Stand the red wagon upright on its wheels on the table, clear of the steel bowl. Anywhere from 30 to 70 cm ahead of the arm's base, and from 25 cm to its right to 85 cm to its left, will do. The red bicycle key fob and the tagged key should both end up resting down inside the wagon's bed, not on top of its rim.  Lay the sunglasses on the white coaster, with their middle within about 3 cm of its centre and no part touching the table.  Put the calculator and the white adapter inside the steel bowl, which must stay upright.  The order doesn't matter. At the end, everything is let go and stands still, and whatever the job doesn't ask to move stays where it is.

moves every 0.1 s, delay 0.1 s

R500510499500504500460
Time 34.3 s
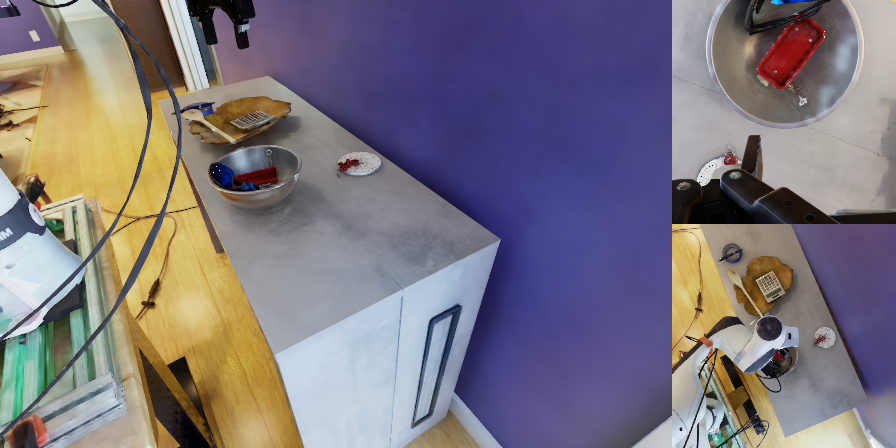C540 R447542428500600495422503562088e376433345

R500520499501508500460
R501534498501515500460
R501545497502519499460
R501542497502518499462
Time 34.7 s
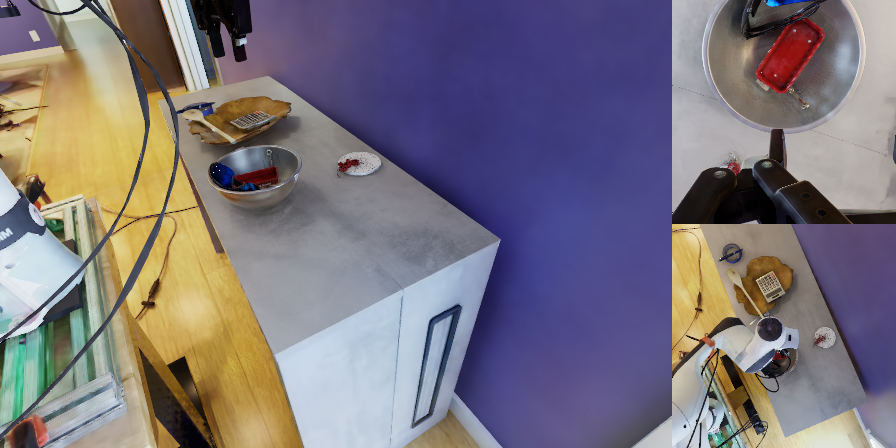C540 R447547428500600495426503568059e378433346

R501544497502519499472
R501544497502521499483
R500539498501519499493
R500542497501520499500
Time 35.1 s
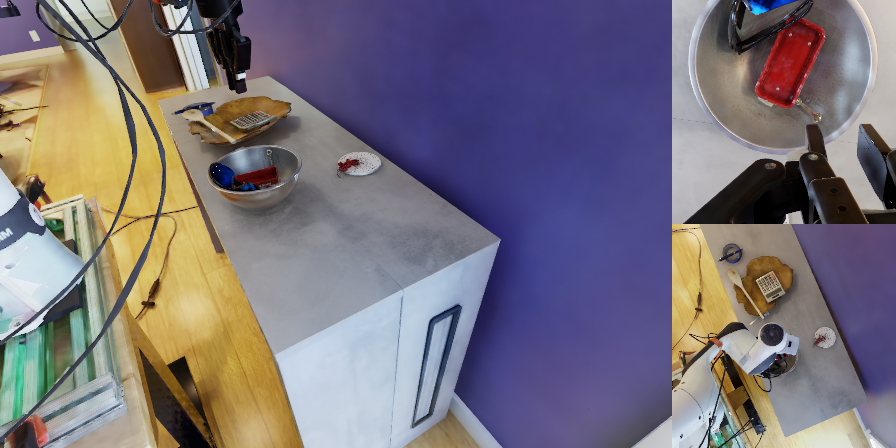C540 R447562427499600497442502581026e383434351

R501544498502521499500
R501540497502519499500
R501538496501517499500
R501533497501515499500
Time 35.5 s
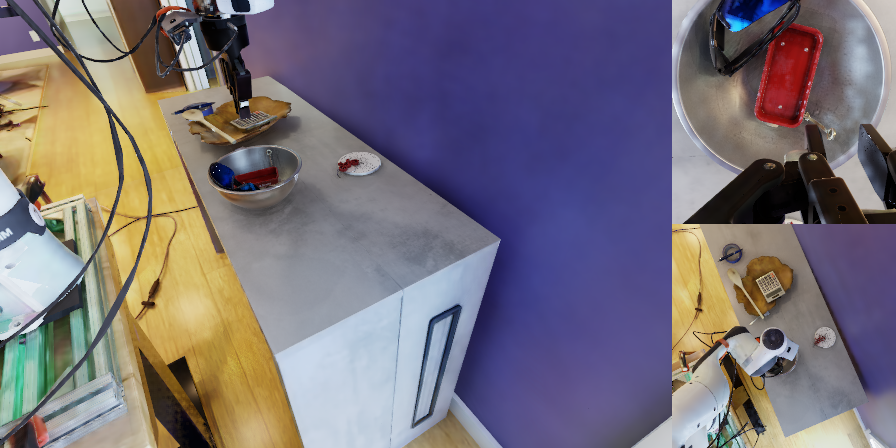C540 R447572427498600498456501590026e389435355

R501529498500514498500
R501524498500512498500
R501520498500510498500
R501513498500507498500
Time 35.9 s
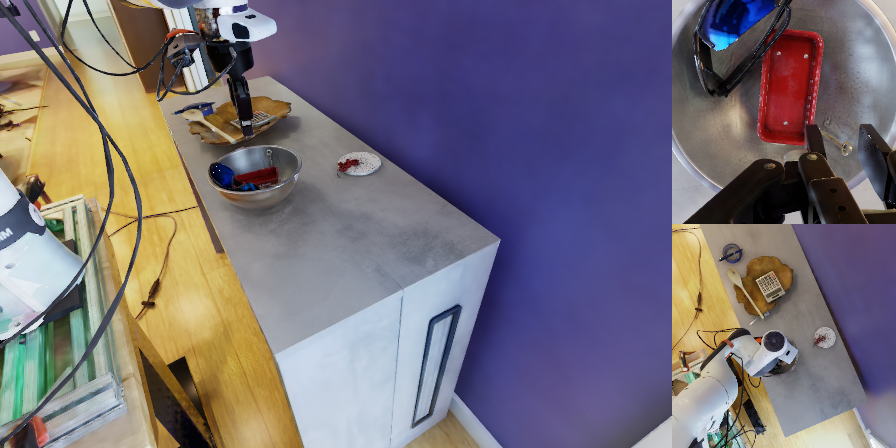C540 R447580426498600499467500595026e394436359

R501511497500505498500
R501510497500505498500
R501510497501505498500
R501511497501506499500
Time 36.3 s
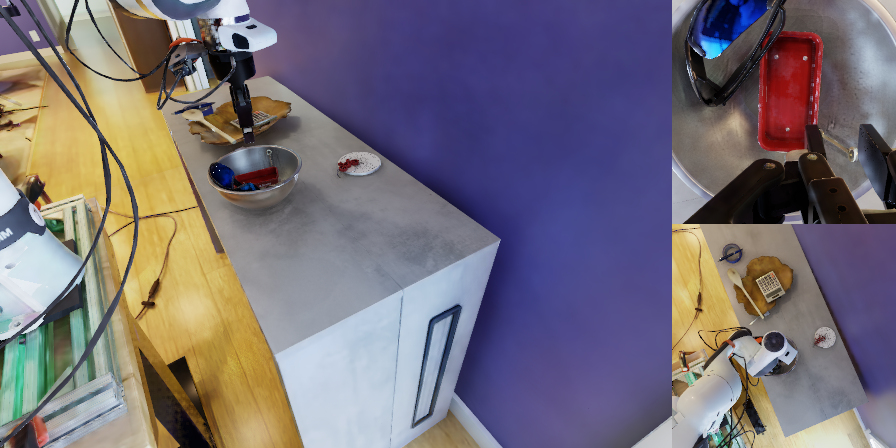C540 R447583426499600499472500596026e396437361

R501511496500506499500
R500510496500505499500
R500507497500504499500
R501504497
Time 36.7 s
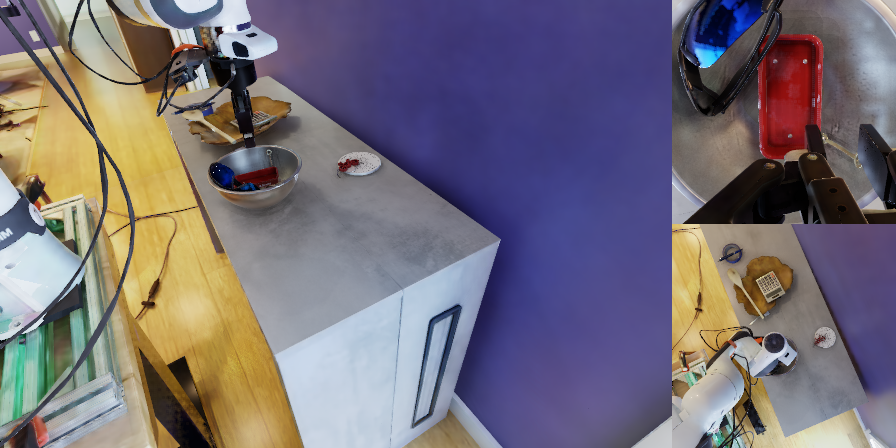C540 R447586426498600500476500597026e398438362

R501502497
R501501497
R501501498
R501501498
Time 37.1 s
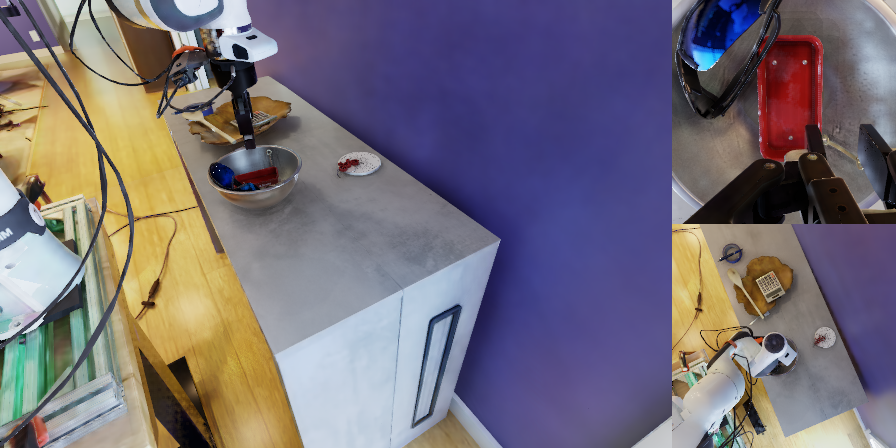C540 R447587426498600500477500597026e399438363

R500501498
hold
hold
hold
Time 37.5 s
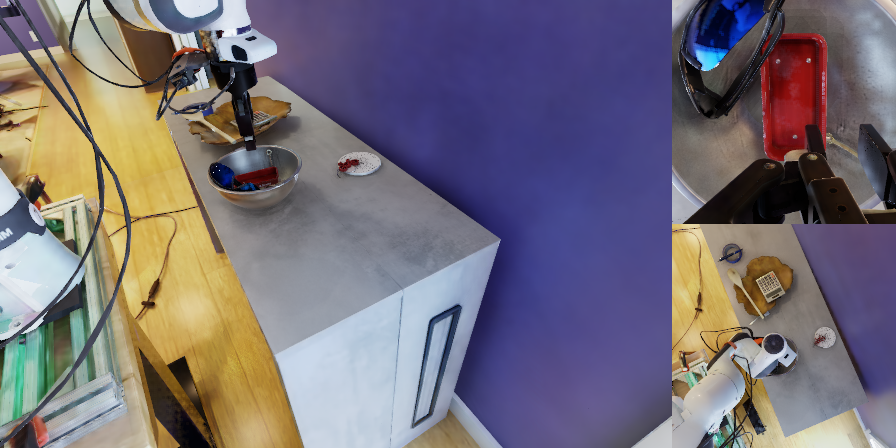C540 R448587426499600500478500598026e399438363

hold
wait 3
R498509500502499497500
R496519499504499495500
R494534498505499494500
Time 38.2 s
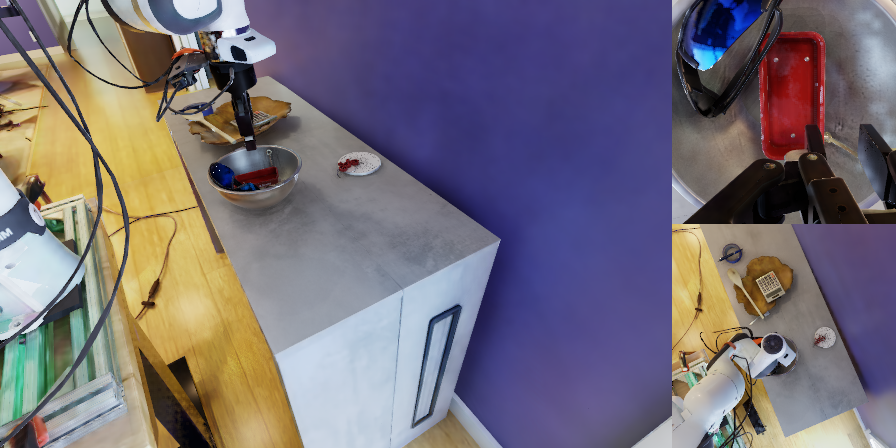C540 R448588426501600501478499598026e399438363

R492545497505499494500
R494537498503499496500
R496532499
R500525502
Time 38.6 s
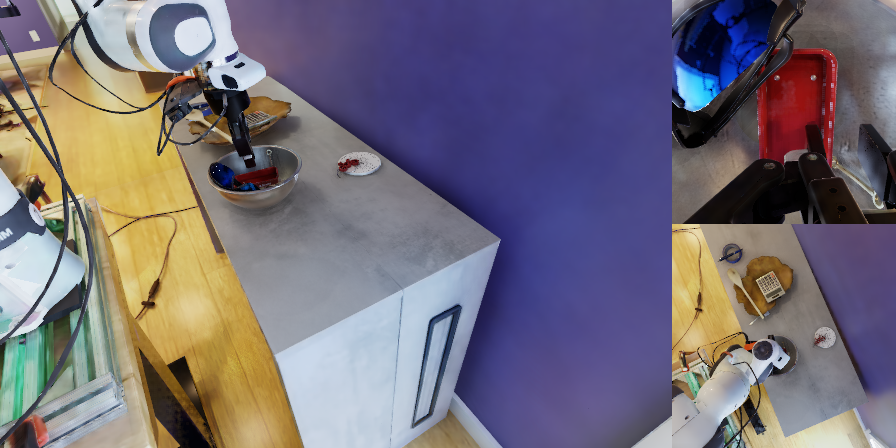C540 R445599425507600506476496597026e405442368

R503520502
R505518503
R506513503
R507509503
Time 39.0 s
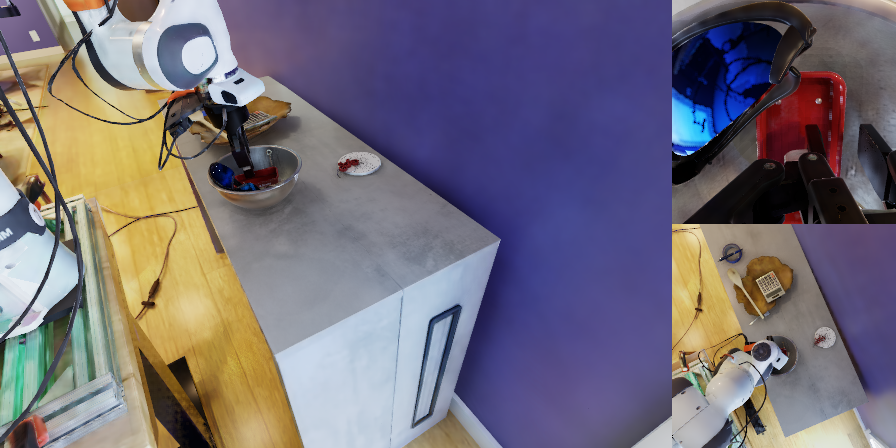C540 R444603425507600507476495597026e408444371

R507506503
R507503502
R505502502499500500474
R503502501500500500474
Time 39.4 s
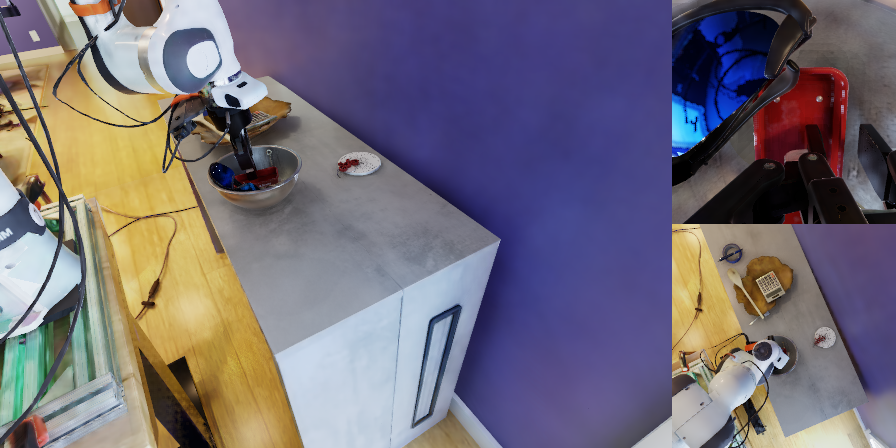C540 R445604425507600507476495597025e409445373

R501501500500500500476
R500501499499500500487
hold
hold
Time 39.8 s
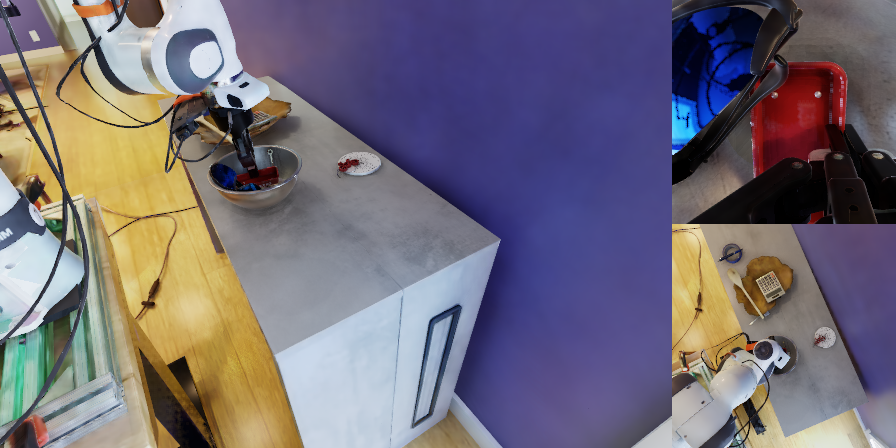C540 R446605426508599506476496597004e410446374

hold
hold
hold
hold
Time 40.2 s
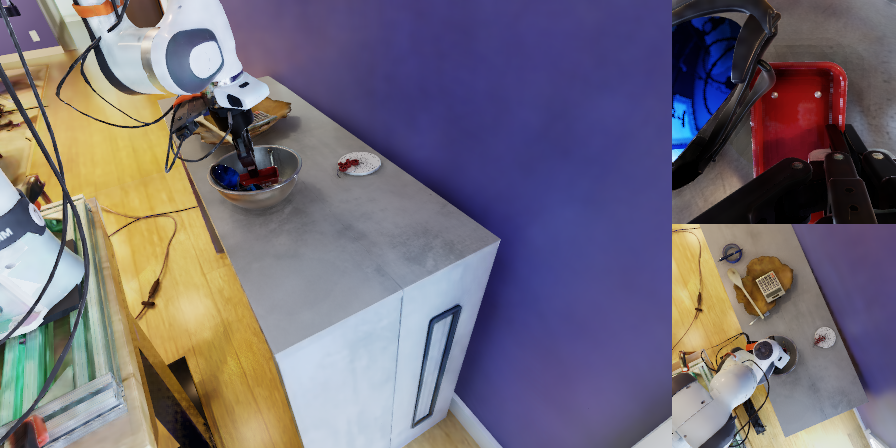C540 R446605426508599506476496597004e410446374

hold
R498493503500504501496
R497487507500509501496
R496475512500511501497
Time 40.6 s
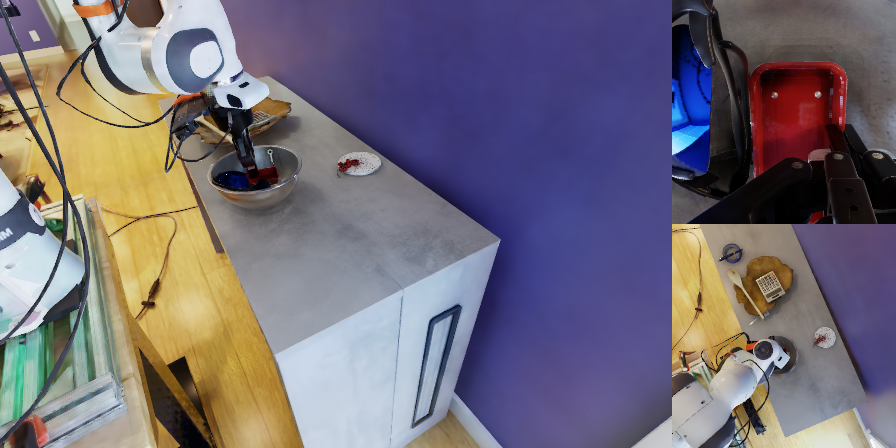C540 R446605426508600506478496597004e409445374

R495464515500511500497
R495450514500508500497
R496439510501505499497
R506431501501502500497
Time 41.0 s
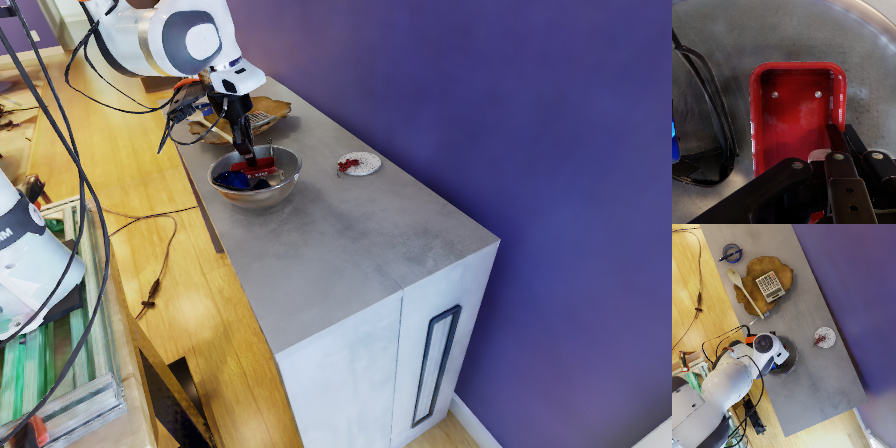C540 R445598431507600505487496599004e405443371

R517427492
R531444484500498501497
R540462480499498502497
R544479479499497503497
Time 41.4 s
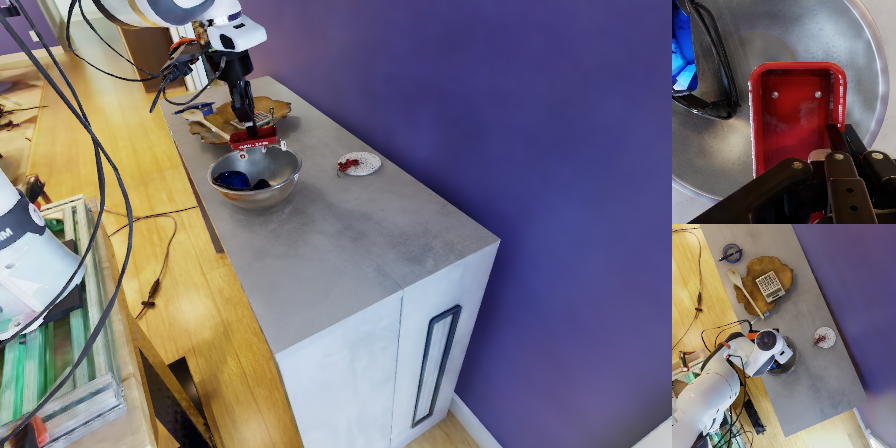C540 R452580430507600504489497599004e396437361

R533491485499497503497
R534496488500497503497
R536500490500497503497
R542502489500497504497
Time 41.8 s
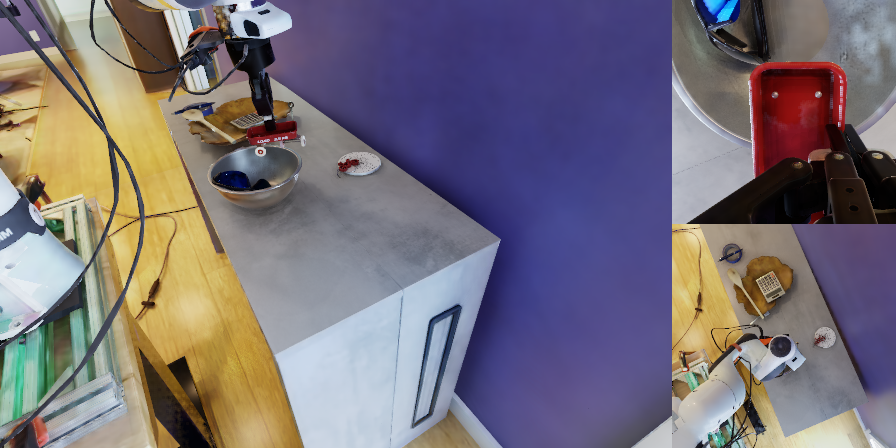C540 R462578425506600502489499599004e398437360

R535502492500497503497
R537504492500497503497
R539506492500497504497
R544508490500497504497
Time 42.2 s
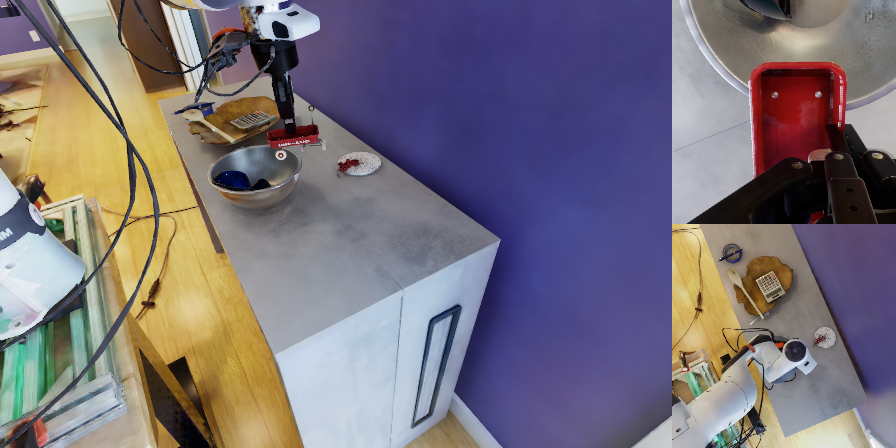C540 R473579422504600500488500599004e403439362

R535506493501497503497
R535513494501498503497
R534519494501498503497
R537524494501497503497
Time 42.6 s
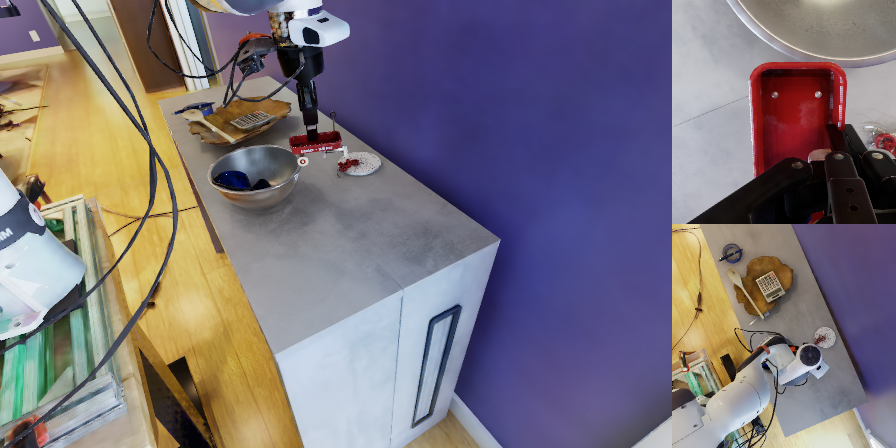C540 R482582419503600499487501599004e409442364

R530519496501497503497
R527522497501498503497
R524523499502498502497
R521524500502498502497
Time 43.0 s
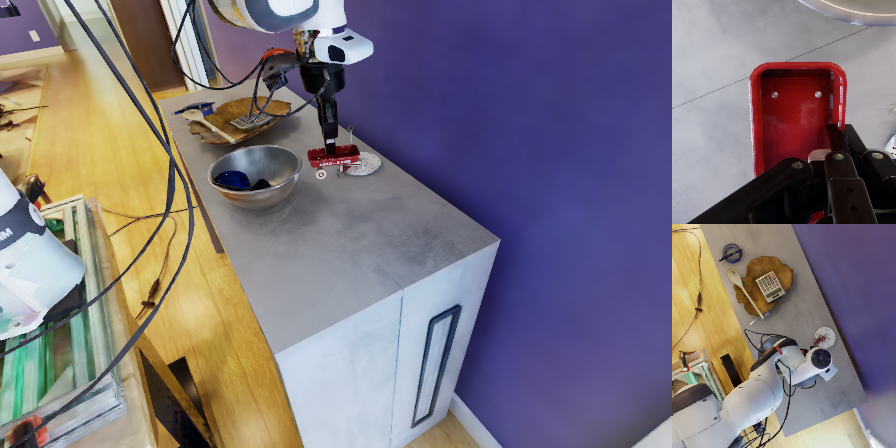C540 R490589416501600498487502599004e417447367

R520522500503498501497
R519519501503498501497
R515512502504498500497
R514510502504498500497
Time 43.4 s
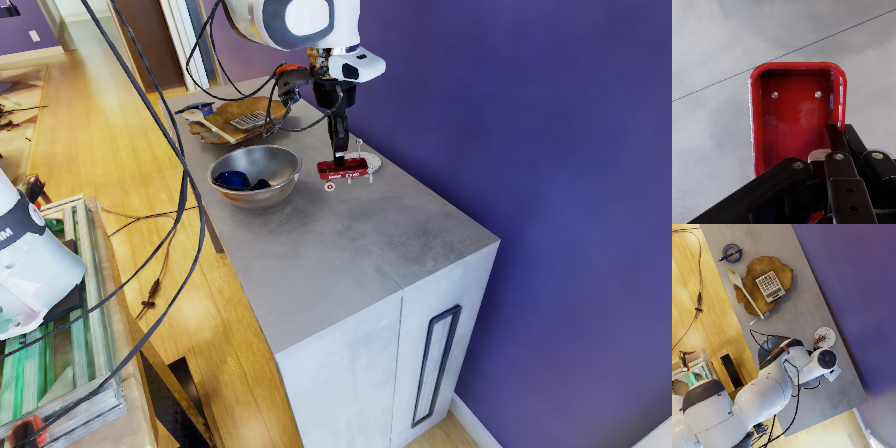C540 R494595415499600497487503599004e422451370

R512508502504498499497
R511508502504498499497
R511508502504498499497
R511508502504499499497
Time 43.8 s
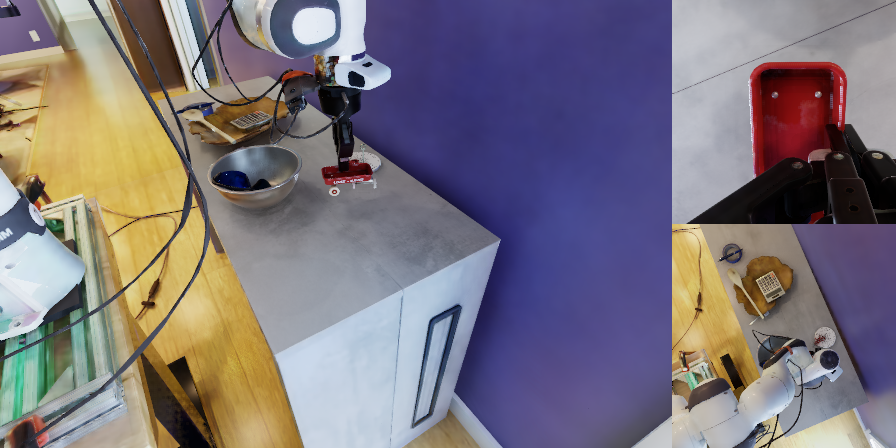C540 R496598415499600497486503599004e425453371

R512508502504499499497
R511507502504499499497
R509505502504498499497
R508502502504498499497
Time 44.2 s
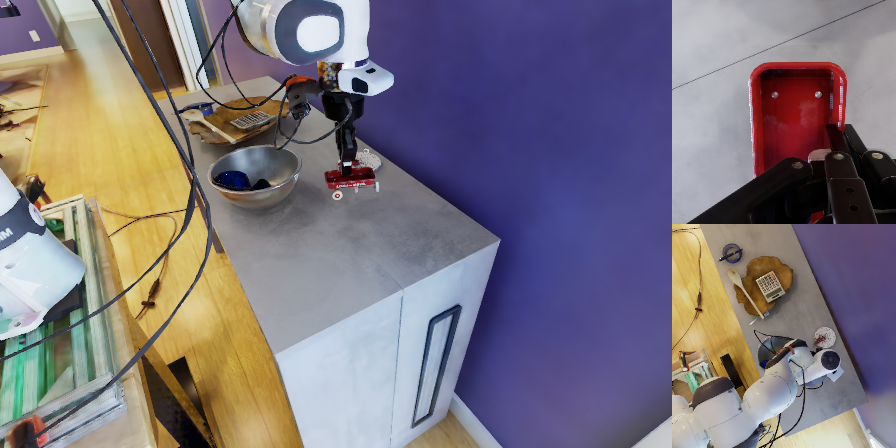C540 R497601415499600497487503599004e426455372

R507500502504498499497
R506499502504498499497
R506499502504499499497
R504499501503499499497
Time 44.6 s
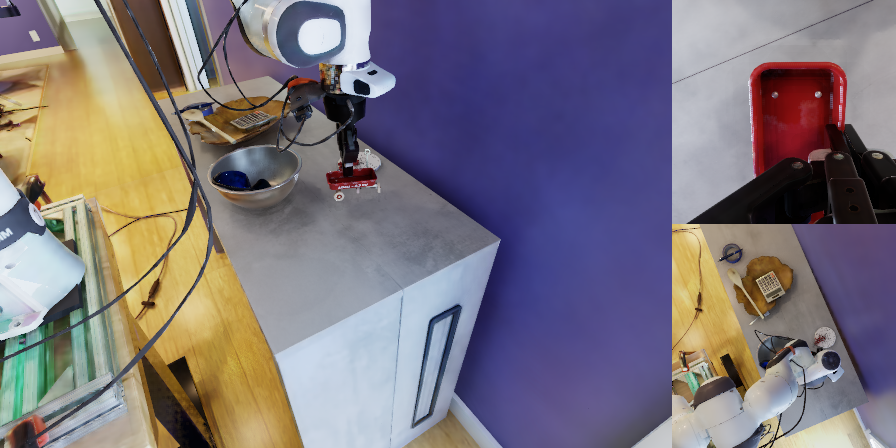C540 R499601416500600498486502599004e427455372

R502500501
hold
R498500502
R497500501
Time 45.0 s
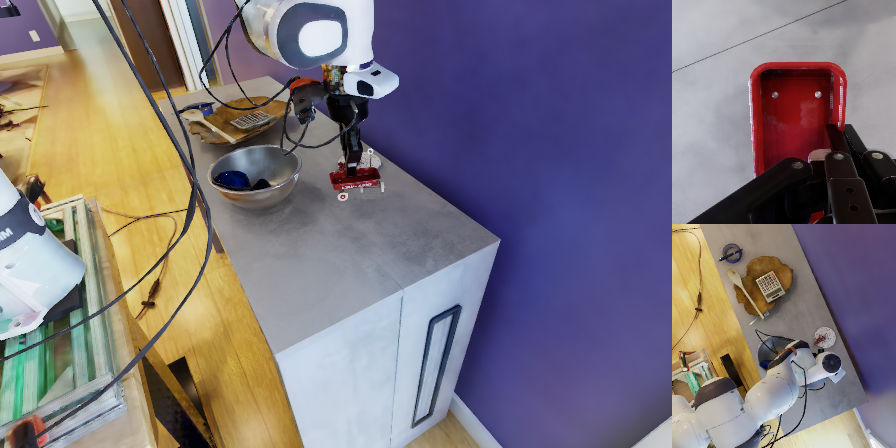C540 R500601416500600500485500599004e427455371

R498500500
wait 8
R500505500
R500511500
R500516500
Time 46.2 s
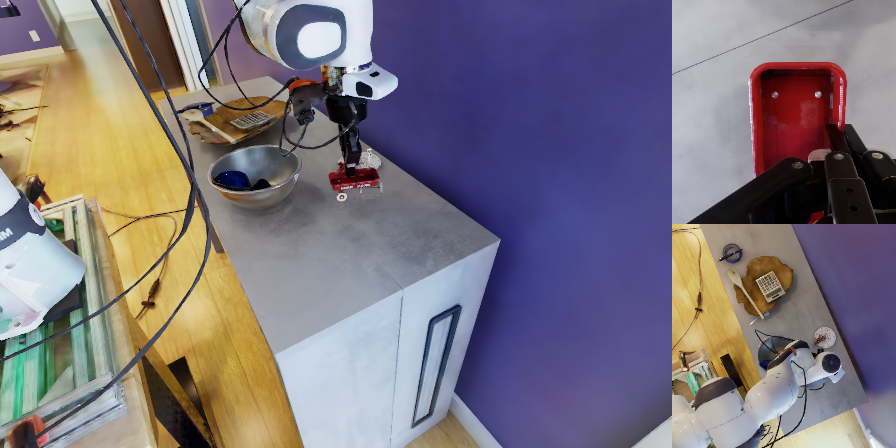C540 R499601416500600500485500599004e428456372

R500519500
R501515501
R502509501
R503504502500500500523
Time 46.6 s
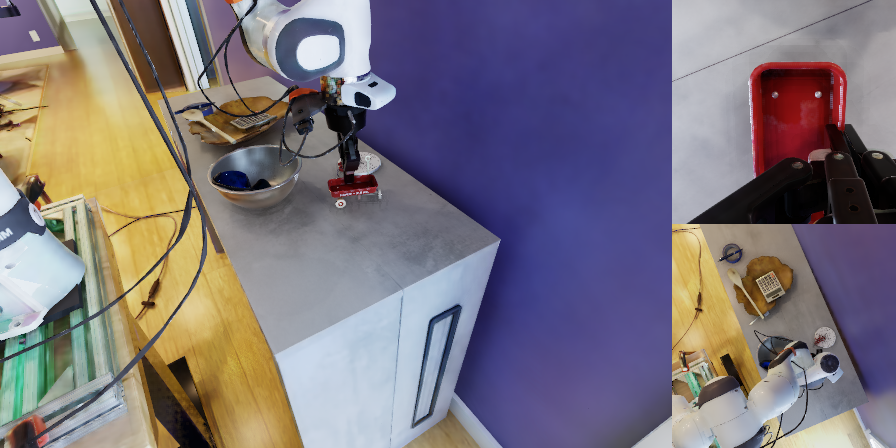C540 R498606415500600500485500599004e429457372

R503501502500500500523
R503501502500500500521
R503501502500500501511
R503501502
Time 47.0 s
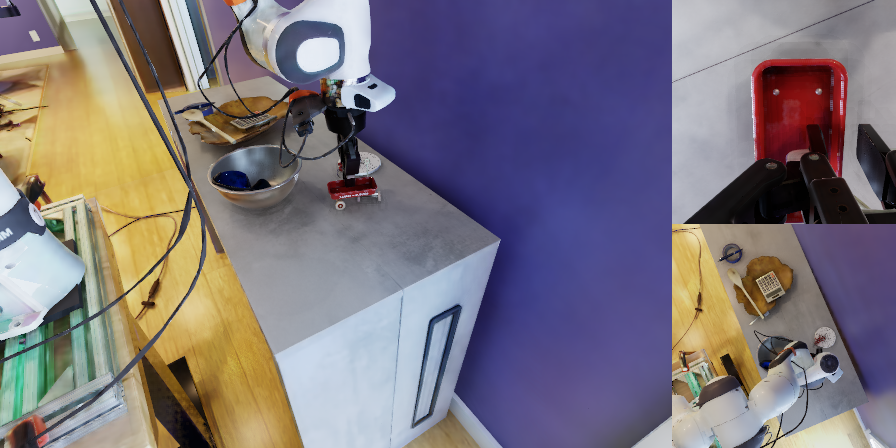C540 R498606415500600500485500599026e429458372

R502502501
R501502500
R500503500
R499502500
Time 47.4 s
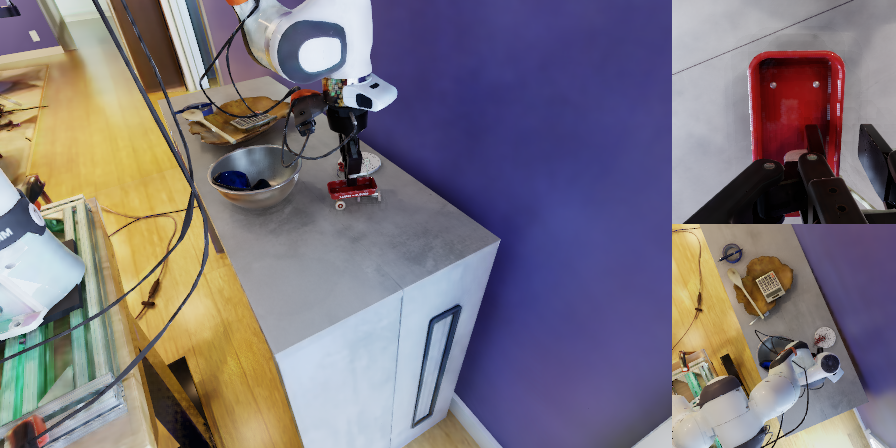C540 R499606416500600501485499599027e430458372

hold
hold
R499499499
R499487499
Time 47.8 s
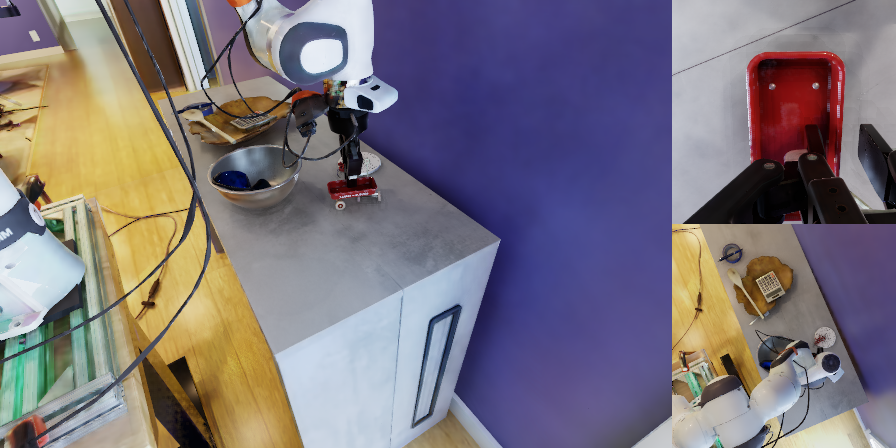C540 R499606416499600500485500599027e430458373

R499476499
R499457502500498499500
R498439504500496499500
R495444513500489499524
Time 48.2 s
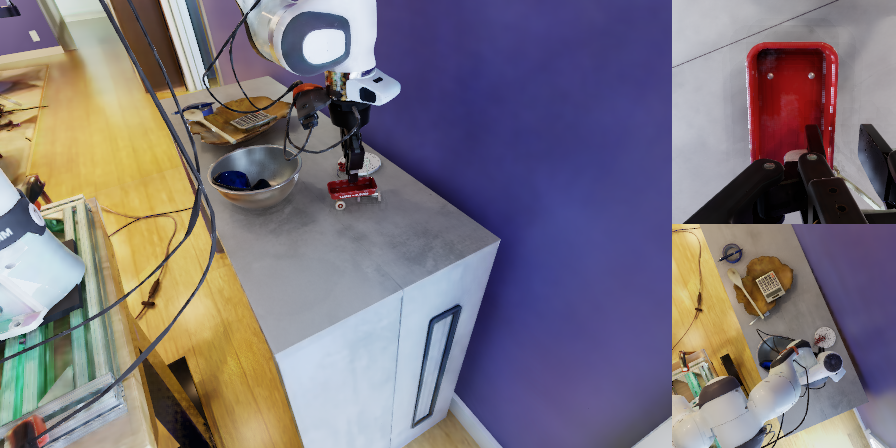C540 R500600417499600500484500599027e428456372

R493455521500483499524
R492475527499478499521
R493491529499476499511
R496500529498475499500
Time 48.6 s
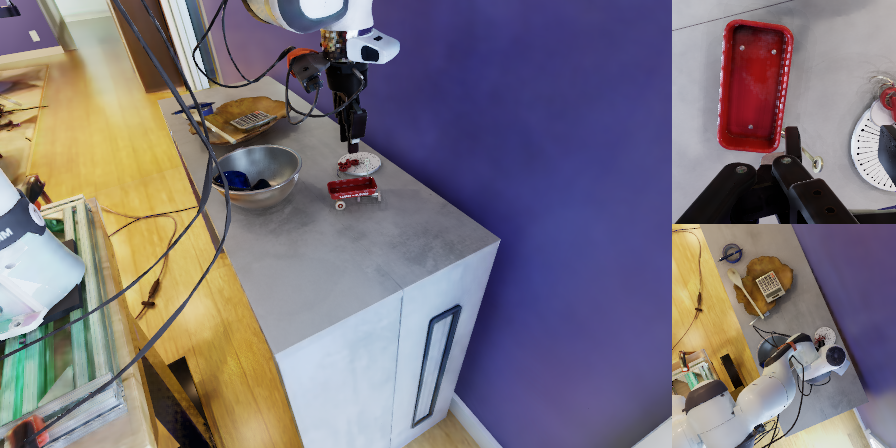C540 R499589424499600502468498595050e423452370

R499504530497474498500
R502509530497477498500
R503511528497481498500
R504512524498485498500
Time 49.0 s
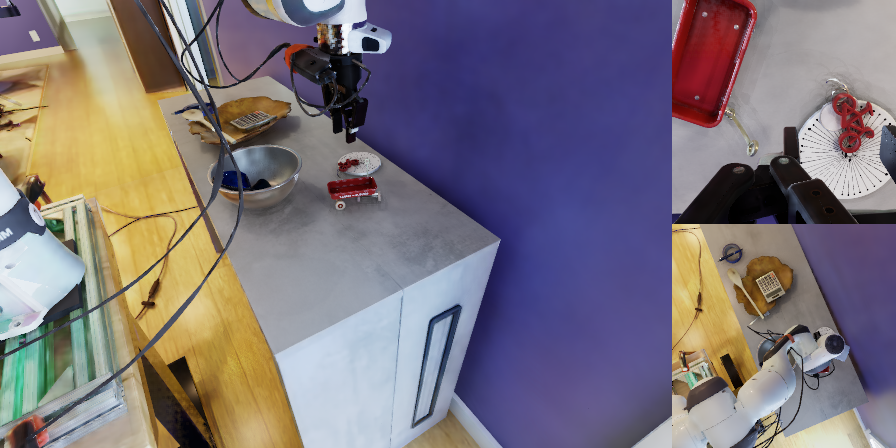C540 R497589434498600502447497585050e424454372

R505511519498488498500
R505509512498491498500
R505508509497494498500
R505507507497496498500
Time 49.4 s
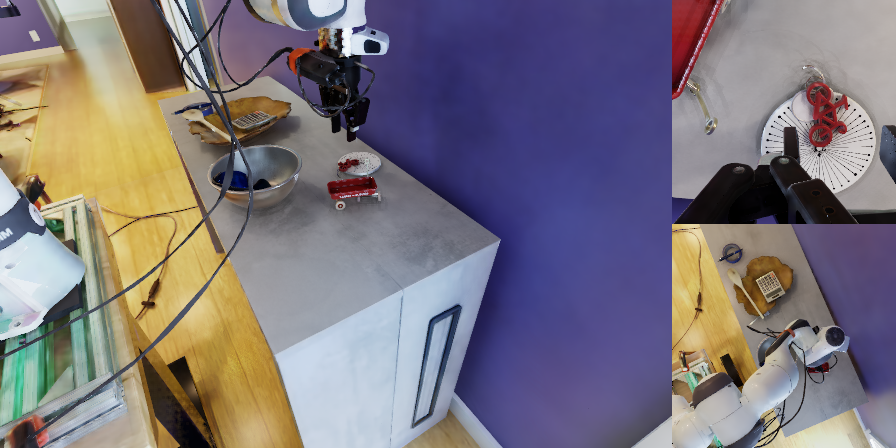C540 R497592440498600502438497578050e427457375

R504507507497497497500
R503508507497497497500
R503508507498498497500
R503508507498498497500
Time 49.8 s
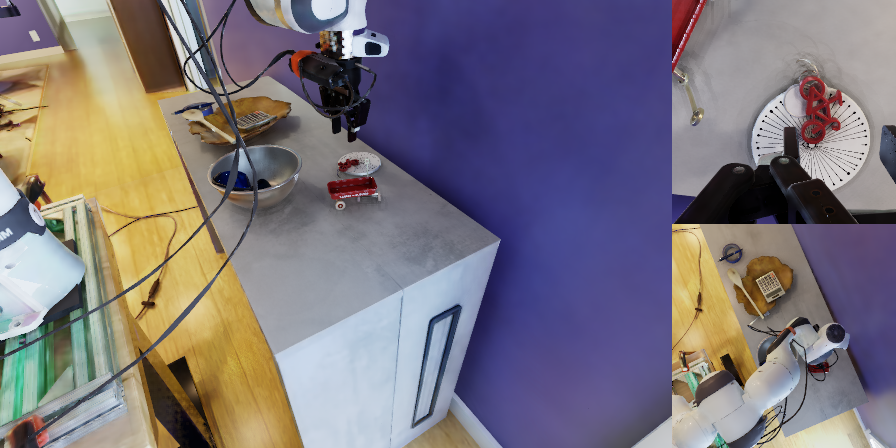C540 R497593443497600502436497577050e428459377

R504506504498498497500
R504504503498499497500
R504503501498499497500
R504502500498499497500
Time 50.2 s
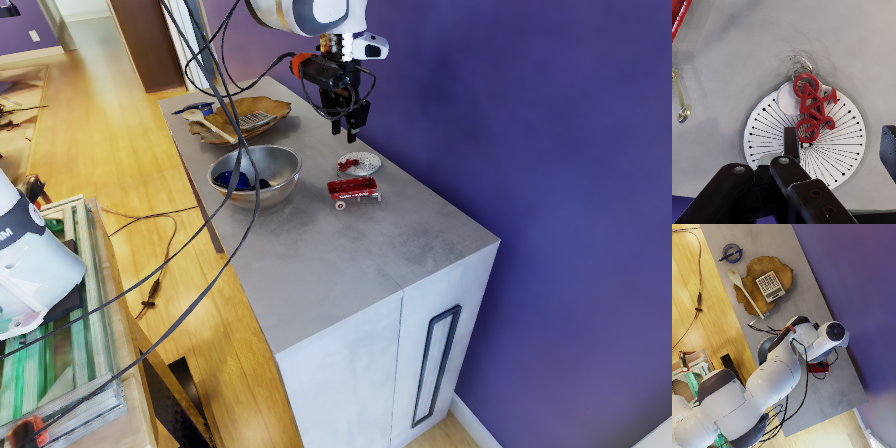C540 R497594444497600502436497577050e429460378

R503502500498499497500
R503502499498499497500
R502502500498500498500
R502502500
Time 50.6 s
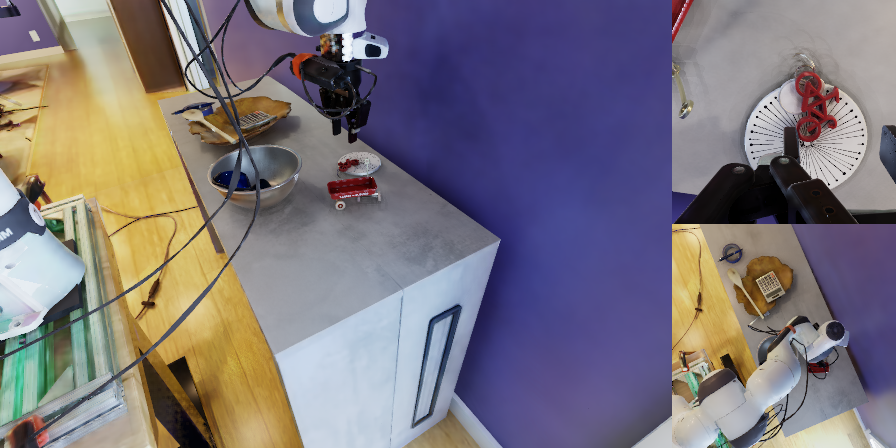C540 R497595444498600501434498575050e429460378

R502501500
R502501499
R502500499
hold
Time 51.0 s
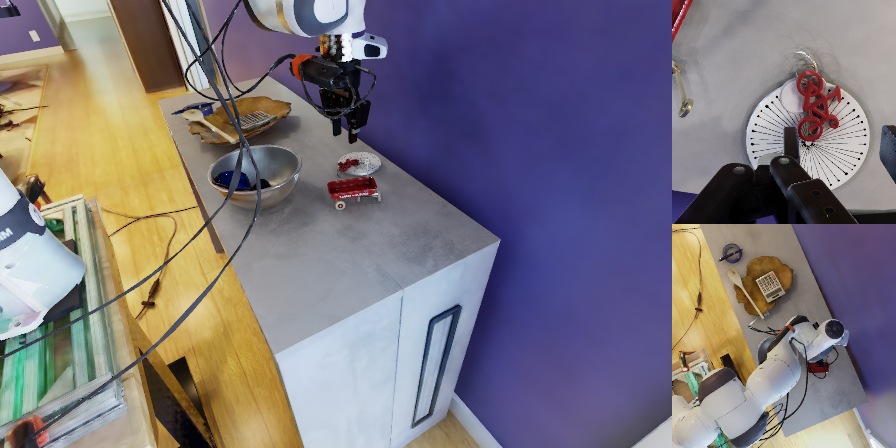C540 R497595444499600500435500576050e429461378

hold
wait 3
R499509500500499499500
R499519500
R499532500500498499500
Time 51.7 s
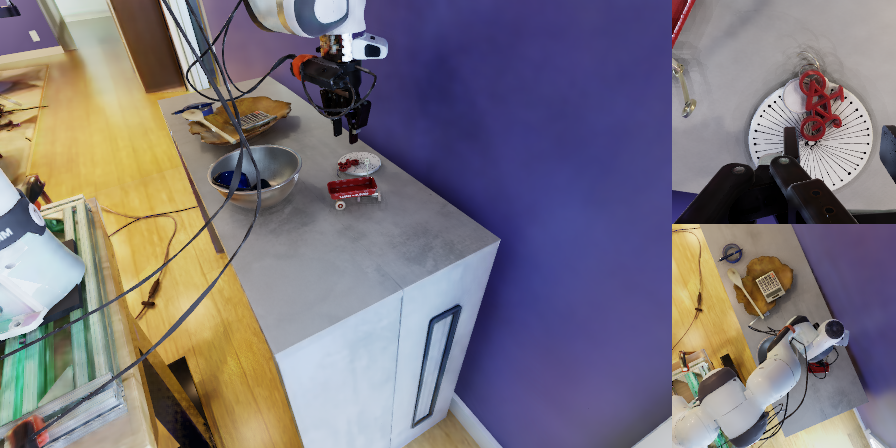C540 R498596444499600499435500576050e429461379

R500542501
R500539501
R502533502
R503523502
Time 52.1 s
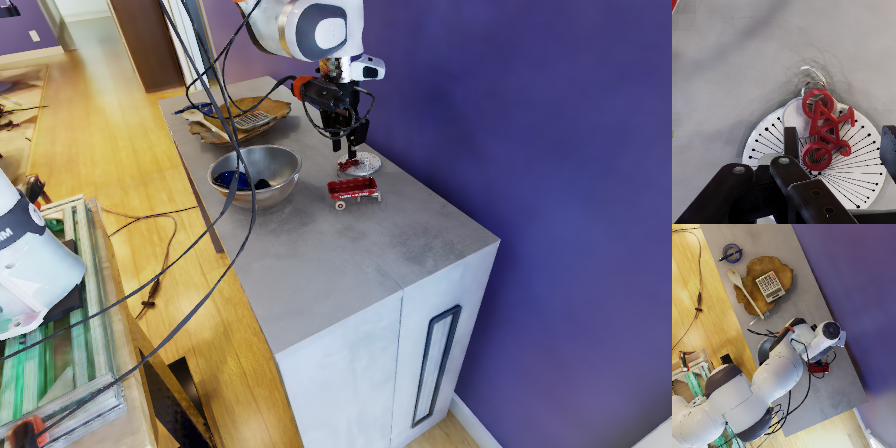C540 R496606443499600499434501575050e432466381

R504516503
R504509503
R503504502
R502501502
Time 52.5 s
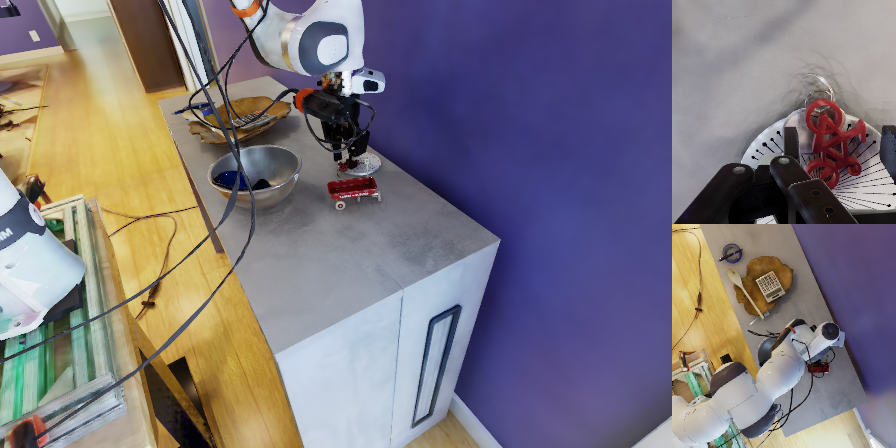C540 R497612443499600499434501575050e434469383

R502500501
R502500501501500499460
R502500501501500500460
R501500500501500500460
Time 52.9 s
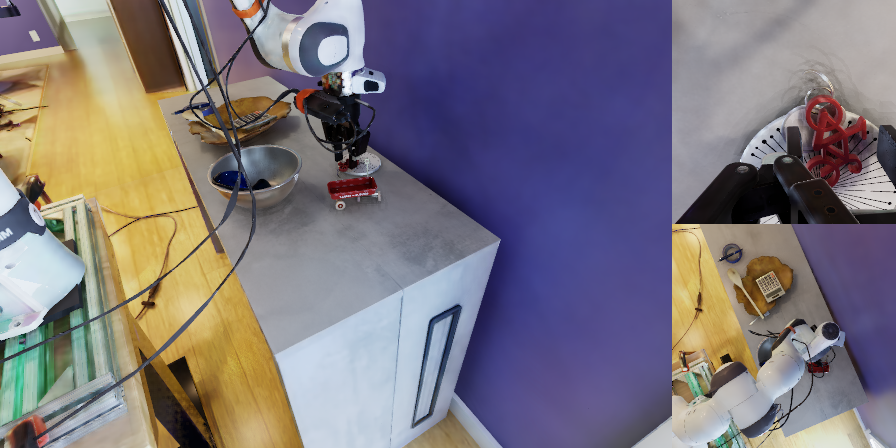C540 R497612444500600499434501575042e434470383

R500501500501500500463
R500501500501500500467
R500501499500500500467
R499501499500500500467
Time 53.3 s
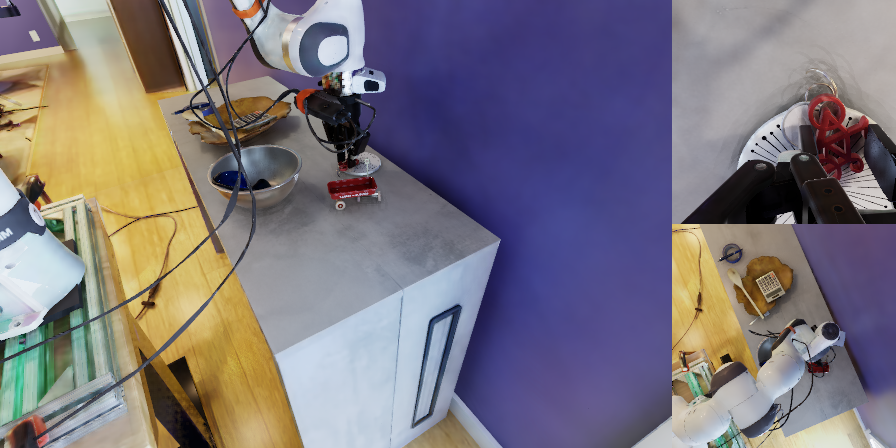C540 R498612444500600500434500575033e434469383

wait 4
R499490499
R499479499
R499458498
R499438497
R497433485499507501490
R494435473499514503490
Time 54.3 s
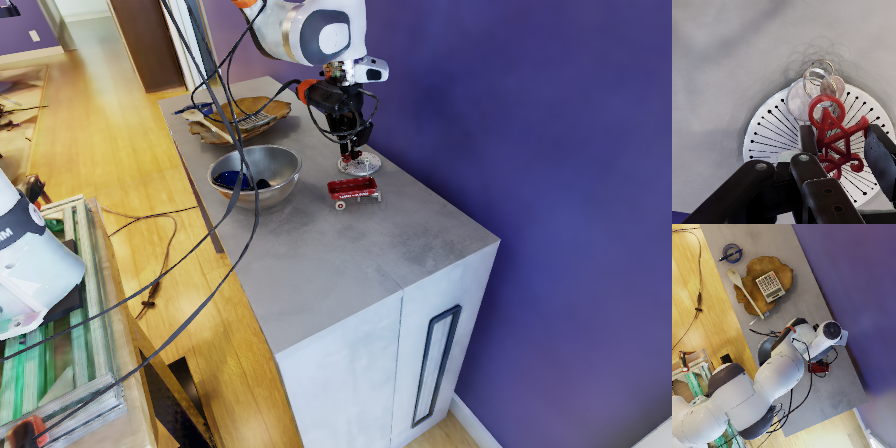C540 R500604445503600500434501575033e432466381

R491454464500520504490
R490471458500524504490
R490484457500525504490
R490491459500526504490
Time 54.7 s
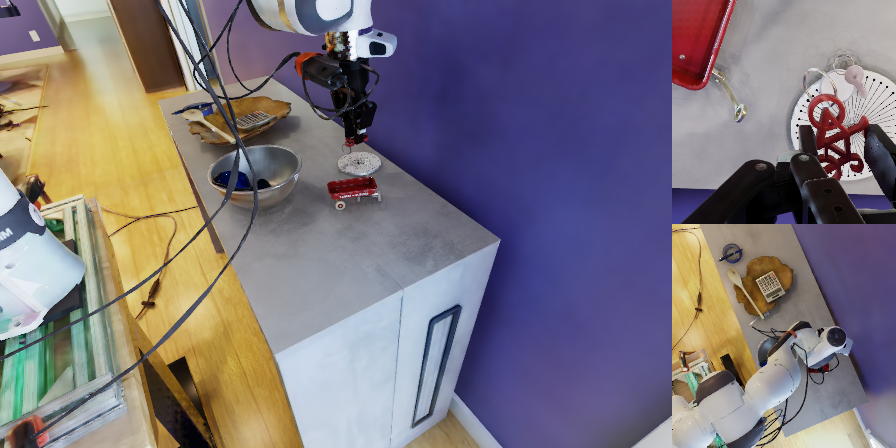C540 R502593436503600500449501586033e428458376

R491493461501526503490
R493494462501527502490
R495497465502523501490
R495498469502518501490
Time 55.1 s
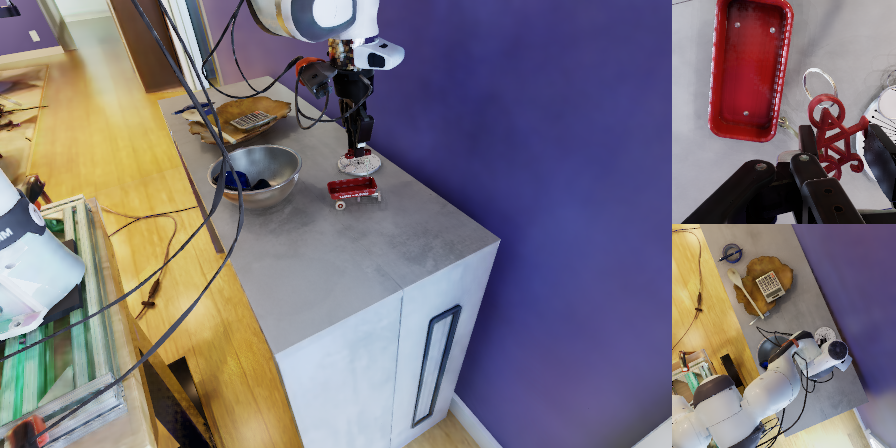C540 R503594424501600498473502596033e427456373

R494499475502514501490
R494498480502511501490
R494496487502509501490
R494495491503506501490
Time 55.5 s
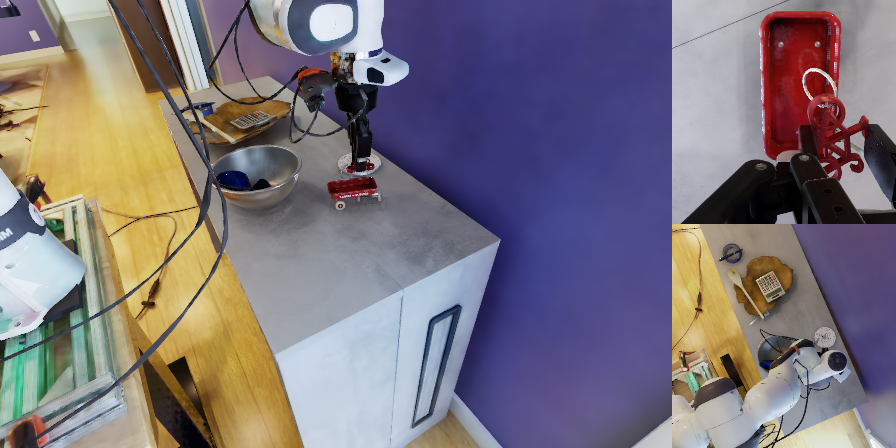C540 R504597415500600498486503599033e427455371

R494495494503504501490
R494496494502503501490
R494496494502503501490
R495497495502502501490
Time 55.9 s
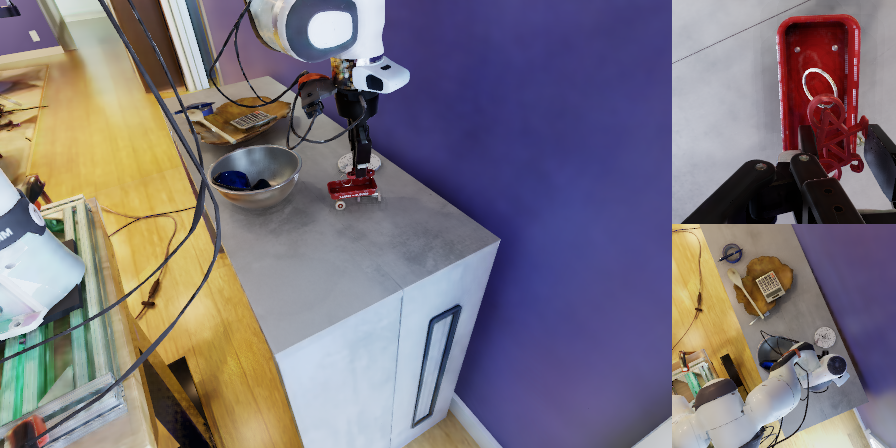C540 R504598412500600498489502599033e428455370

R496498495502502501490
R496496498502502501490
R496495500
R496495502
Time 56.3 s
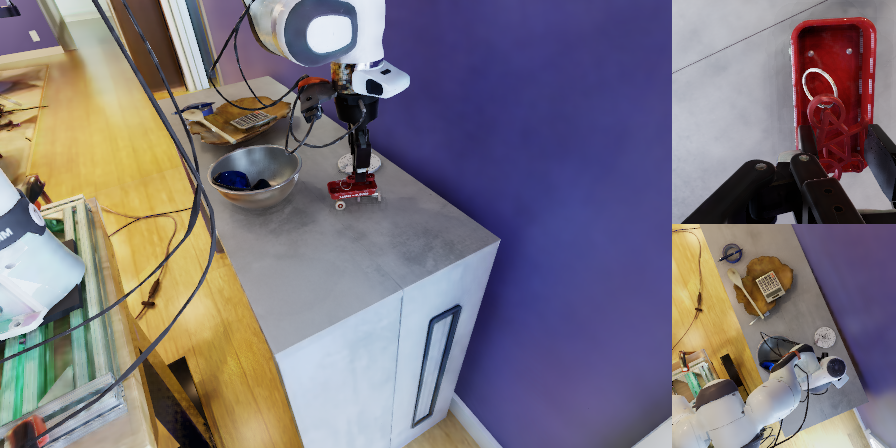C540 R504599410500600498490502599033e428455370

R496494502
R496494503
R497494502
R497494502
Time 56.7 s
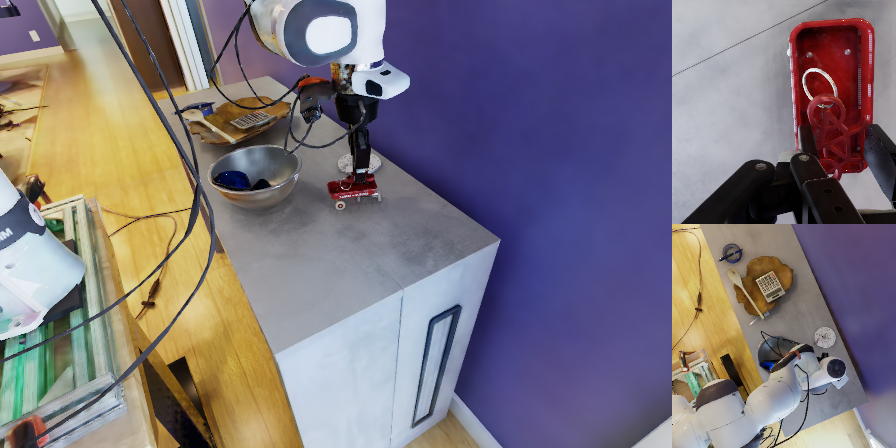C540 R504599410500600499492501600033e428455370

R497495501
R497496501
R497498500
R498499500
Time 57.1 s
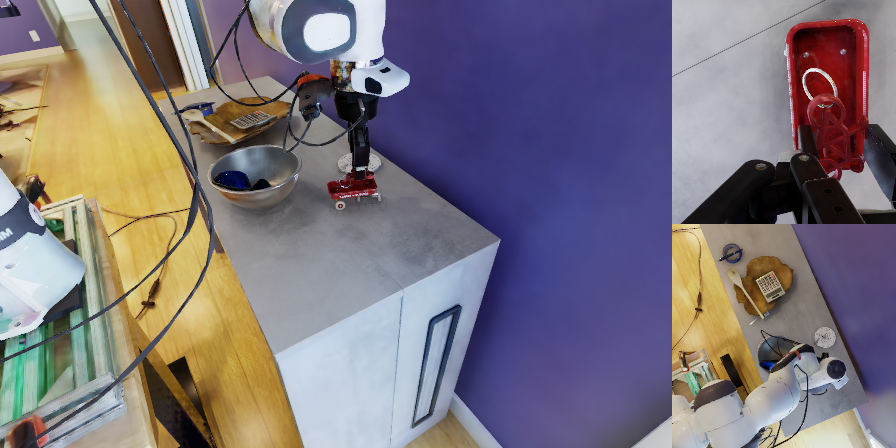C540 R503598410500600499492501600033e427454370

hold
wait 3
R498507500
R496514500500499500490
R497518500
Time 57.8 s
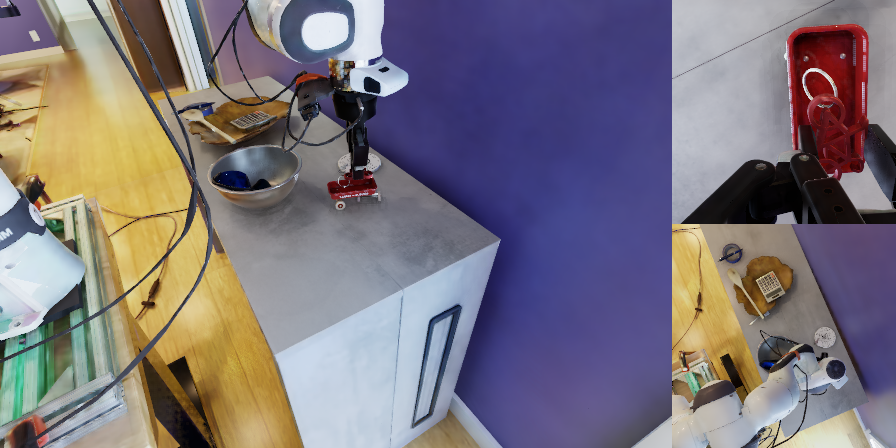C540 R502598410499600499491500600033e427454369

R499521500
R503518501
R505514502
R506510502
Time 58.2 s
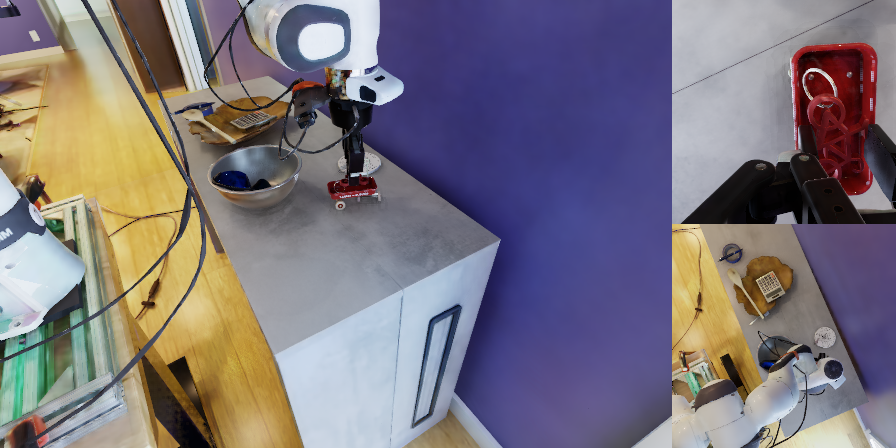C540 R500601410499600499490501600033e427455370

R506508503
R506507503501500499514
R505507502501500499513
R505505502500500499513
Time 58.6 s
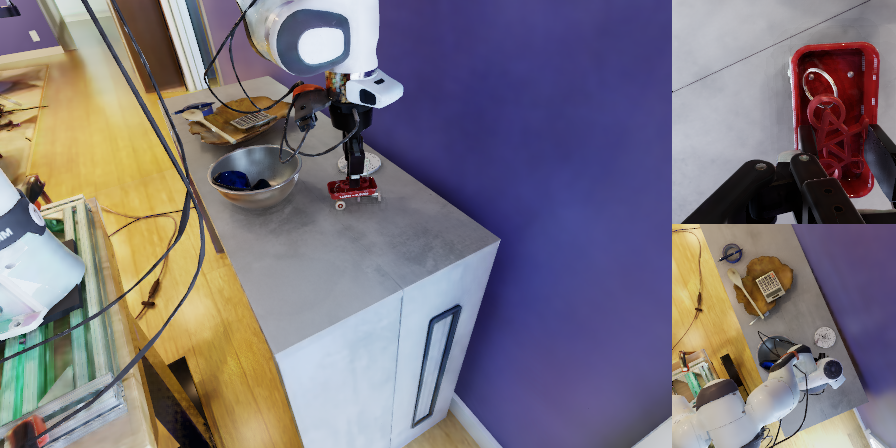C540 R501603410500600500490500600039e428456370

R504503502500500500507
R503501501
R502500501
hold
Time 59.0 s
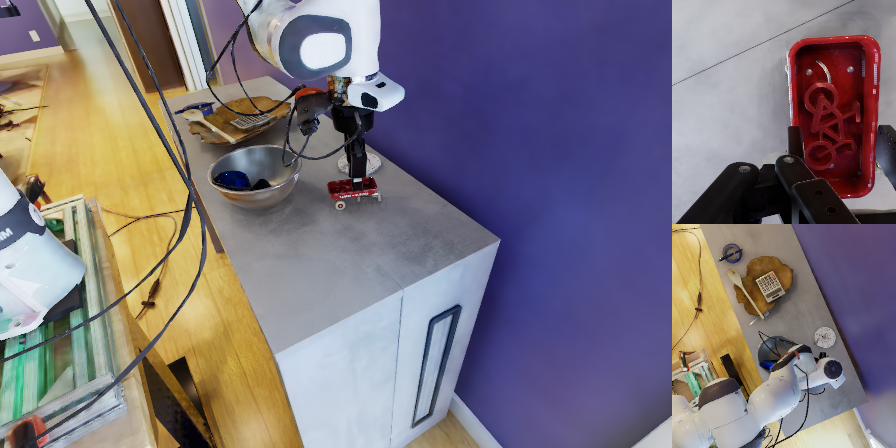C540 R502603410500600500490500600046e429457371

hold
R499499499
R499499499
R498499499
R498489499
R498478499
R498462503500503501500
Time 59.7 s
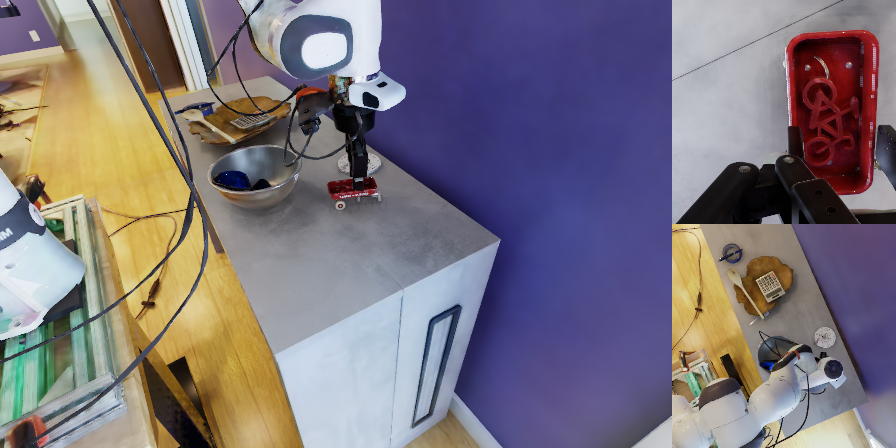C540 R502603411500600500490500600046e428456370

R497447508500506501500
R494453519500513500516
R492464529500520500516
R489481536499524501514
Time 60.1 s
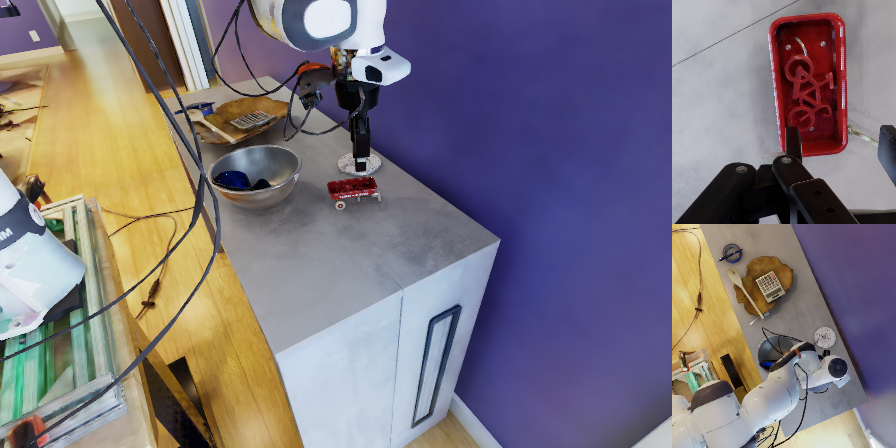C540 R504591415500600501498499600058e425453370

R490494538499525501500
R493500538498526501500
R497504537498527501500
R499509535498523500500
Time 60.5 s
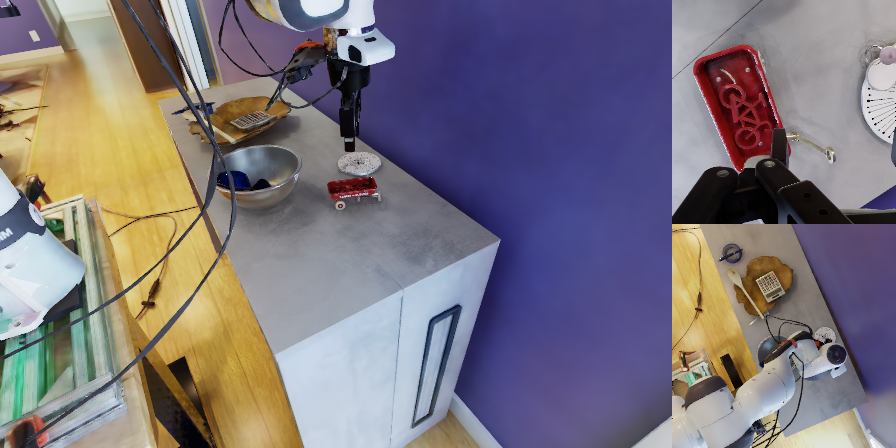C540 R501589426500600502518498598062e423453373

R501512530498519500500
R501513525498515500500
R502512519498512500500
R502509515498510500500
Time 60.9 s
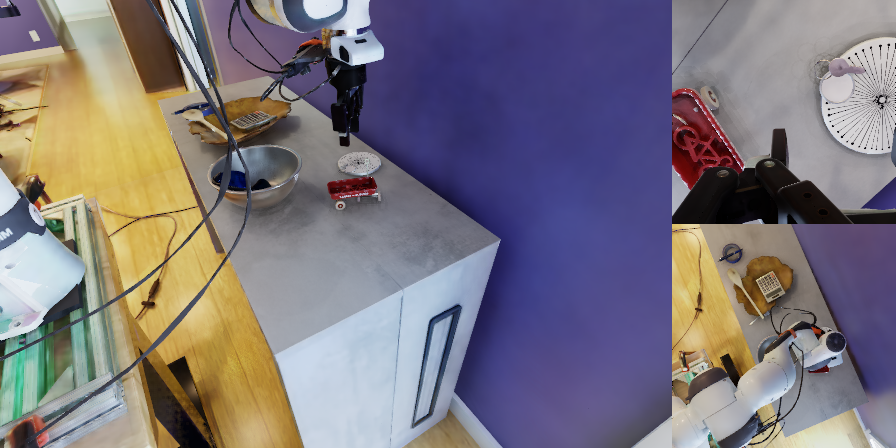C540 R500592436500600502534498594062e423456378

R502508511498507500500
R502507509498506500500
R501507507498505500500
R500507507498504500500
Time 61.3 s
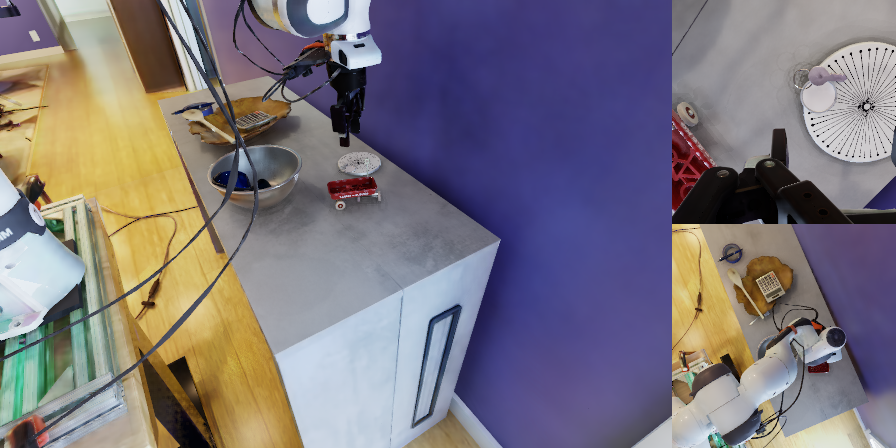C540 R500594440500600502538498592062e425459381

R500507507498504500500
R500507506498503500500
R500505504498503500500
R500503502498503500500
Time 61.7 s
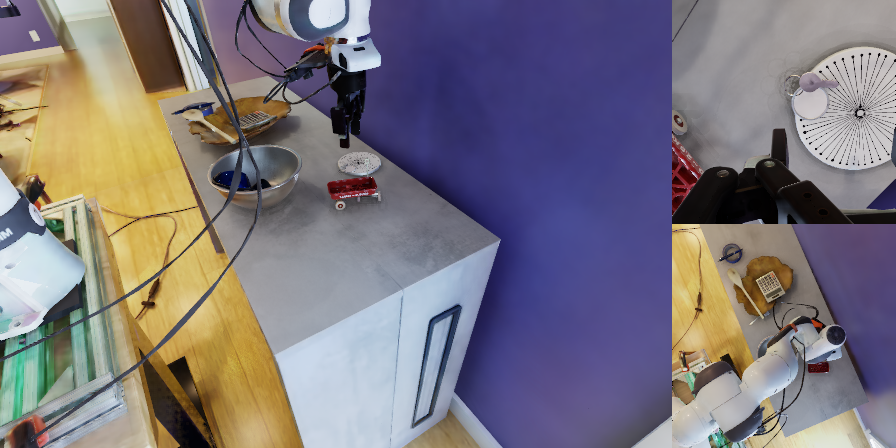C540 R500596442500600502539499592062e425460382

R500501501498503500500
R500500500498503500500
R499500500498503500500
R499500500498503500500
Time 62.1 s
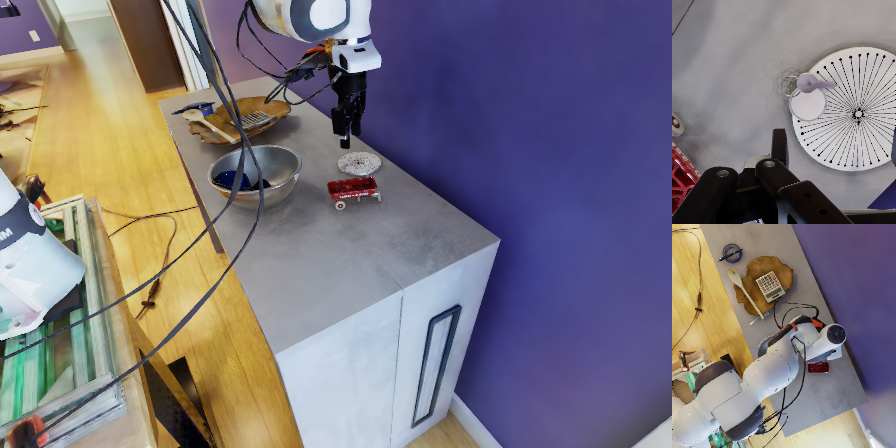C540 R500596442500600501540499592062e425461383

hold
hold
hold
hold
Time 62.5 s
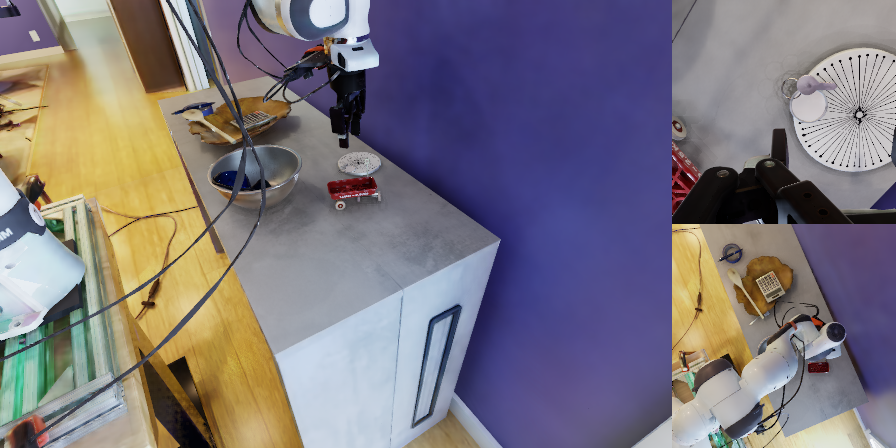C540 R500596442500600500541500591062e425461384

hold
hold
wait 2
R500512500500501500500
R500523499500503500500
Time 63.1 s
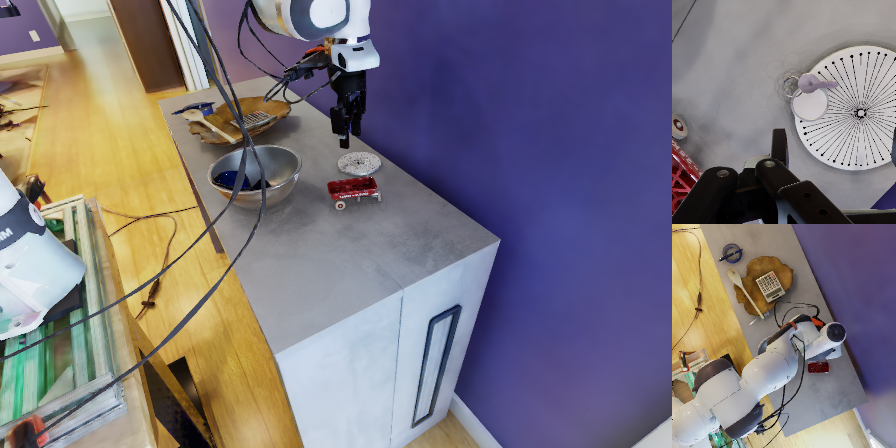C540 R500597442500600499542501591062e425462384

R500536499500504500500
R502545501501503499500
R505540503501502498500
R506532504
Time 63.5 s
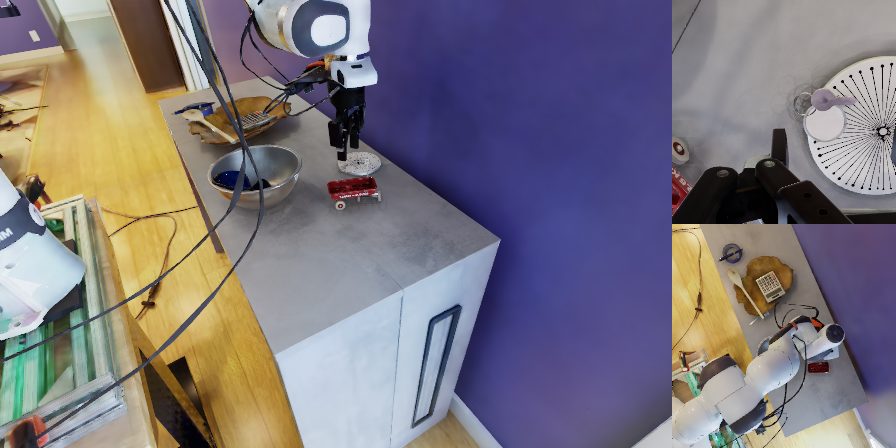C540 R499605441498600498544503590062e427465386

R506521505502501498500
R506514505502501498500
R505510504502500498500
R503509503502500498500
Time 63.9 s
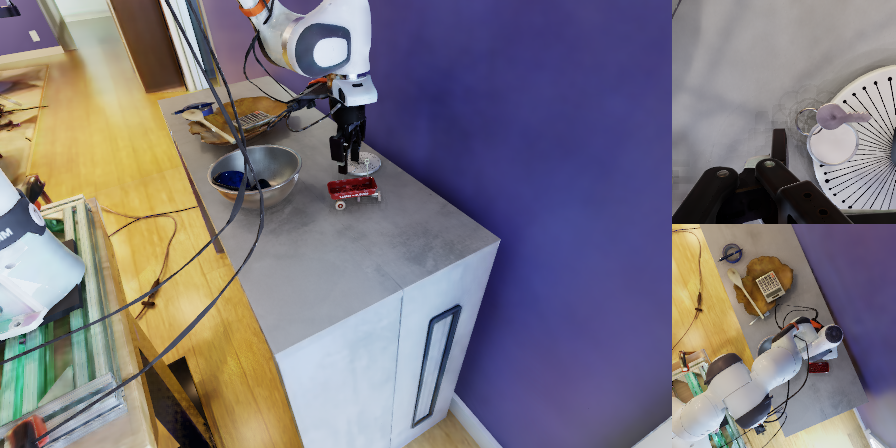C540 R499613441497600497545504589062e430470389

R503507503503500497500
R503506502503500498500
R502506502502500498460
R501506501502500498460
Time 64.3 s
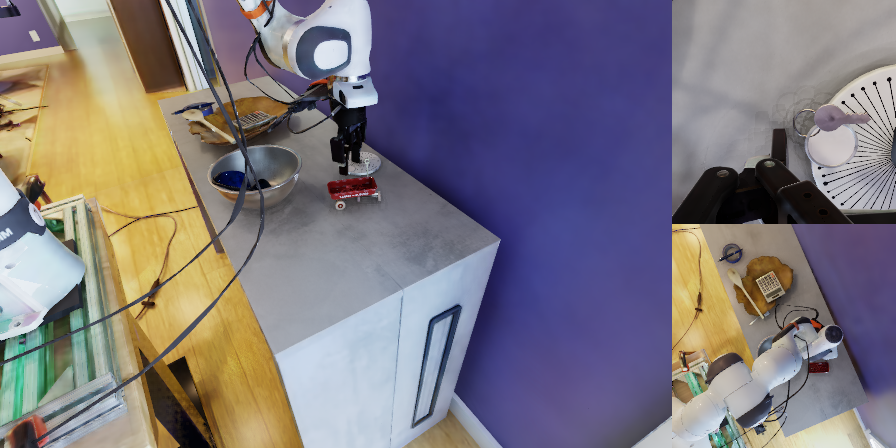C540 R499613441498600498545503589061e430471389

R501506500502500498460
R498508498501500499460
R496509497501500500461
R495510495500500500471
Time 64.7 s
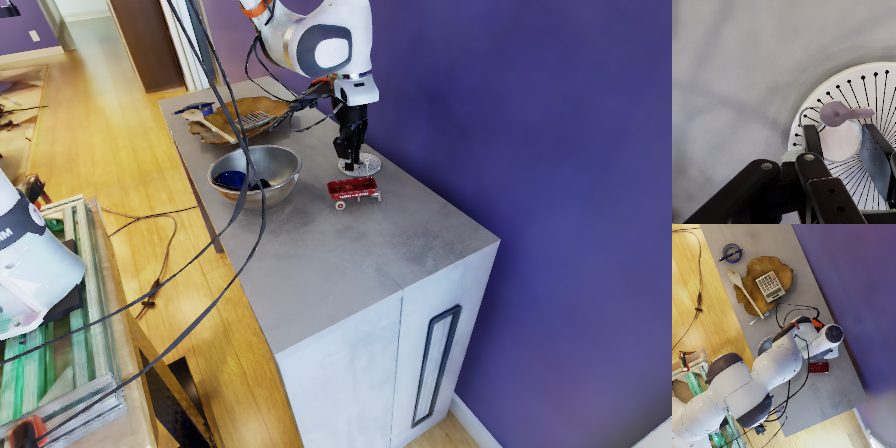C540 R501612442500600499545501589029e430471389

R495510495500500500472
R495510495500500500472
R495510495
R495510495
R495510496
R495510495
R496497496
R496484496
R496461496
R496438496500499500490
R495429487500491500490
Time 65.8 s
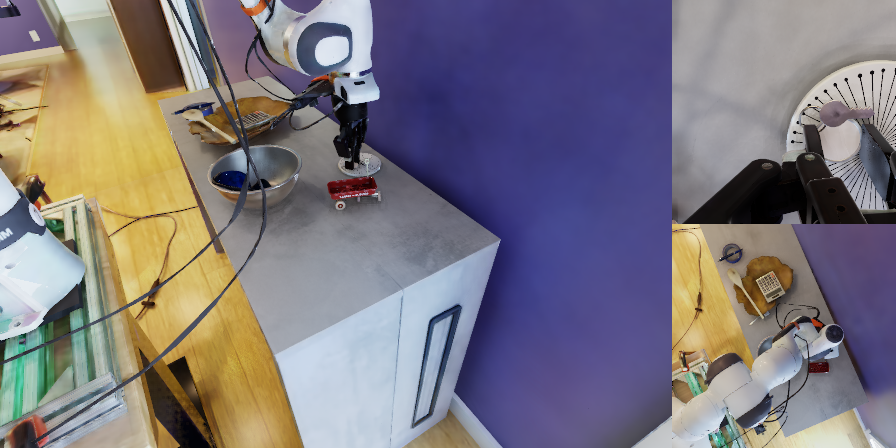C540 R501610443499600499546501589028e429469388

R493430478500483500490
R490449468499476500490
R489467462499472500490
R489483460499469499490
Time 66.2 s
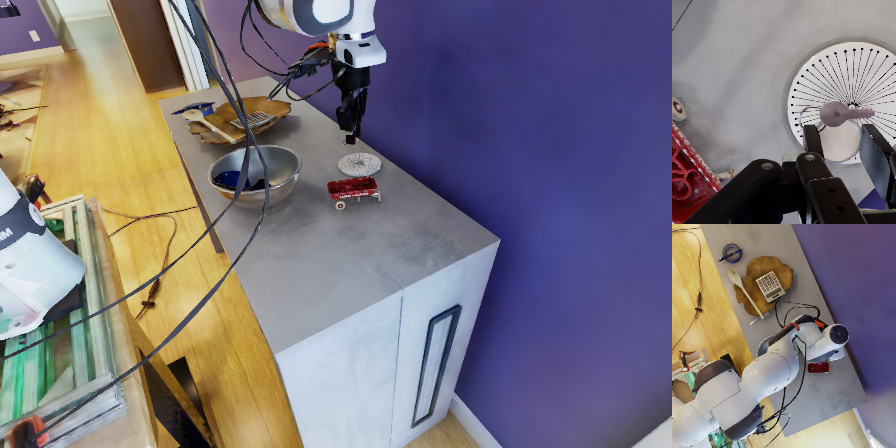C540 R502594440499600500534500594028e425460382

R489491462499468499490
R490493465500468499490
R492492469501468498490
R494492469501468497490
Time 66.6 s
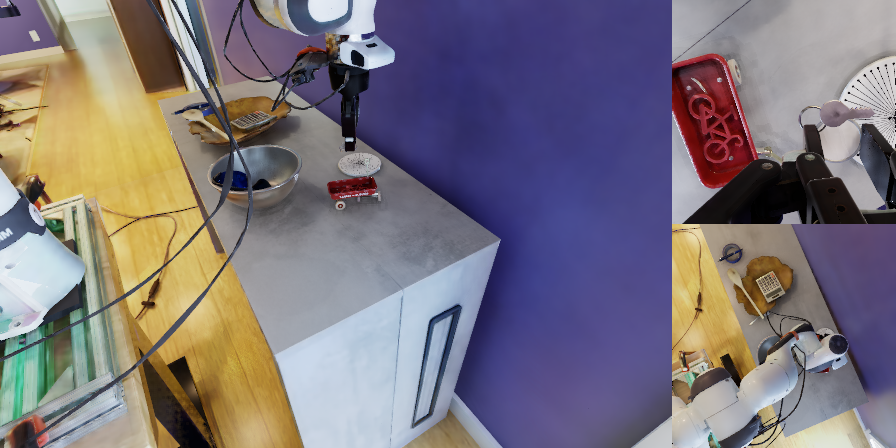C540 R500593430497600499507502600028e424456377

R494493468501468497490
R494496467502470497490
R494498469502474497490
R495498472502478496490
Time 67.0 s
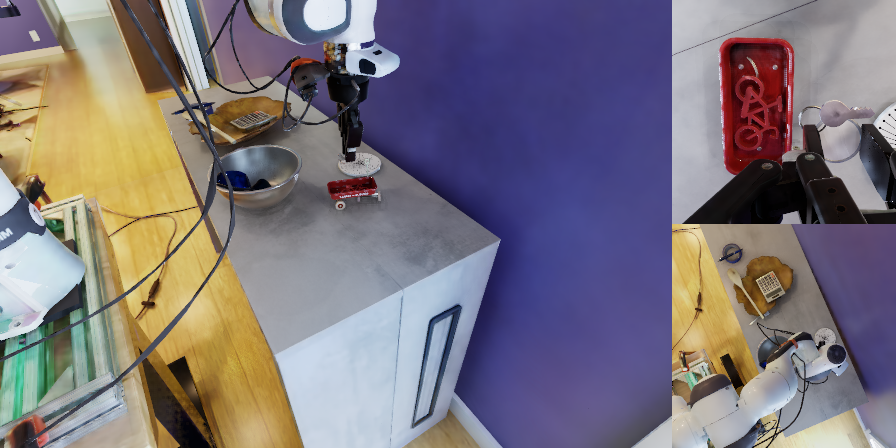C540 R499595421497600499480501598028e425454373

R496496478501482496490
R496496483501487496490
R497495487501490496490
R498495489501492496490
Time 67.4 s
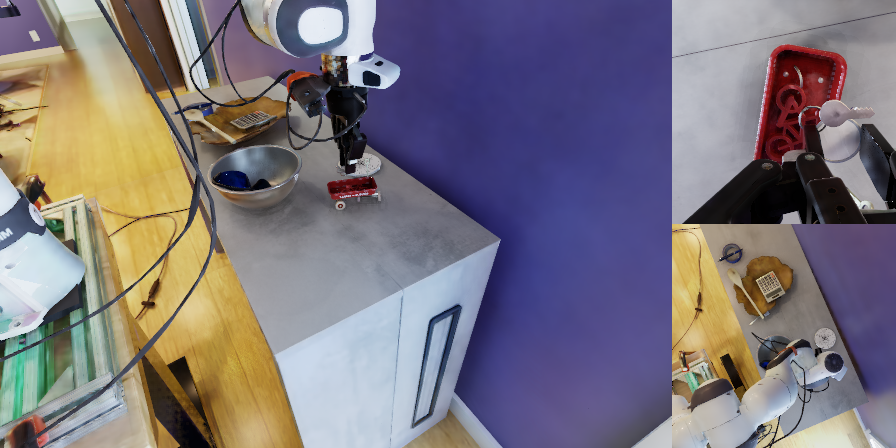C540 R498598414497600499466500594028e426454370

R499495490501493497490
R499496490501494497490
R500496490501494497490
R500496491501494496490
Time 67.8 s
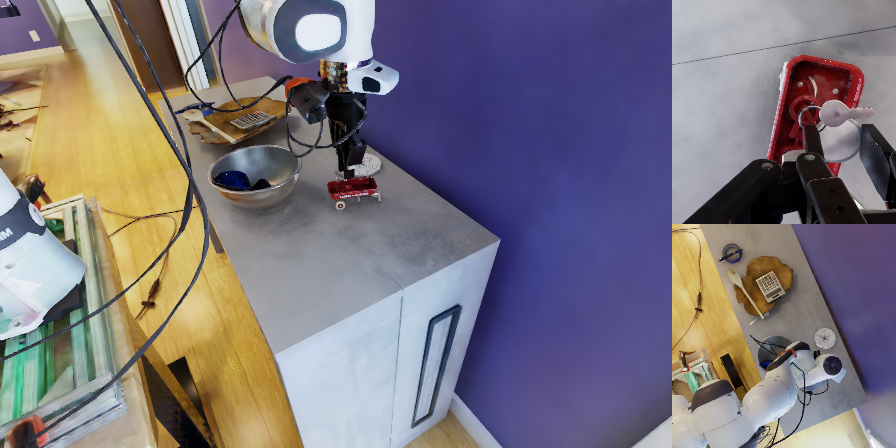C540 R497599412497600498465500593028e426454370

R501495494501494496490
R501494496501495496490
R501492498501495496490
R501492498501495497490
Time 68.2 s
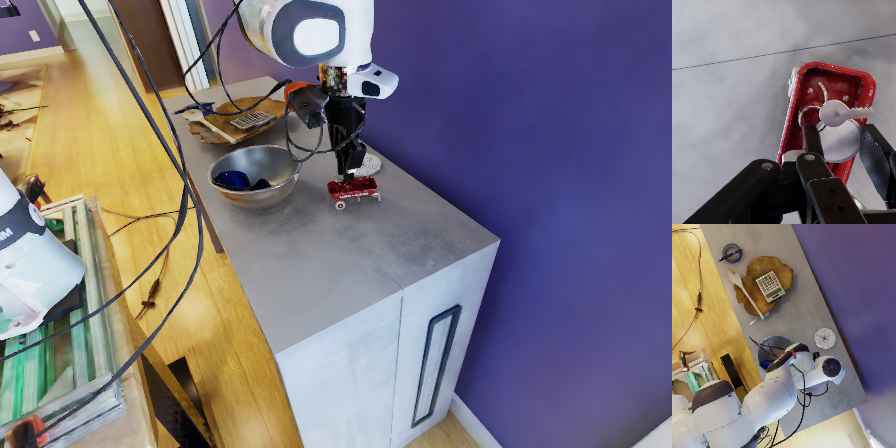C540 R497600411497600499464500593028e426454369

R502492498501495497490
R502492498501495497490
R501492498501496497490
R499493498501498498490
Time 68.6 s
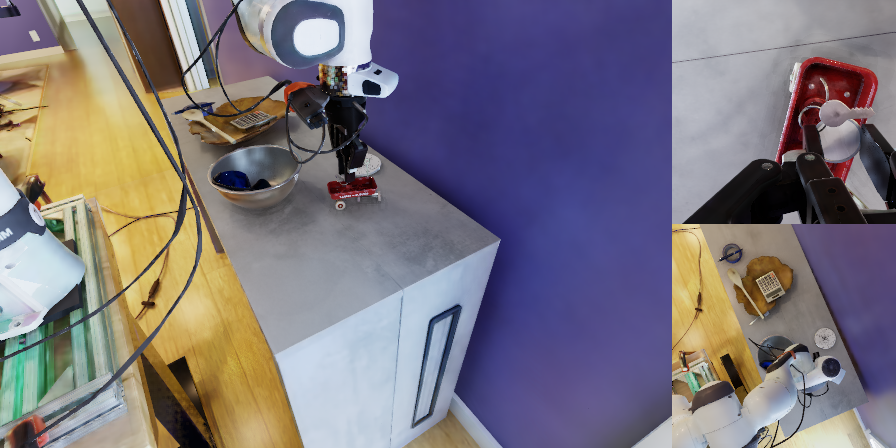C540 R498599411499600499461500592028e426453368

R498494498
R498497499
hold
hold
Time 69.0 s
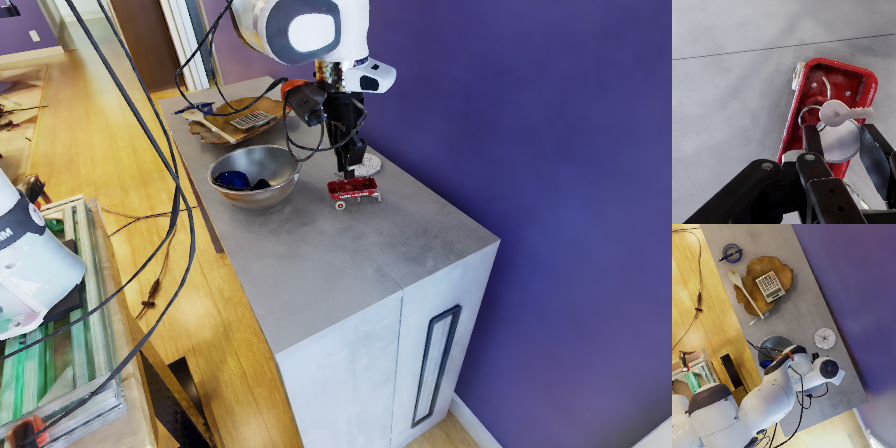C540 R497597410500600500460500592028e425452367

R501502501
R502502501
R502502501
R502502501
R502502501
R502502501
R502502501
R502502501
R502502501
R502502501
R502502501
R502501501
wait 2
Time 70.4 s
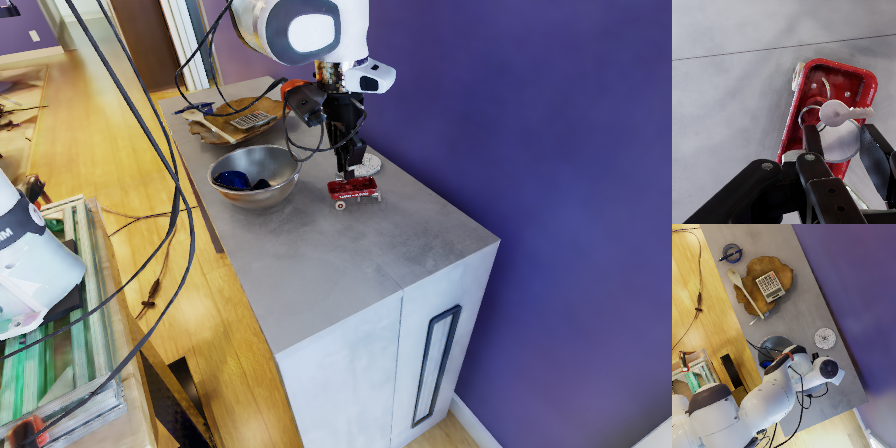C540 R497598410500600500460500592028e425452367

hold
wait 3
R497505500500497500490
R494511501500495500490
R494516501500495500490
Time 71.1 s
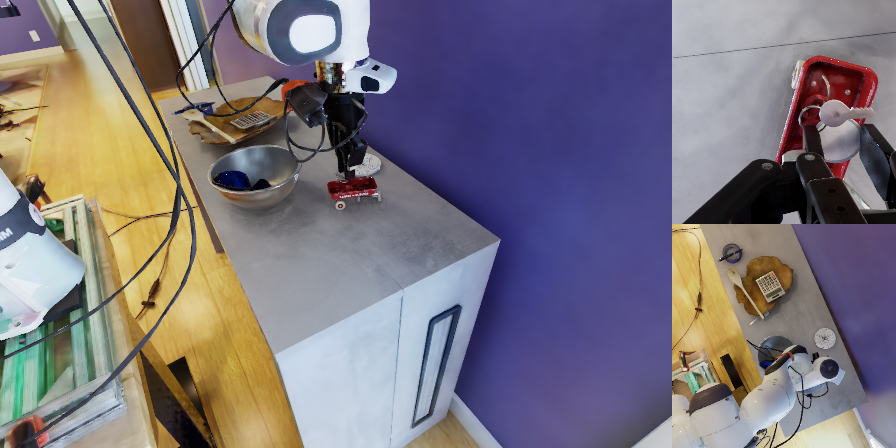C540 R497598410500600500459500591028e426453368

R494518501500495500490
R495514501500496500490
R497508501500497500490
R498503501
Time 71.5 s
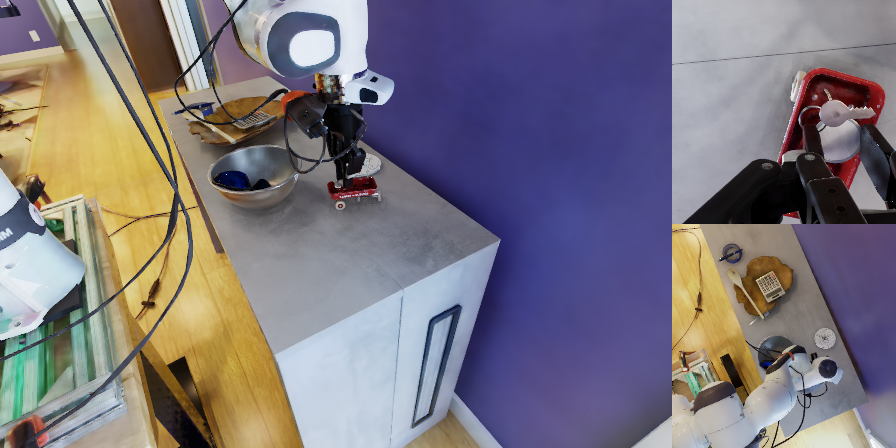C540 R496603410499600500458500591028e427454369

hold
R500499501500497499514
R500499501500497499510
R499499501500498499510
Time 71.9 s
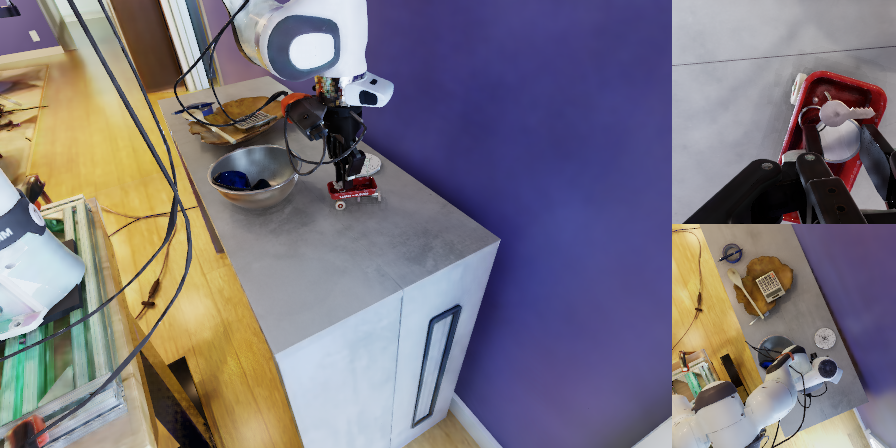C540 R496603410499600500457500590031e428455369

hold
hold
R498499499
R498499499
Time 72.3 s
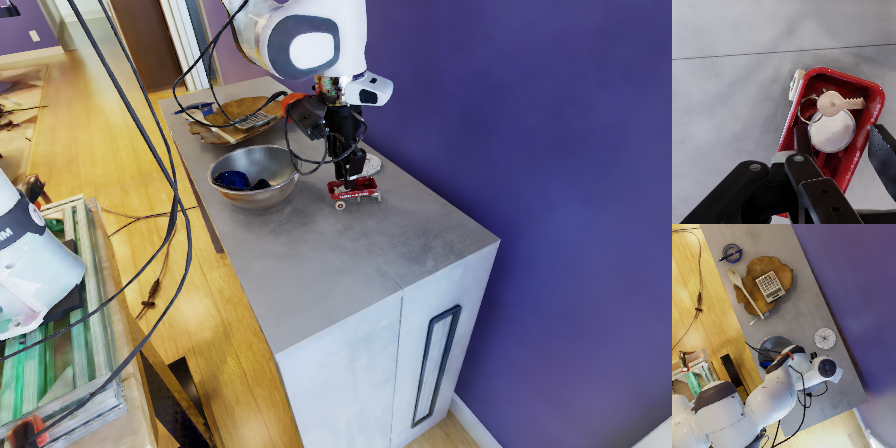C540 R496603411500600500456500590038e427454369

R498499499
R498499499
R498499499
hold
R499487499
R499475500
R496455500497500501500
R490439499494500503500
R478439500487500505500
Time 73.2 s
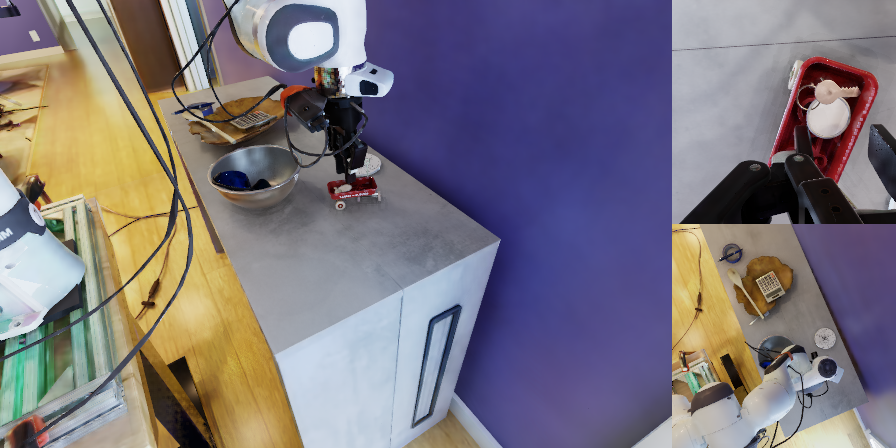C540 R497598411501600500455501589038e425452368

R470444501481500507500
R466461503477501507500
R467475504475502508500
R470487504474502507500
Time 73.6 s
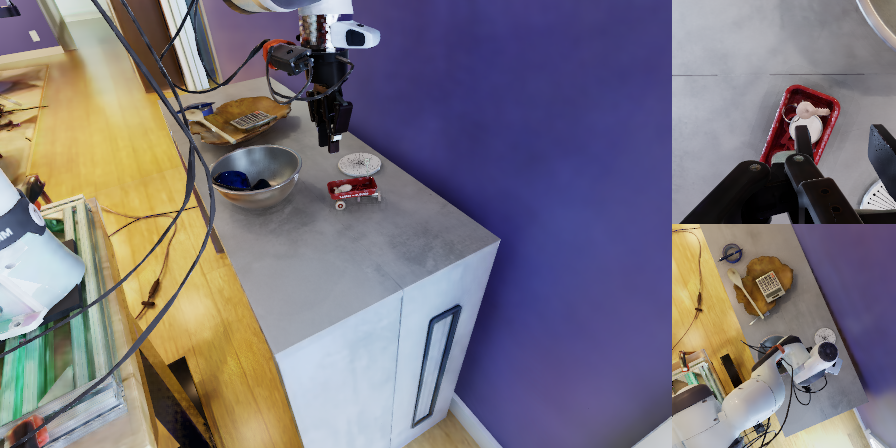C540 R488583412495598483451512586038e416446367

R473494503473502507500
R476499504473502507500
R477502506473503507500
R477504508473502507500
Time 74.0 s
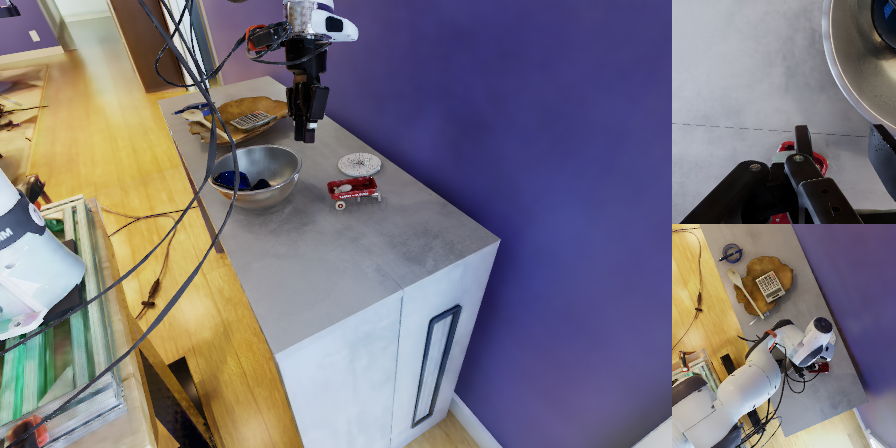C540 R475580413488589457448531579038e415449375

R477504509472502507500
R474505511472502507500
R472506512472502506500
R472510513476501505500
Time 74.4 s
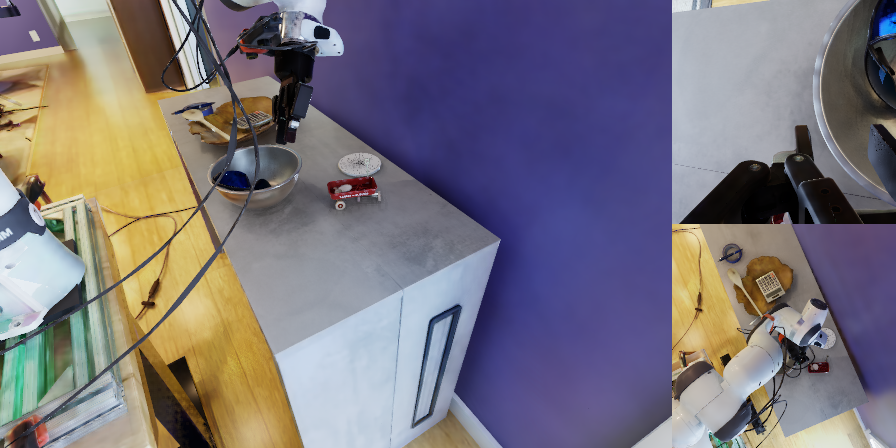C540 R467580414482576438445545570038e417455383

R474513513481501503500
R478513512485502502500
R483510509488502501500
R487507508490502501500
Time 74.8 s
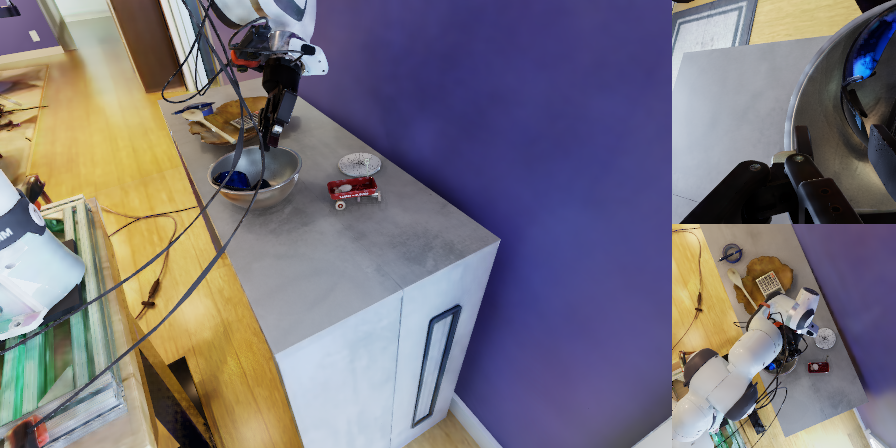C540 R457585416480563425441554561038e419464393

R490505507493503500500
R491505507495503500500
R491504506496503500500
R491504506496503500500
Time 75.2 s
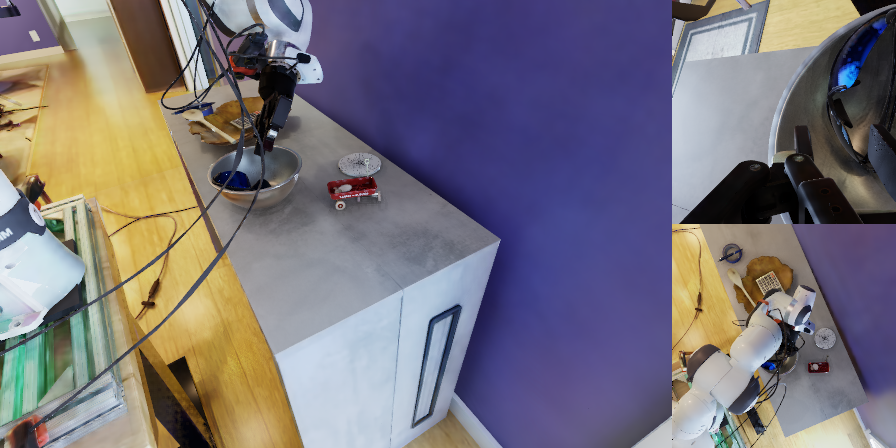C540 R455587417480560423441555559038e419467395

R490504506496503500500
R489505506497503499500
R490504506497503499500
R492502506497503500500
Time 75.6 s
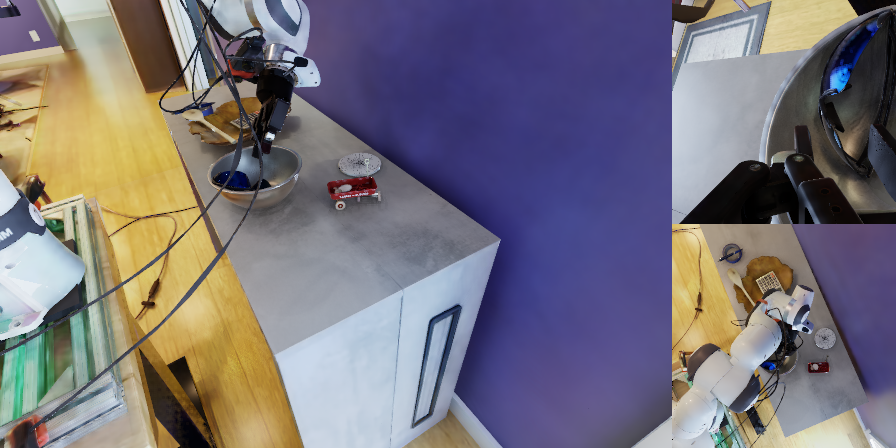C540 R453588417480559422441556558038e419468396

R494501505498503500500
R495500504498503500500
R496500504498504500500
R496500504498504500500
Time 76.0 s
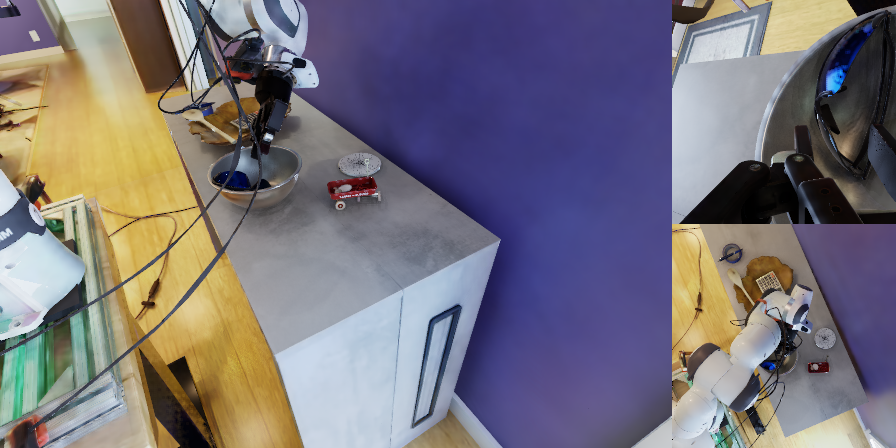C540 R453589418480559422441556558038e419468397

R496500504498503500500
R495500504498503500500
R496500503
R498500502
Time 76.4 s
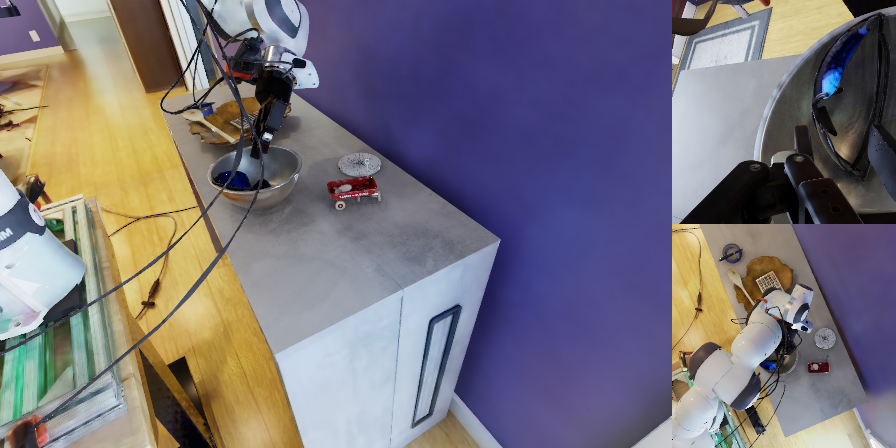C540 R452589418479558421442558558038e419469397

hold
hold
hold
hold
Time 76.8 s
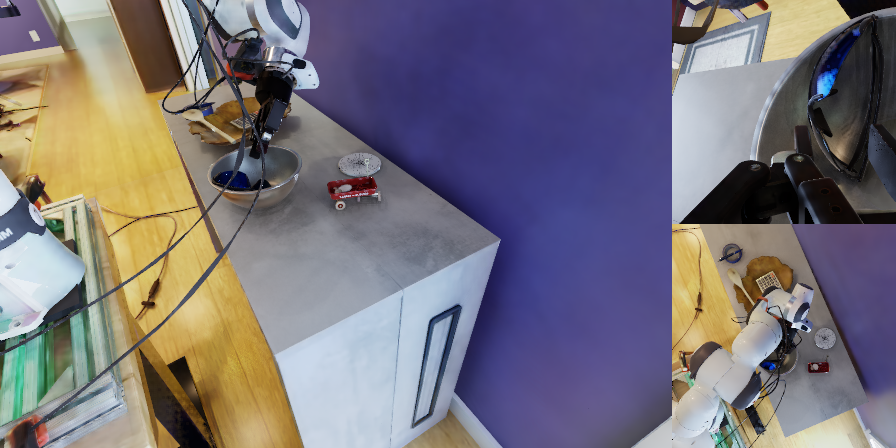C540 R452589419478557421443558558038e419470398

hold
R498506491500499500500
R496512483500498499500
R493521472499497499500
R492529463499496498500
R496524468500495498500
R499520472501495497500
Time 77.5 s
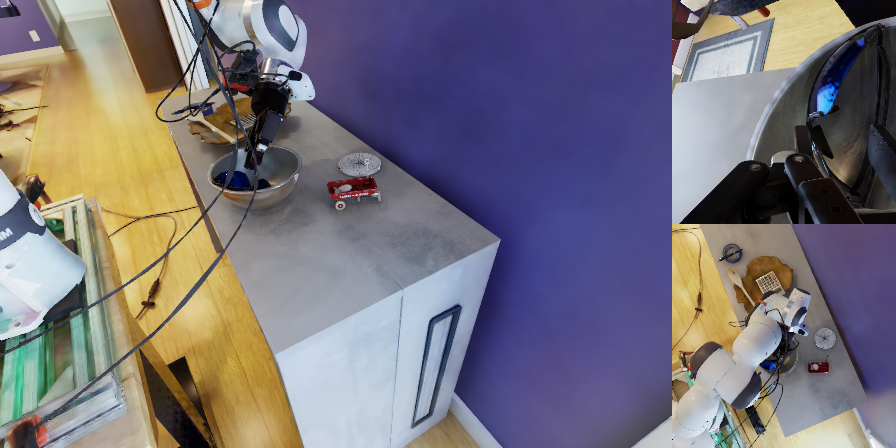C540 R448594412478555419442559556038e420470398

R501516476502496497500
R503513479502496497500
R504510480503496498500
R505507485503496498500
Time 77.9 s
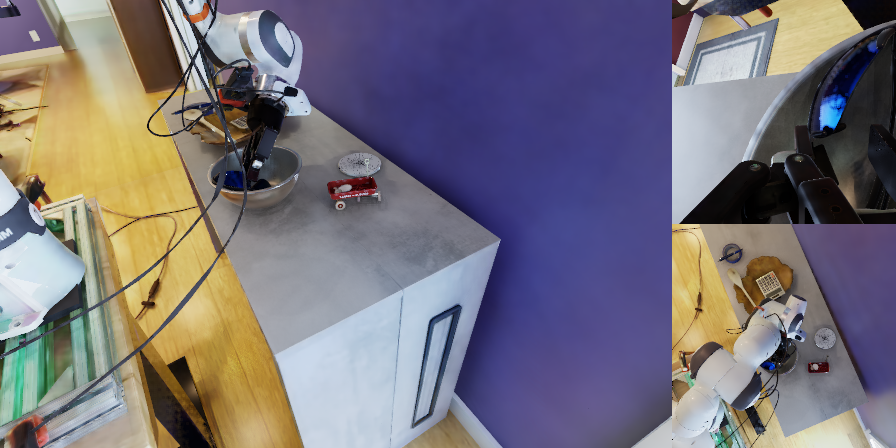C540 R447598407478554419442560555038e420470398

R505503489503497498500
R506501492503497498500
R507500494503496497500
R507500495503496497462
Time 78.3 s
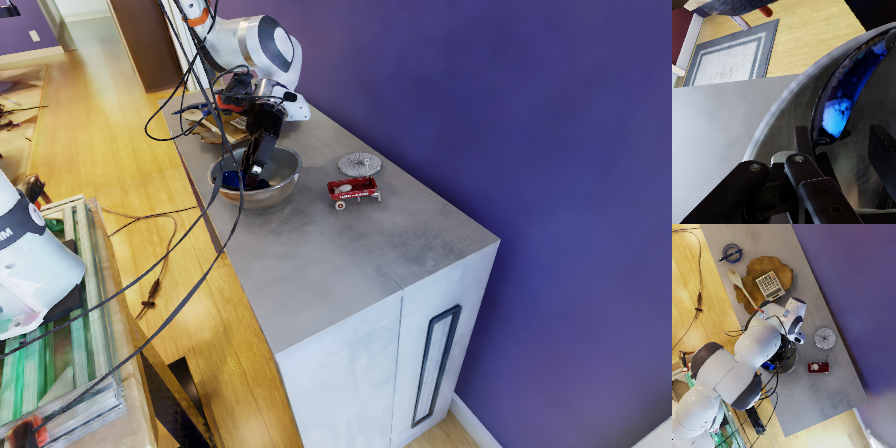C540 R447600405478554419442559555038e420470397

R506499494503496497462
R504498494502497498465
R502498495502499499475
R501498498501499500486
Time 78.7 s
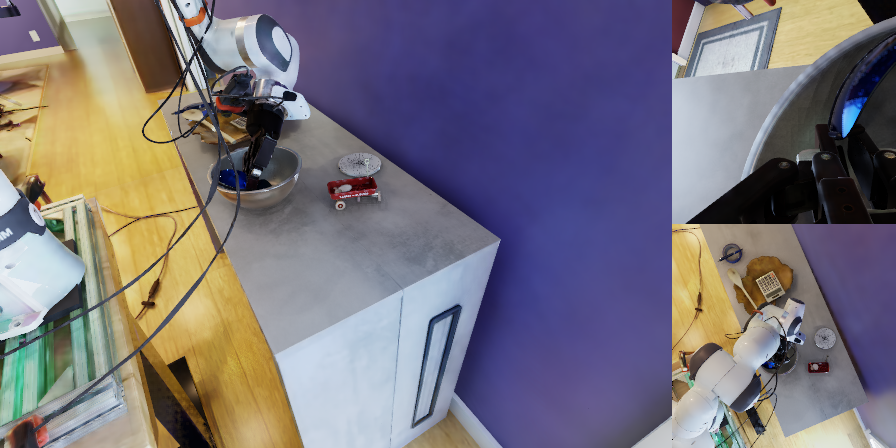C540 R448599404482556419442560555005e420468396

R500500500501500500495
R499502500
R499502501
hold
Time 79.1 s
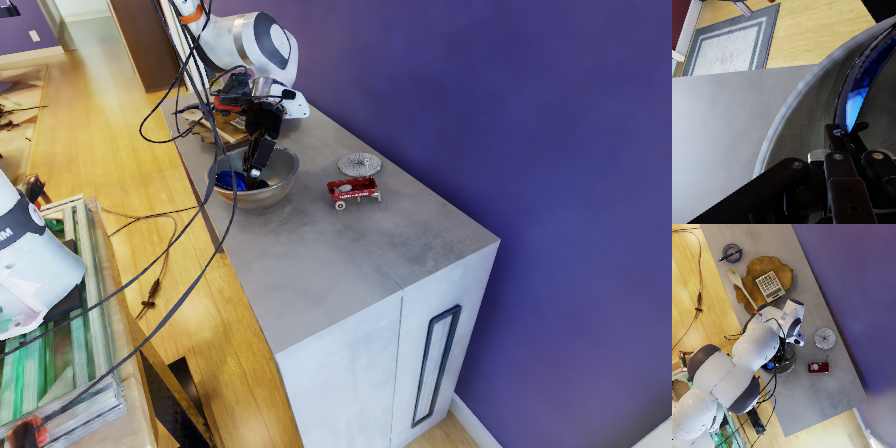C540 R448599404482557420442559555004e419467395

R500500502
R500500502
R500500502
hold
R502491506
R503482511
R505469513
R507458512
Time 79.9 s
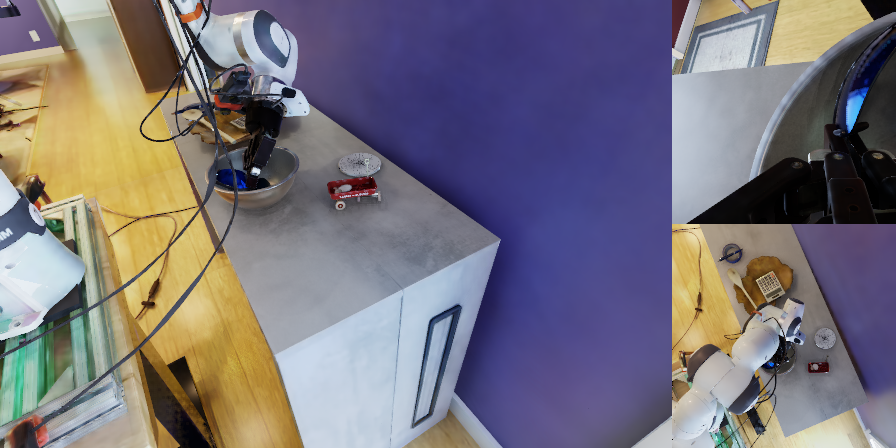C540 R449597406483558420442559556004e419466395

R513444509500499501496
R519434507501498501496
R528445511506494499496
R536460515510491497496
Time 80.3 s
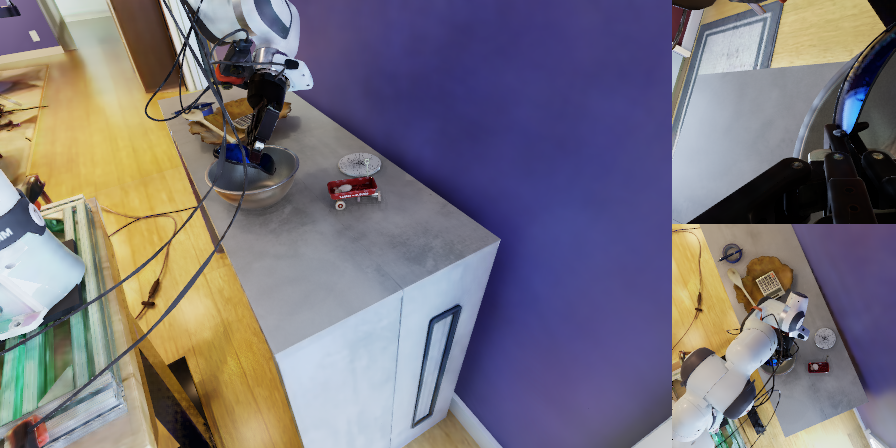C540 R454583410485560421442559556004e416461391

R535476514511490497496
R536491518513489496496
R538502520514487495496
R532505517512489496496
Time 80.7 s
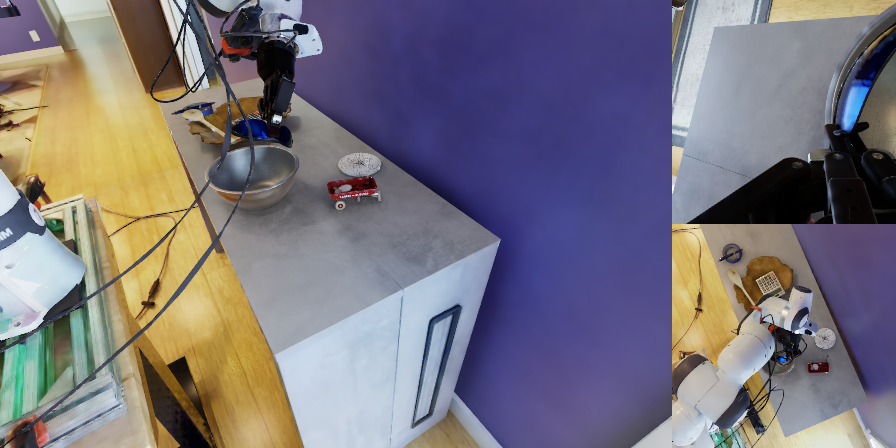C540 R464577415495569428441557558004e414456387

R532506517513488495496
R534506518514487495496
R529504515512488496496
R531504515513488495496
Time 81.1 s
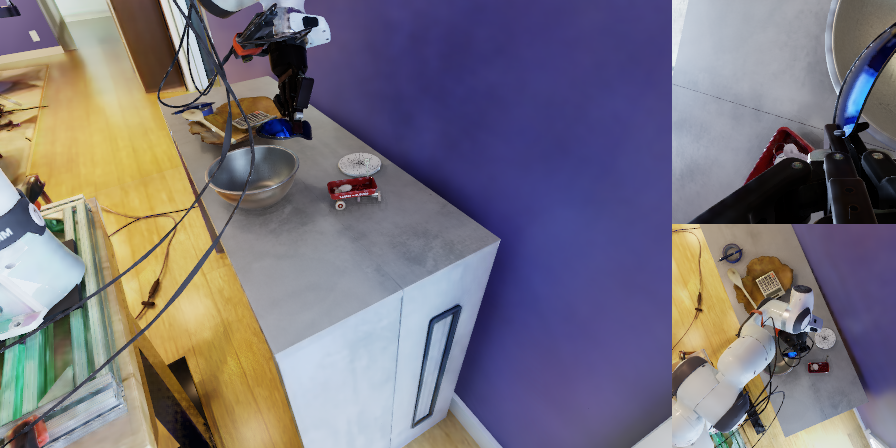C540 R474580423508578438438553558004e414455386

R534504517514487494496
R529503513512488495496
R531504514512487495496
R533505516513487495496
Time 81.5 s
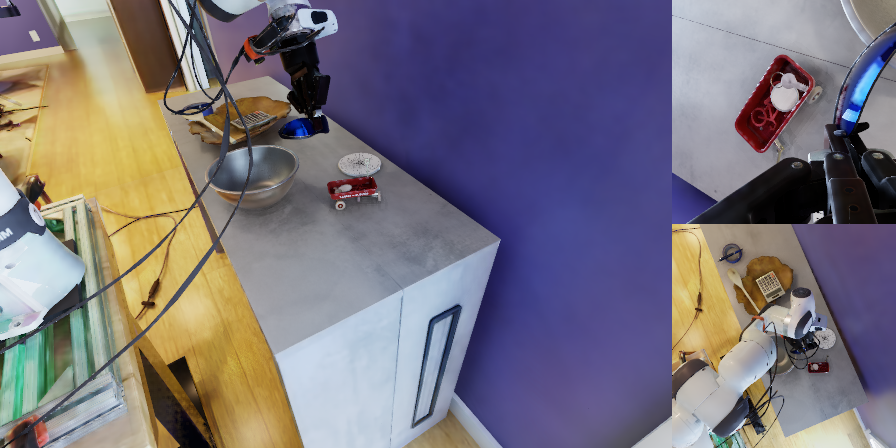C540 R484581430520585451436549559004e415454384

R530505514512488495497
R531509514511489495497
R532514515510489495497
R535518518510489495497
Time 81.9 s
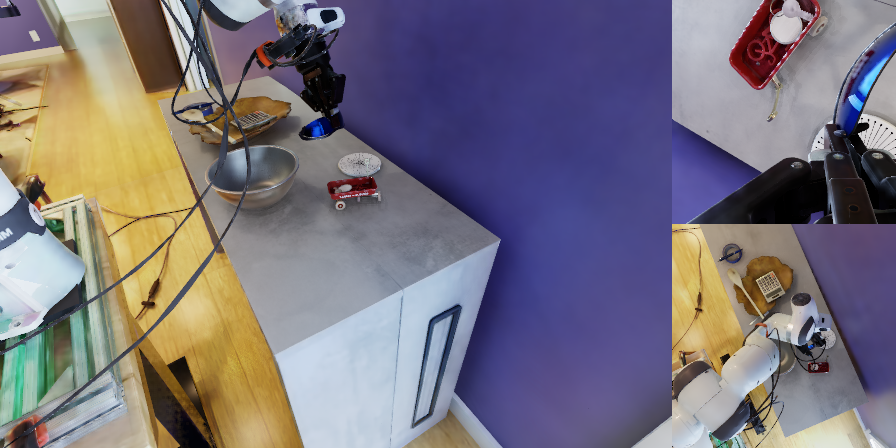C540 R494583437531589467432545558004e417454382

R527517512506491497497
R526524511504493498497
R525527512502495499497
R526528514502496499497
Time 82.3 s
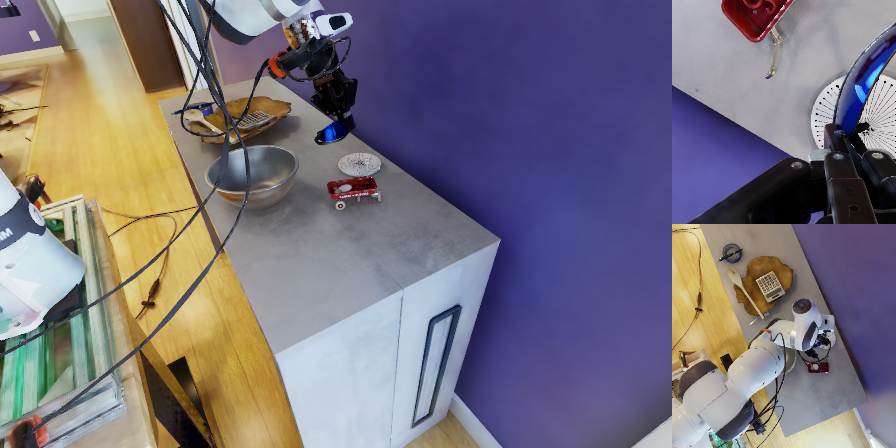C540 R500587440536590476430543557004e419456383

R526528513501496499497
R525525511501496499497
R520518507500497499497
R518516506
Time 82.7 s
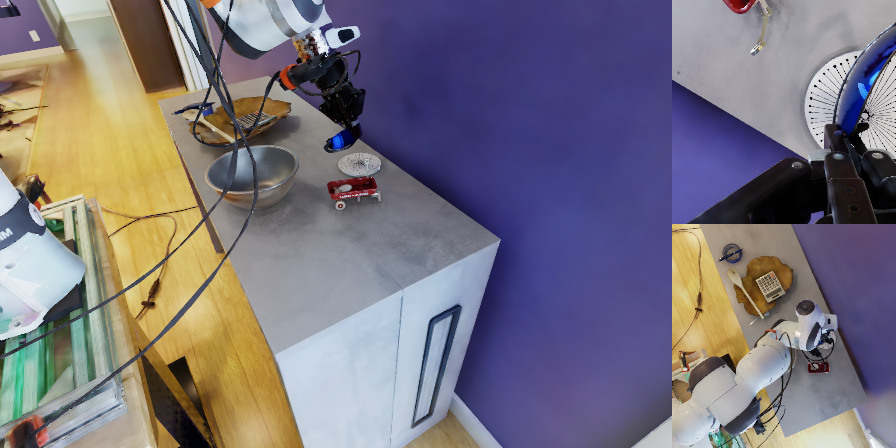C540 R504594443536591479429542557004e423461386

R516514505
R515514504
R514514504
R514515503
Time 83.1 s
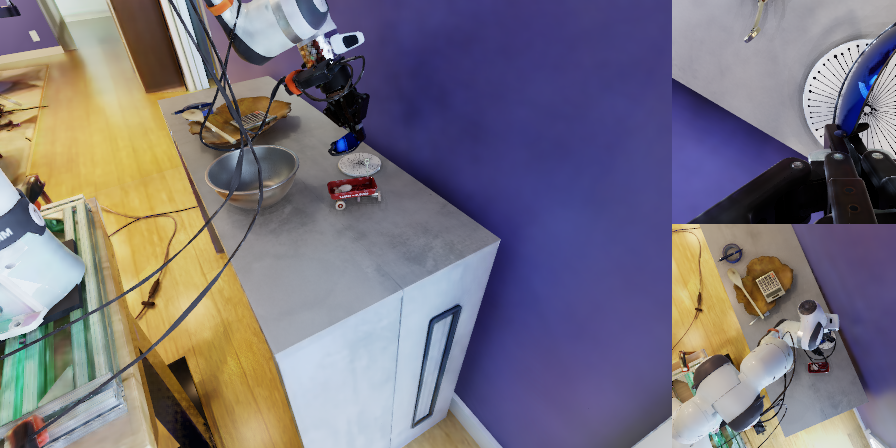C540 R506597445537591479429542557004e424464387

R514515503
R514514503
R513511502
R512508501
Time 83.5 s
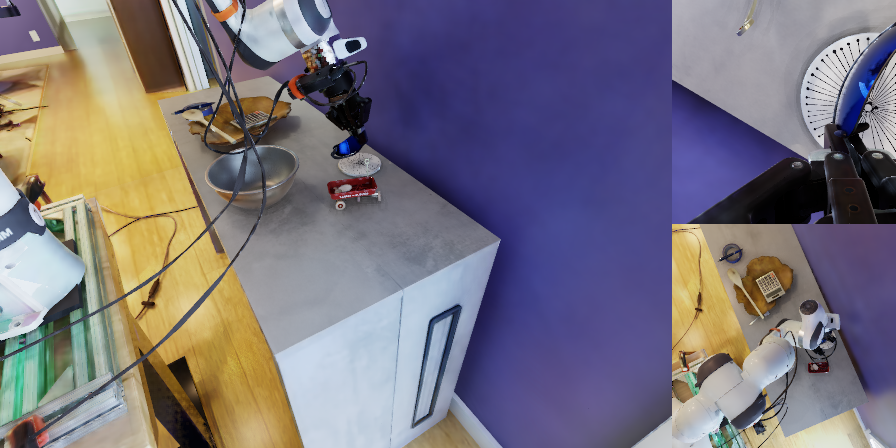C540 R507599445537591479429542557004e426466388

R510507500
R509506500
R508505500
R505504500
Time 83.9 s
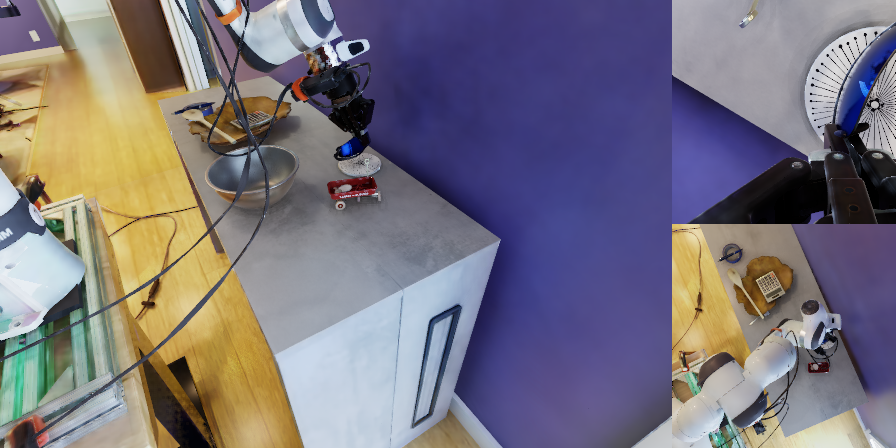C540 R509600445537591479429542556004e426467389

R502502501
hold
hold
R498498500
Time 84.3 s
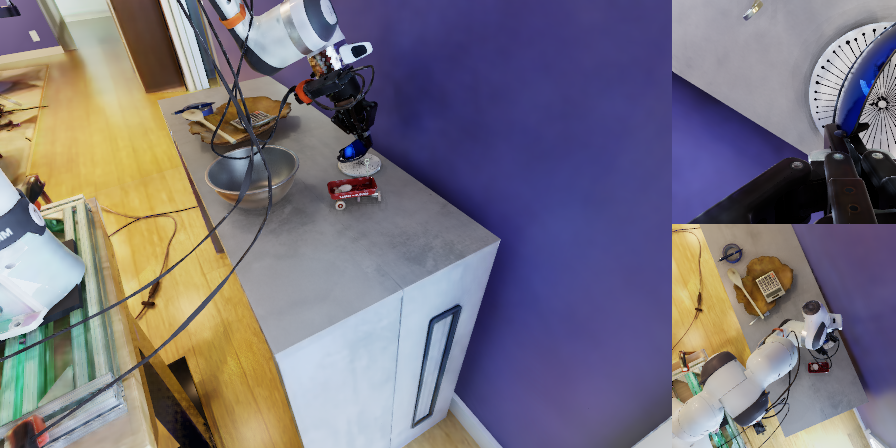C540 R510601446537590479428542555004e427468390

R499499499
R499499498
R499499498
R499499499
R498499499
R498499499
R498499499
R498499499
R498499499
R498499499
R498499499
R498499499
R499499499
R499499499
R499499499
R500507496
R501516493
R501520494
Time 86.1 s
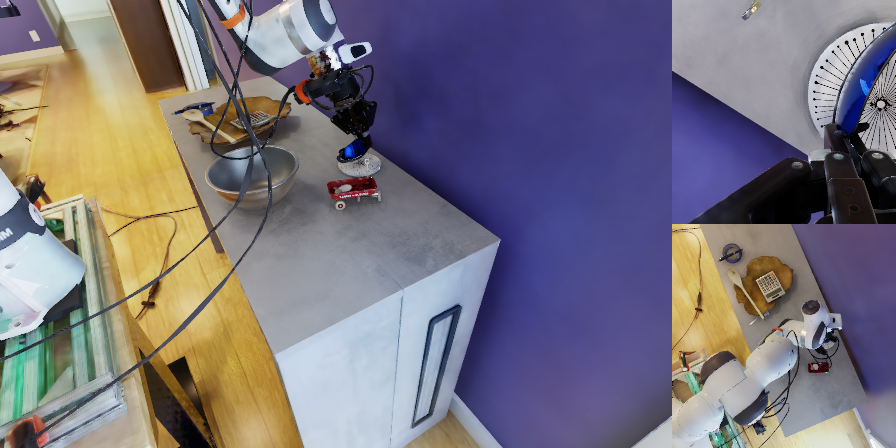C540 R510601445537590479428543555004e427468390

R503523497
R504519501
R505515503
R505510504501500498533
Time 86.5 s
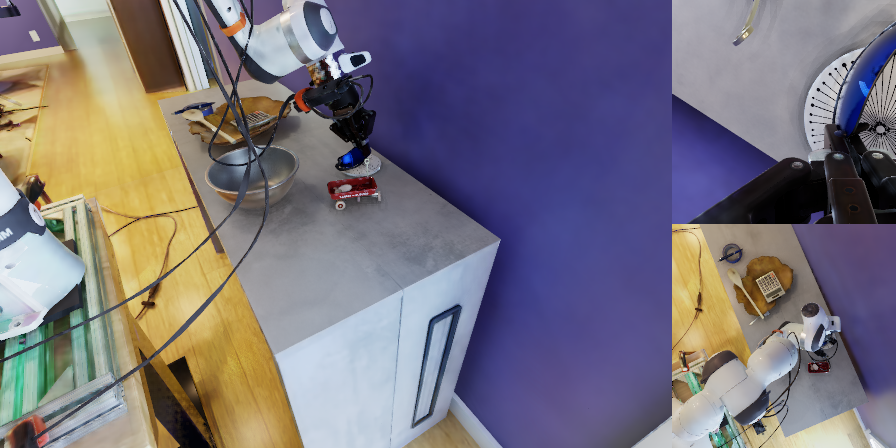C540 R509605443536591478428542555004e427470391

R506507505501500498533
R506506505501500498531
R506506504501500498521
R506506504501500499511
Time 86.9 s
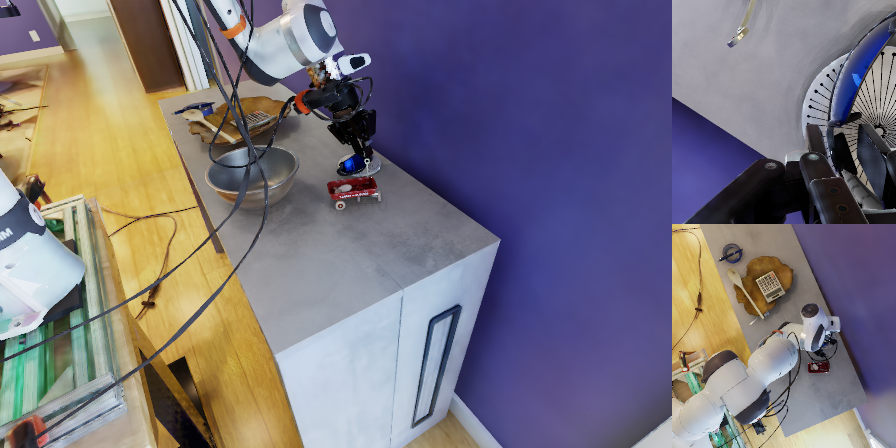C540 R509606443537590478428542555030e428470391

R505505503
R504504503
R503502502
R502500501
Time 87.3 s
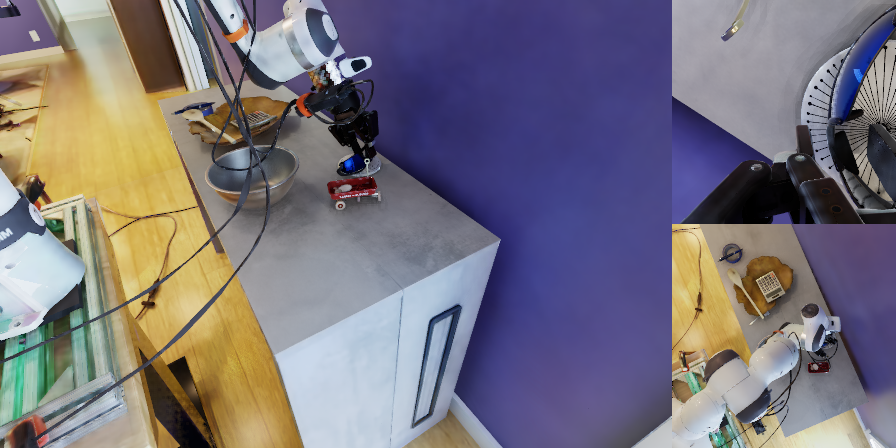C540 R510608444537590479428543555037e428471391

hold
hold
hold
hold
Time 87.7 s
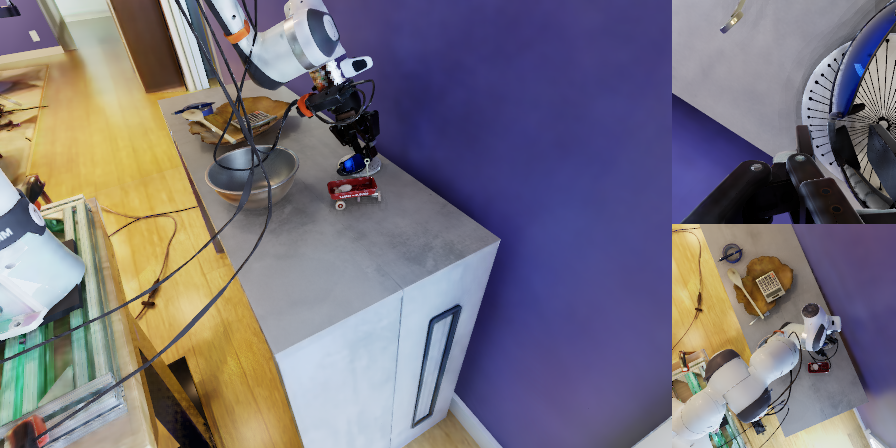C540 R511608444538590479428543555037e428472392

R494489501
R490478504
R480459508
R470442511
R455445506
R444455500498502502500
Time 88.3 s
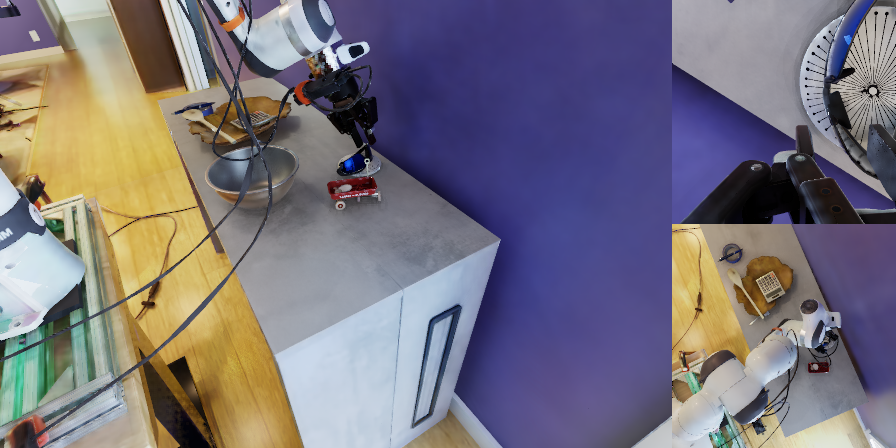C540 R509599449540590481428543555037e426468391

R437468495498502503500
R435479491498503503500
R436483490498503503500
R437484489498503503500
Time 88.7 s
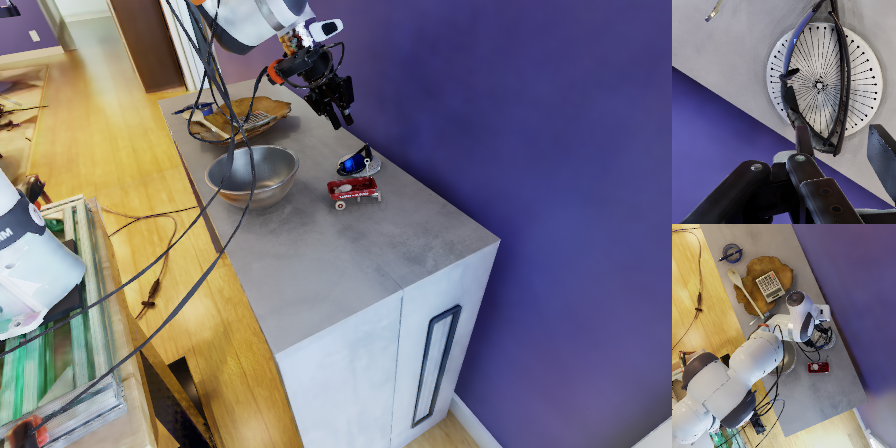C540 R495591452540590482428543555037e418459388

R452486488498502503500
R453486489499502503500
R451487489499503504500
R445487490500503505500
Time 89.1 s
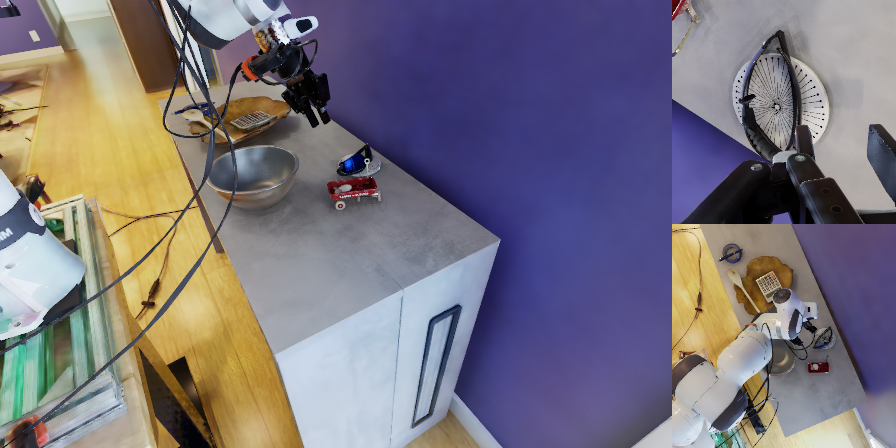C540 R483589453539590482428542555037e413455387

R454488490499503504500
R452488490500503506492
R450489490501504507492
R444489491502504508494
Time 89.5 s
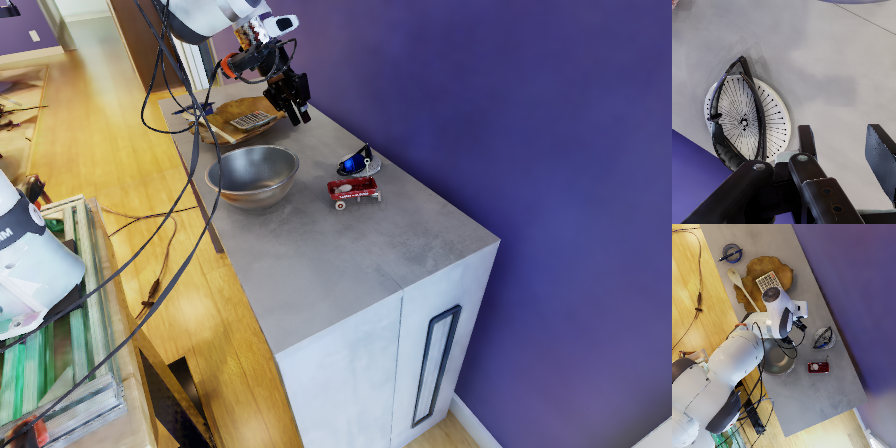C540 R470588454535592483427538556028e408451384

R455490491501503507500
R453490492503503508500
R450492493504504510500
R444493494506504512500
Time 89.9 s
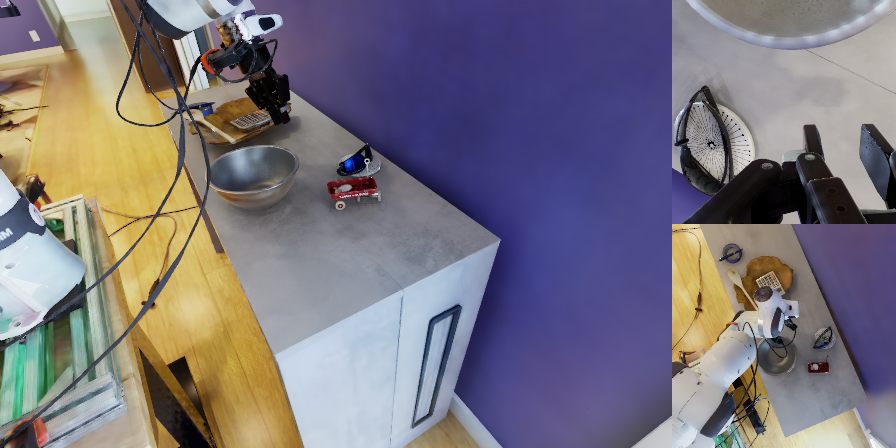C540 R460587454530594484426533559028e406448382

R456493494505503509500
R456493493505502510500
R454493493506502511500
R447494495507502514500
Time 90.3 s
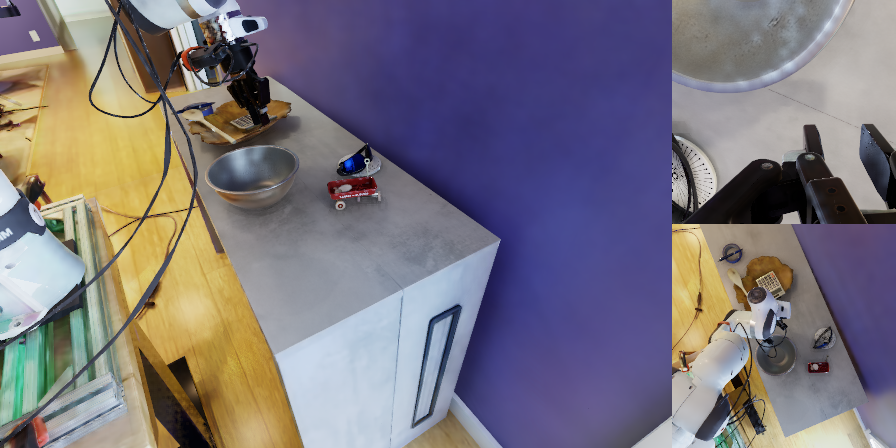C540 R447588454521597488426524563028e403446380

R459493494506501511500
R459494493506500510500
R457496494506500510500
R449499494507501512500
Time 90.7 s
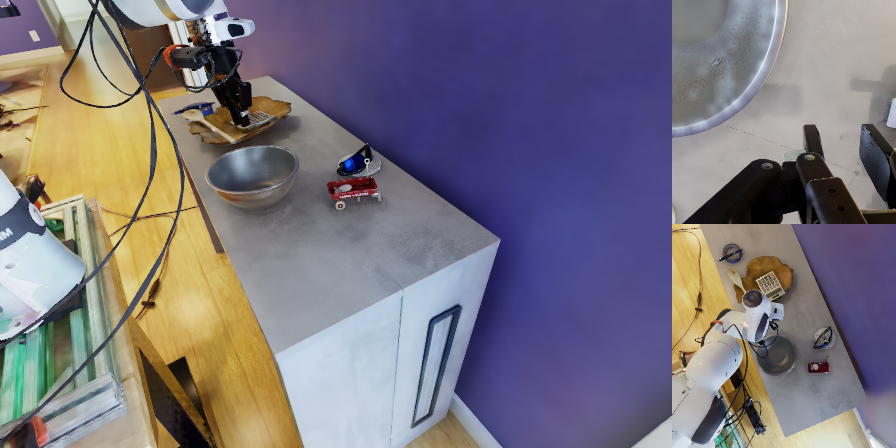C540 R435588455511599493426513566028e401444378

R460497494505500509500
R466503493504500507500
R473508494503499504500
R474512494502499504500
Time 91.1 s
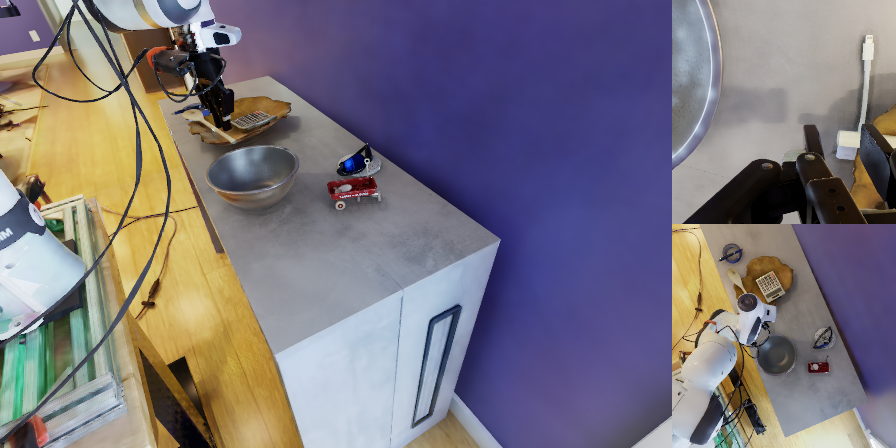C540 R424590456503600498427504568028e400444377

R475513495502500503500
R476513498501501503500
R482509499501501503500
R484508499
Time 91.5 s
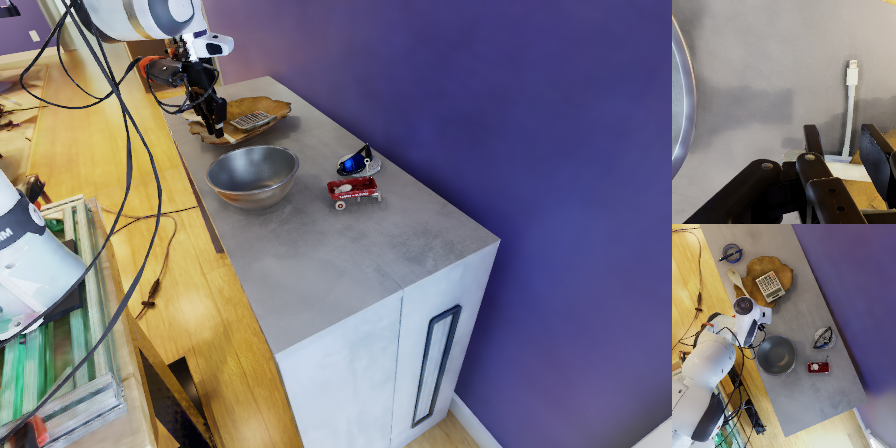C540 R419594455501600499426501567028e400444379

R487507499
R487507499
R486507499
R487507499
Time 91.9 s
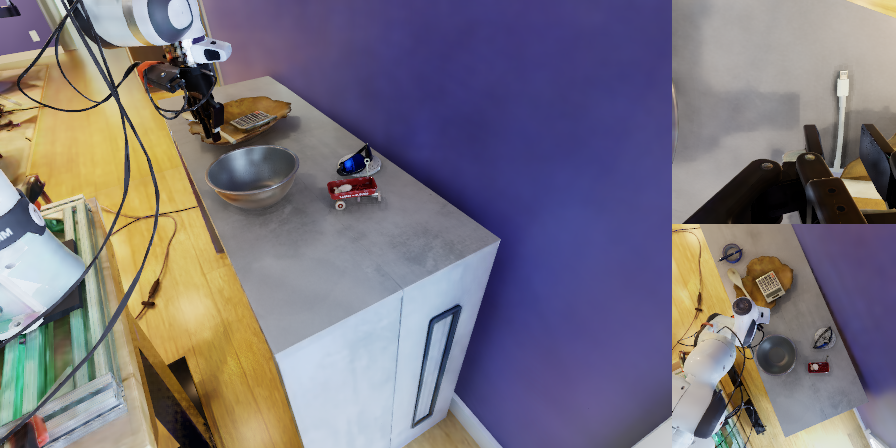C540 R417596455500600500426501567028e400445380

R488508499
R490506498
R493504498
R496502497
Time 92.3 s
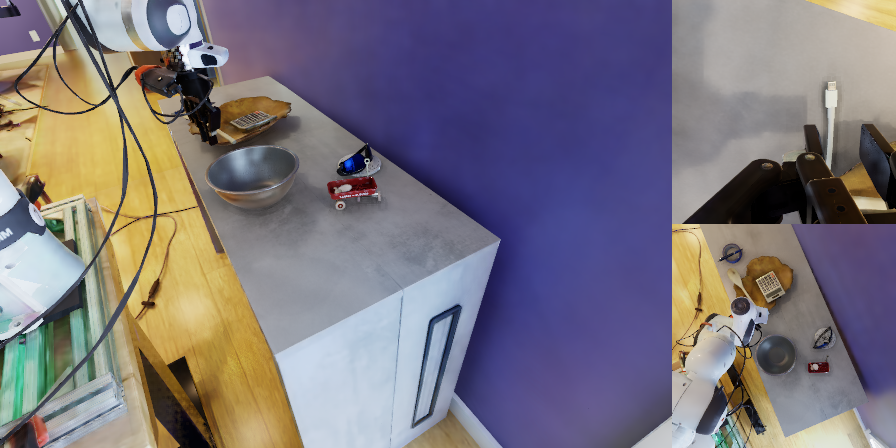C540 R414598456499600500426500567028e401446382

R497500497
R498500497
R498499497
R498499497
R498499497
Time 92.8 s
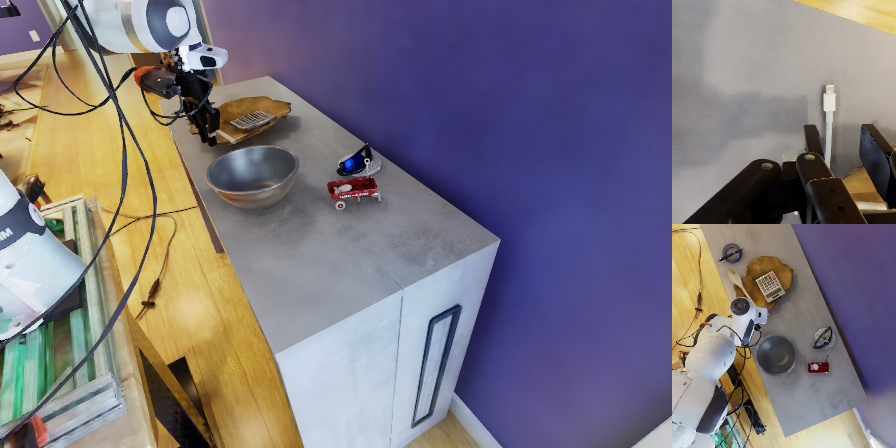C540 R413599455499600500426500567028e401446382

R499499498
R500498499
R501498499
R501497499
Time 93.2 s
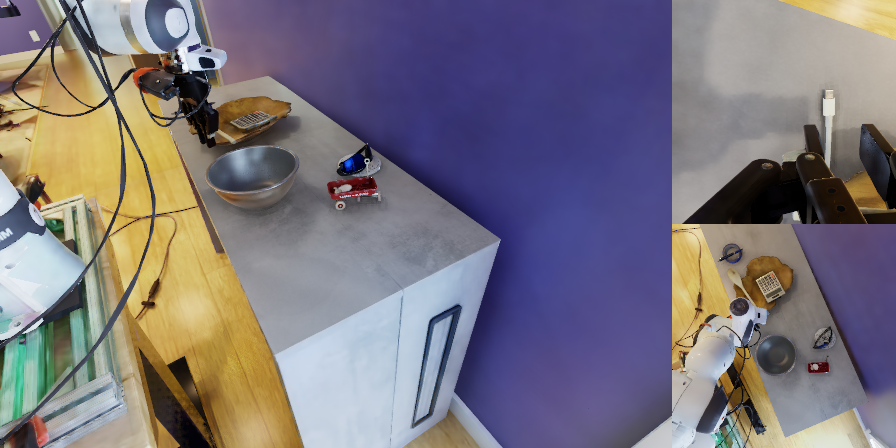C540 R413599455499600500426500568028e400446382

R501497499
R500497499
R500498499
hold
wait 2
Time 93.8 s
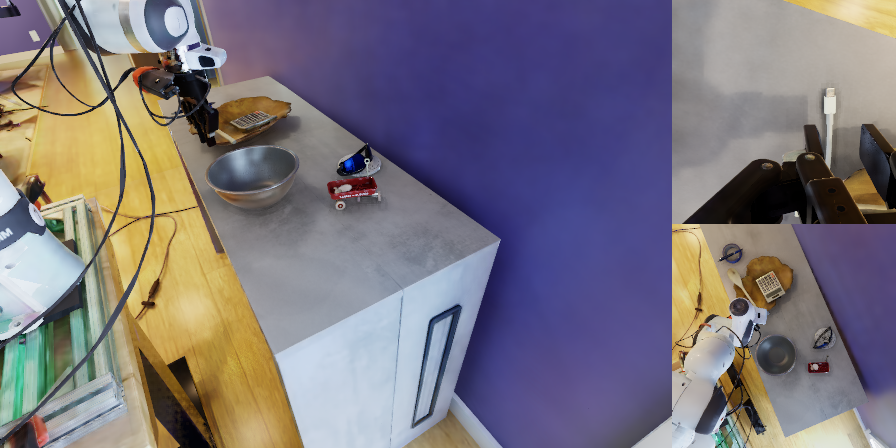C540 R413599455500600500426500568028e400446382

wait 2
R499503501500500500494
R499506501500500500494
R499509501500500500495
R499512502
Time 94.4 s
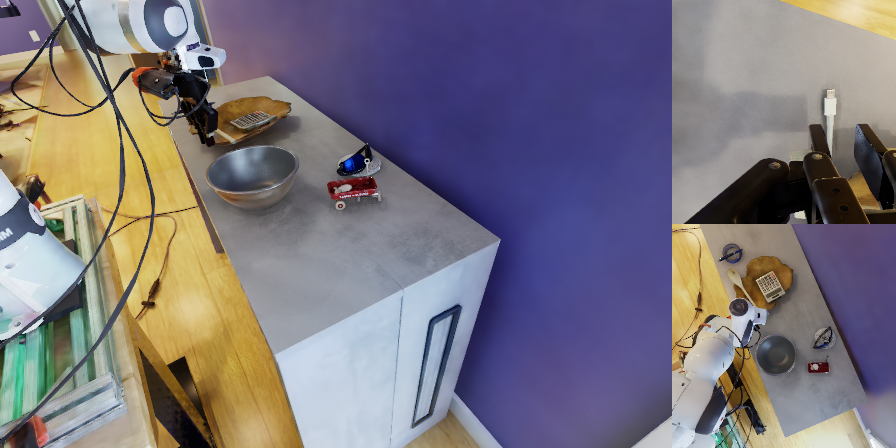C540 R413599455500600500426500567022e400446382

R498514503500499500500
R498516504
R498518505
R498517506
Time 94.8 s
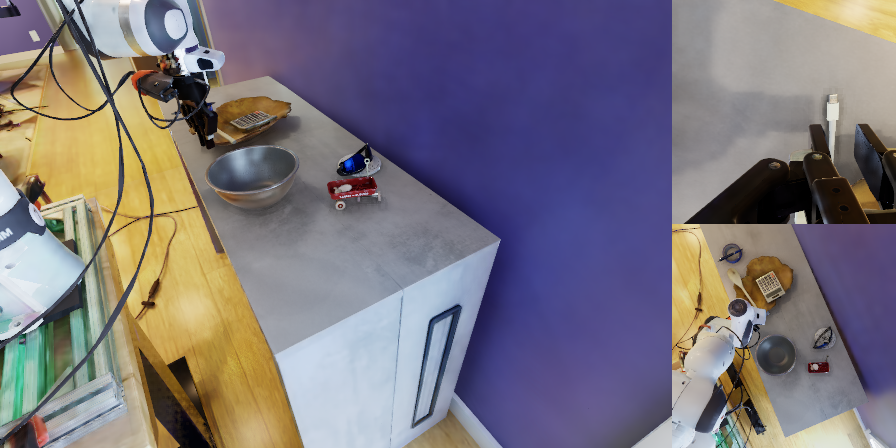C540 R413600454501600500425501567022e400446383

R499518506
R500518507
R500518507
R501519508
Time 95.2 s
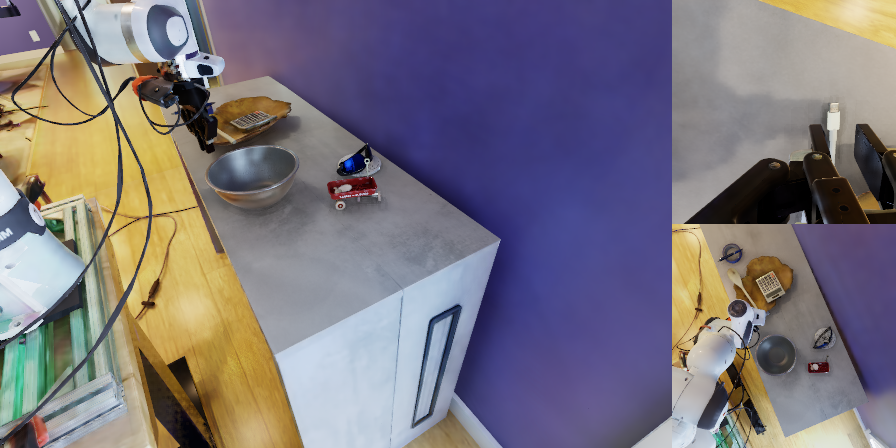C540 R412603454501600500425501567022e401448384

R501519508
R501519508
R501518508
R501518508
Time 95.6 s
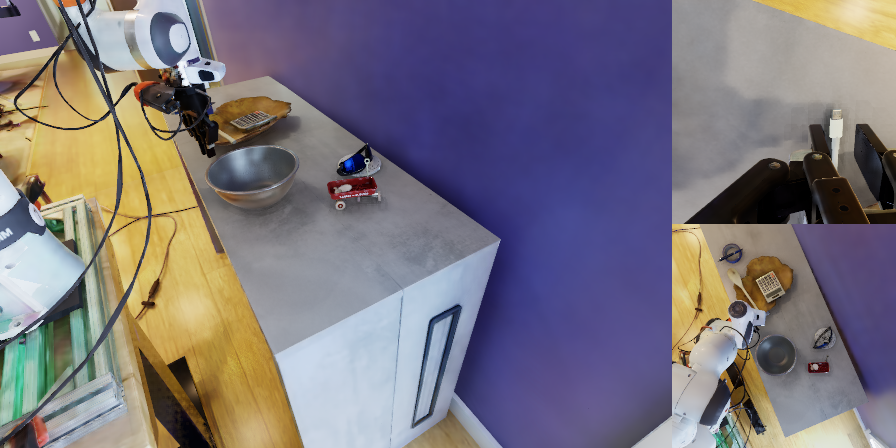C540 R412606454501600500425501567022e401449386

R501518509
R502519509
R502519508
R502520508
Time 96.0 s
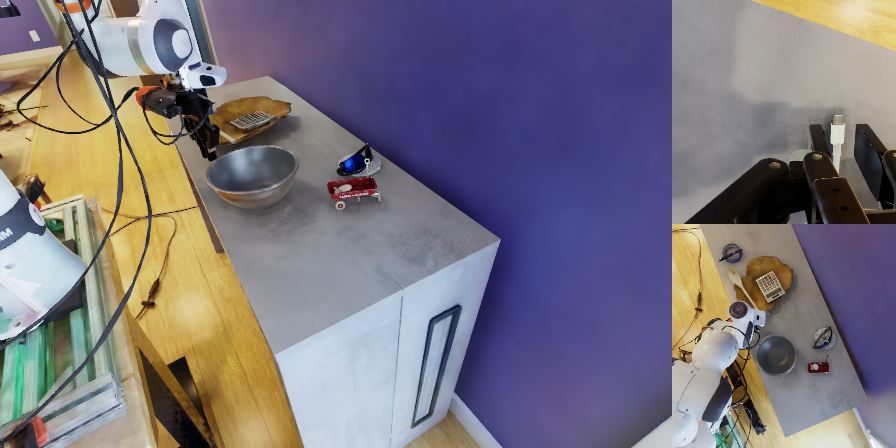C540 R412608454501600500425501567022e402451388

R501518508
R501517508
R501516508
R502516507
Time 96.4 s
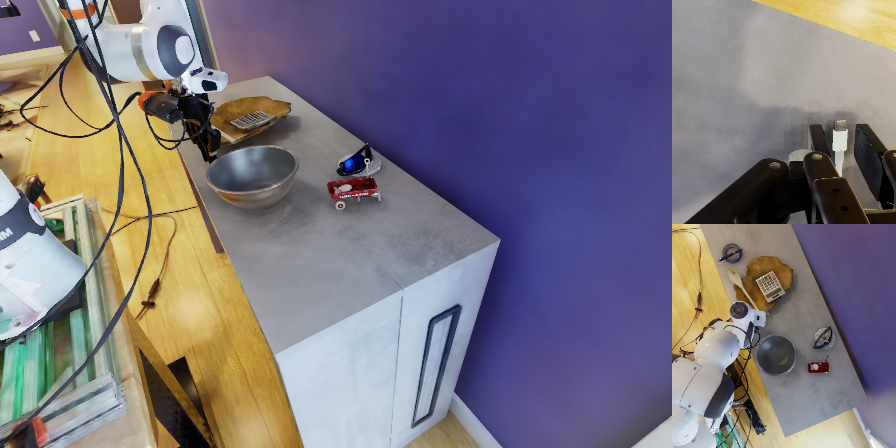C540 R412611454500600500425501567022e403453390

R502517507
R502517507
R502517507
R501517507
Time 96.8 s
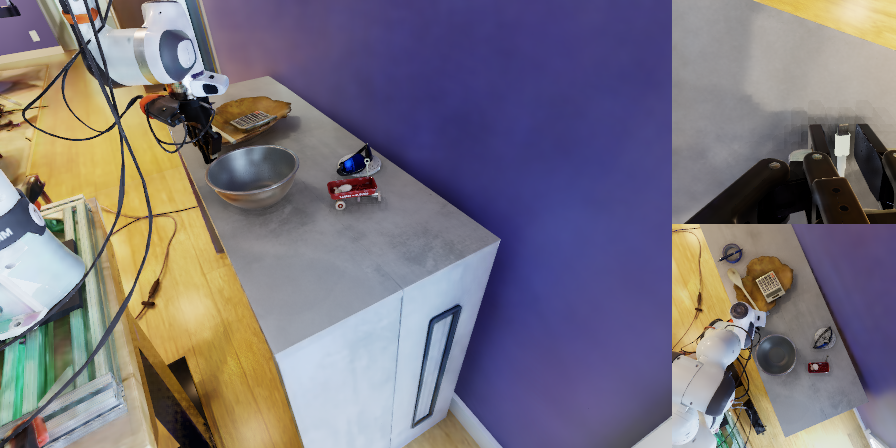C540 R412613454500600500425501567022e403454392

R501517507
R501517507
R502517507
R502517506
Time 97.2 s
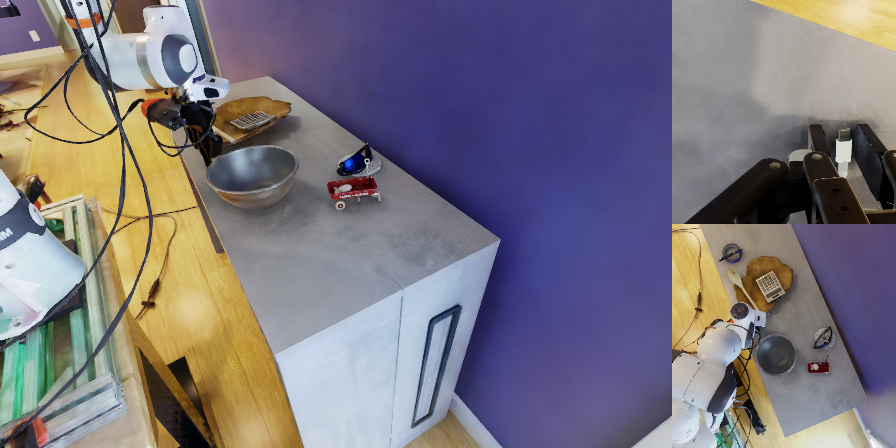C540 R412614454500600500425501566022e403455393

R500500500
hold
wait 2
R500500500500500500478
R500500500500500500478
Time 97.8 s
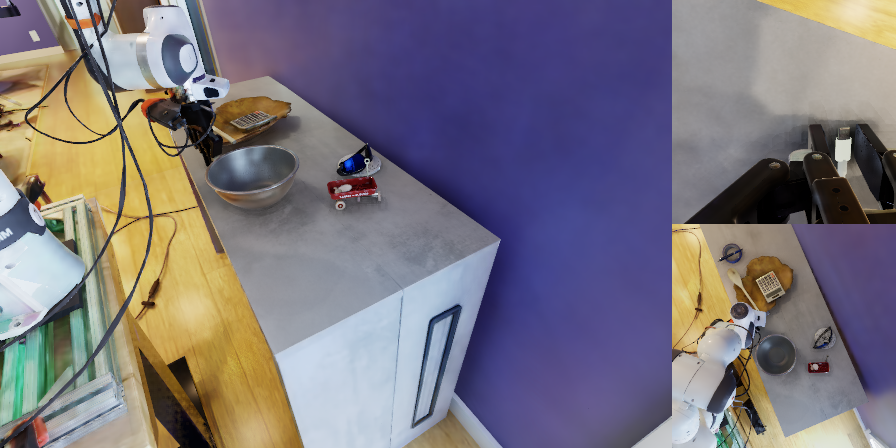C540 R412614454501600500425501566021e403455393

R500500500500500500481
R500500500500500500491
R500500500500500500493
R500500500500500500493
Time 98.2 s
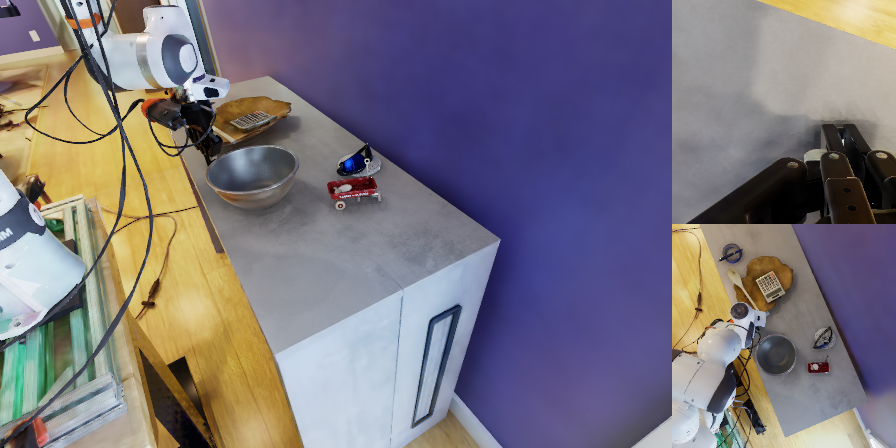C540 R412614454501600500425501566008e403455393

R500500500500500500493
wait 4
R497496495500504500493
R494491490500508500493
R489489481500515500493
R484488474500521500493
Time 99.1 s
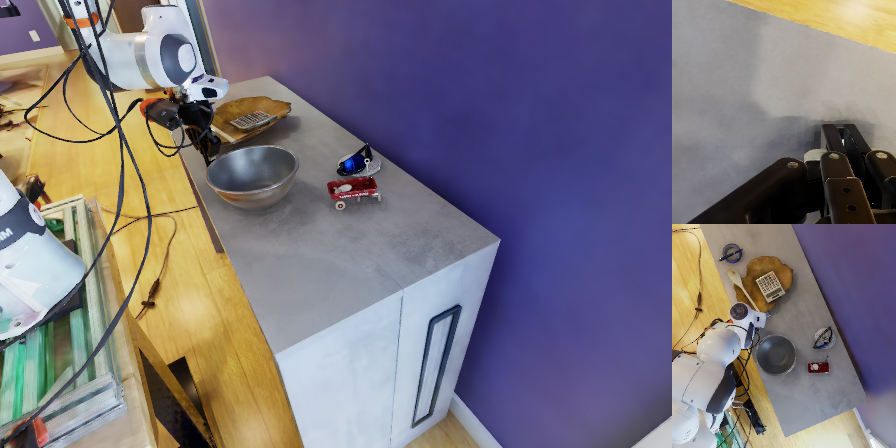C540 R411614453501600500429501570008e403454392

R481487470500525500493
R480486467501527500493
R483469472501523500493
R486453476501520500493
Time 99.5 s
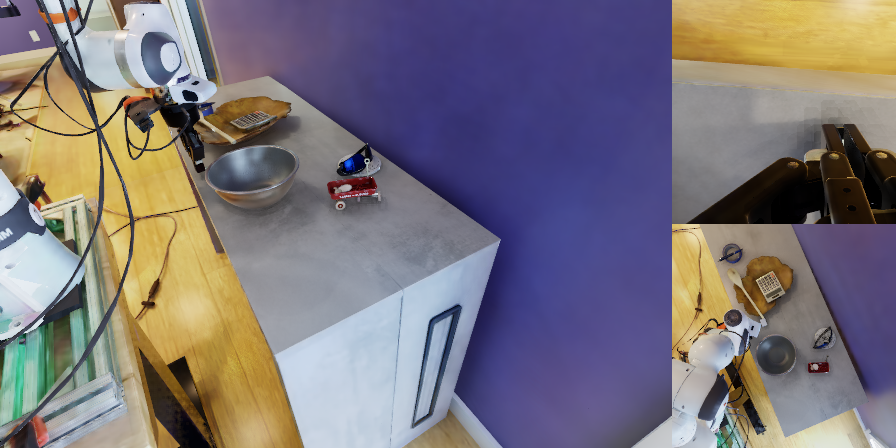C540 R406611445500600499446501584008e399449387

R494434482501513499493
R499422484500507499493
R511433479500504499493
R519450475
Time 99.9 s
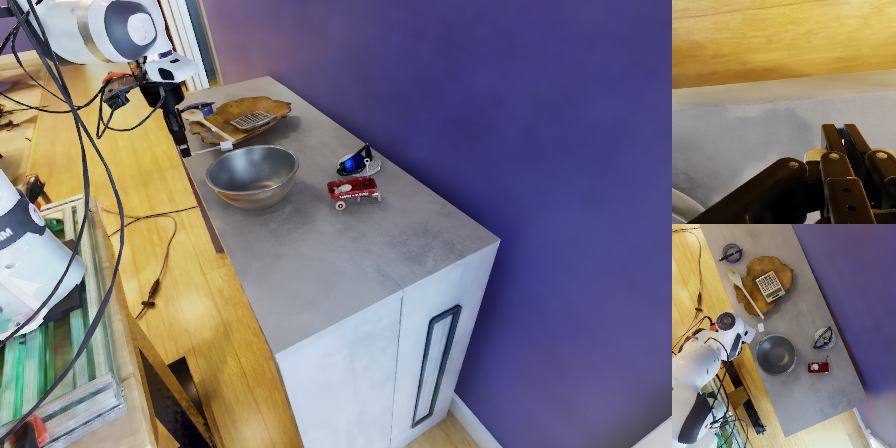C540 R405593440501600500459501591008e391440372

R522469473
R520481475
R514488482499498502493
R511492487499498503493
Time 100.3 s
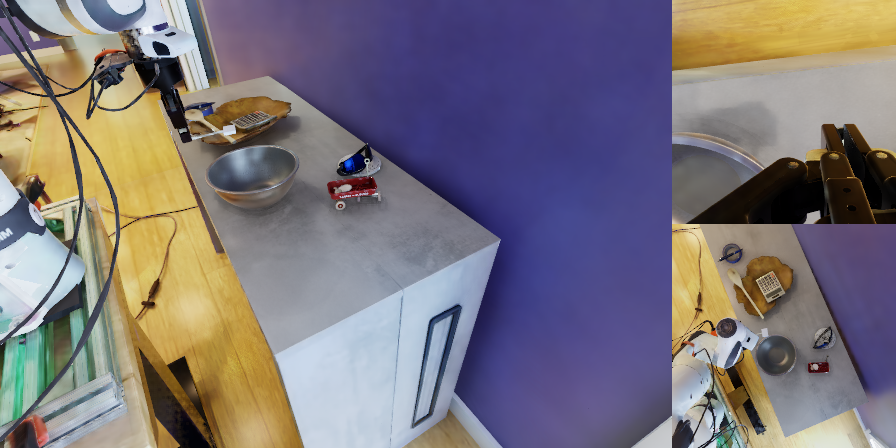C540 R412586433503600500460501592008e386435360

R509494491500498503493
R509496493500498503493
R508496493500498502493
R508496494
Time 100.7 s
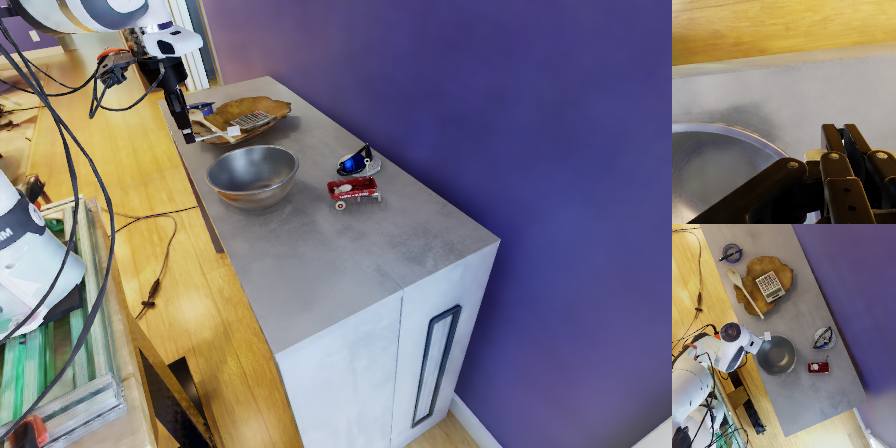C540 R415585430502600500460501592008e385435358

R507496495
R508496495
R506496497
R504496498
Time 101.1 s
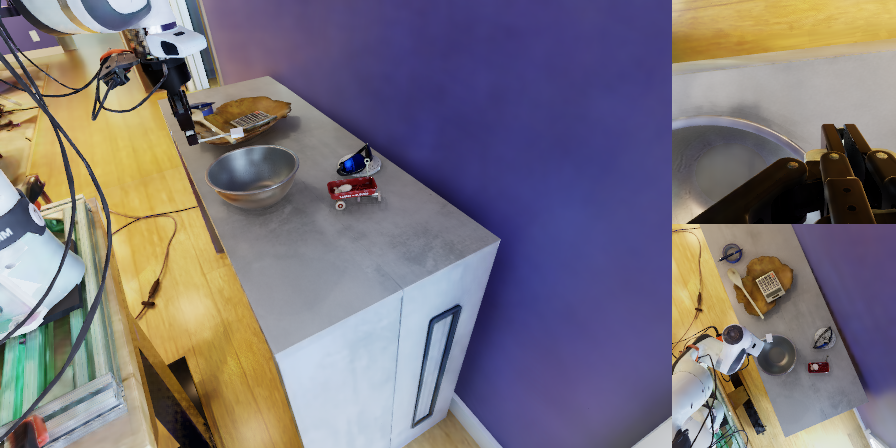C540 R417585429502600499460501592008e386435357

R502496500
R501496501
R501496501
R501496501
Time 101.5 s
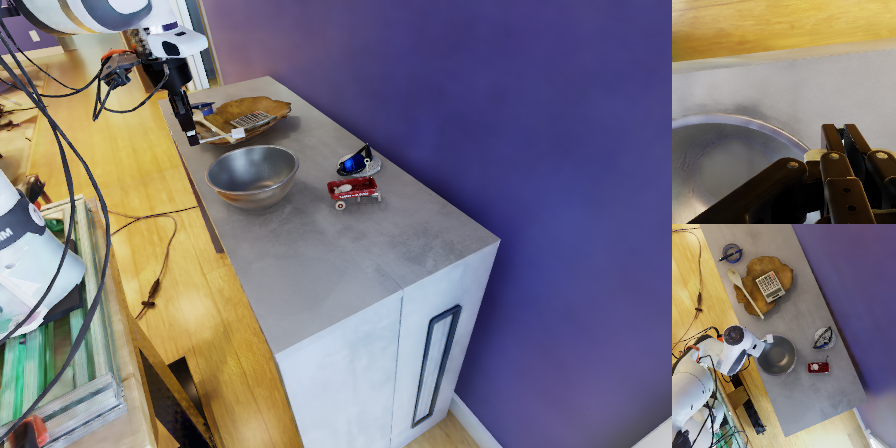C540 R417585428502600500460501592008e386434357

R501496501
R500497501
R499498501
R499499502
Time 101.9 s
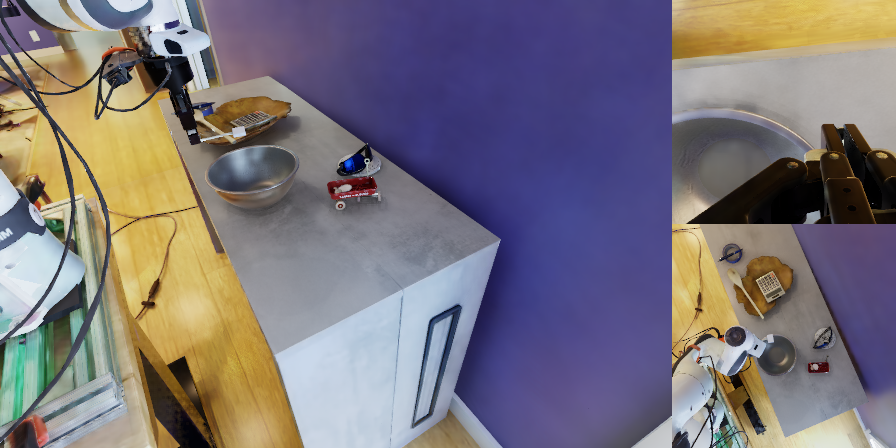C540 R418584428501600500459500591008e385434356

R499500502
R499500502
R499501502
R500501502
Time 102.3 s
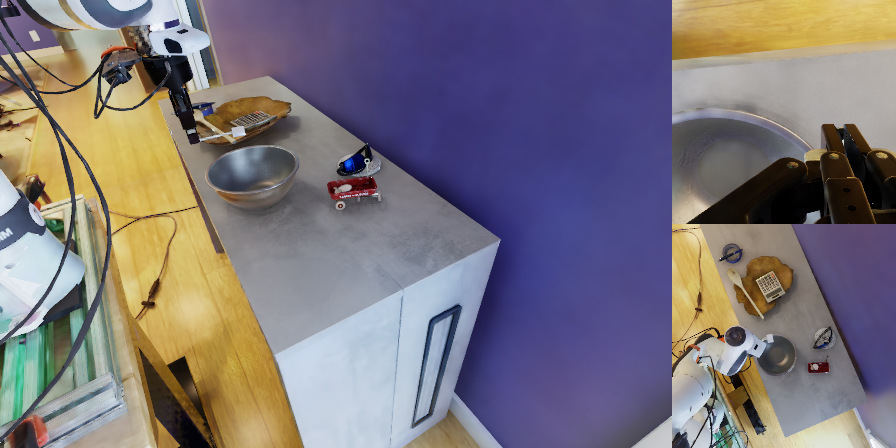C540 R417584428501600500458500591008e385434356

hold
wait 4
R510502494
R521503487
R532504479
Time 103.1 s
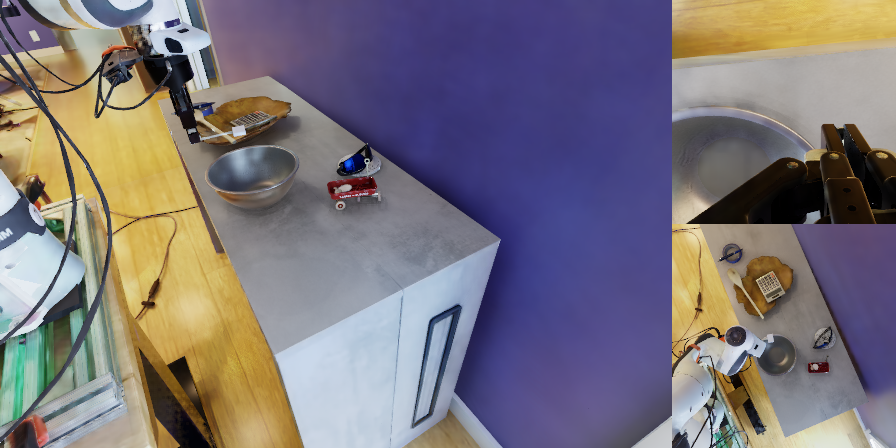C540 R418584428501600500459500591008e385434356

R539506474499500501493
R543507470
R531506477
R529513480
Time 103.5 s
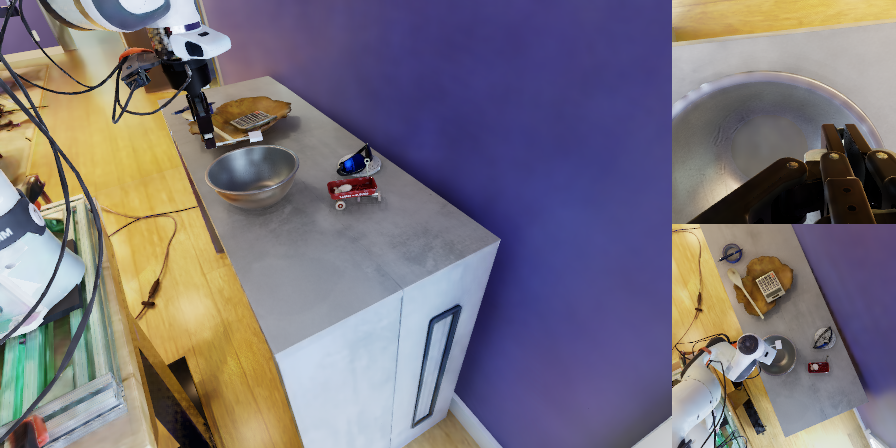C540 R429585421500600500460500592008e388434355

R528521482
R529525483
R524536488
R518545494
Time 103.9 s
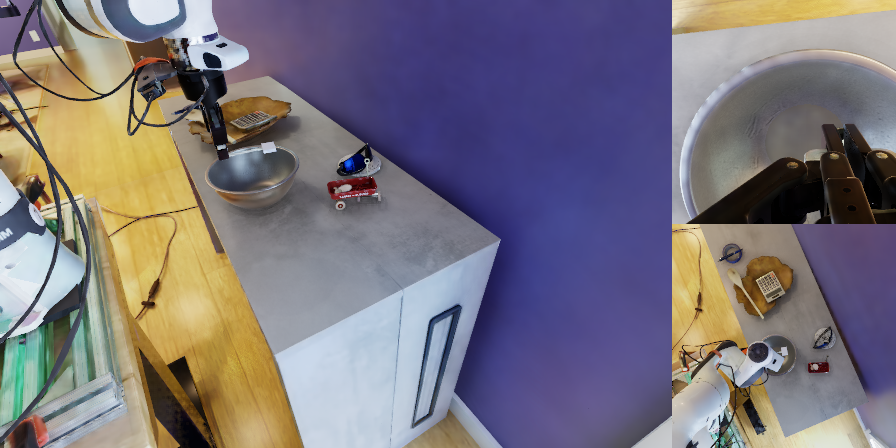C540 R436588415499600498460501592008e392436358

R511547499
R507548501
R507546502
R507539503
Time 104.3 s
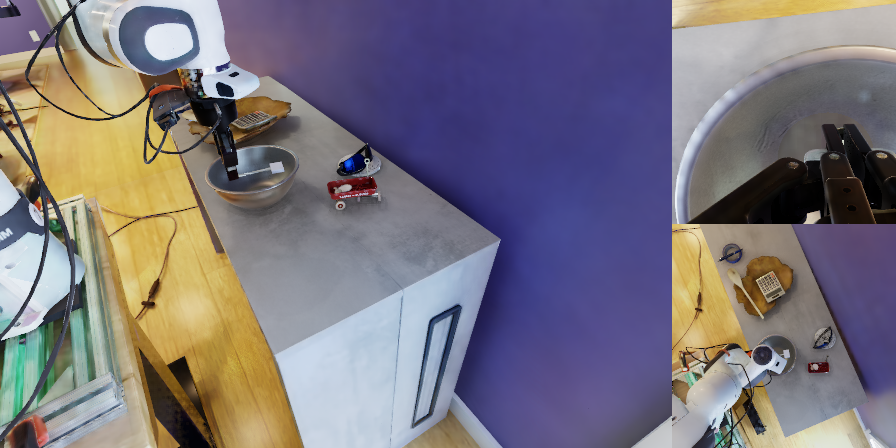C540 R438600414499600498460501592008e400440367

R506532503
R506521503
R506513502
R505506502502499499517
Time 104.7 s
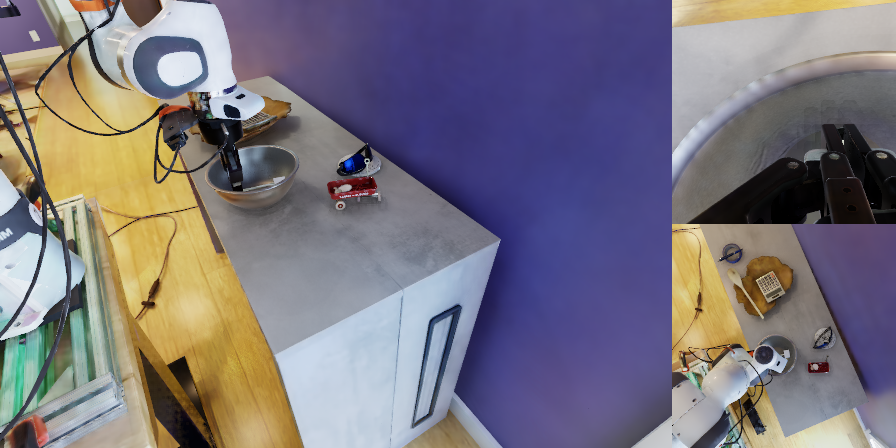C540 R438608414498600497460502592008e406444375

R505503502502499499517
R504502501503499499517
R503503501502499499507
R501503501
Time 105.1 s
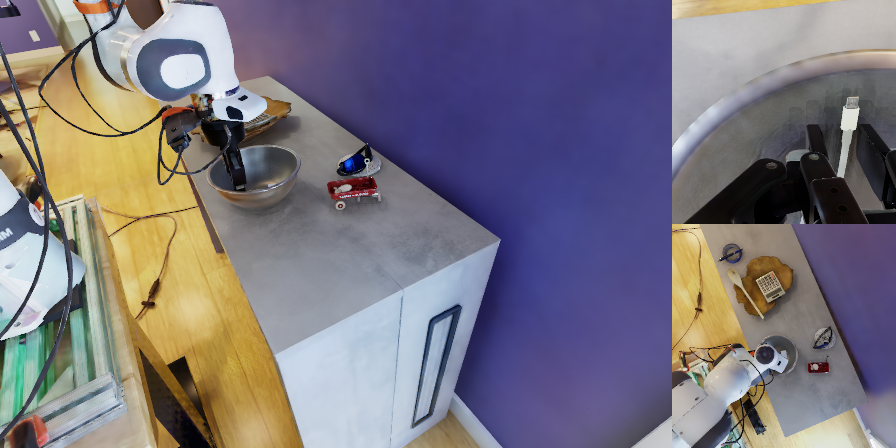C540 R440609414499600498460501592025e407445375

R499503500
R498502501
hold
hold
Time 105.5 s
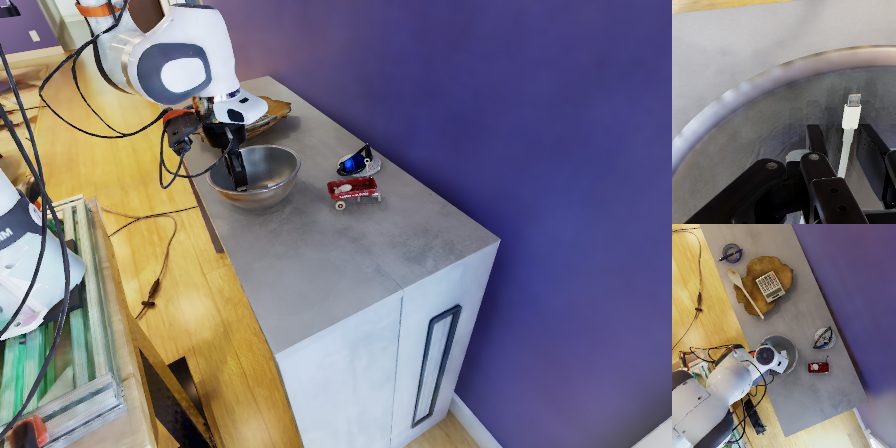C540 R440610415499600499459501591025e408446376

hold
hold
R499486499
R499474499
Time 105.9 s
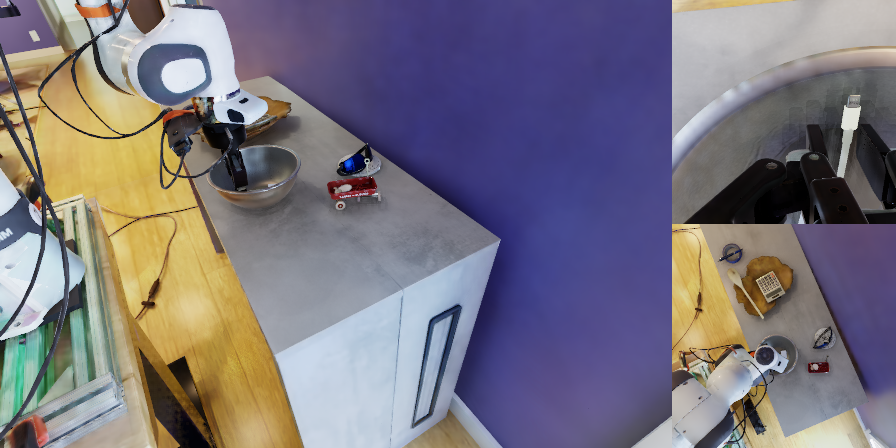C540 R440610415499600499459501591025e408445375

R499451499
R498432497
R499419505502499502500
R499414512506498504500
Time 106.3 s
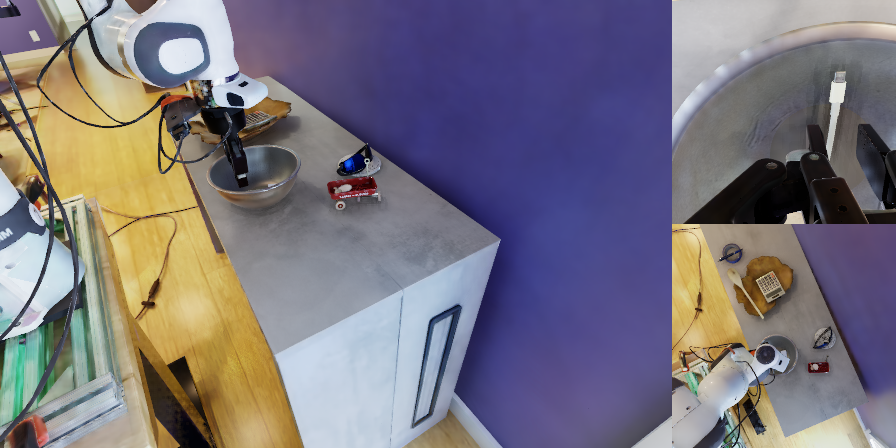C540 R442600416500600500459500591025e402441369

R500433523510497507506
R501454533513496510506
R502473539514495511500
R503489546514495512500
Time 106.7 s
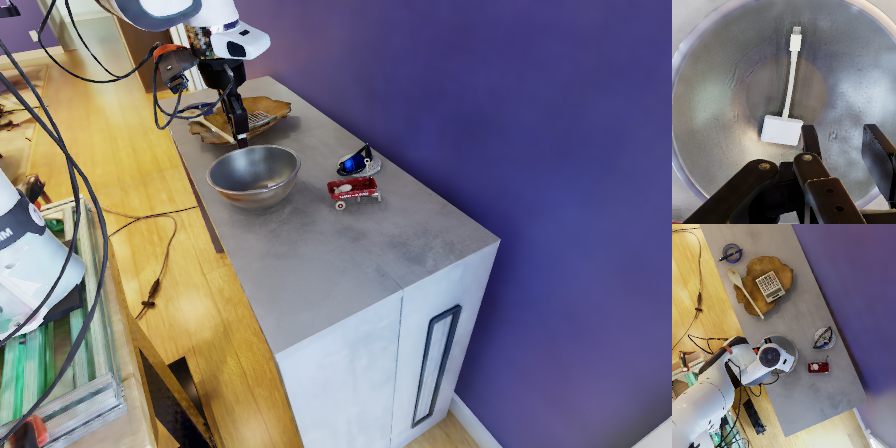C540 R445581424495599512456488589031e393436357

R505498551514494513500
R506504552514494512500
R508507555515494513500
R509508557515494513500
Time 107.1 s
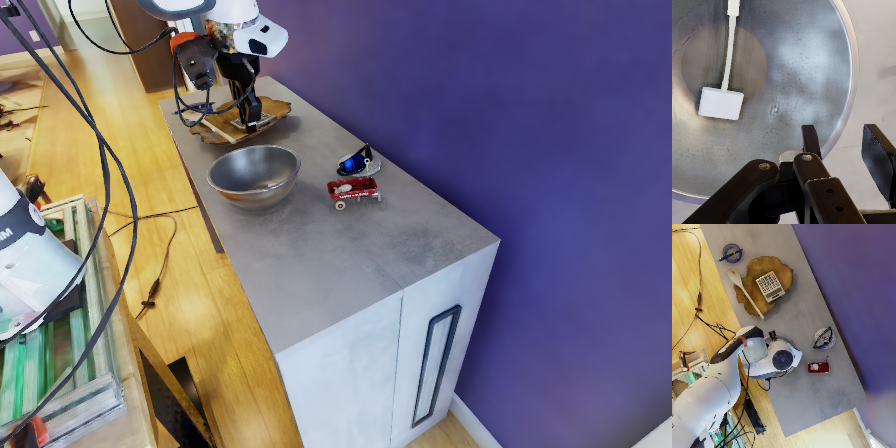C540 R447580434487596523453473584031e395437361

R509507556515495513500
R511506558516495513500
R511505559517494513500
R510504558517494512500
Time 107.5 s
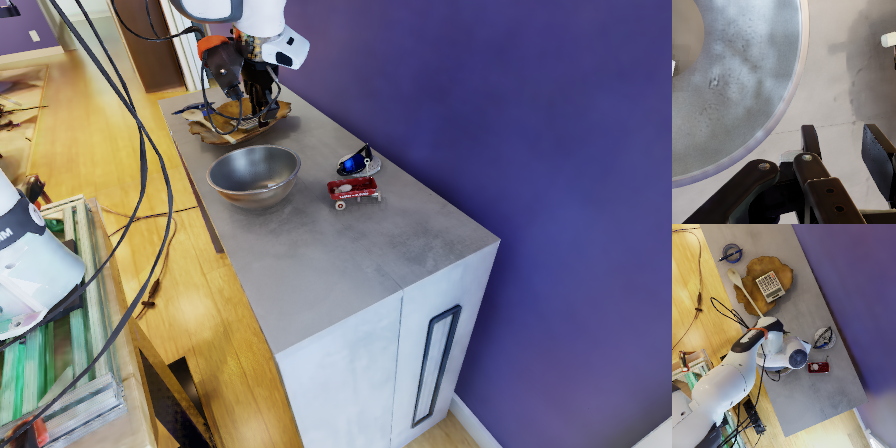C540 R451582448475590536452456576031e404442370

R511504559518495512500
R511504560518495513500
R510503559518495512500
R510504561518495512500
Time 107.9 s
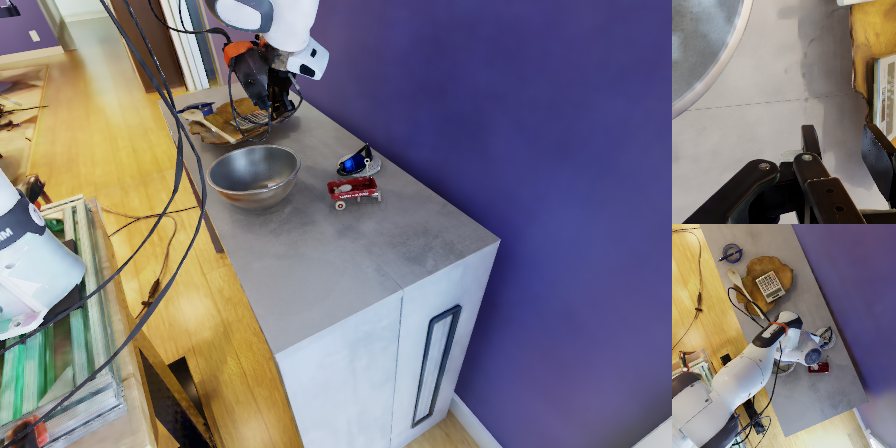C540 R455583461464581547453441566031e414449376

R510505562518495512500
R509505563518495512500
R502512558515496510500
R496517551512497508500
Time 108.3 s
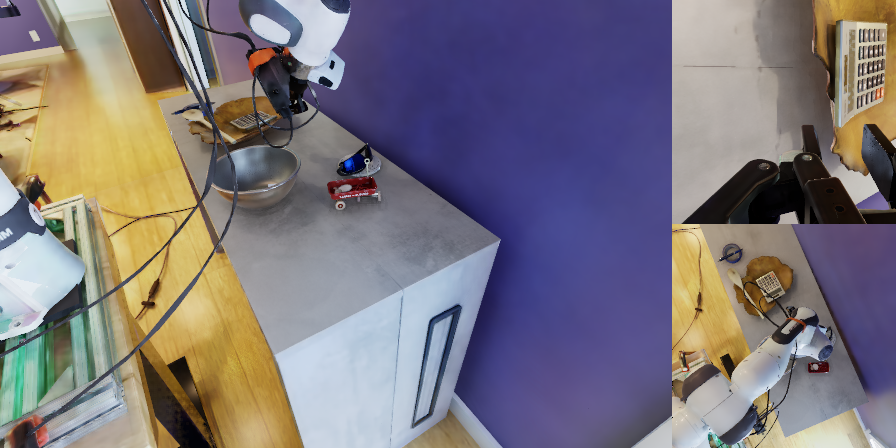C540 R457585473456571555456430556031e422457381

R491518544509498506500
R488515538507499505500
R489510532506499505500
R491507527505500504500
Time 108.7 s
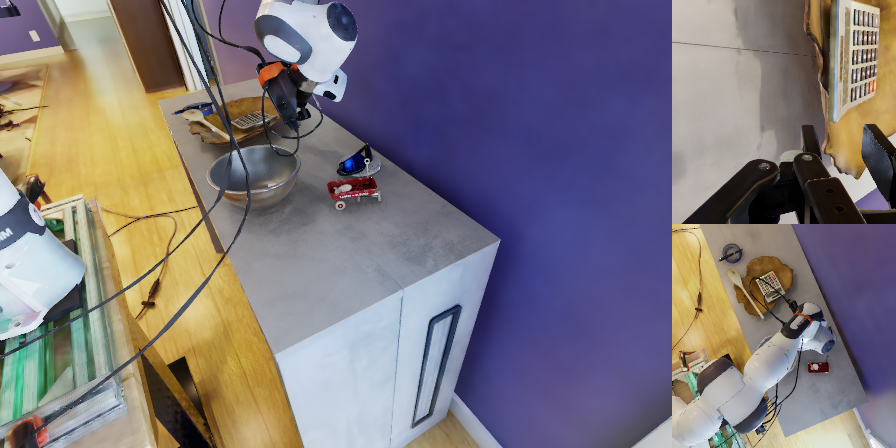C540 R456592482452566558457425551031e427465386

R492506523504500503500
R491505521504500502500
R491504520503501502500
R490504519503501502500
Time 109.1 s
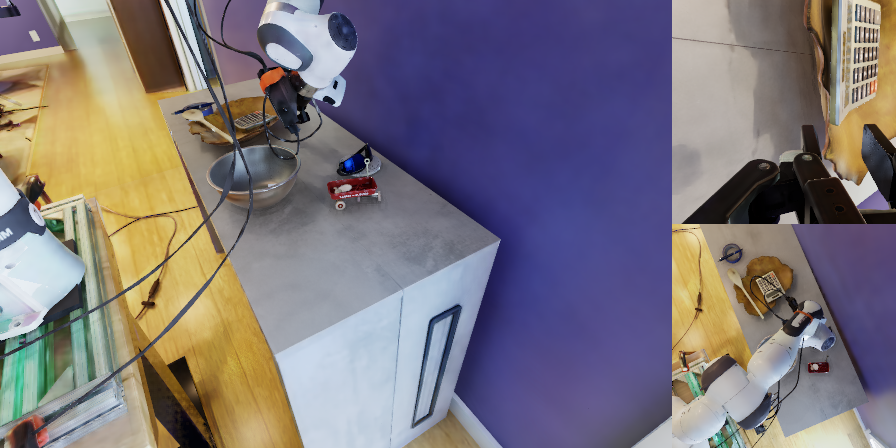C540 R455594485451565558458424549031e429468387

R491505519503501501500
R492505518
R493504516
R494503515
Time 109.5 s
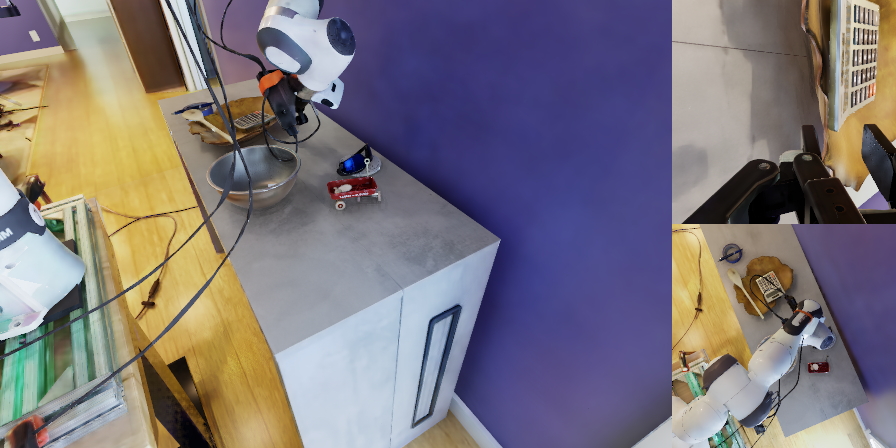C540 R453596487450564559459423548031e429469388

R495501514
R496500513
R496500513
R496500513
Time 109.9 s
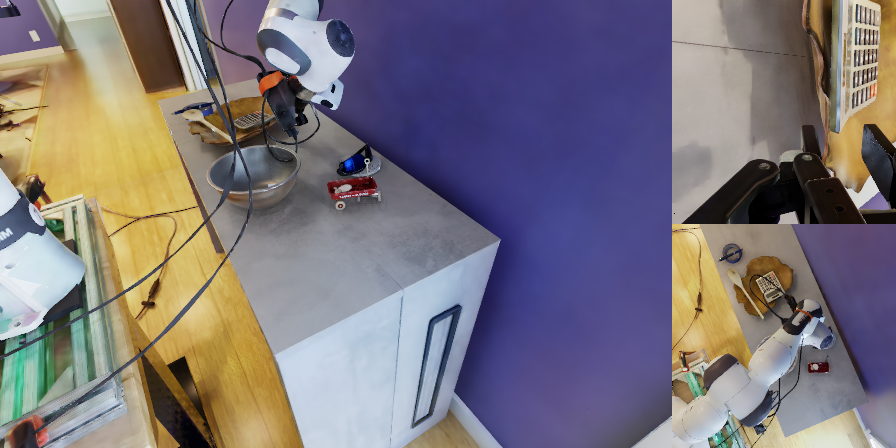C540 R453596488450563559459422548031e429470389

R496501511
R497502507
R499501503
hold
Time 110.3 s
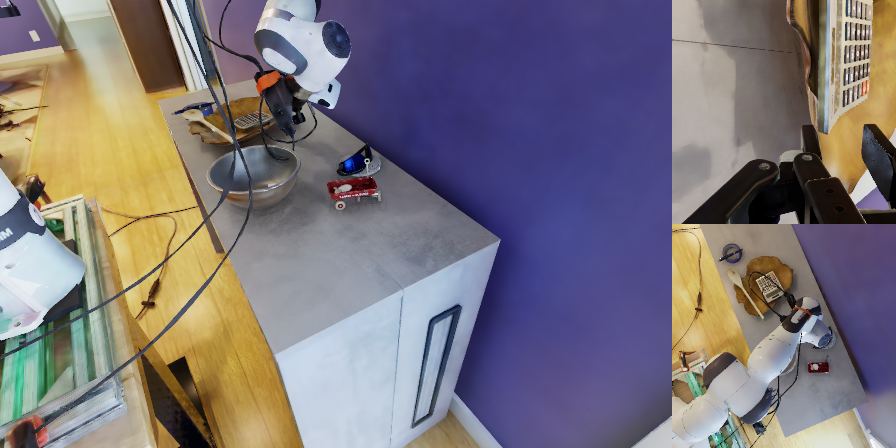C540 R452596491450562561459422547031e429470390

R503500498
R502499498
hold
hold
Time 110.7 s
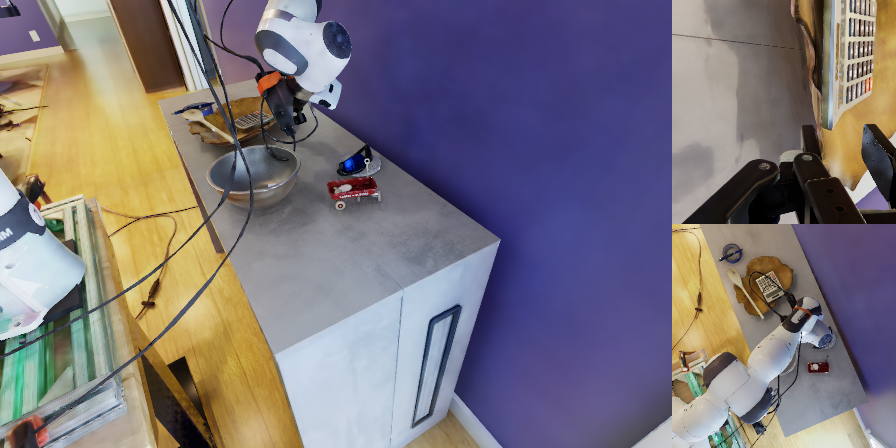C540 R453596491451563561459422548031e429471390

R498499500
R498499499
R496503503
R493506507
R494506507
R494508508
R496508509
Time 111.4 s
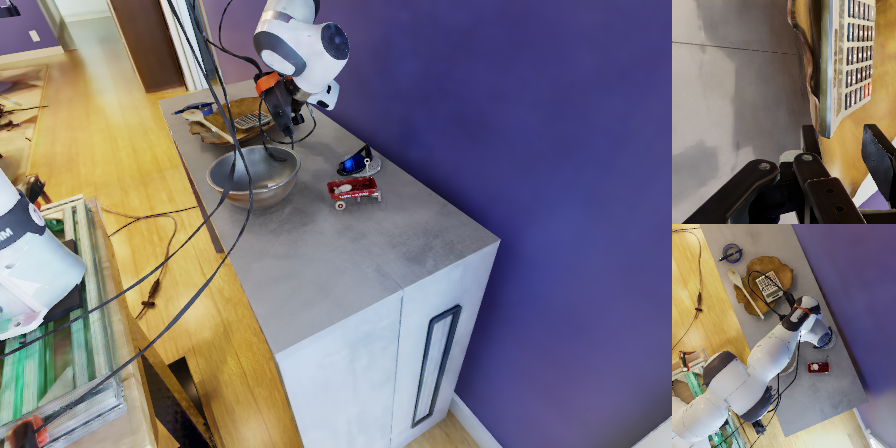C540 R450597492450562560459422547031e428471391

R498507507
R499507507
R499507508
R499507507
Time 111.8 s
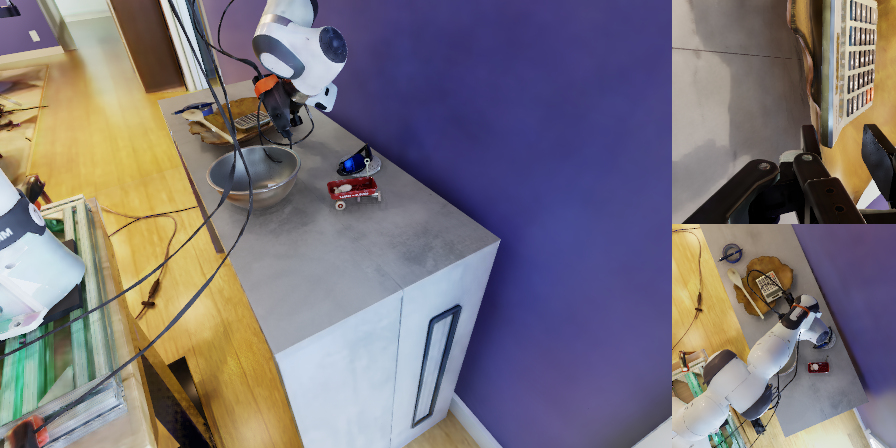C540 R449599493450562560460422547031e428473392

R498507508
R497508508
R498507508
R499505506
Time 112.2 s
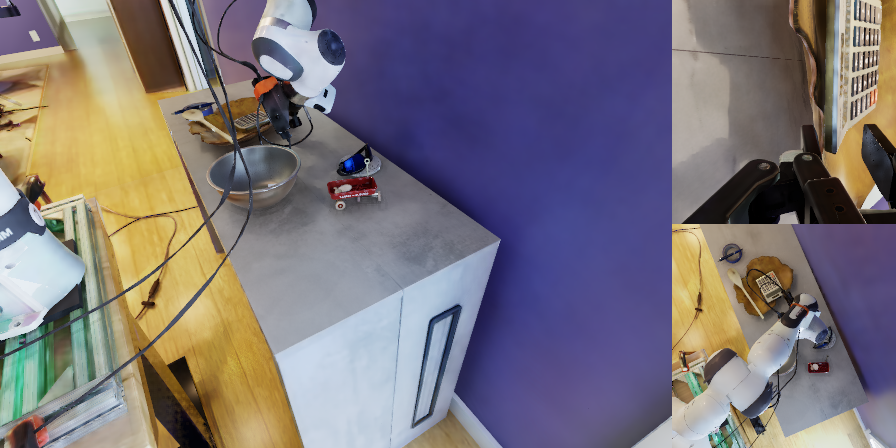C540 R448600494450562560459422547031e428474393

R500503505
R501502504
R502502504
R502502503
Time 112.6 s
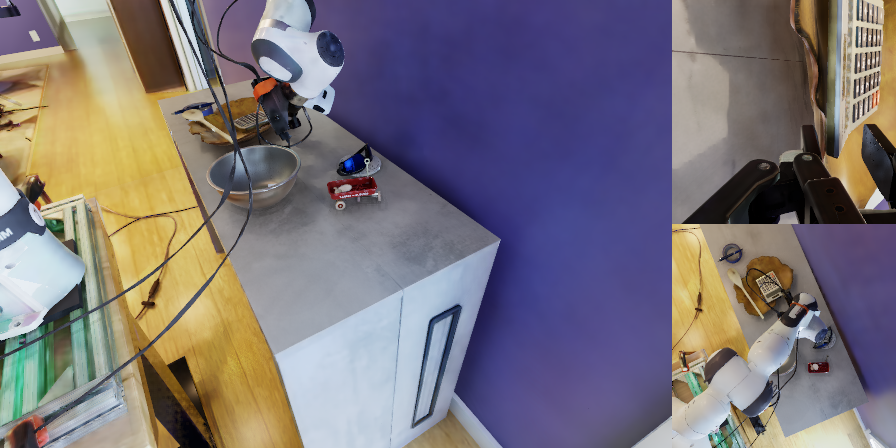C540 R448601495450562560459422547031e428474394

R501501503
hold
hold
hold
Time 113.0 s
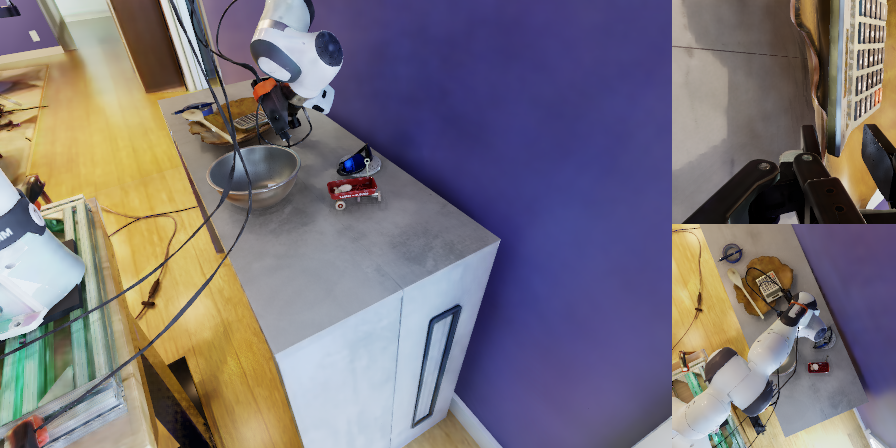C540 R448601496451563560459422547031e429475394

hold
hold
hold
hold
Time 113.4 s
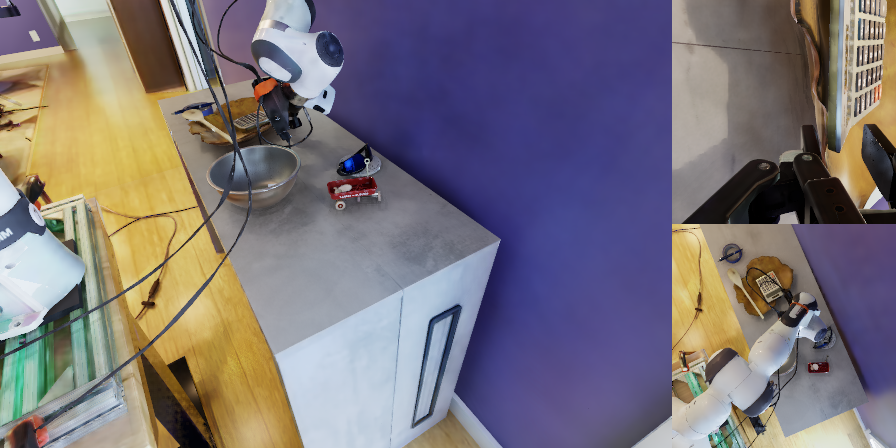C540 R449601496451562561460422547031e429475394

hold
R499500499499500500469
R499501499499500500469
R499501499499500500473
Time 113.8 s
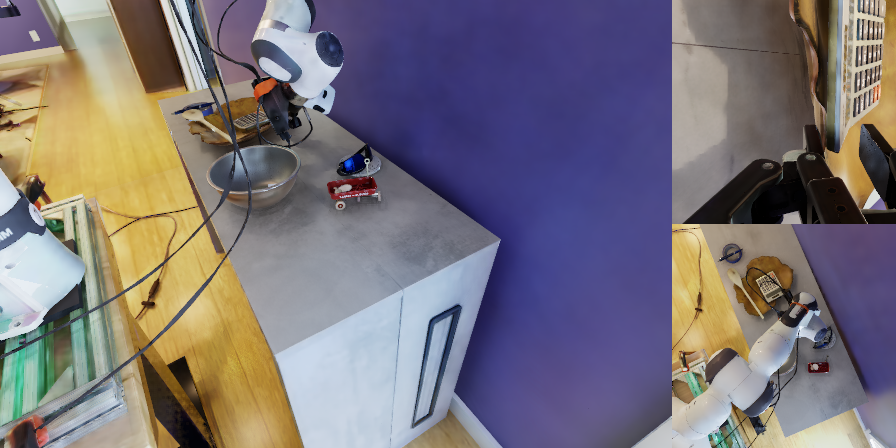C540 R448601496451562561460422547023e429475394

R499501499499500500483
R499500499499500500490
R499500499499500500490
R499500499499500500490
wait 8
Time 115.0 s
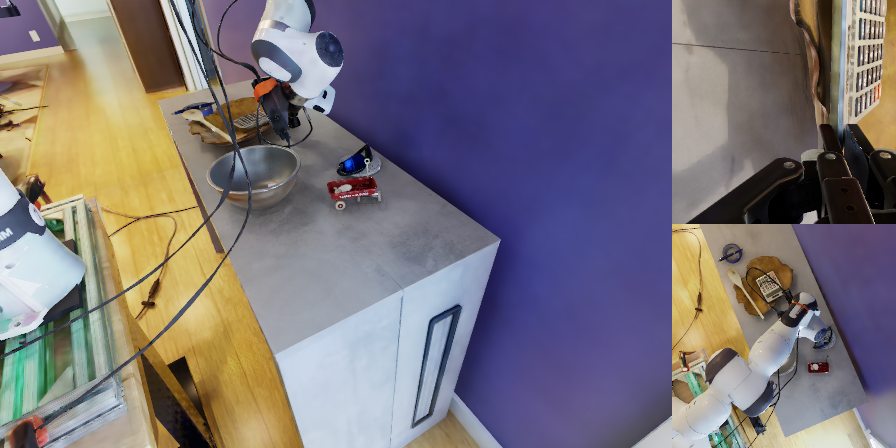C540 R448601496451562561460422548011e429475394

R500490498501500500490
R501479497502500501490
R502466494503500501490
R502455491504500502490
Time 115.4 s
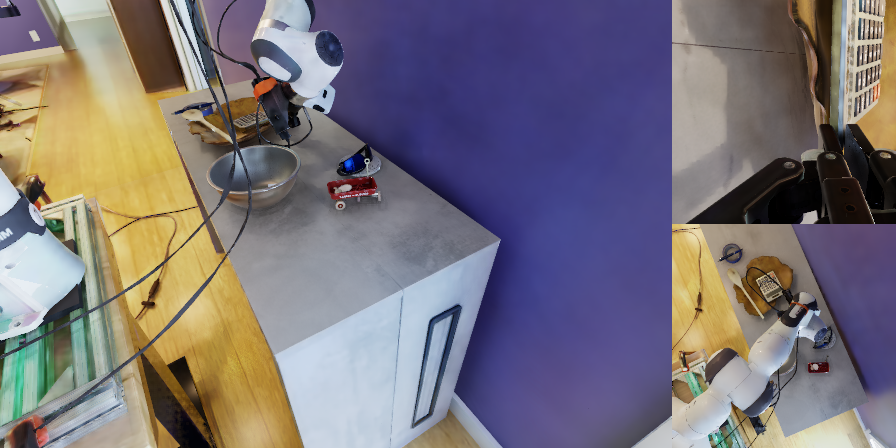C540 R449600496451562561460422548010e429474393

R502443481504500502490
R501436473504499503490
R502442461504500503491
R502452451504500503491
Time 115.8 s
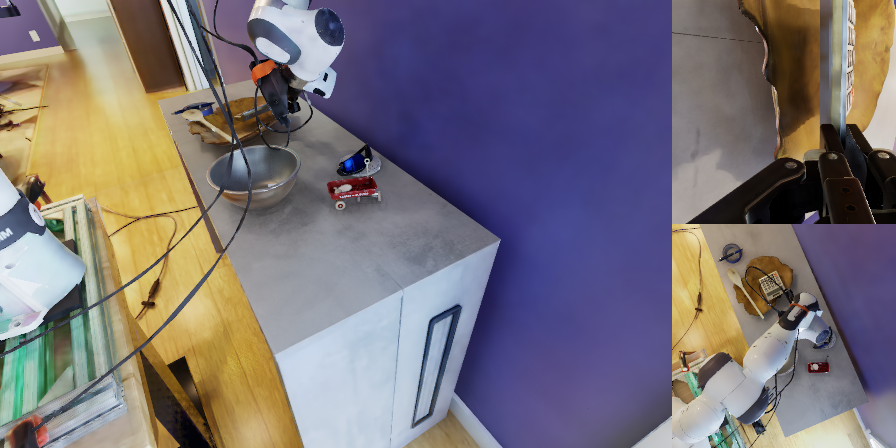C540 R451588494452561563459421546009e426467389

R502462445504500502491
R499472455504499502491
R500479456506499501491
R500483455507499500491
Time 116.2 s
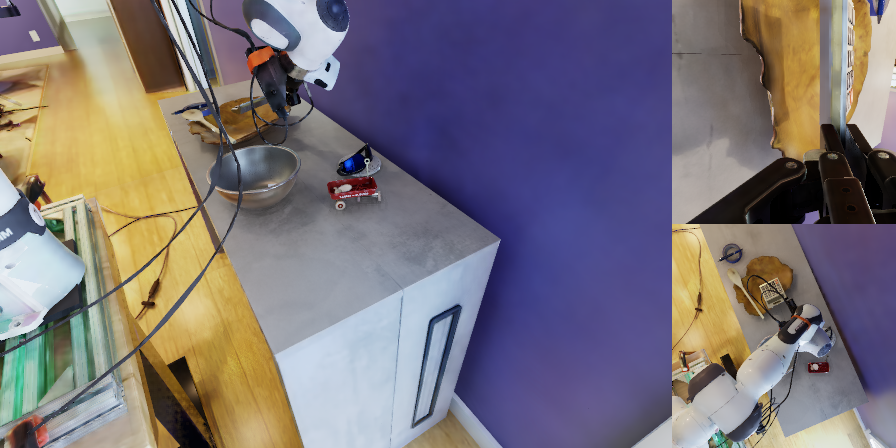C540 R453580482453560564462420547009e424458381

R502485451508499500491
R502485460508500500491
R504483461509501500491
R504482460510501499491
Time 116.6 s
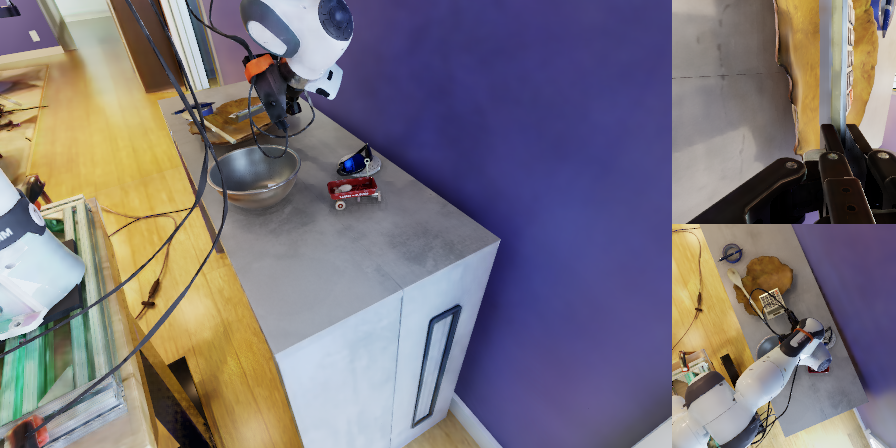C540 R454580469453560565461420545009e423454375

R505482456510501499491
R504482465510501499491
R505482464510502499491
R505482463510502499491
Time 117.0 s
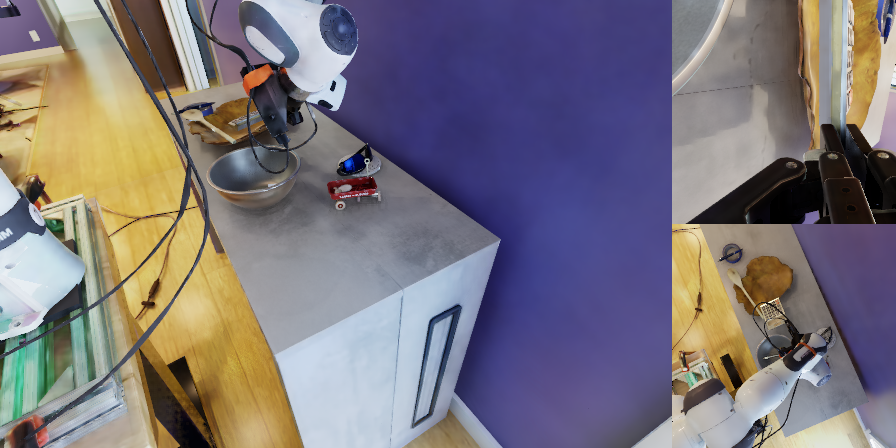C540 R457580457454558567461419543009e423452370

R506482458511502499491
R505482467510502499491
R506482465510502499491
R507482463510502498491
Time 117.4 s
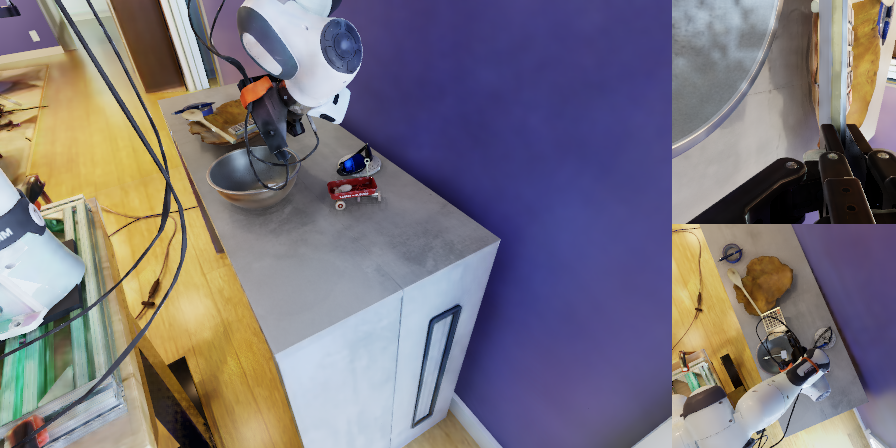C540 R459580445456555570462417541009e423450365

R507482459511502498491
R506483466510501498491
R506483464509501498491
R506484461509500498491
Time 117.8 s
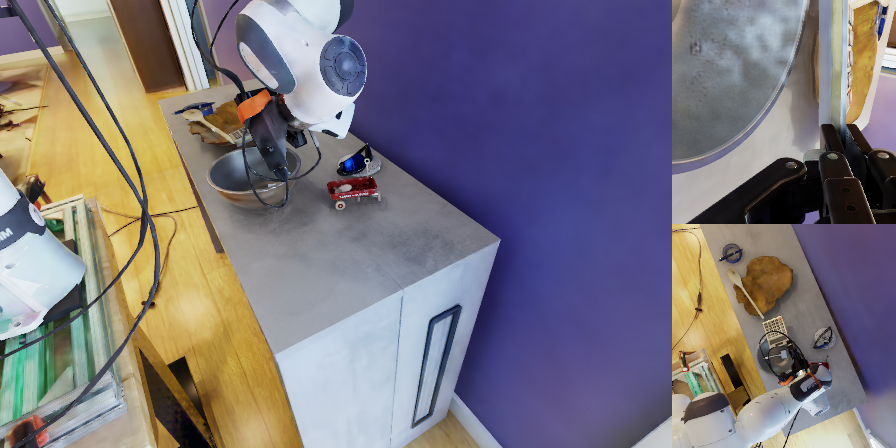C540 R461580434458552574463416538009e423449361

R506484457509500497491
R505484464509500497491
R505487467508500497491
R503489471507499498491
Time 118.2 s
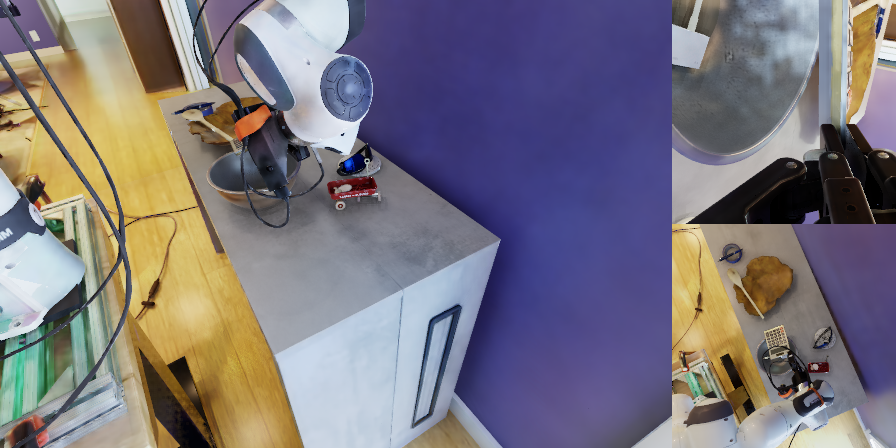C540 R464580422460550577463414536009e424448357

R503491474507498498491
R503491477507498498491
R503492481507499498491
R502493488506499498491
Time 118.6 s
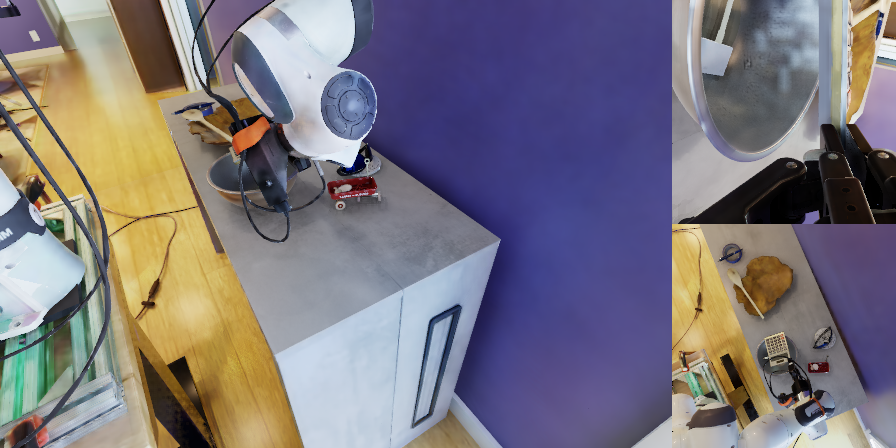C540 R465580414461549578463414535009e425448354

R502494490506498498491
R502495492506498498492
R502496491506498499491
R503497490506498499492
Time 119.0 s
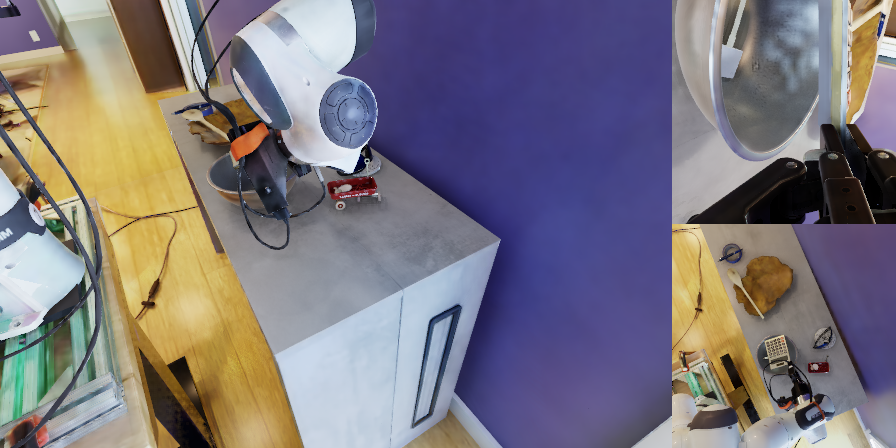C540 R465581412461549578462414535009e425448353

R504497489506498499491
R504497490506498499492
R505495493506498498491
R505493496506498498492
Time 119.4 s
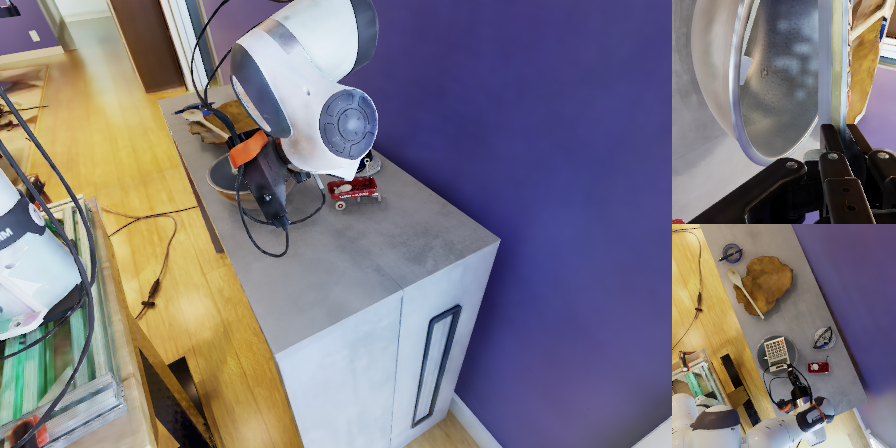C540 R465582409461549578463414535009e426449353

R505492499506498498492
R505492499506498499492
R505492499506498499492
R505492499505498499492
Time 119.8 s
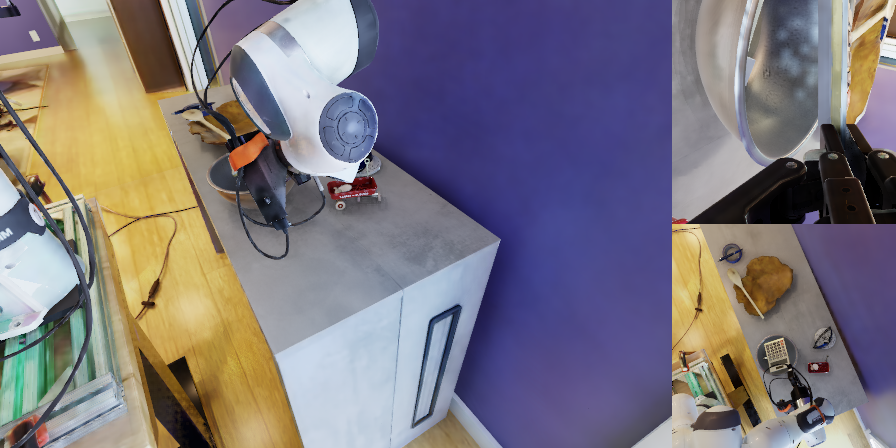C540 R465583409461548578462414534009e427449353

R505493499504499499492
R504496499503499499492
R502498500
hold
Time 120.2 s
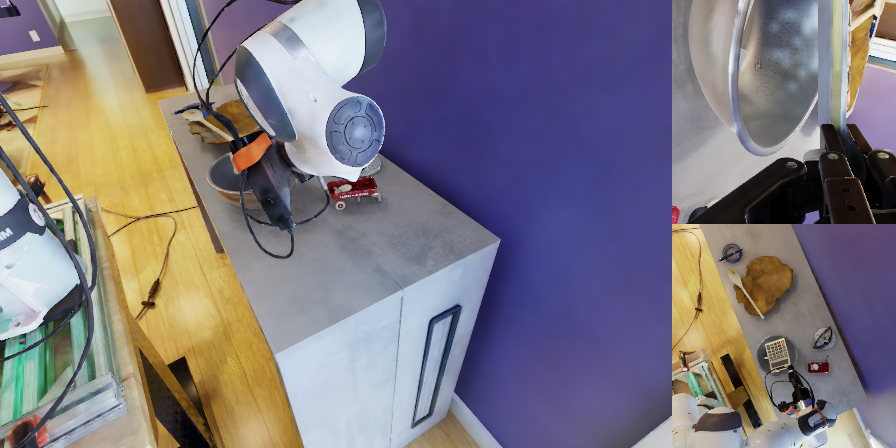C540 R466581408461545580461413530009e427450352

R499501502
R499500502
R499500502
hold
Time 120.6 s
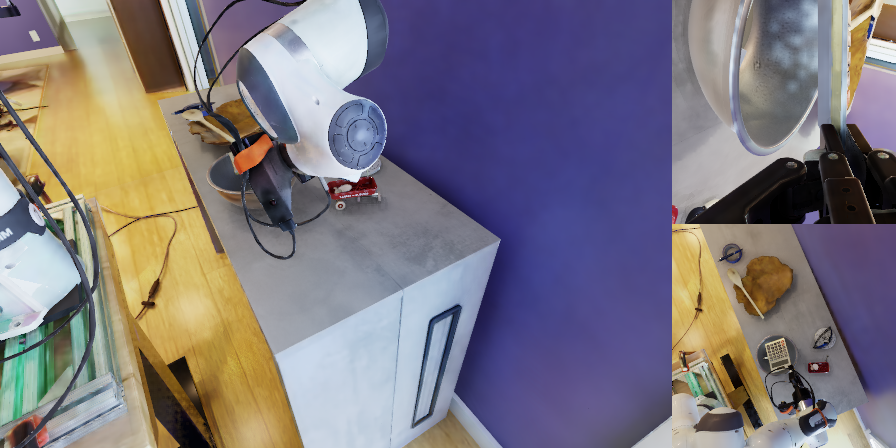C540 R466581408460545580461413530009e428450352

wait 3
R500509500501499502492
R500517500502497504492
R500520501502496504492
R501522501503496505492
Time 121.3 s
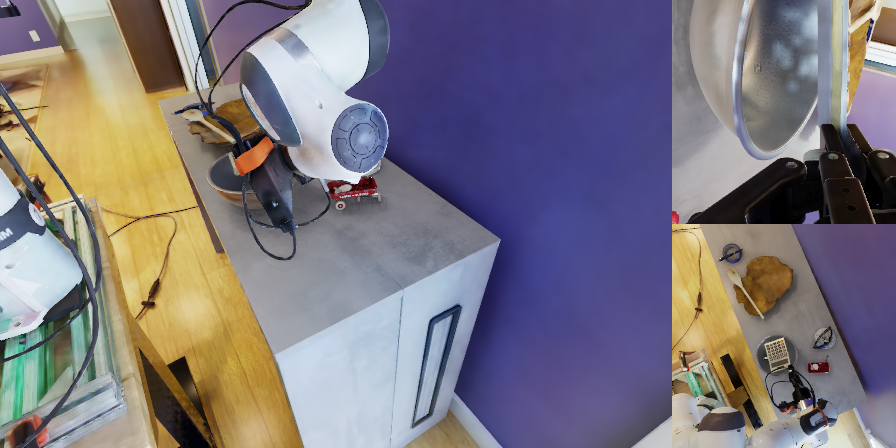C540 R465582408459544580462412529009e430451352

R502521501503496504492
R502518501503497504492
R502515501503497503492
R501510501503498502492
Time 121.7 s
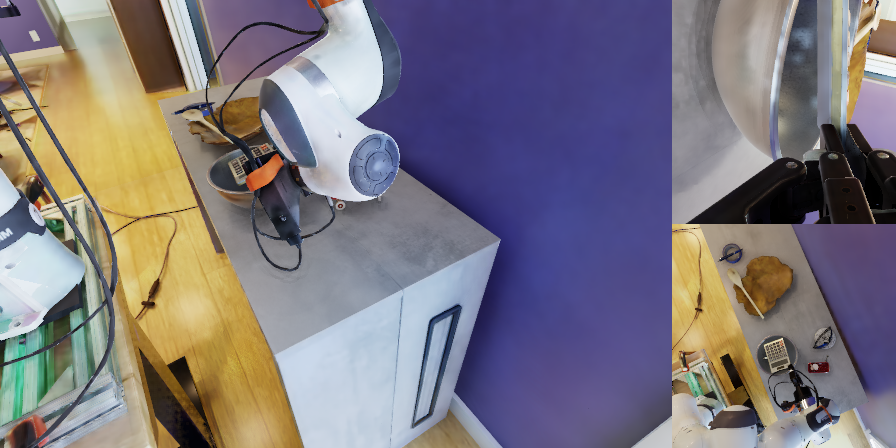C540 R466589409454541579465410526009e436457353

R501509501502498501492
R500508500
R500509500
R499507500
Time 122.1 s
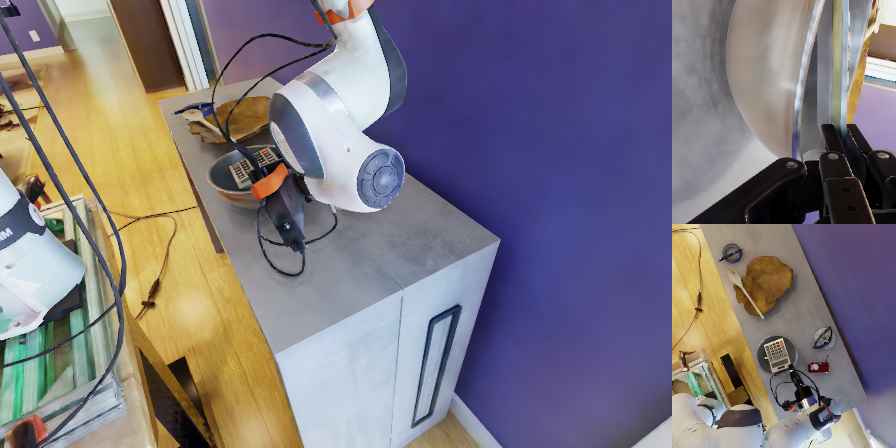C540 R466591409453540579465410525009e439460353

R499505500
R500503500
hold
hold
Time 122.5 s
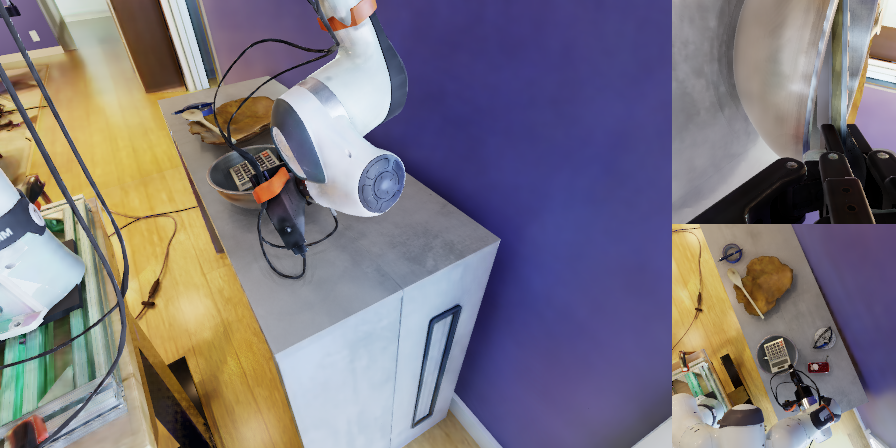C540 R466592409453540579465410525009e440461353

hold
hold
hold
hold
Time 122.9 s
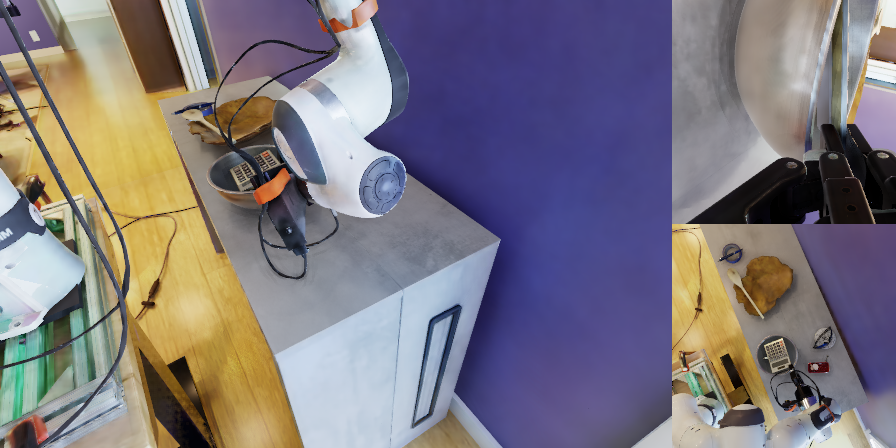C540 R466593409453539579465409524008e440462353

hold
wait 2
R499500500500500500514
R499500500500500500507
R499500500500500500507
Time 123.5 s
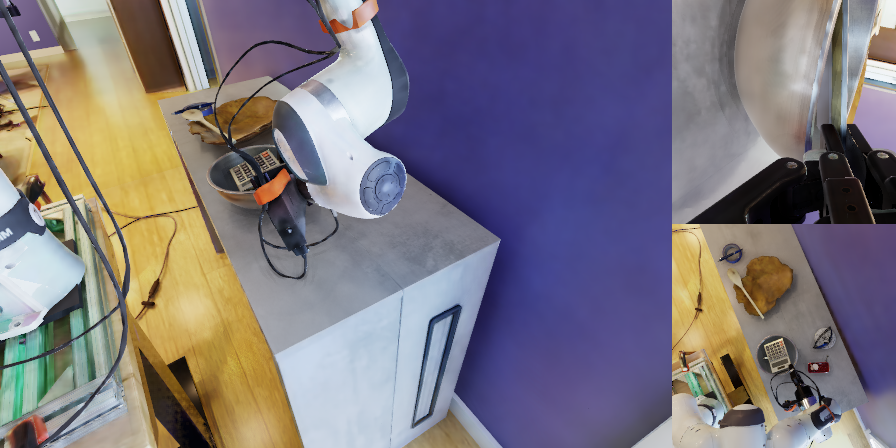C540 R466592409452539579465409523017e440462353

hold
R500502499
R500502499
R500502499
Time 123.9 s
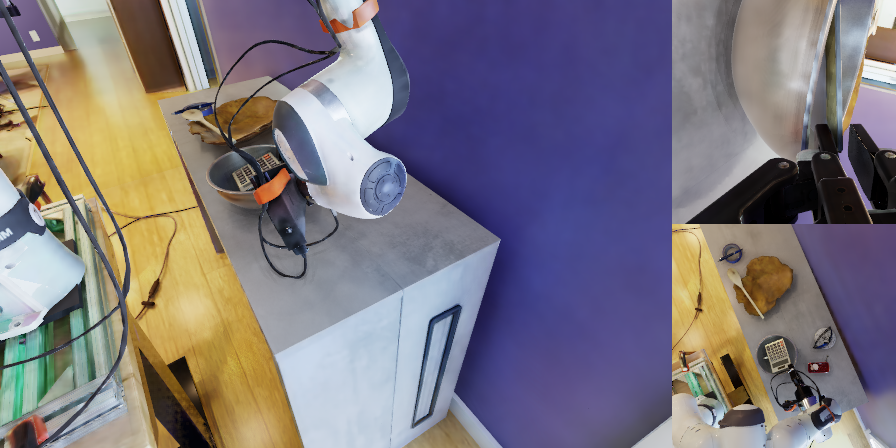C540 R466592409452538579465409523015e440462353

R500502499
R500502499
R500502499
R500502499
R504497492
R509493485
R513485479
R516477476
R517458475
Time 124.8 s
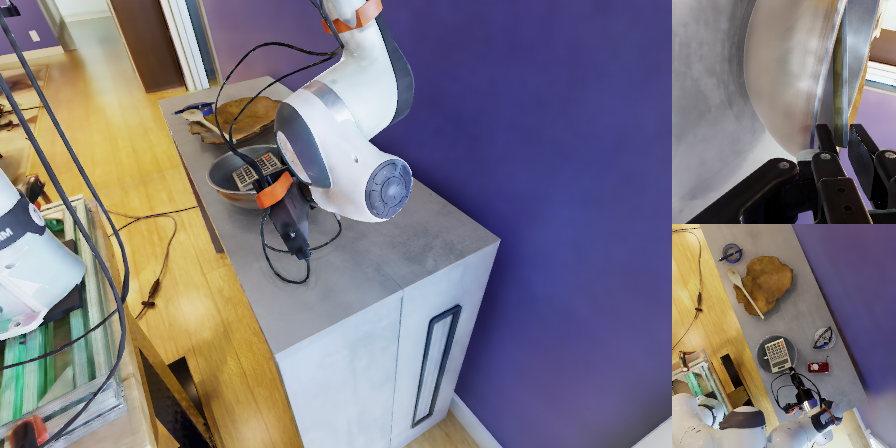C540 R468592405452540578464410524015e440461351

R516442475
R515429476500501502540
R514421478500501502540
R510429483499501502540
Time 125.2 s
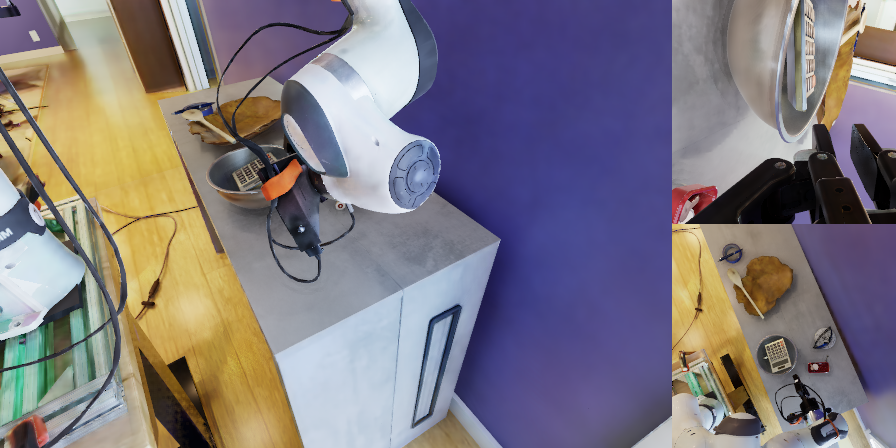C540 R473580397452539579463410523023e436457348

R506440487499501503540
R501460494499501503533
R498476498499501503523
R496487501500500503513
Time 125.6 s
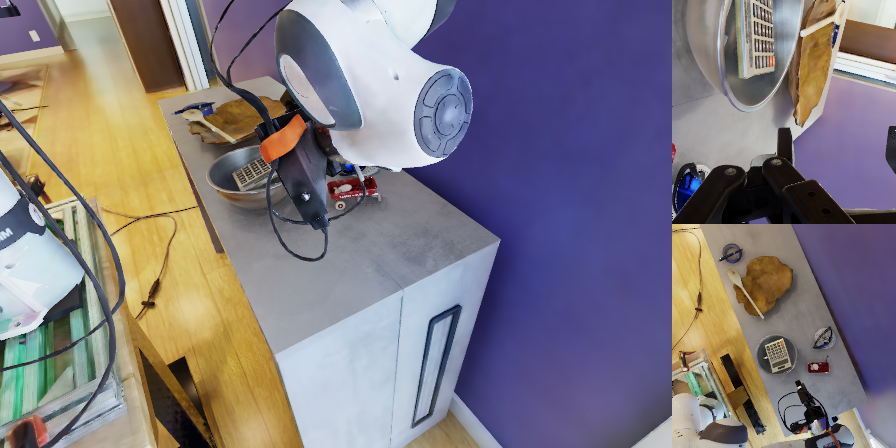C540 R476565393453540579463410523062e429450345

R495491501500500504500
R495491502500500503500
R496491502500501503500
R497492501
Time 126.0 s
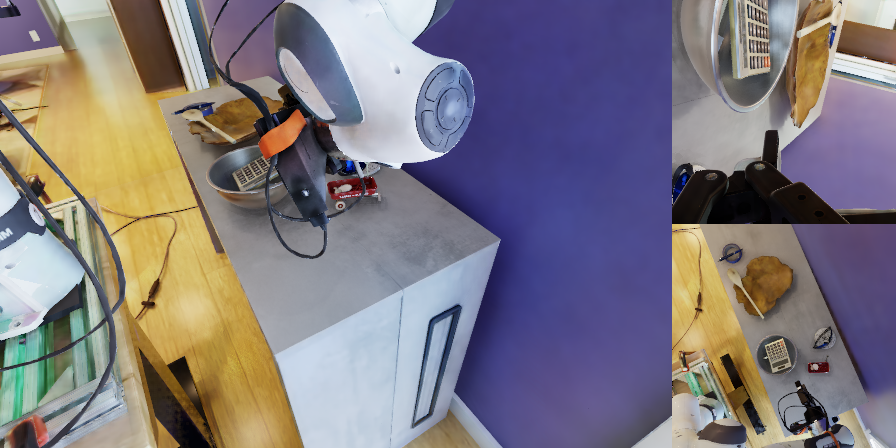C540 R476564393452539579464410523070e428449345

R498494501
R499495501
R499497501
R499498501
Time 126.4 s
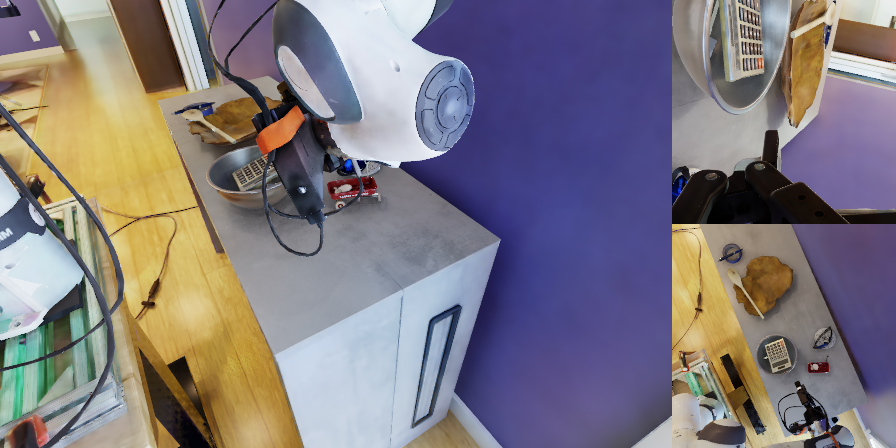C540 R476563393452539579465409523070e427449345

hold
hold
hold
hold
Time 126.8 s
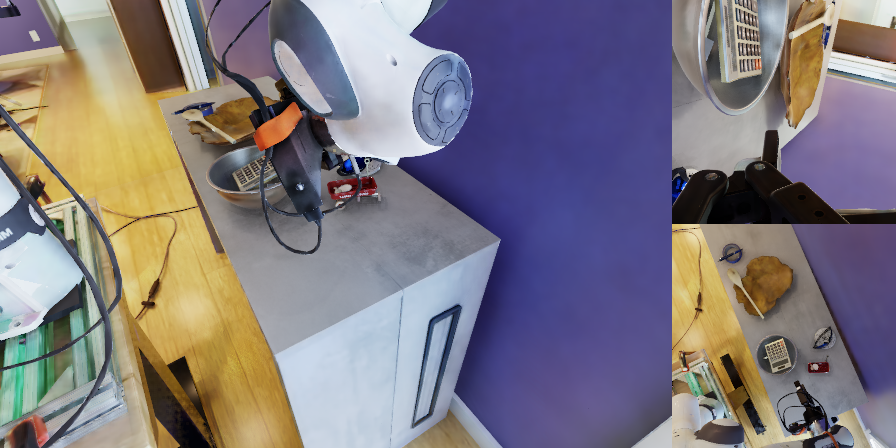C540 R475562393452539579465409524070e427448345

R501501501
R501501501
R501501501
R502501501
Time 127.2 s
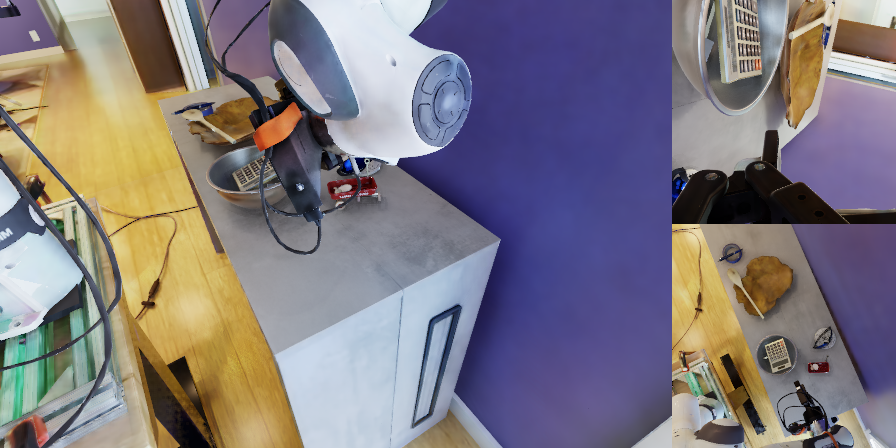C540 R475562393452539579465409524070e427448345

R502501501
R502501501
R502501501
R502501501
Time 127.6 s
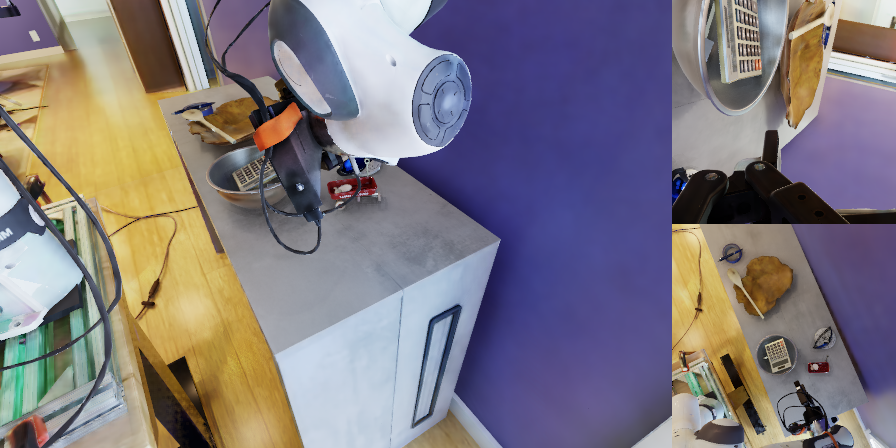C540 R475562393452539579465409524070e427448345

R502501501
R502501501
R502501501
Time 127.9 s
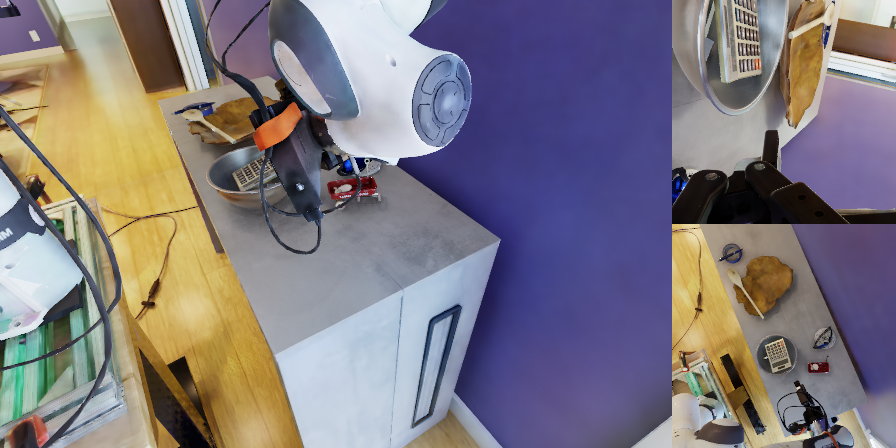C540 R475562393452539579465409524070e427448345

done
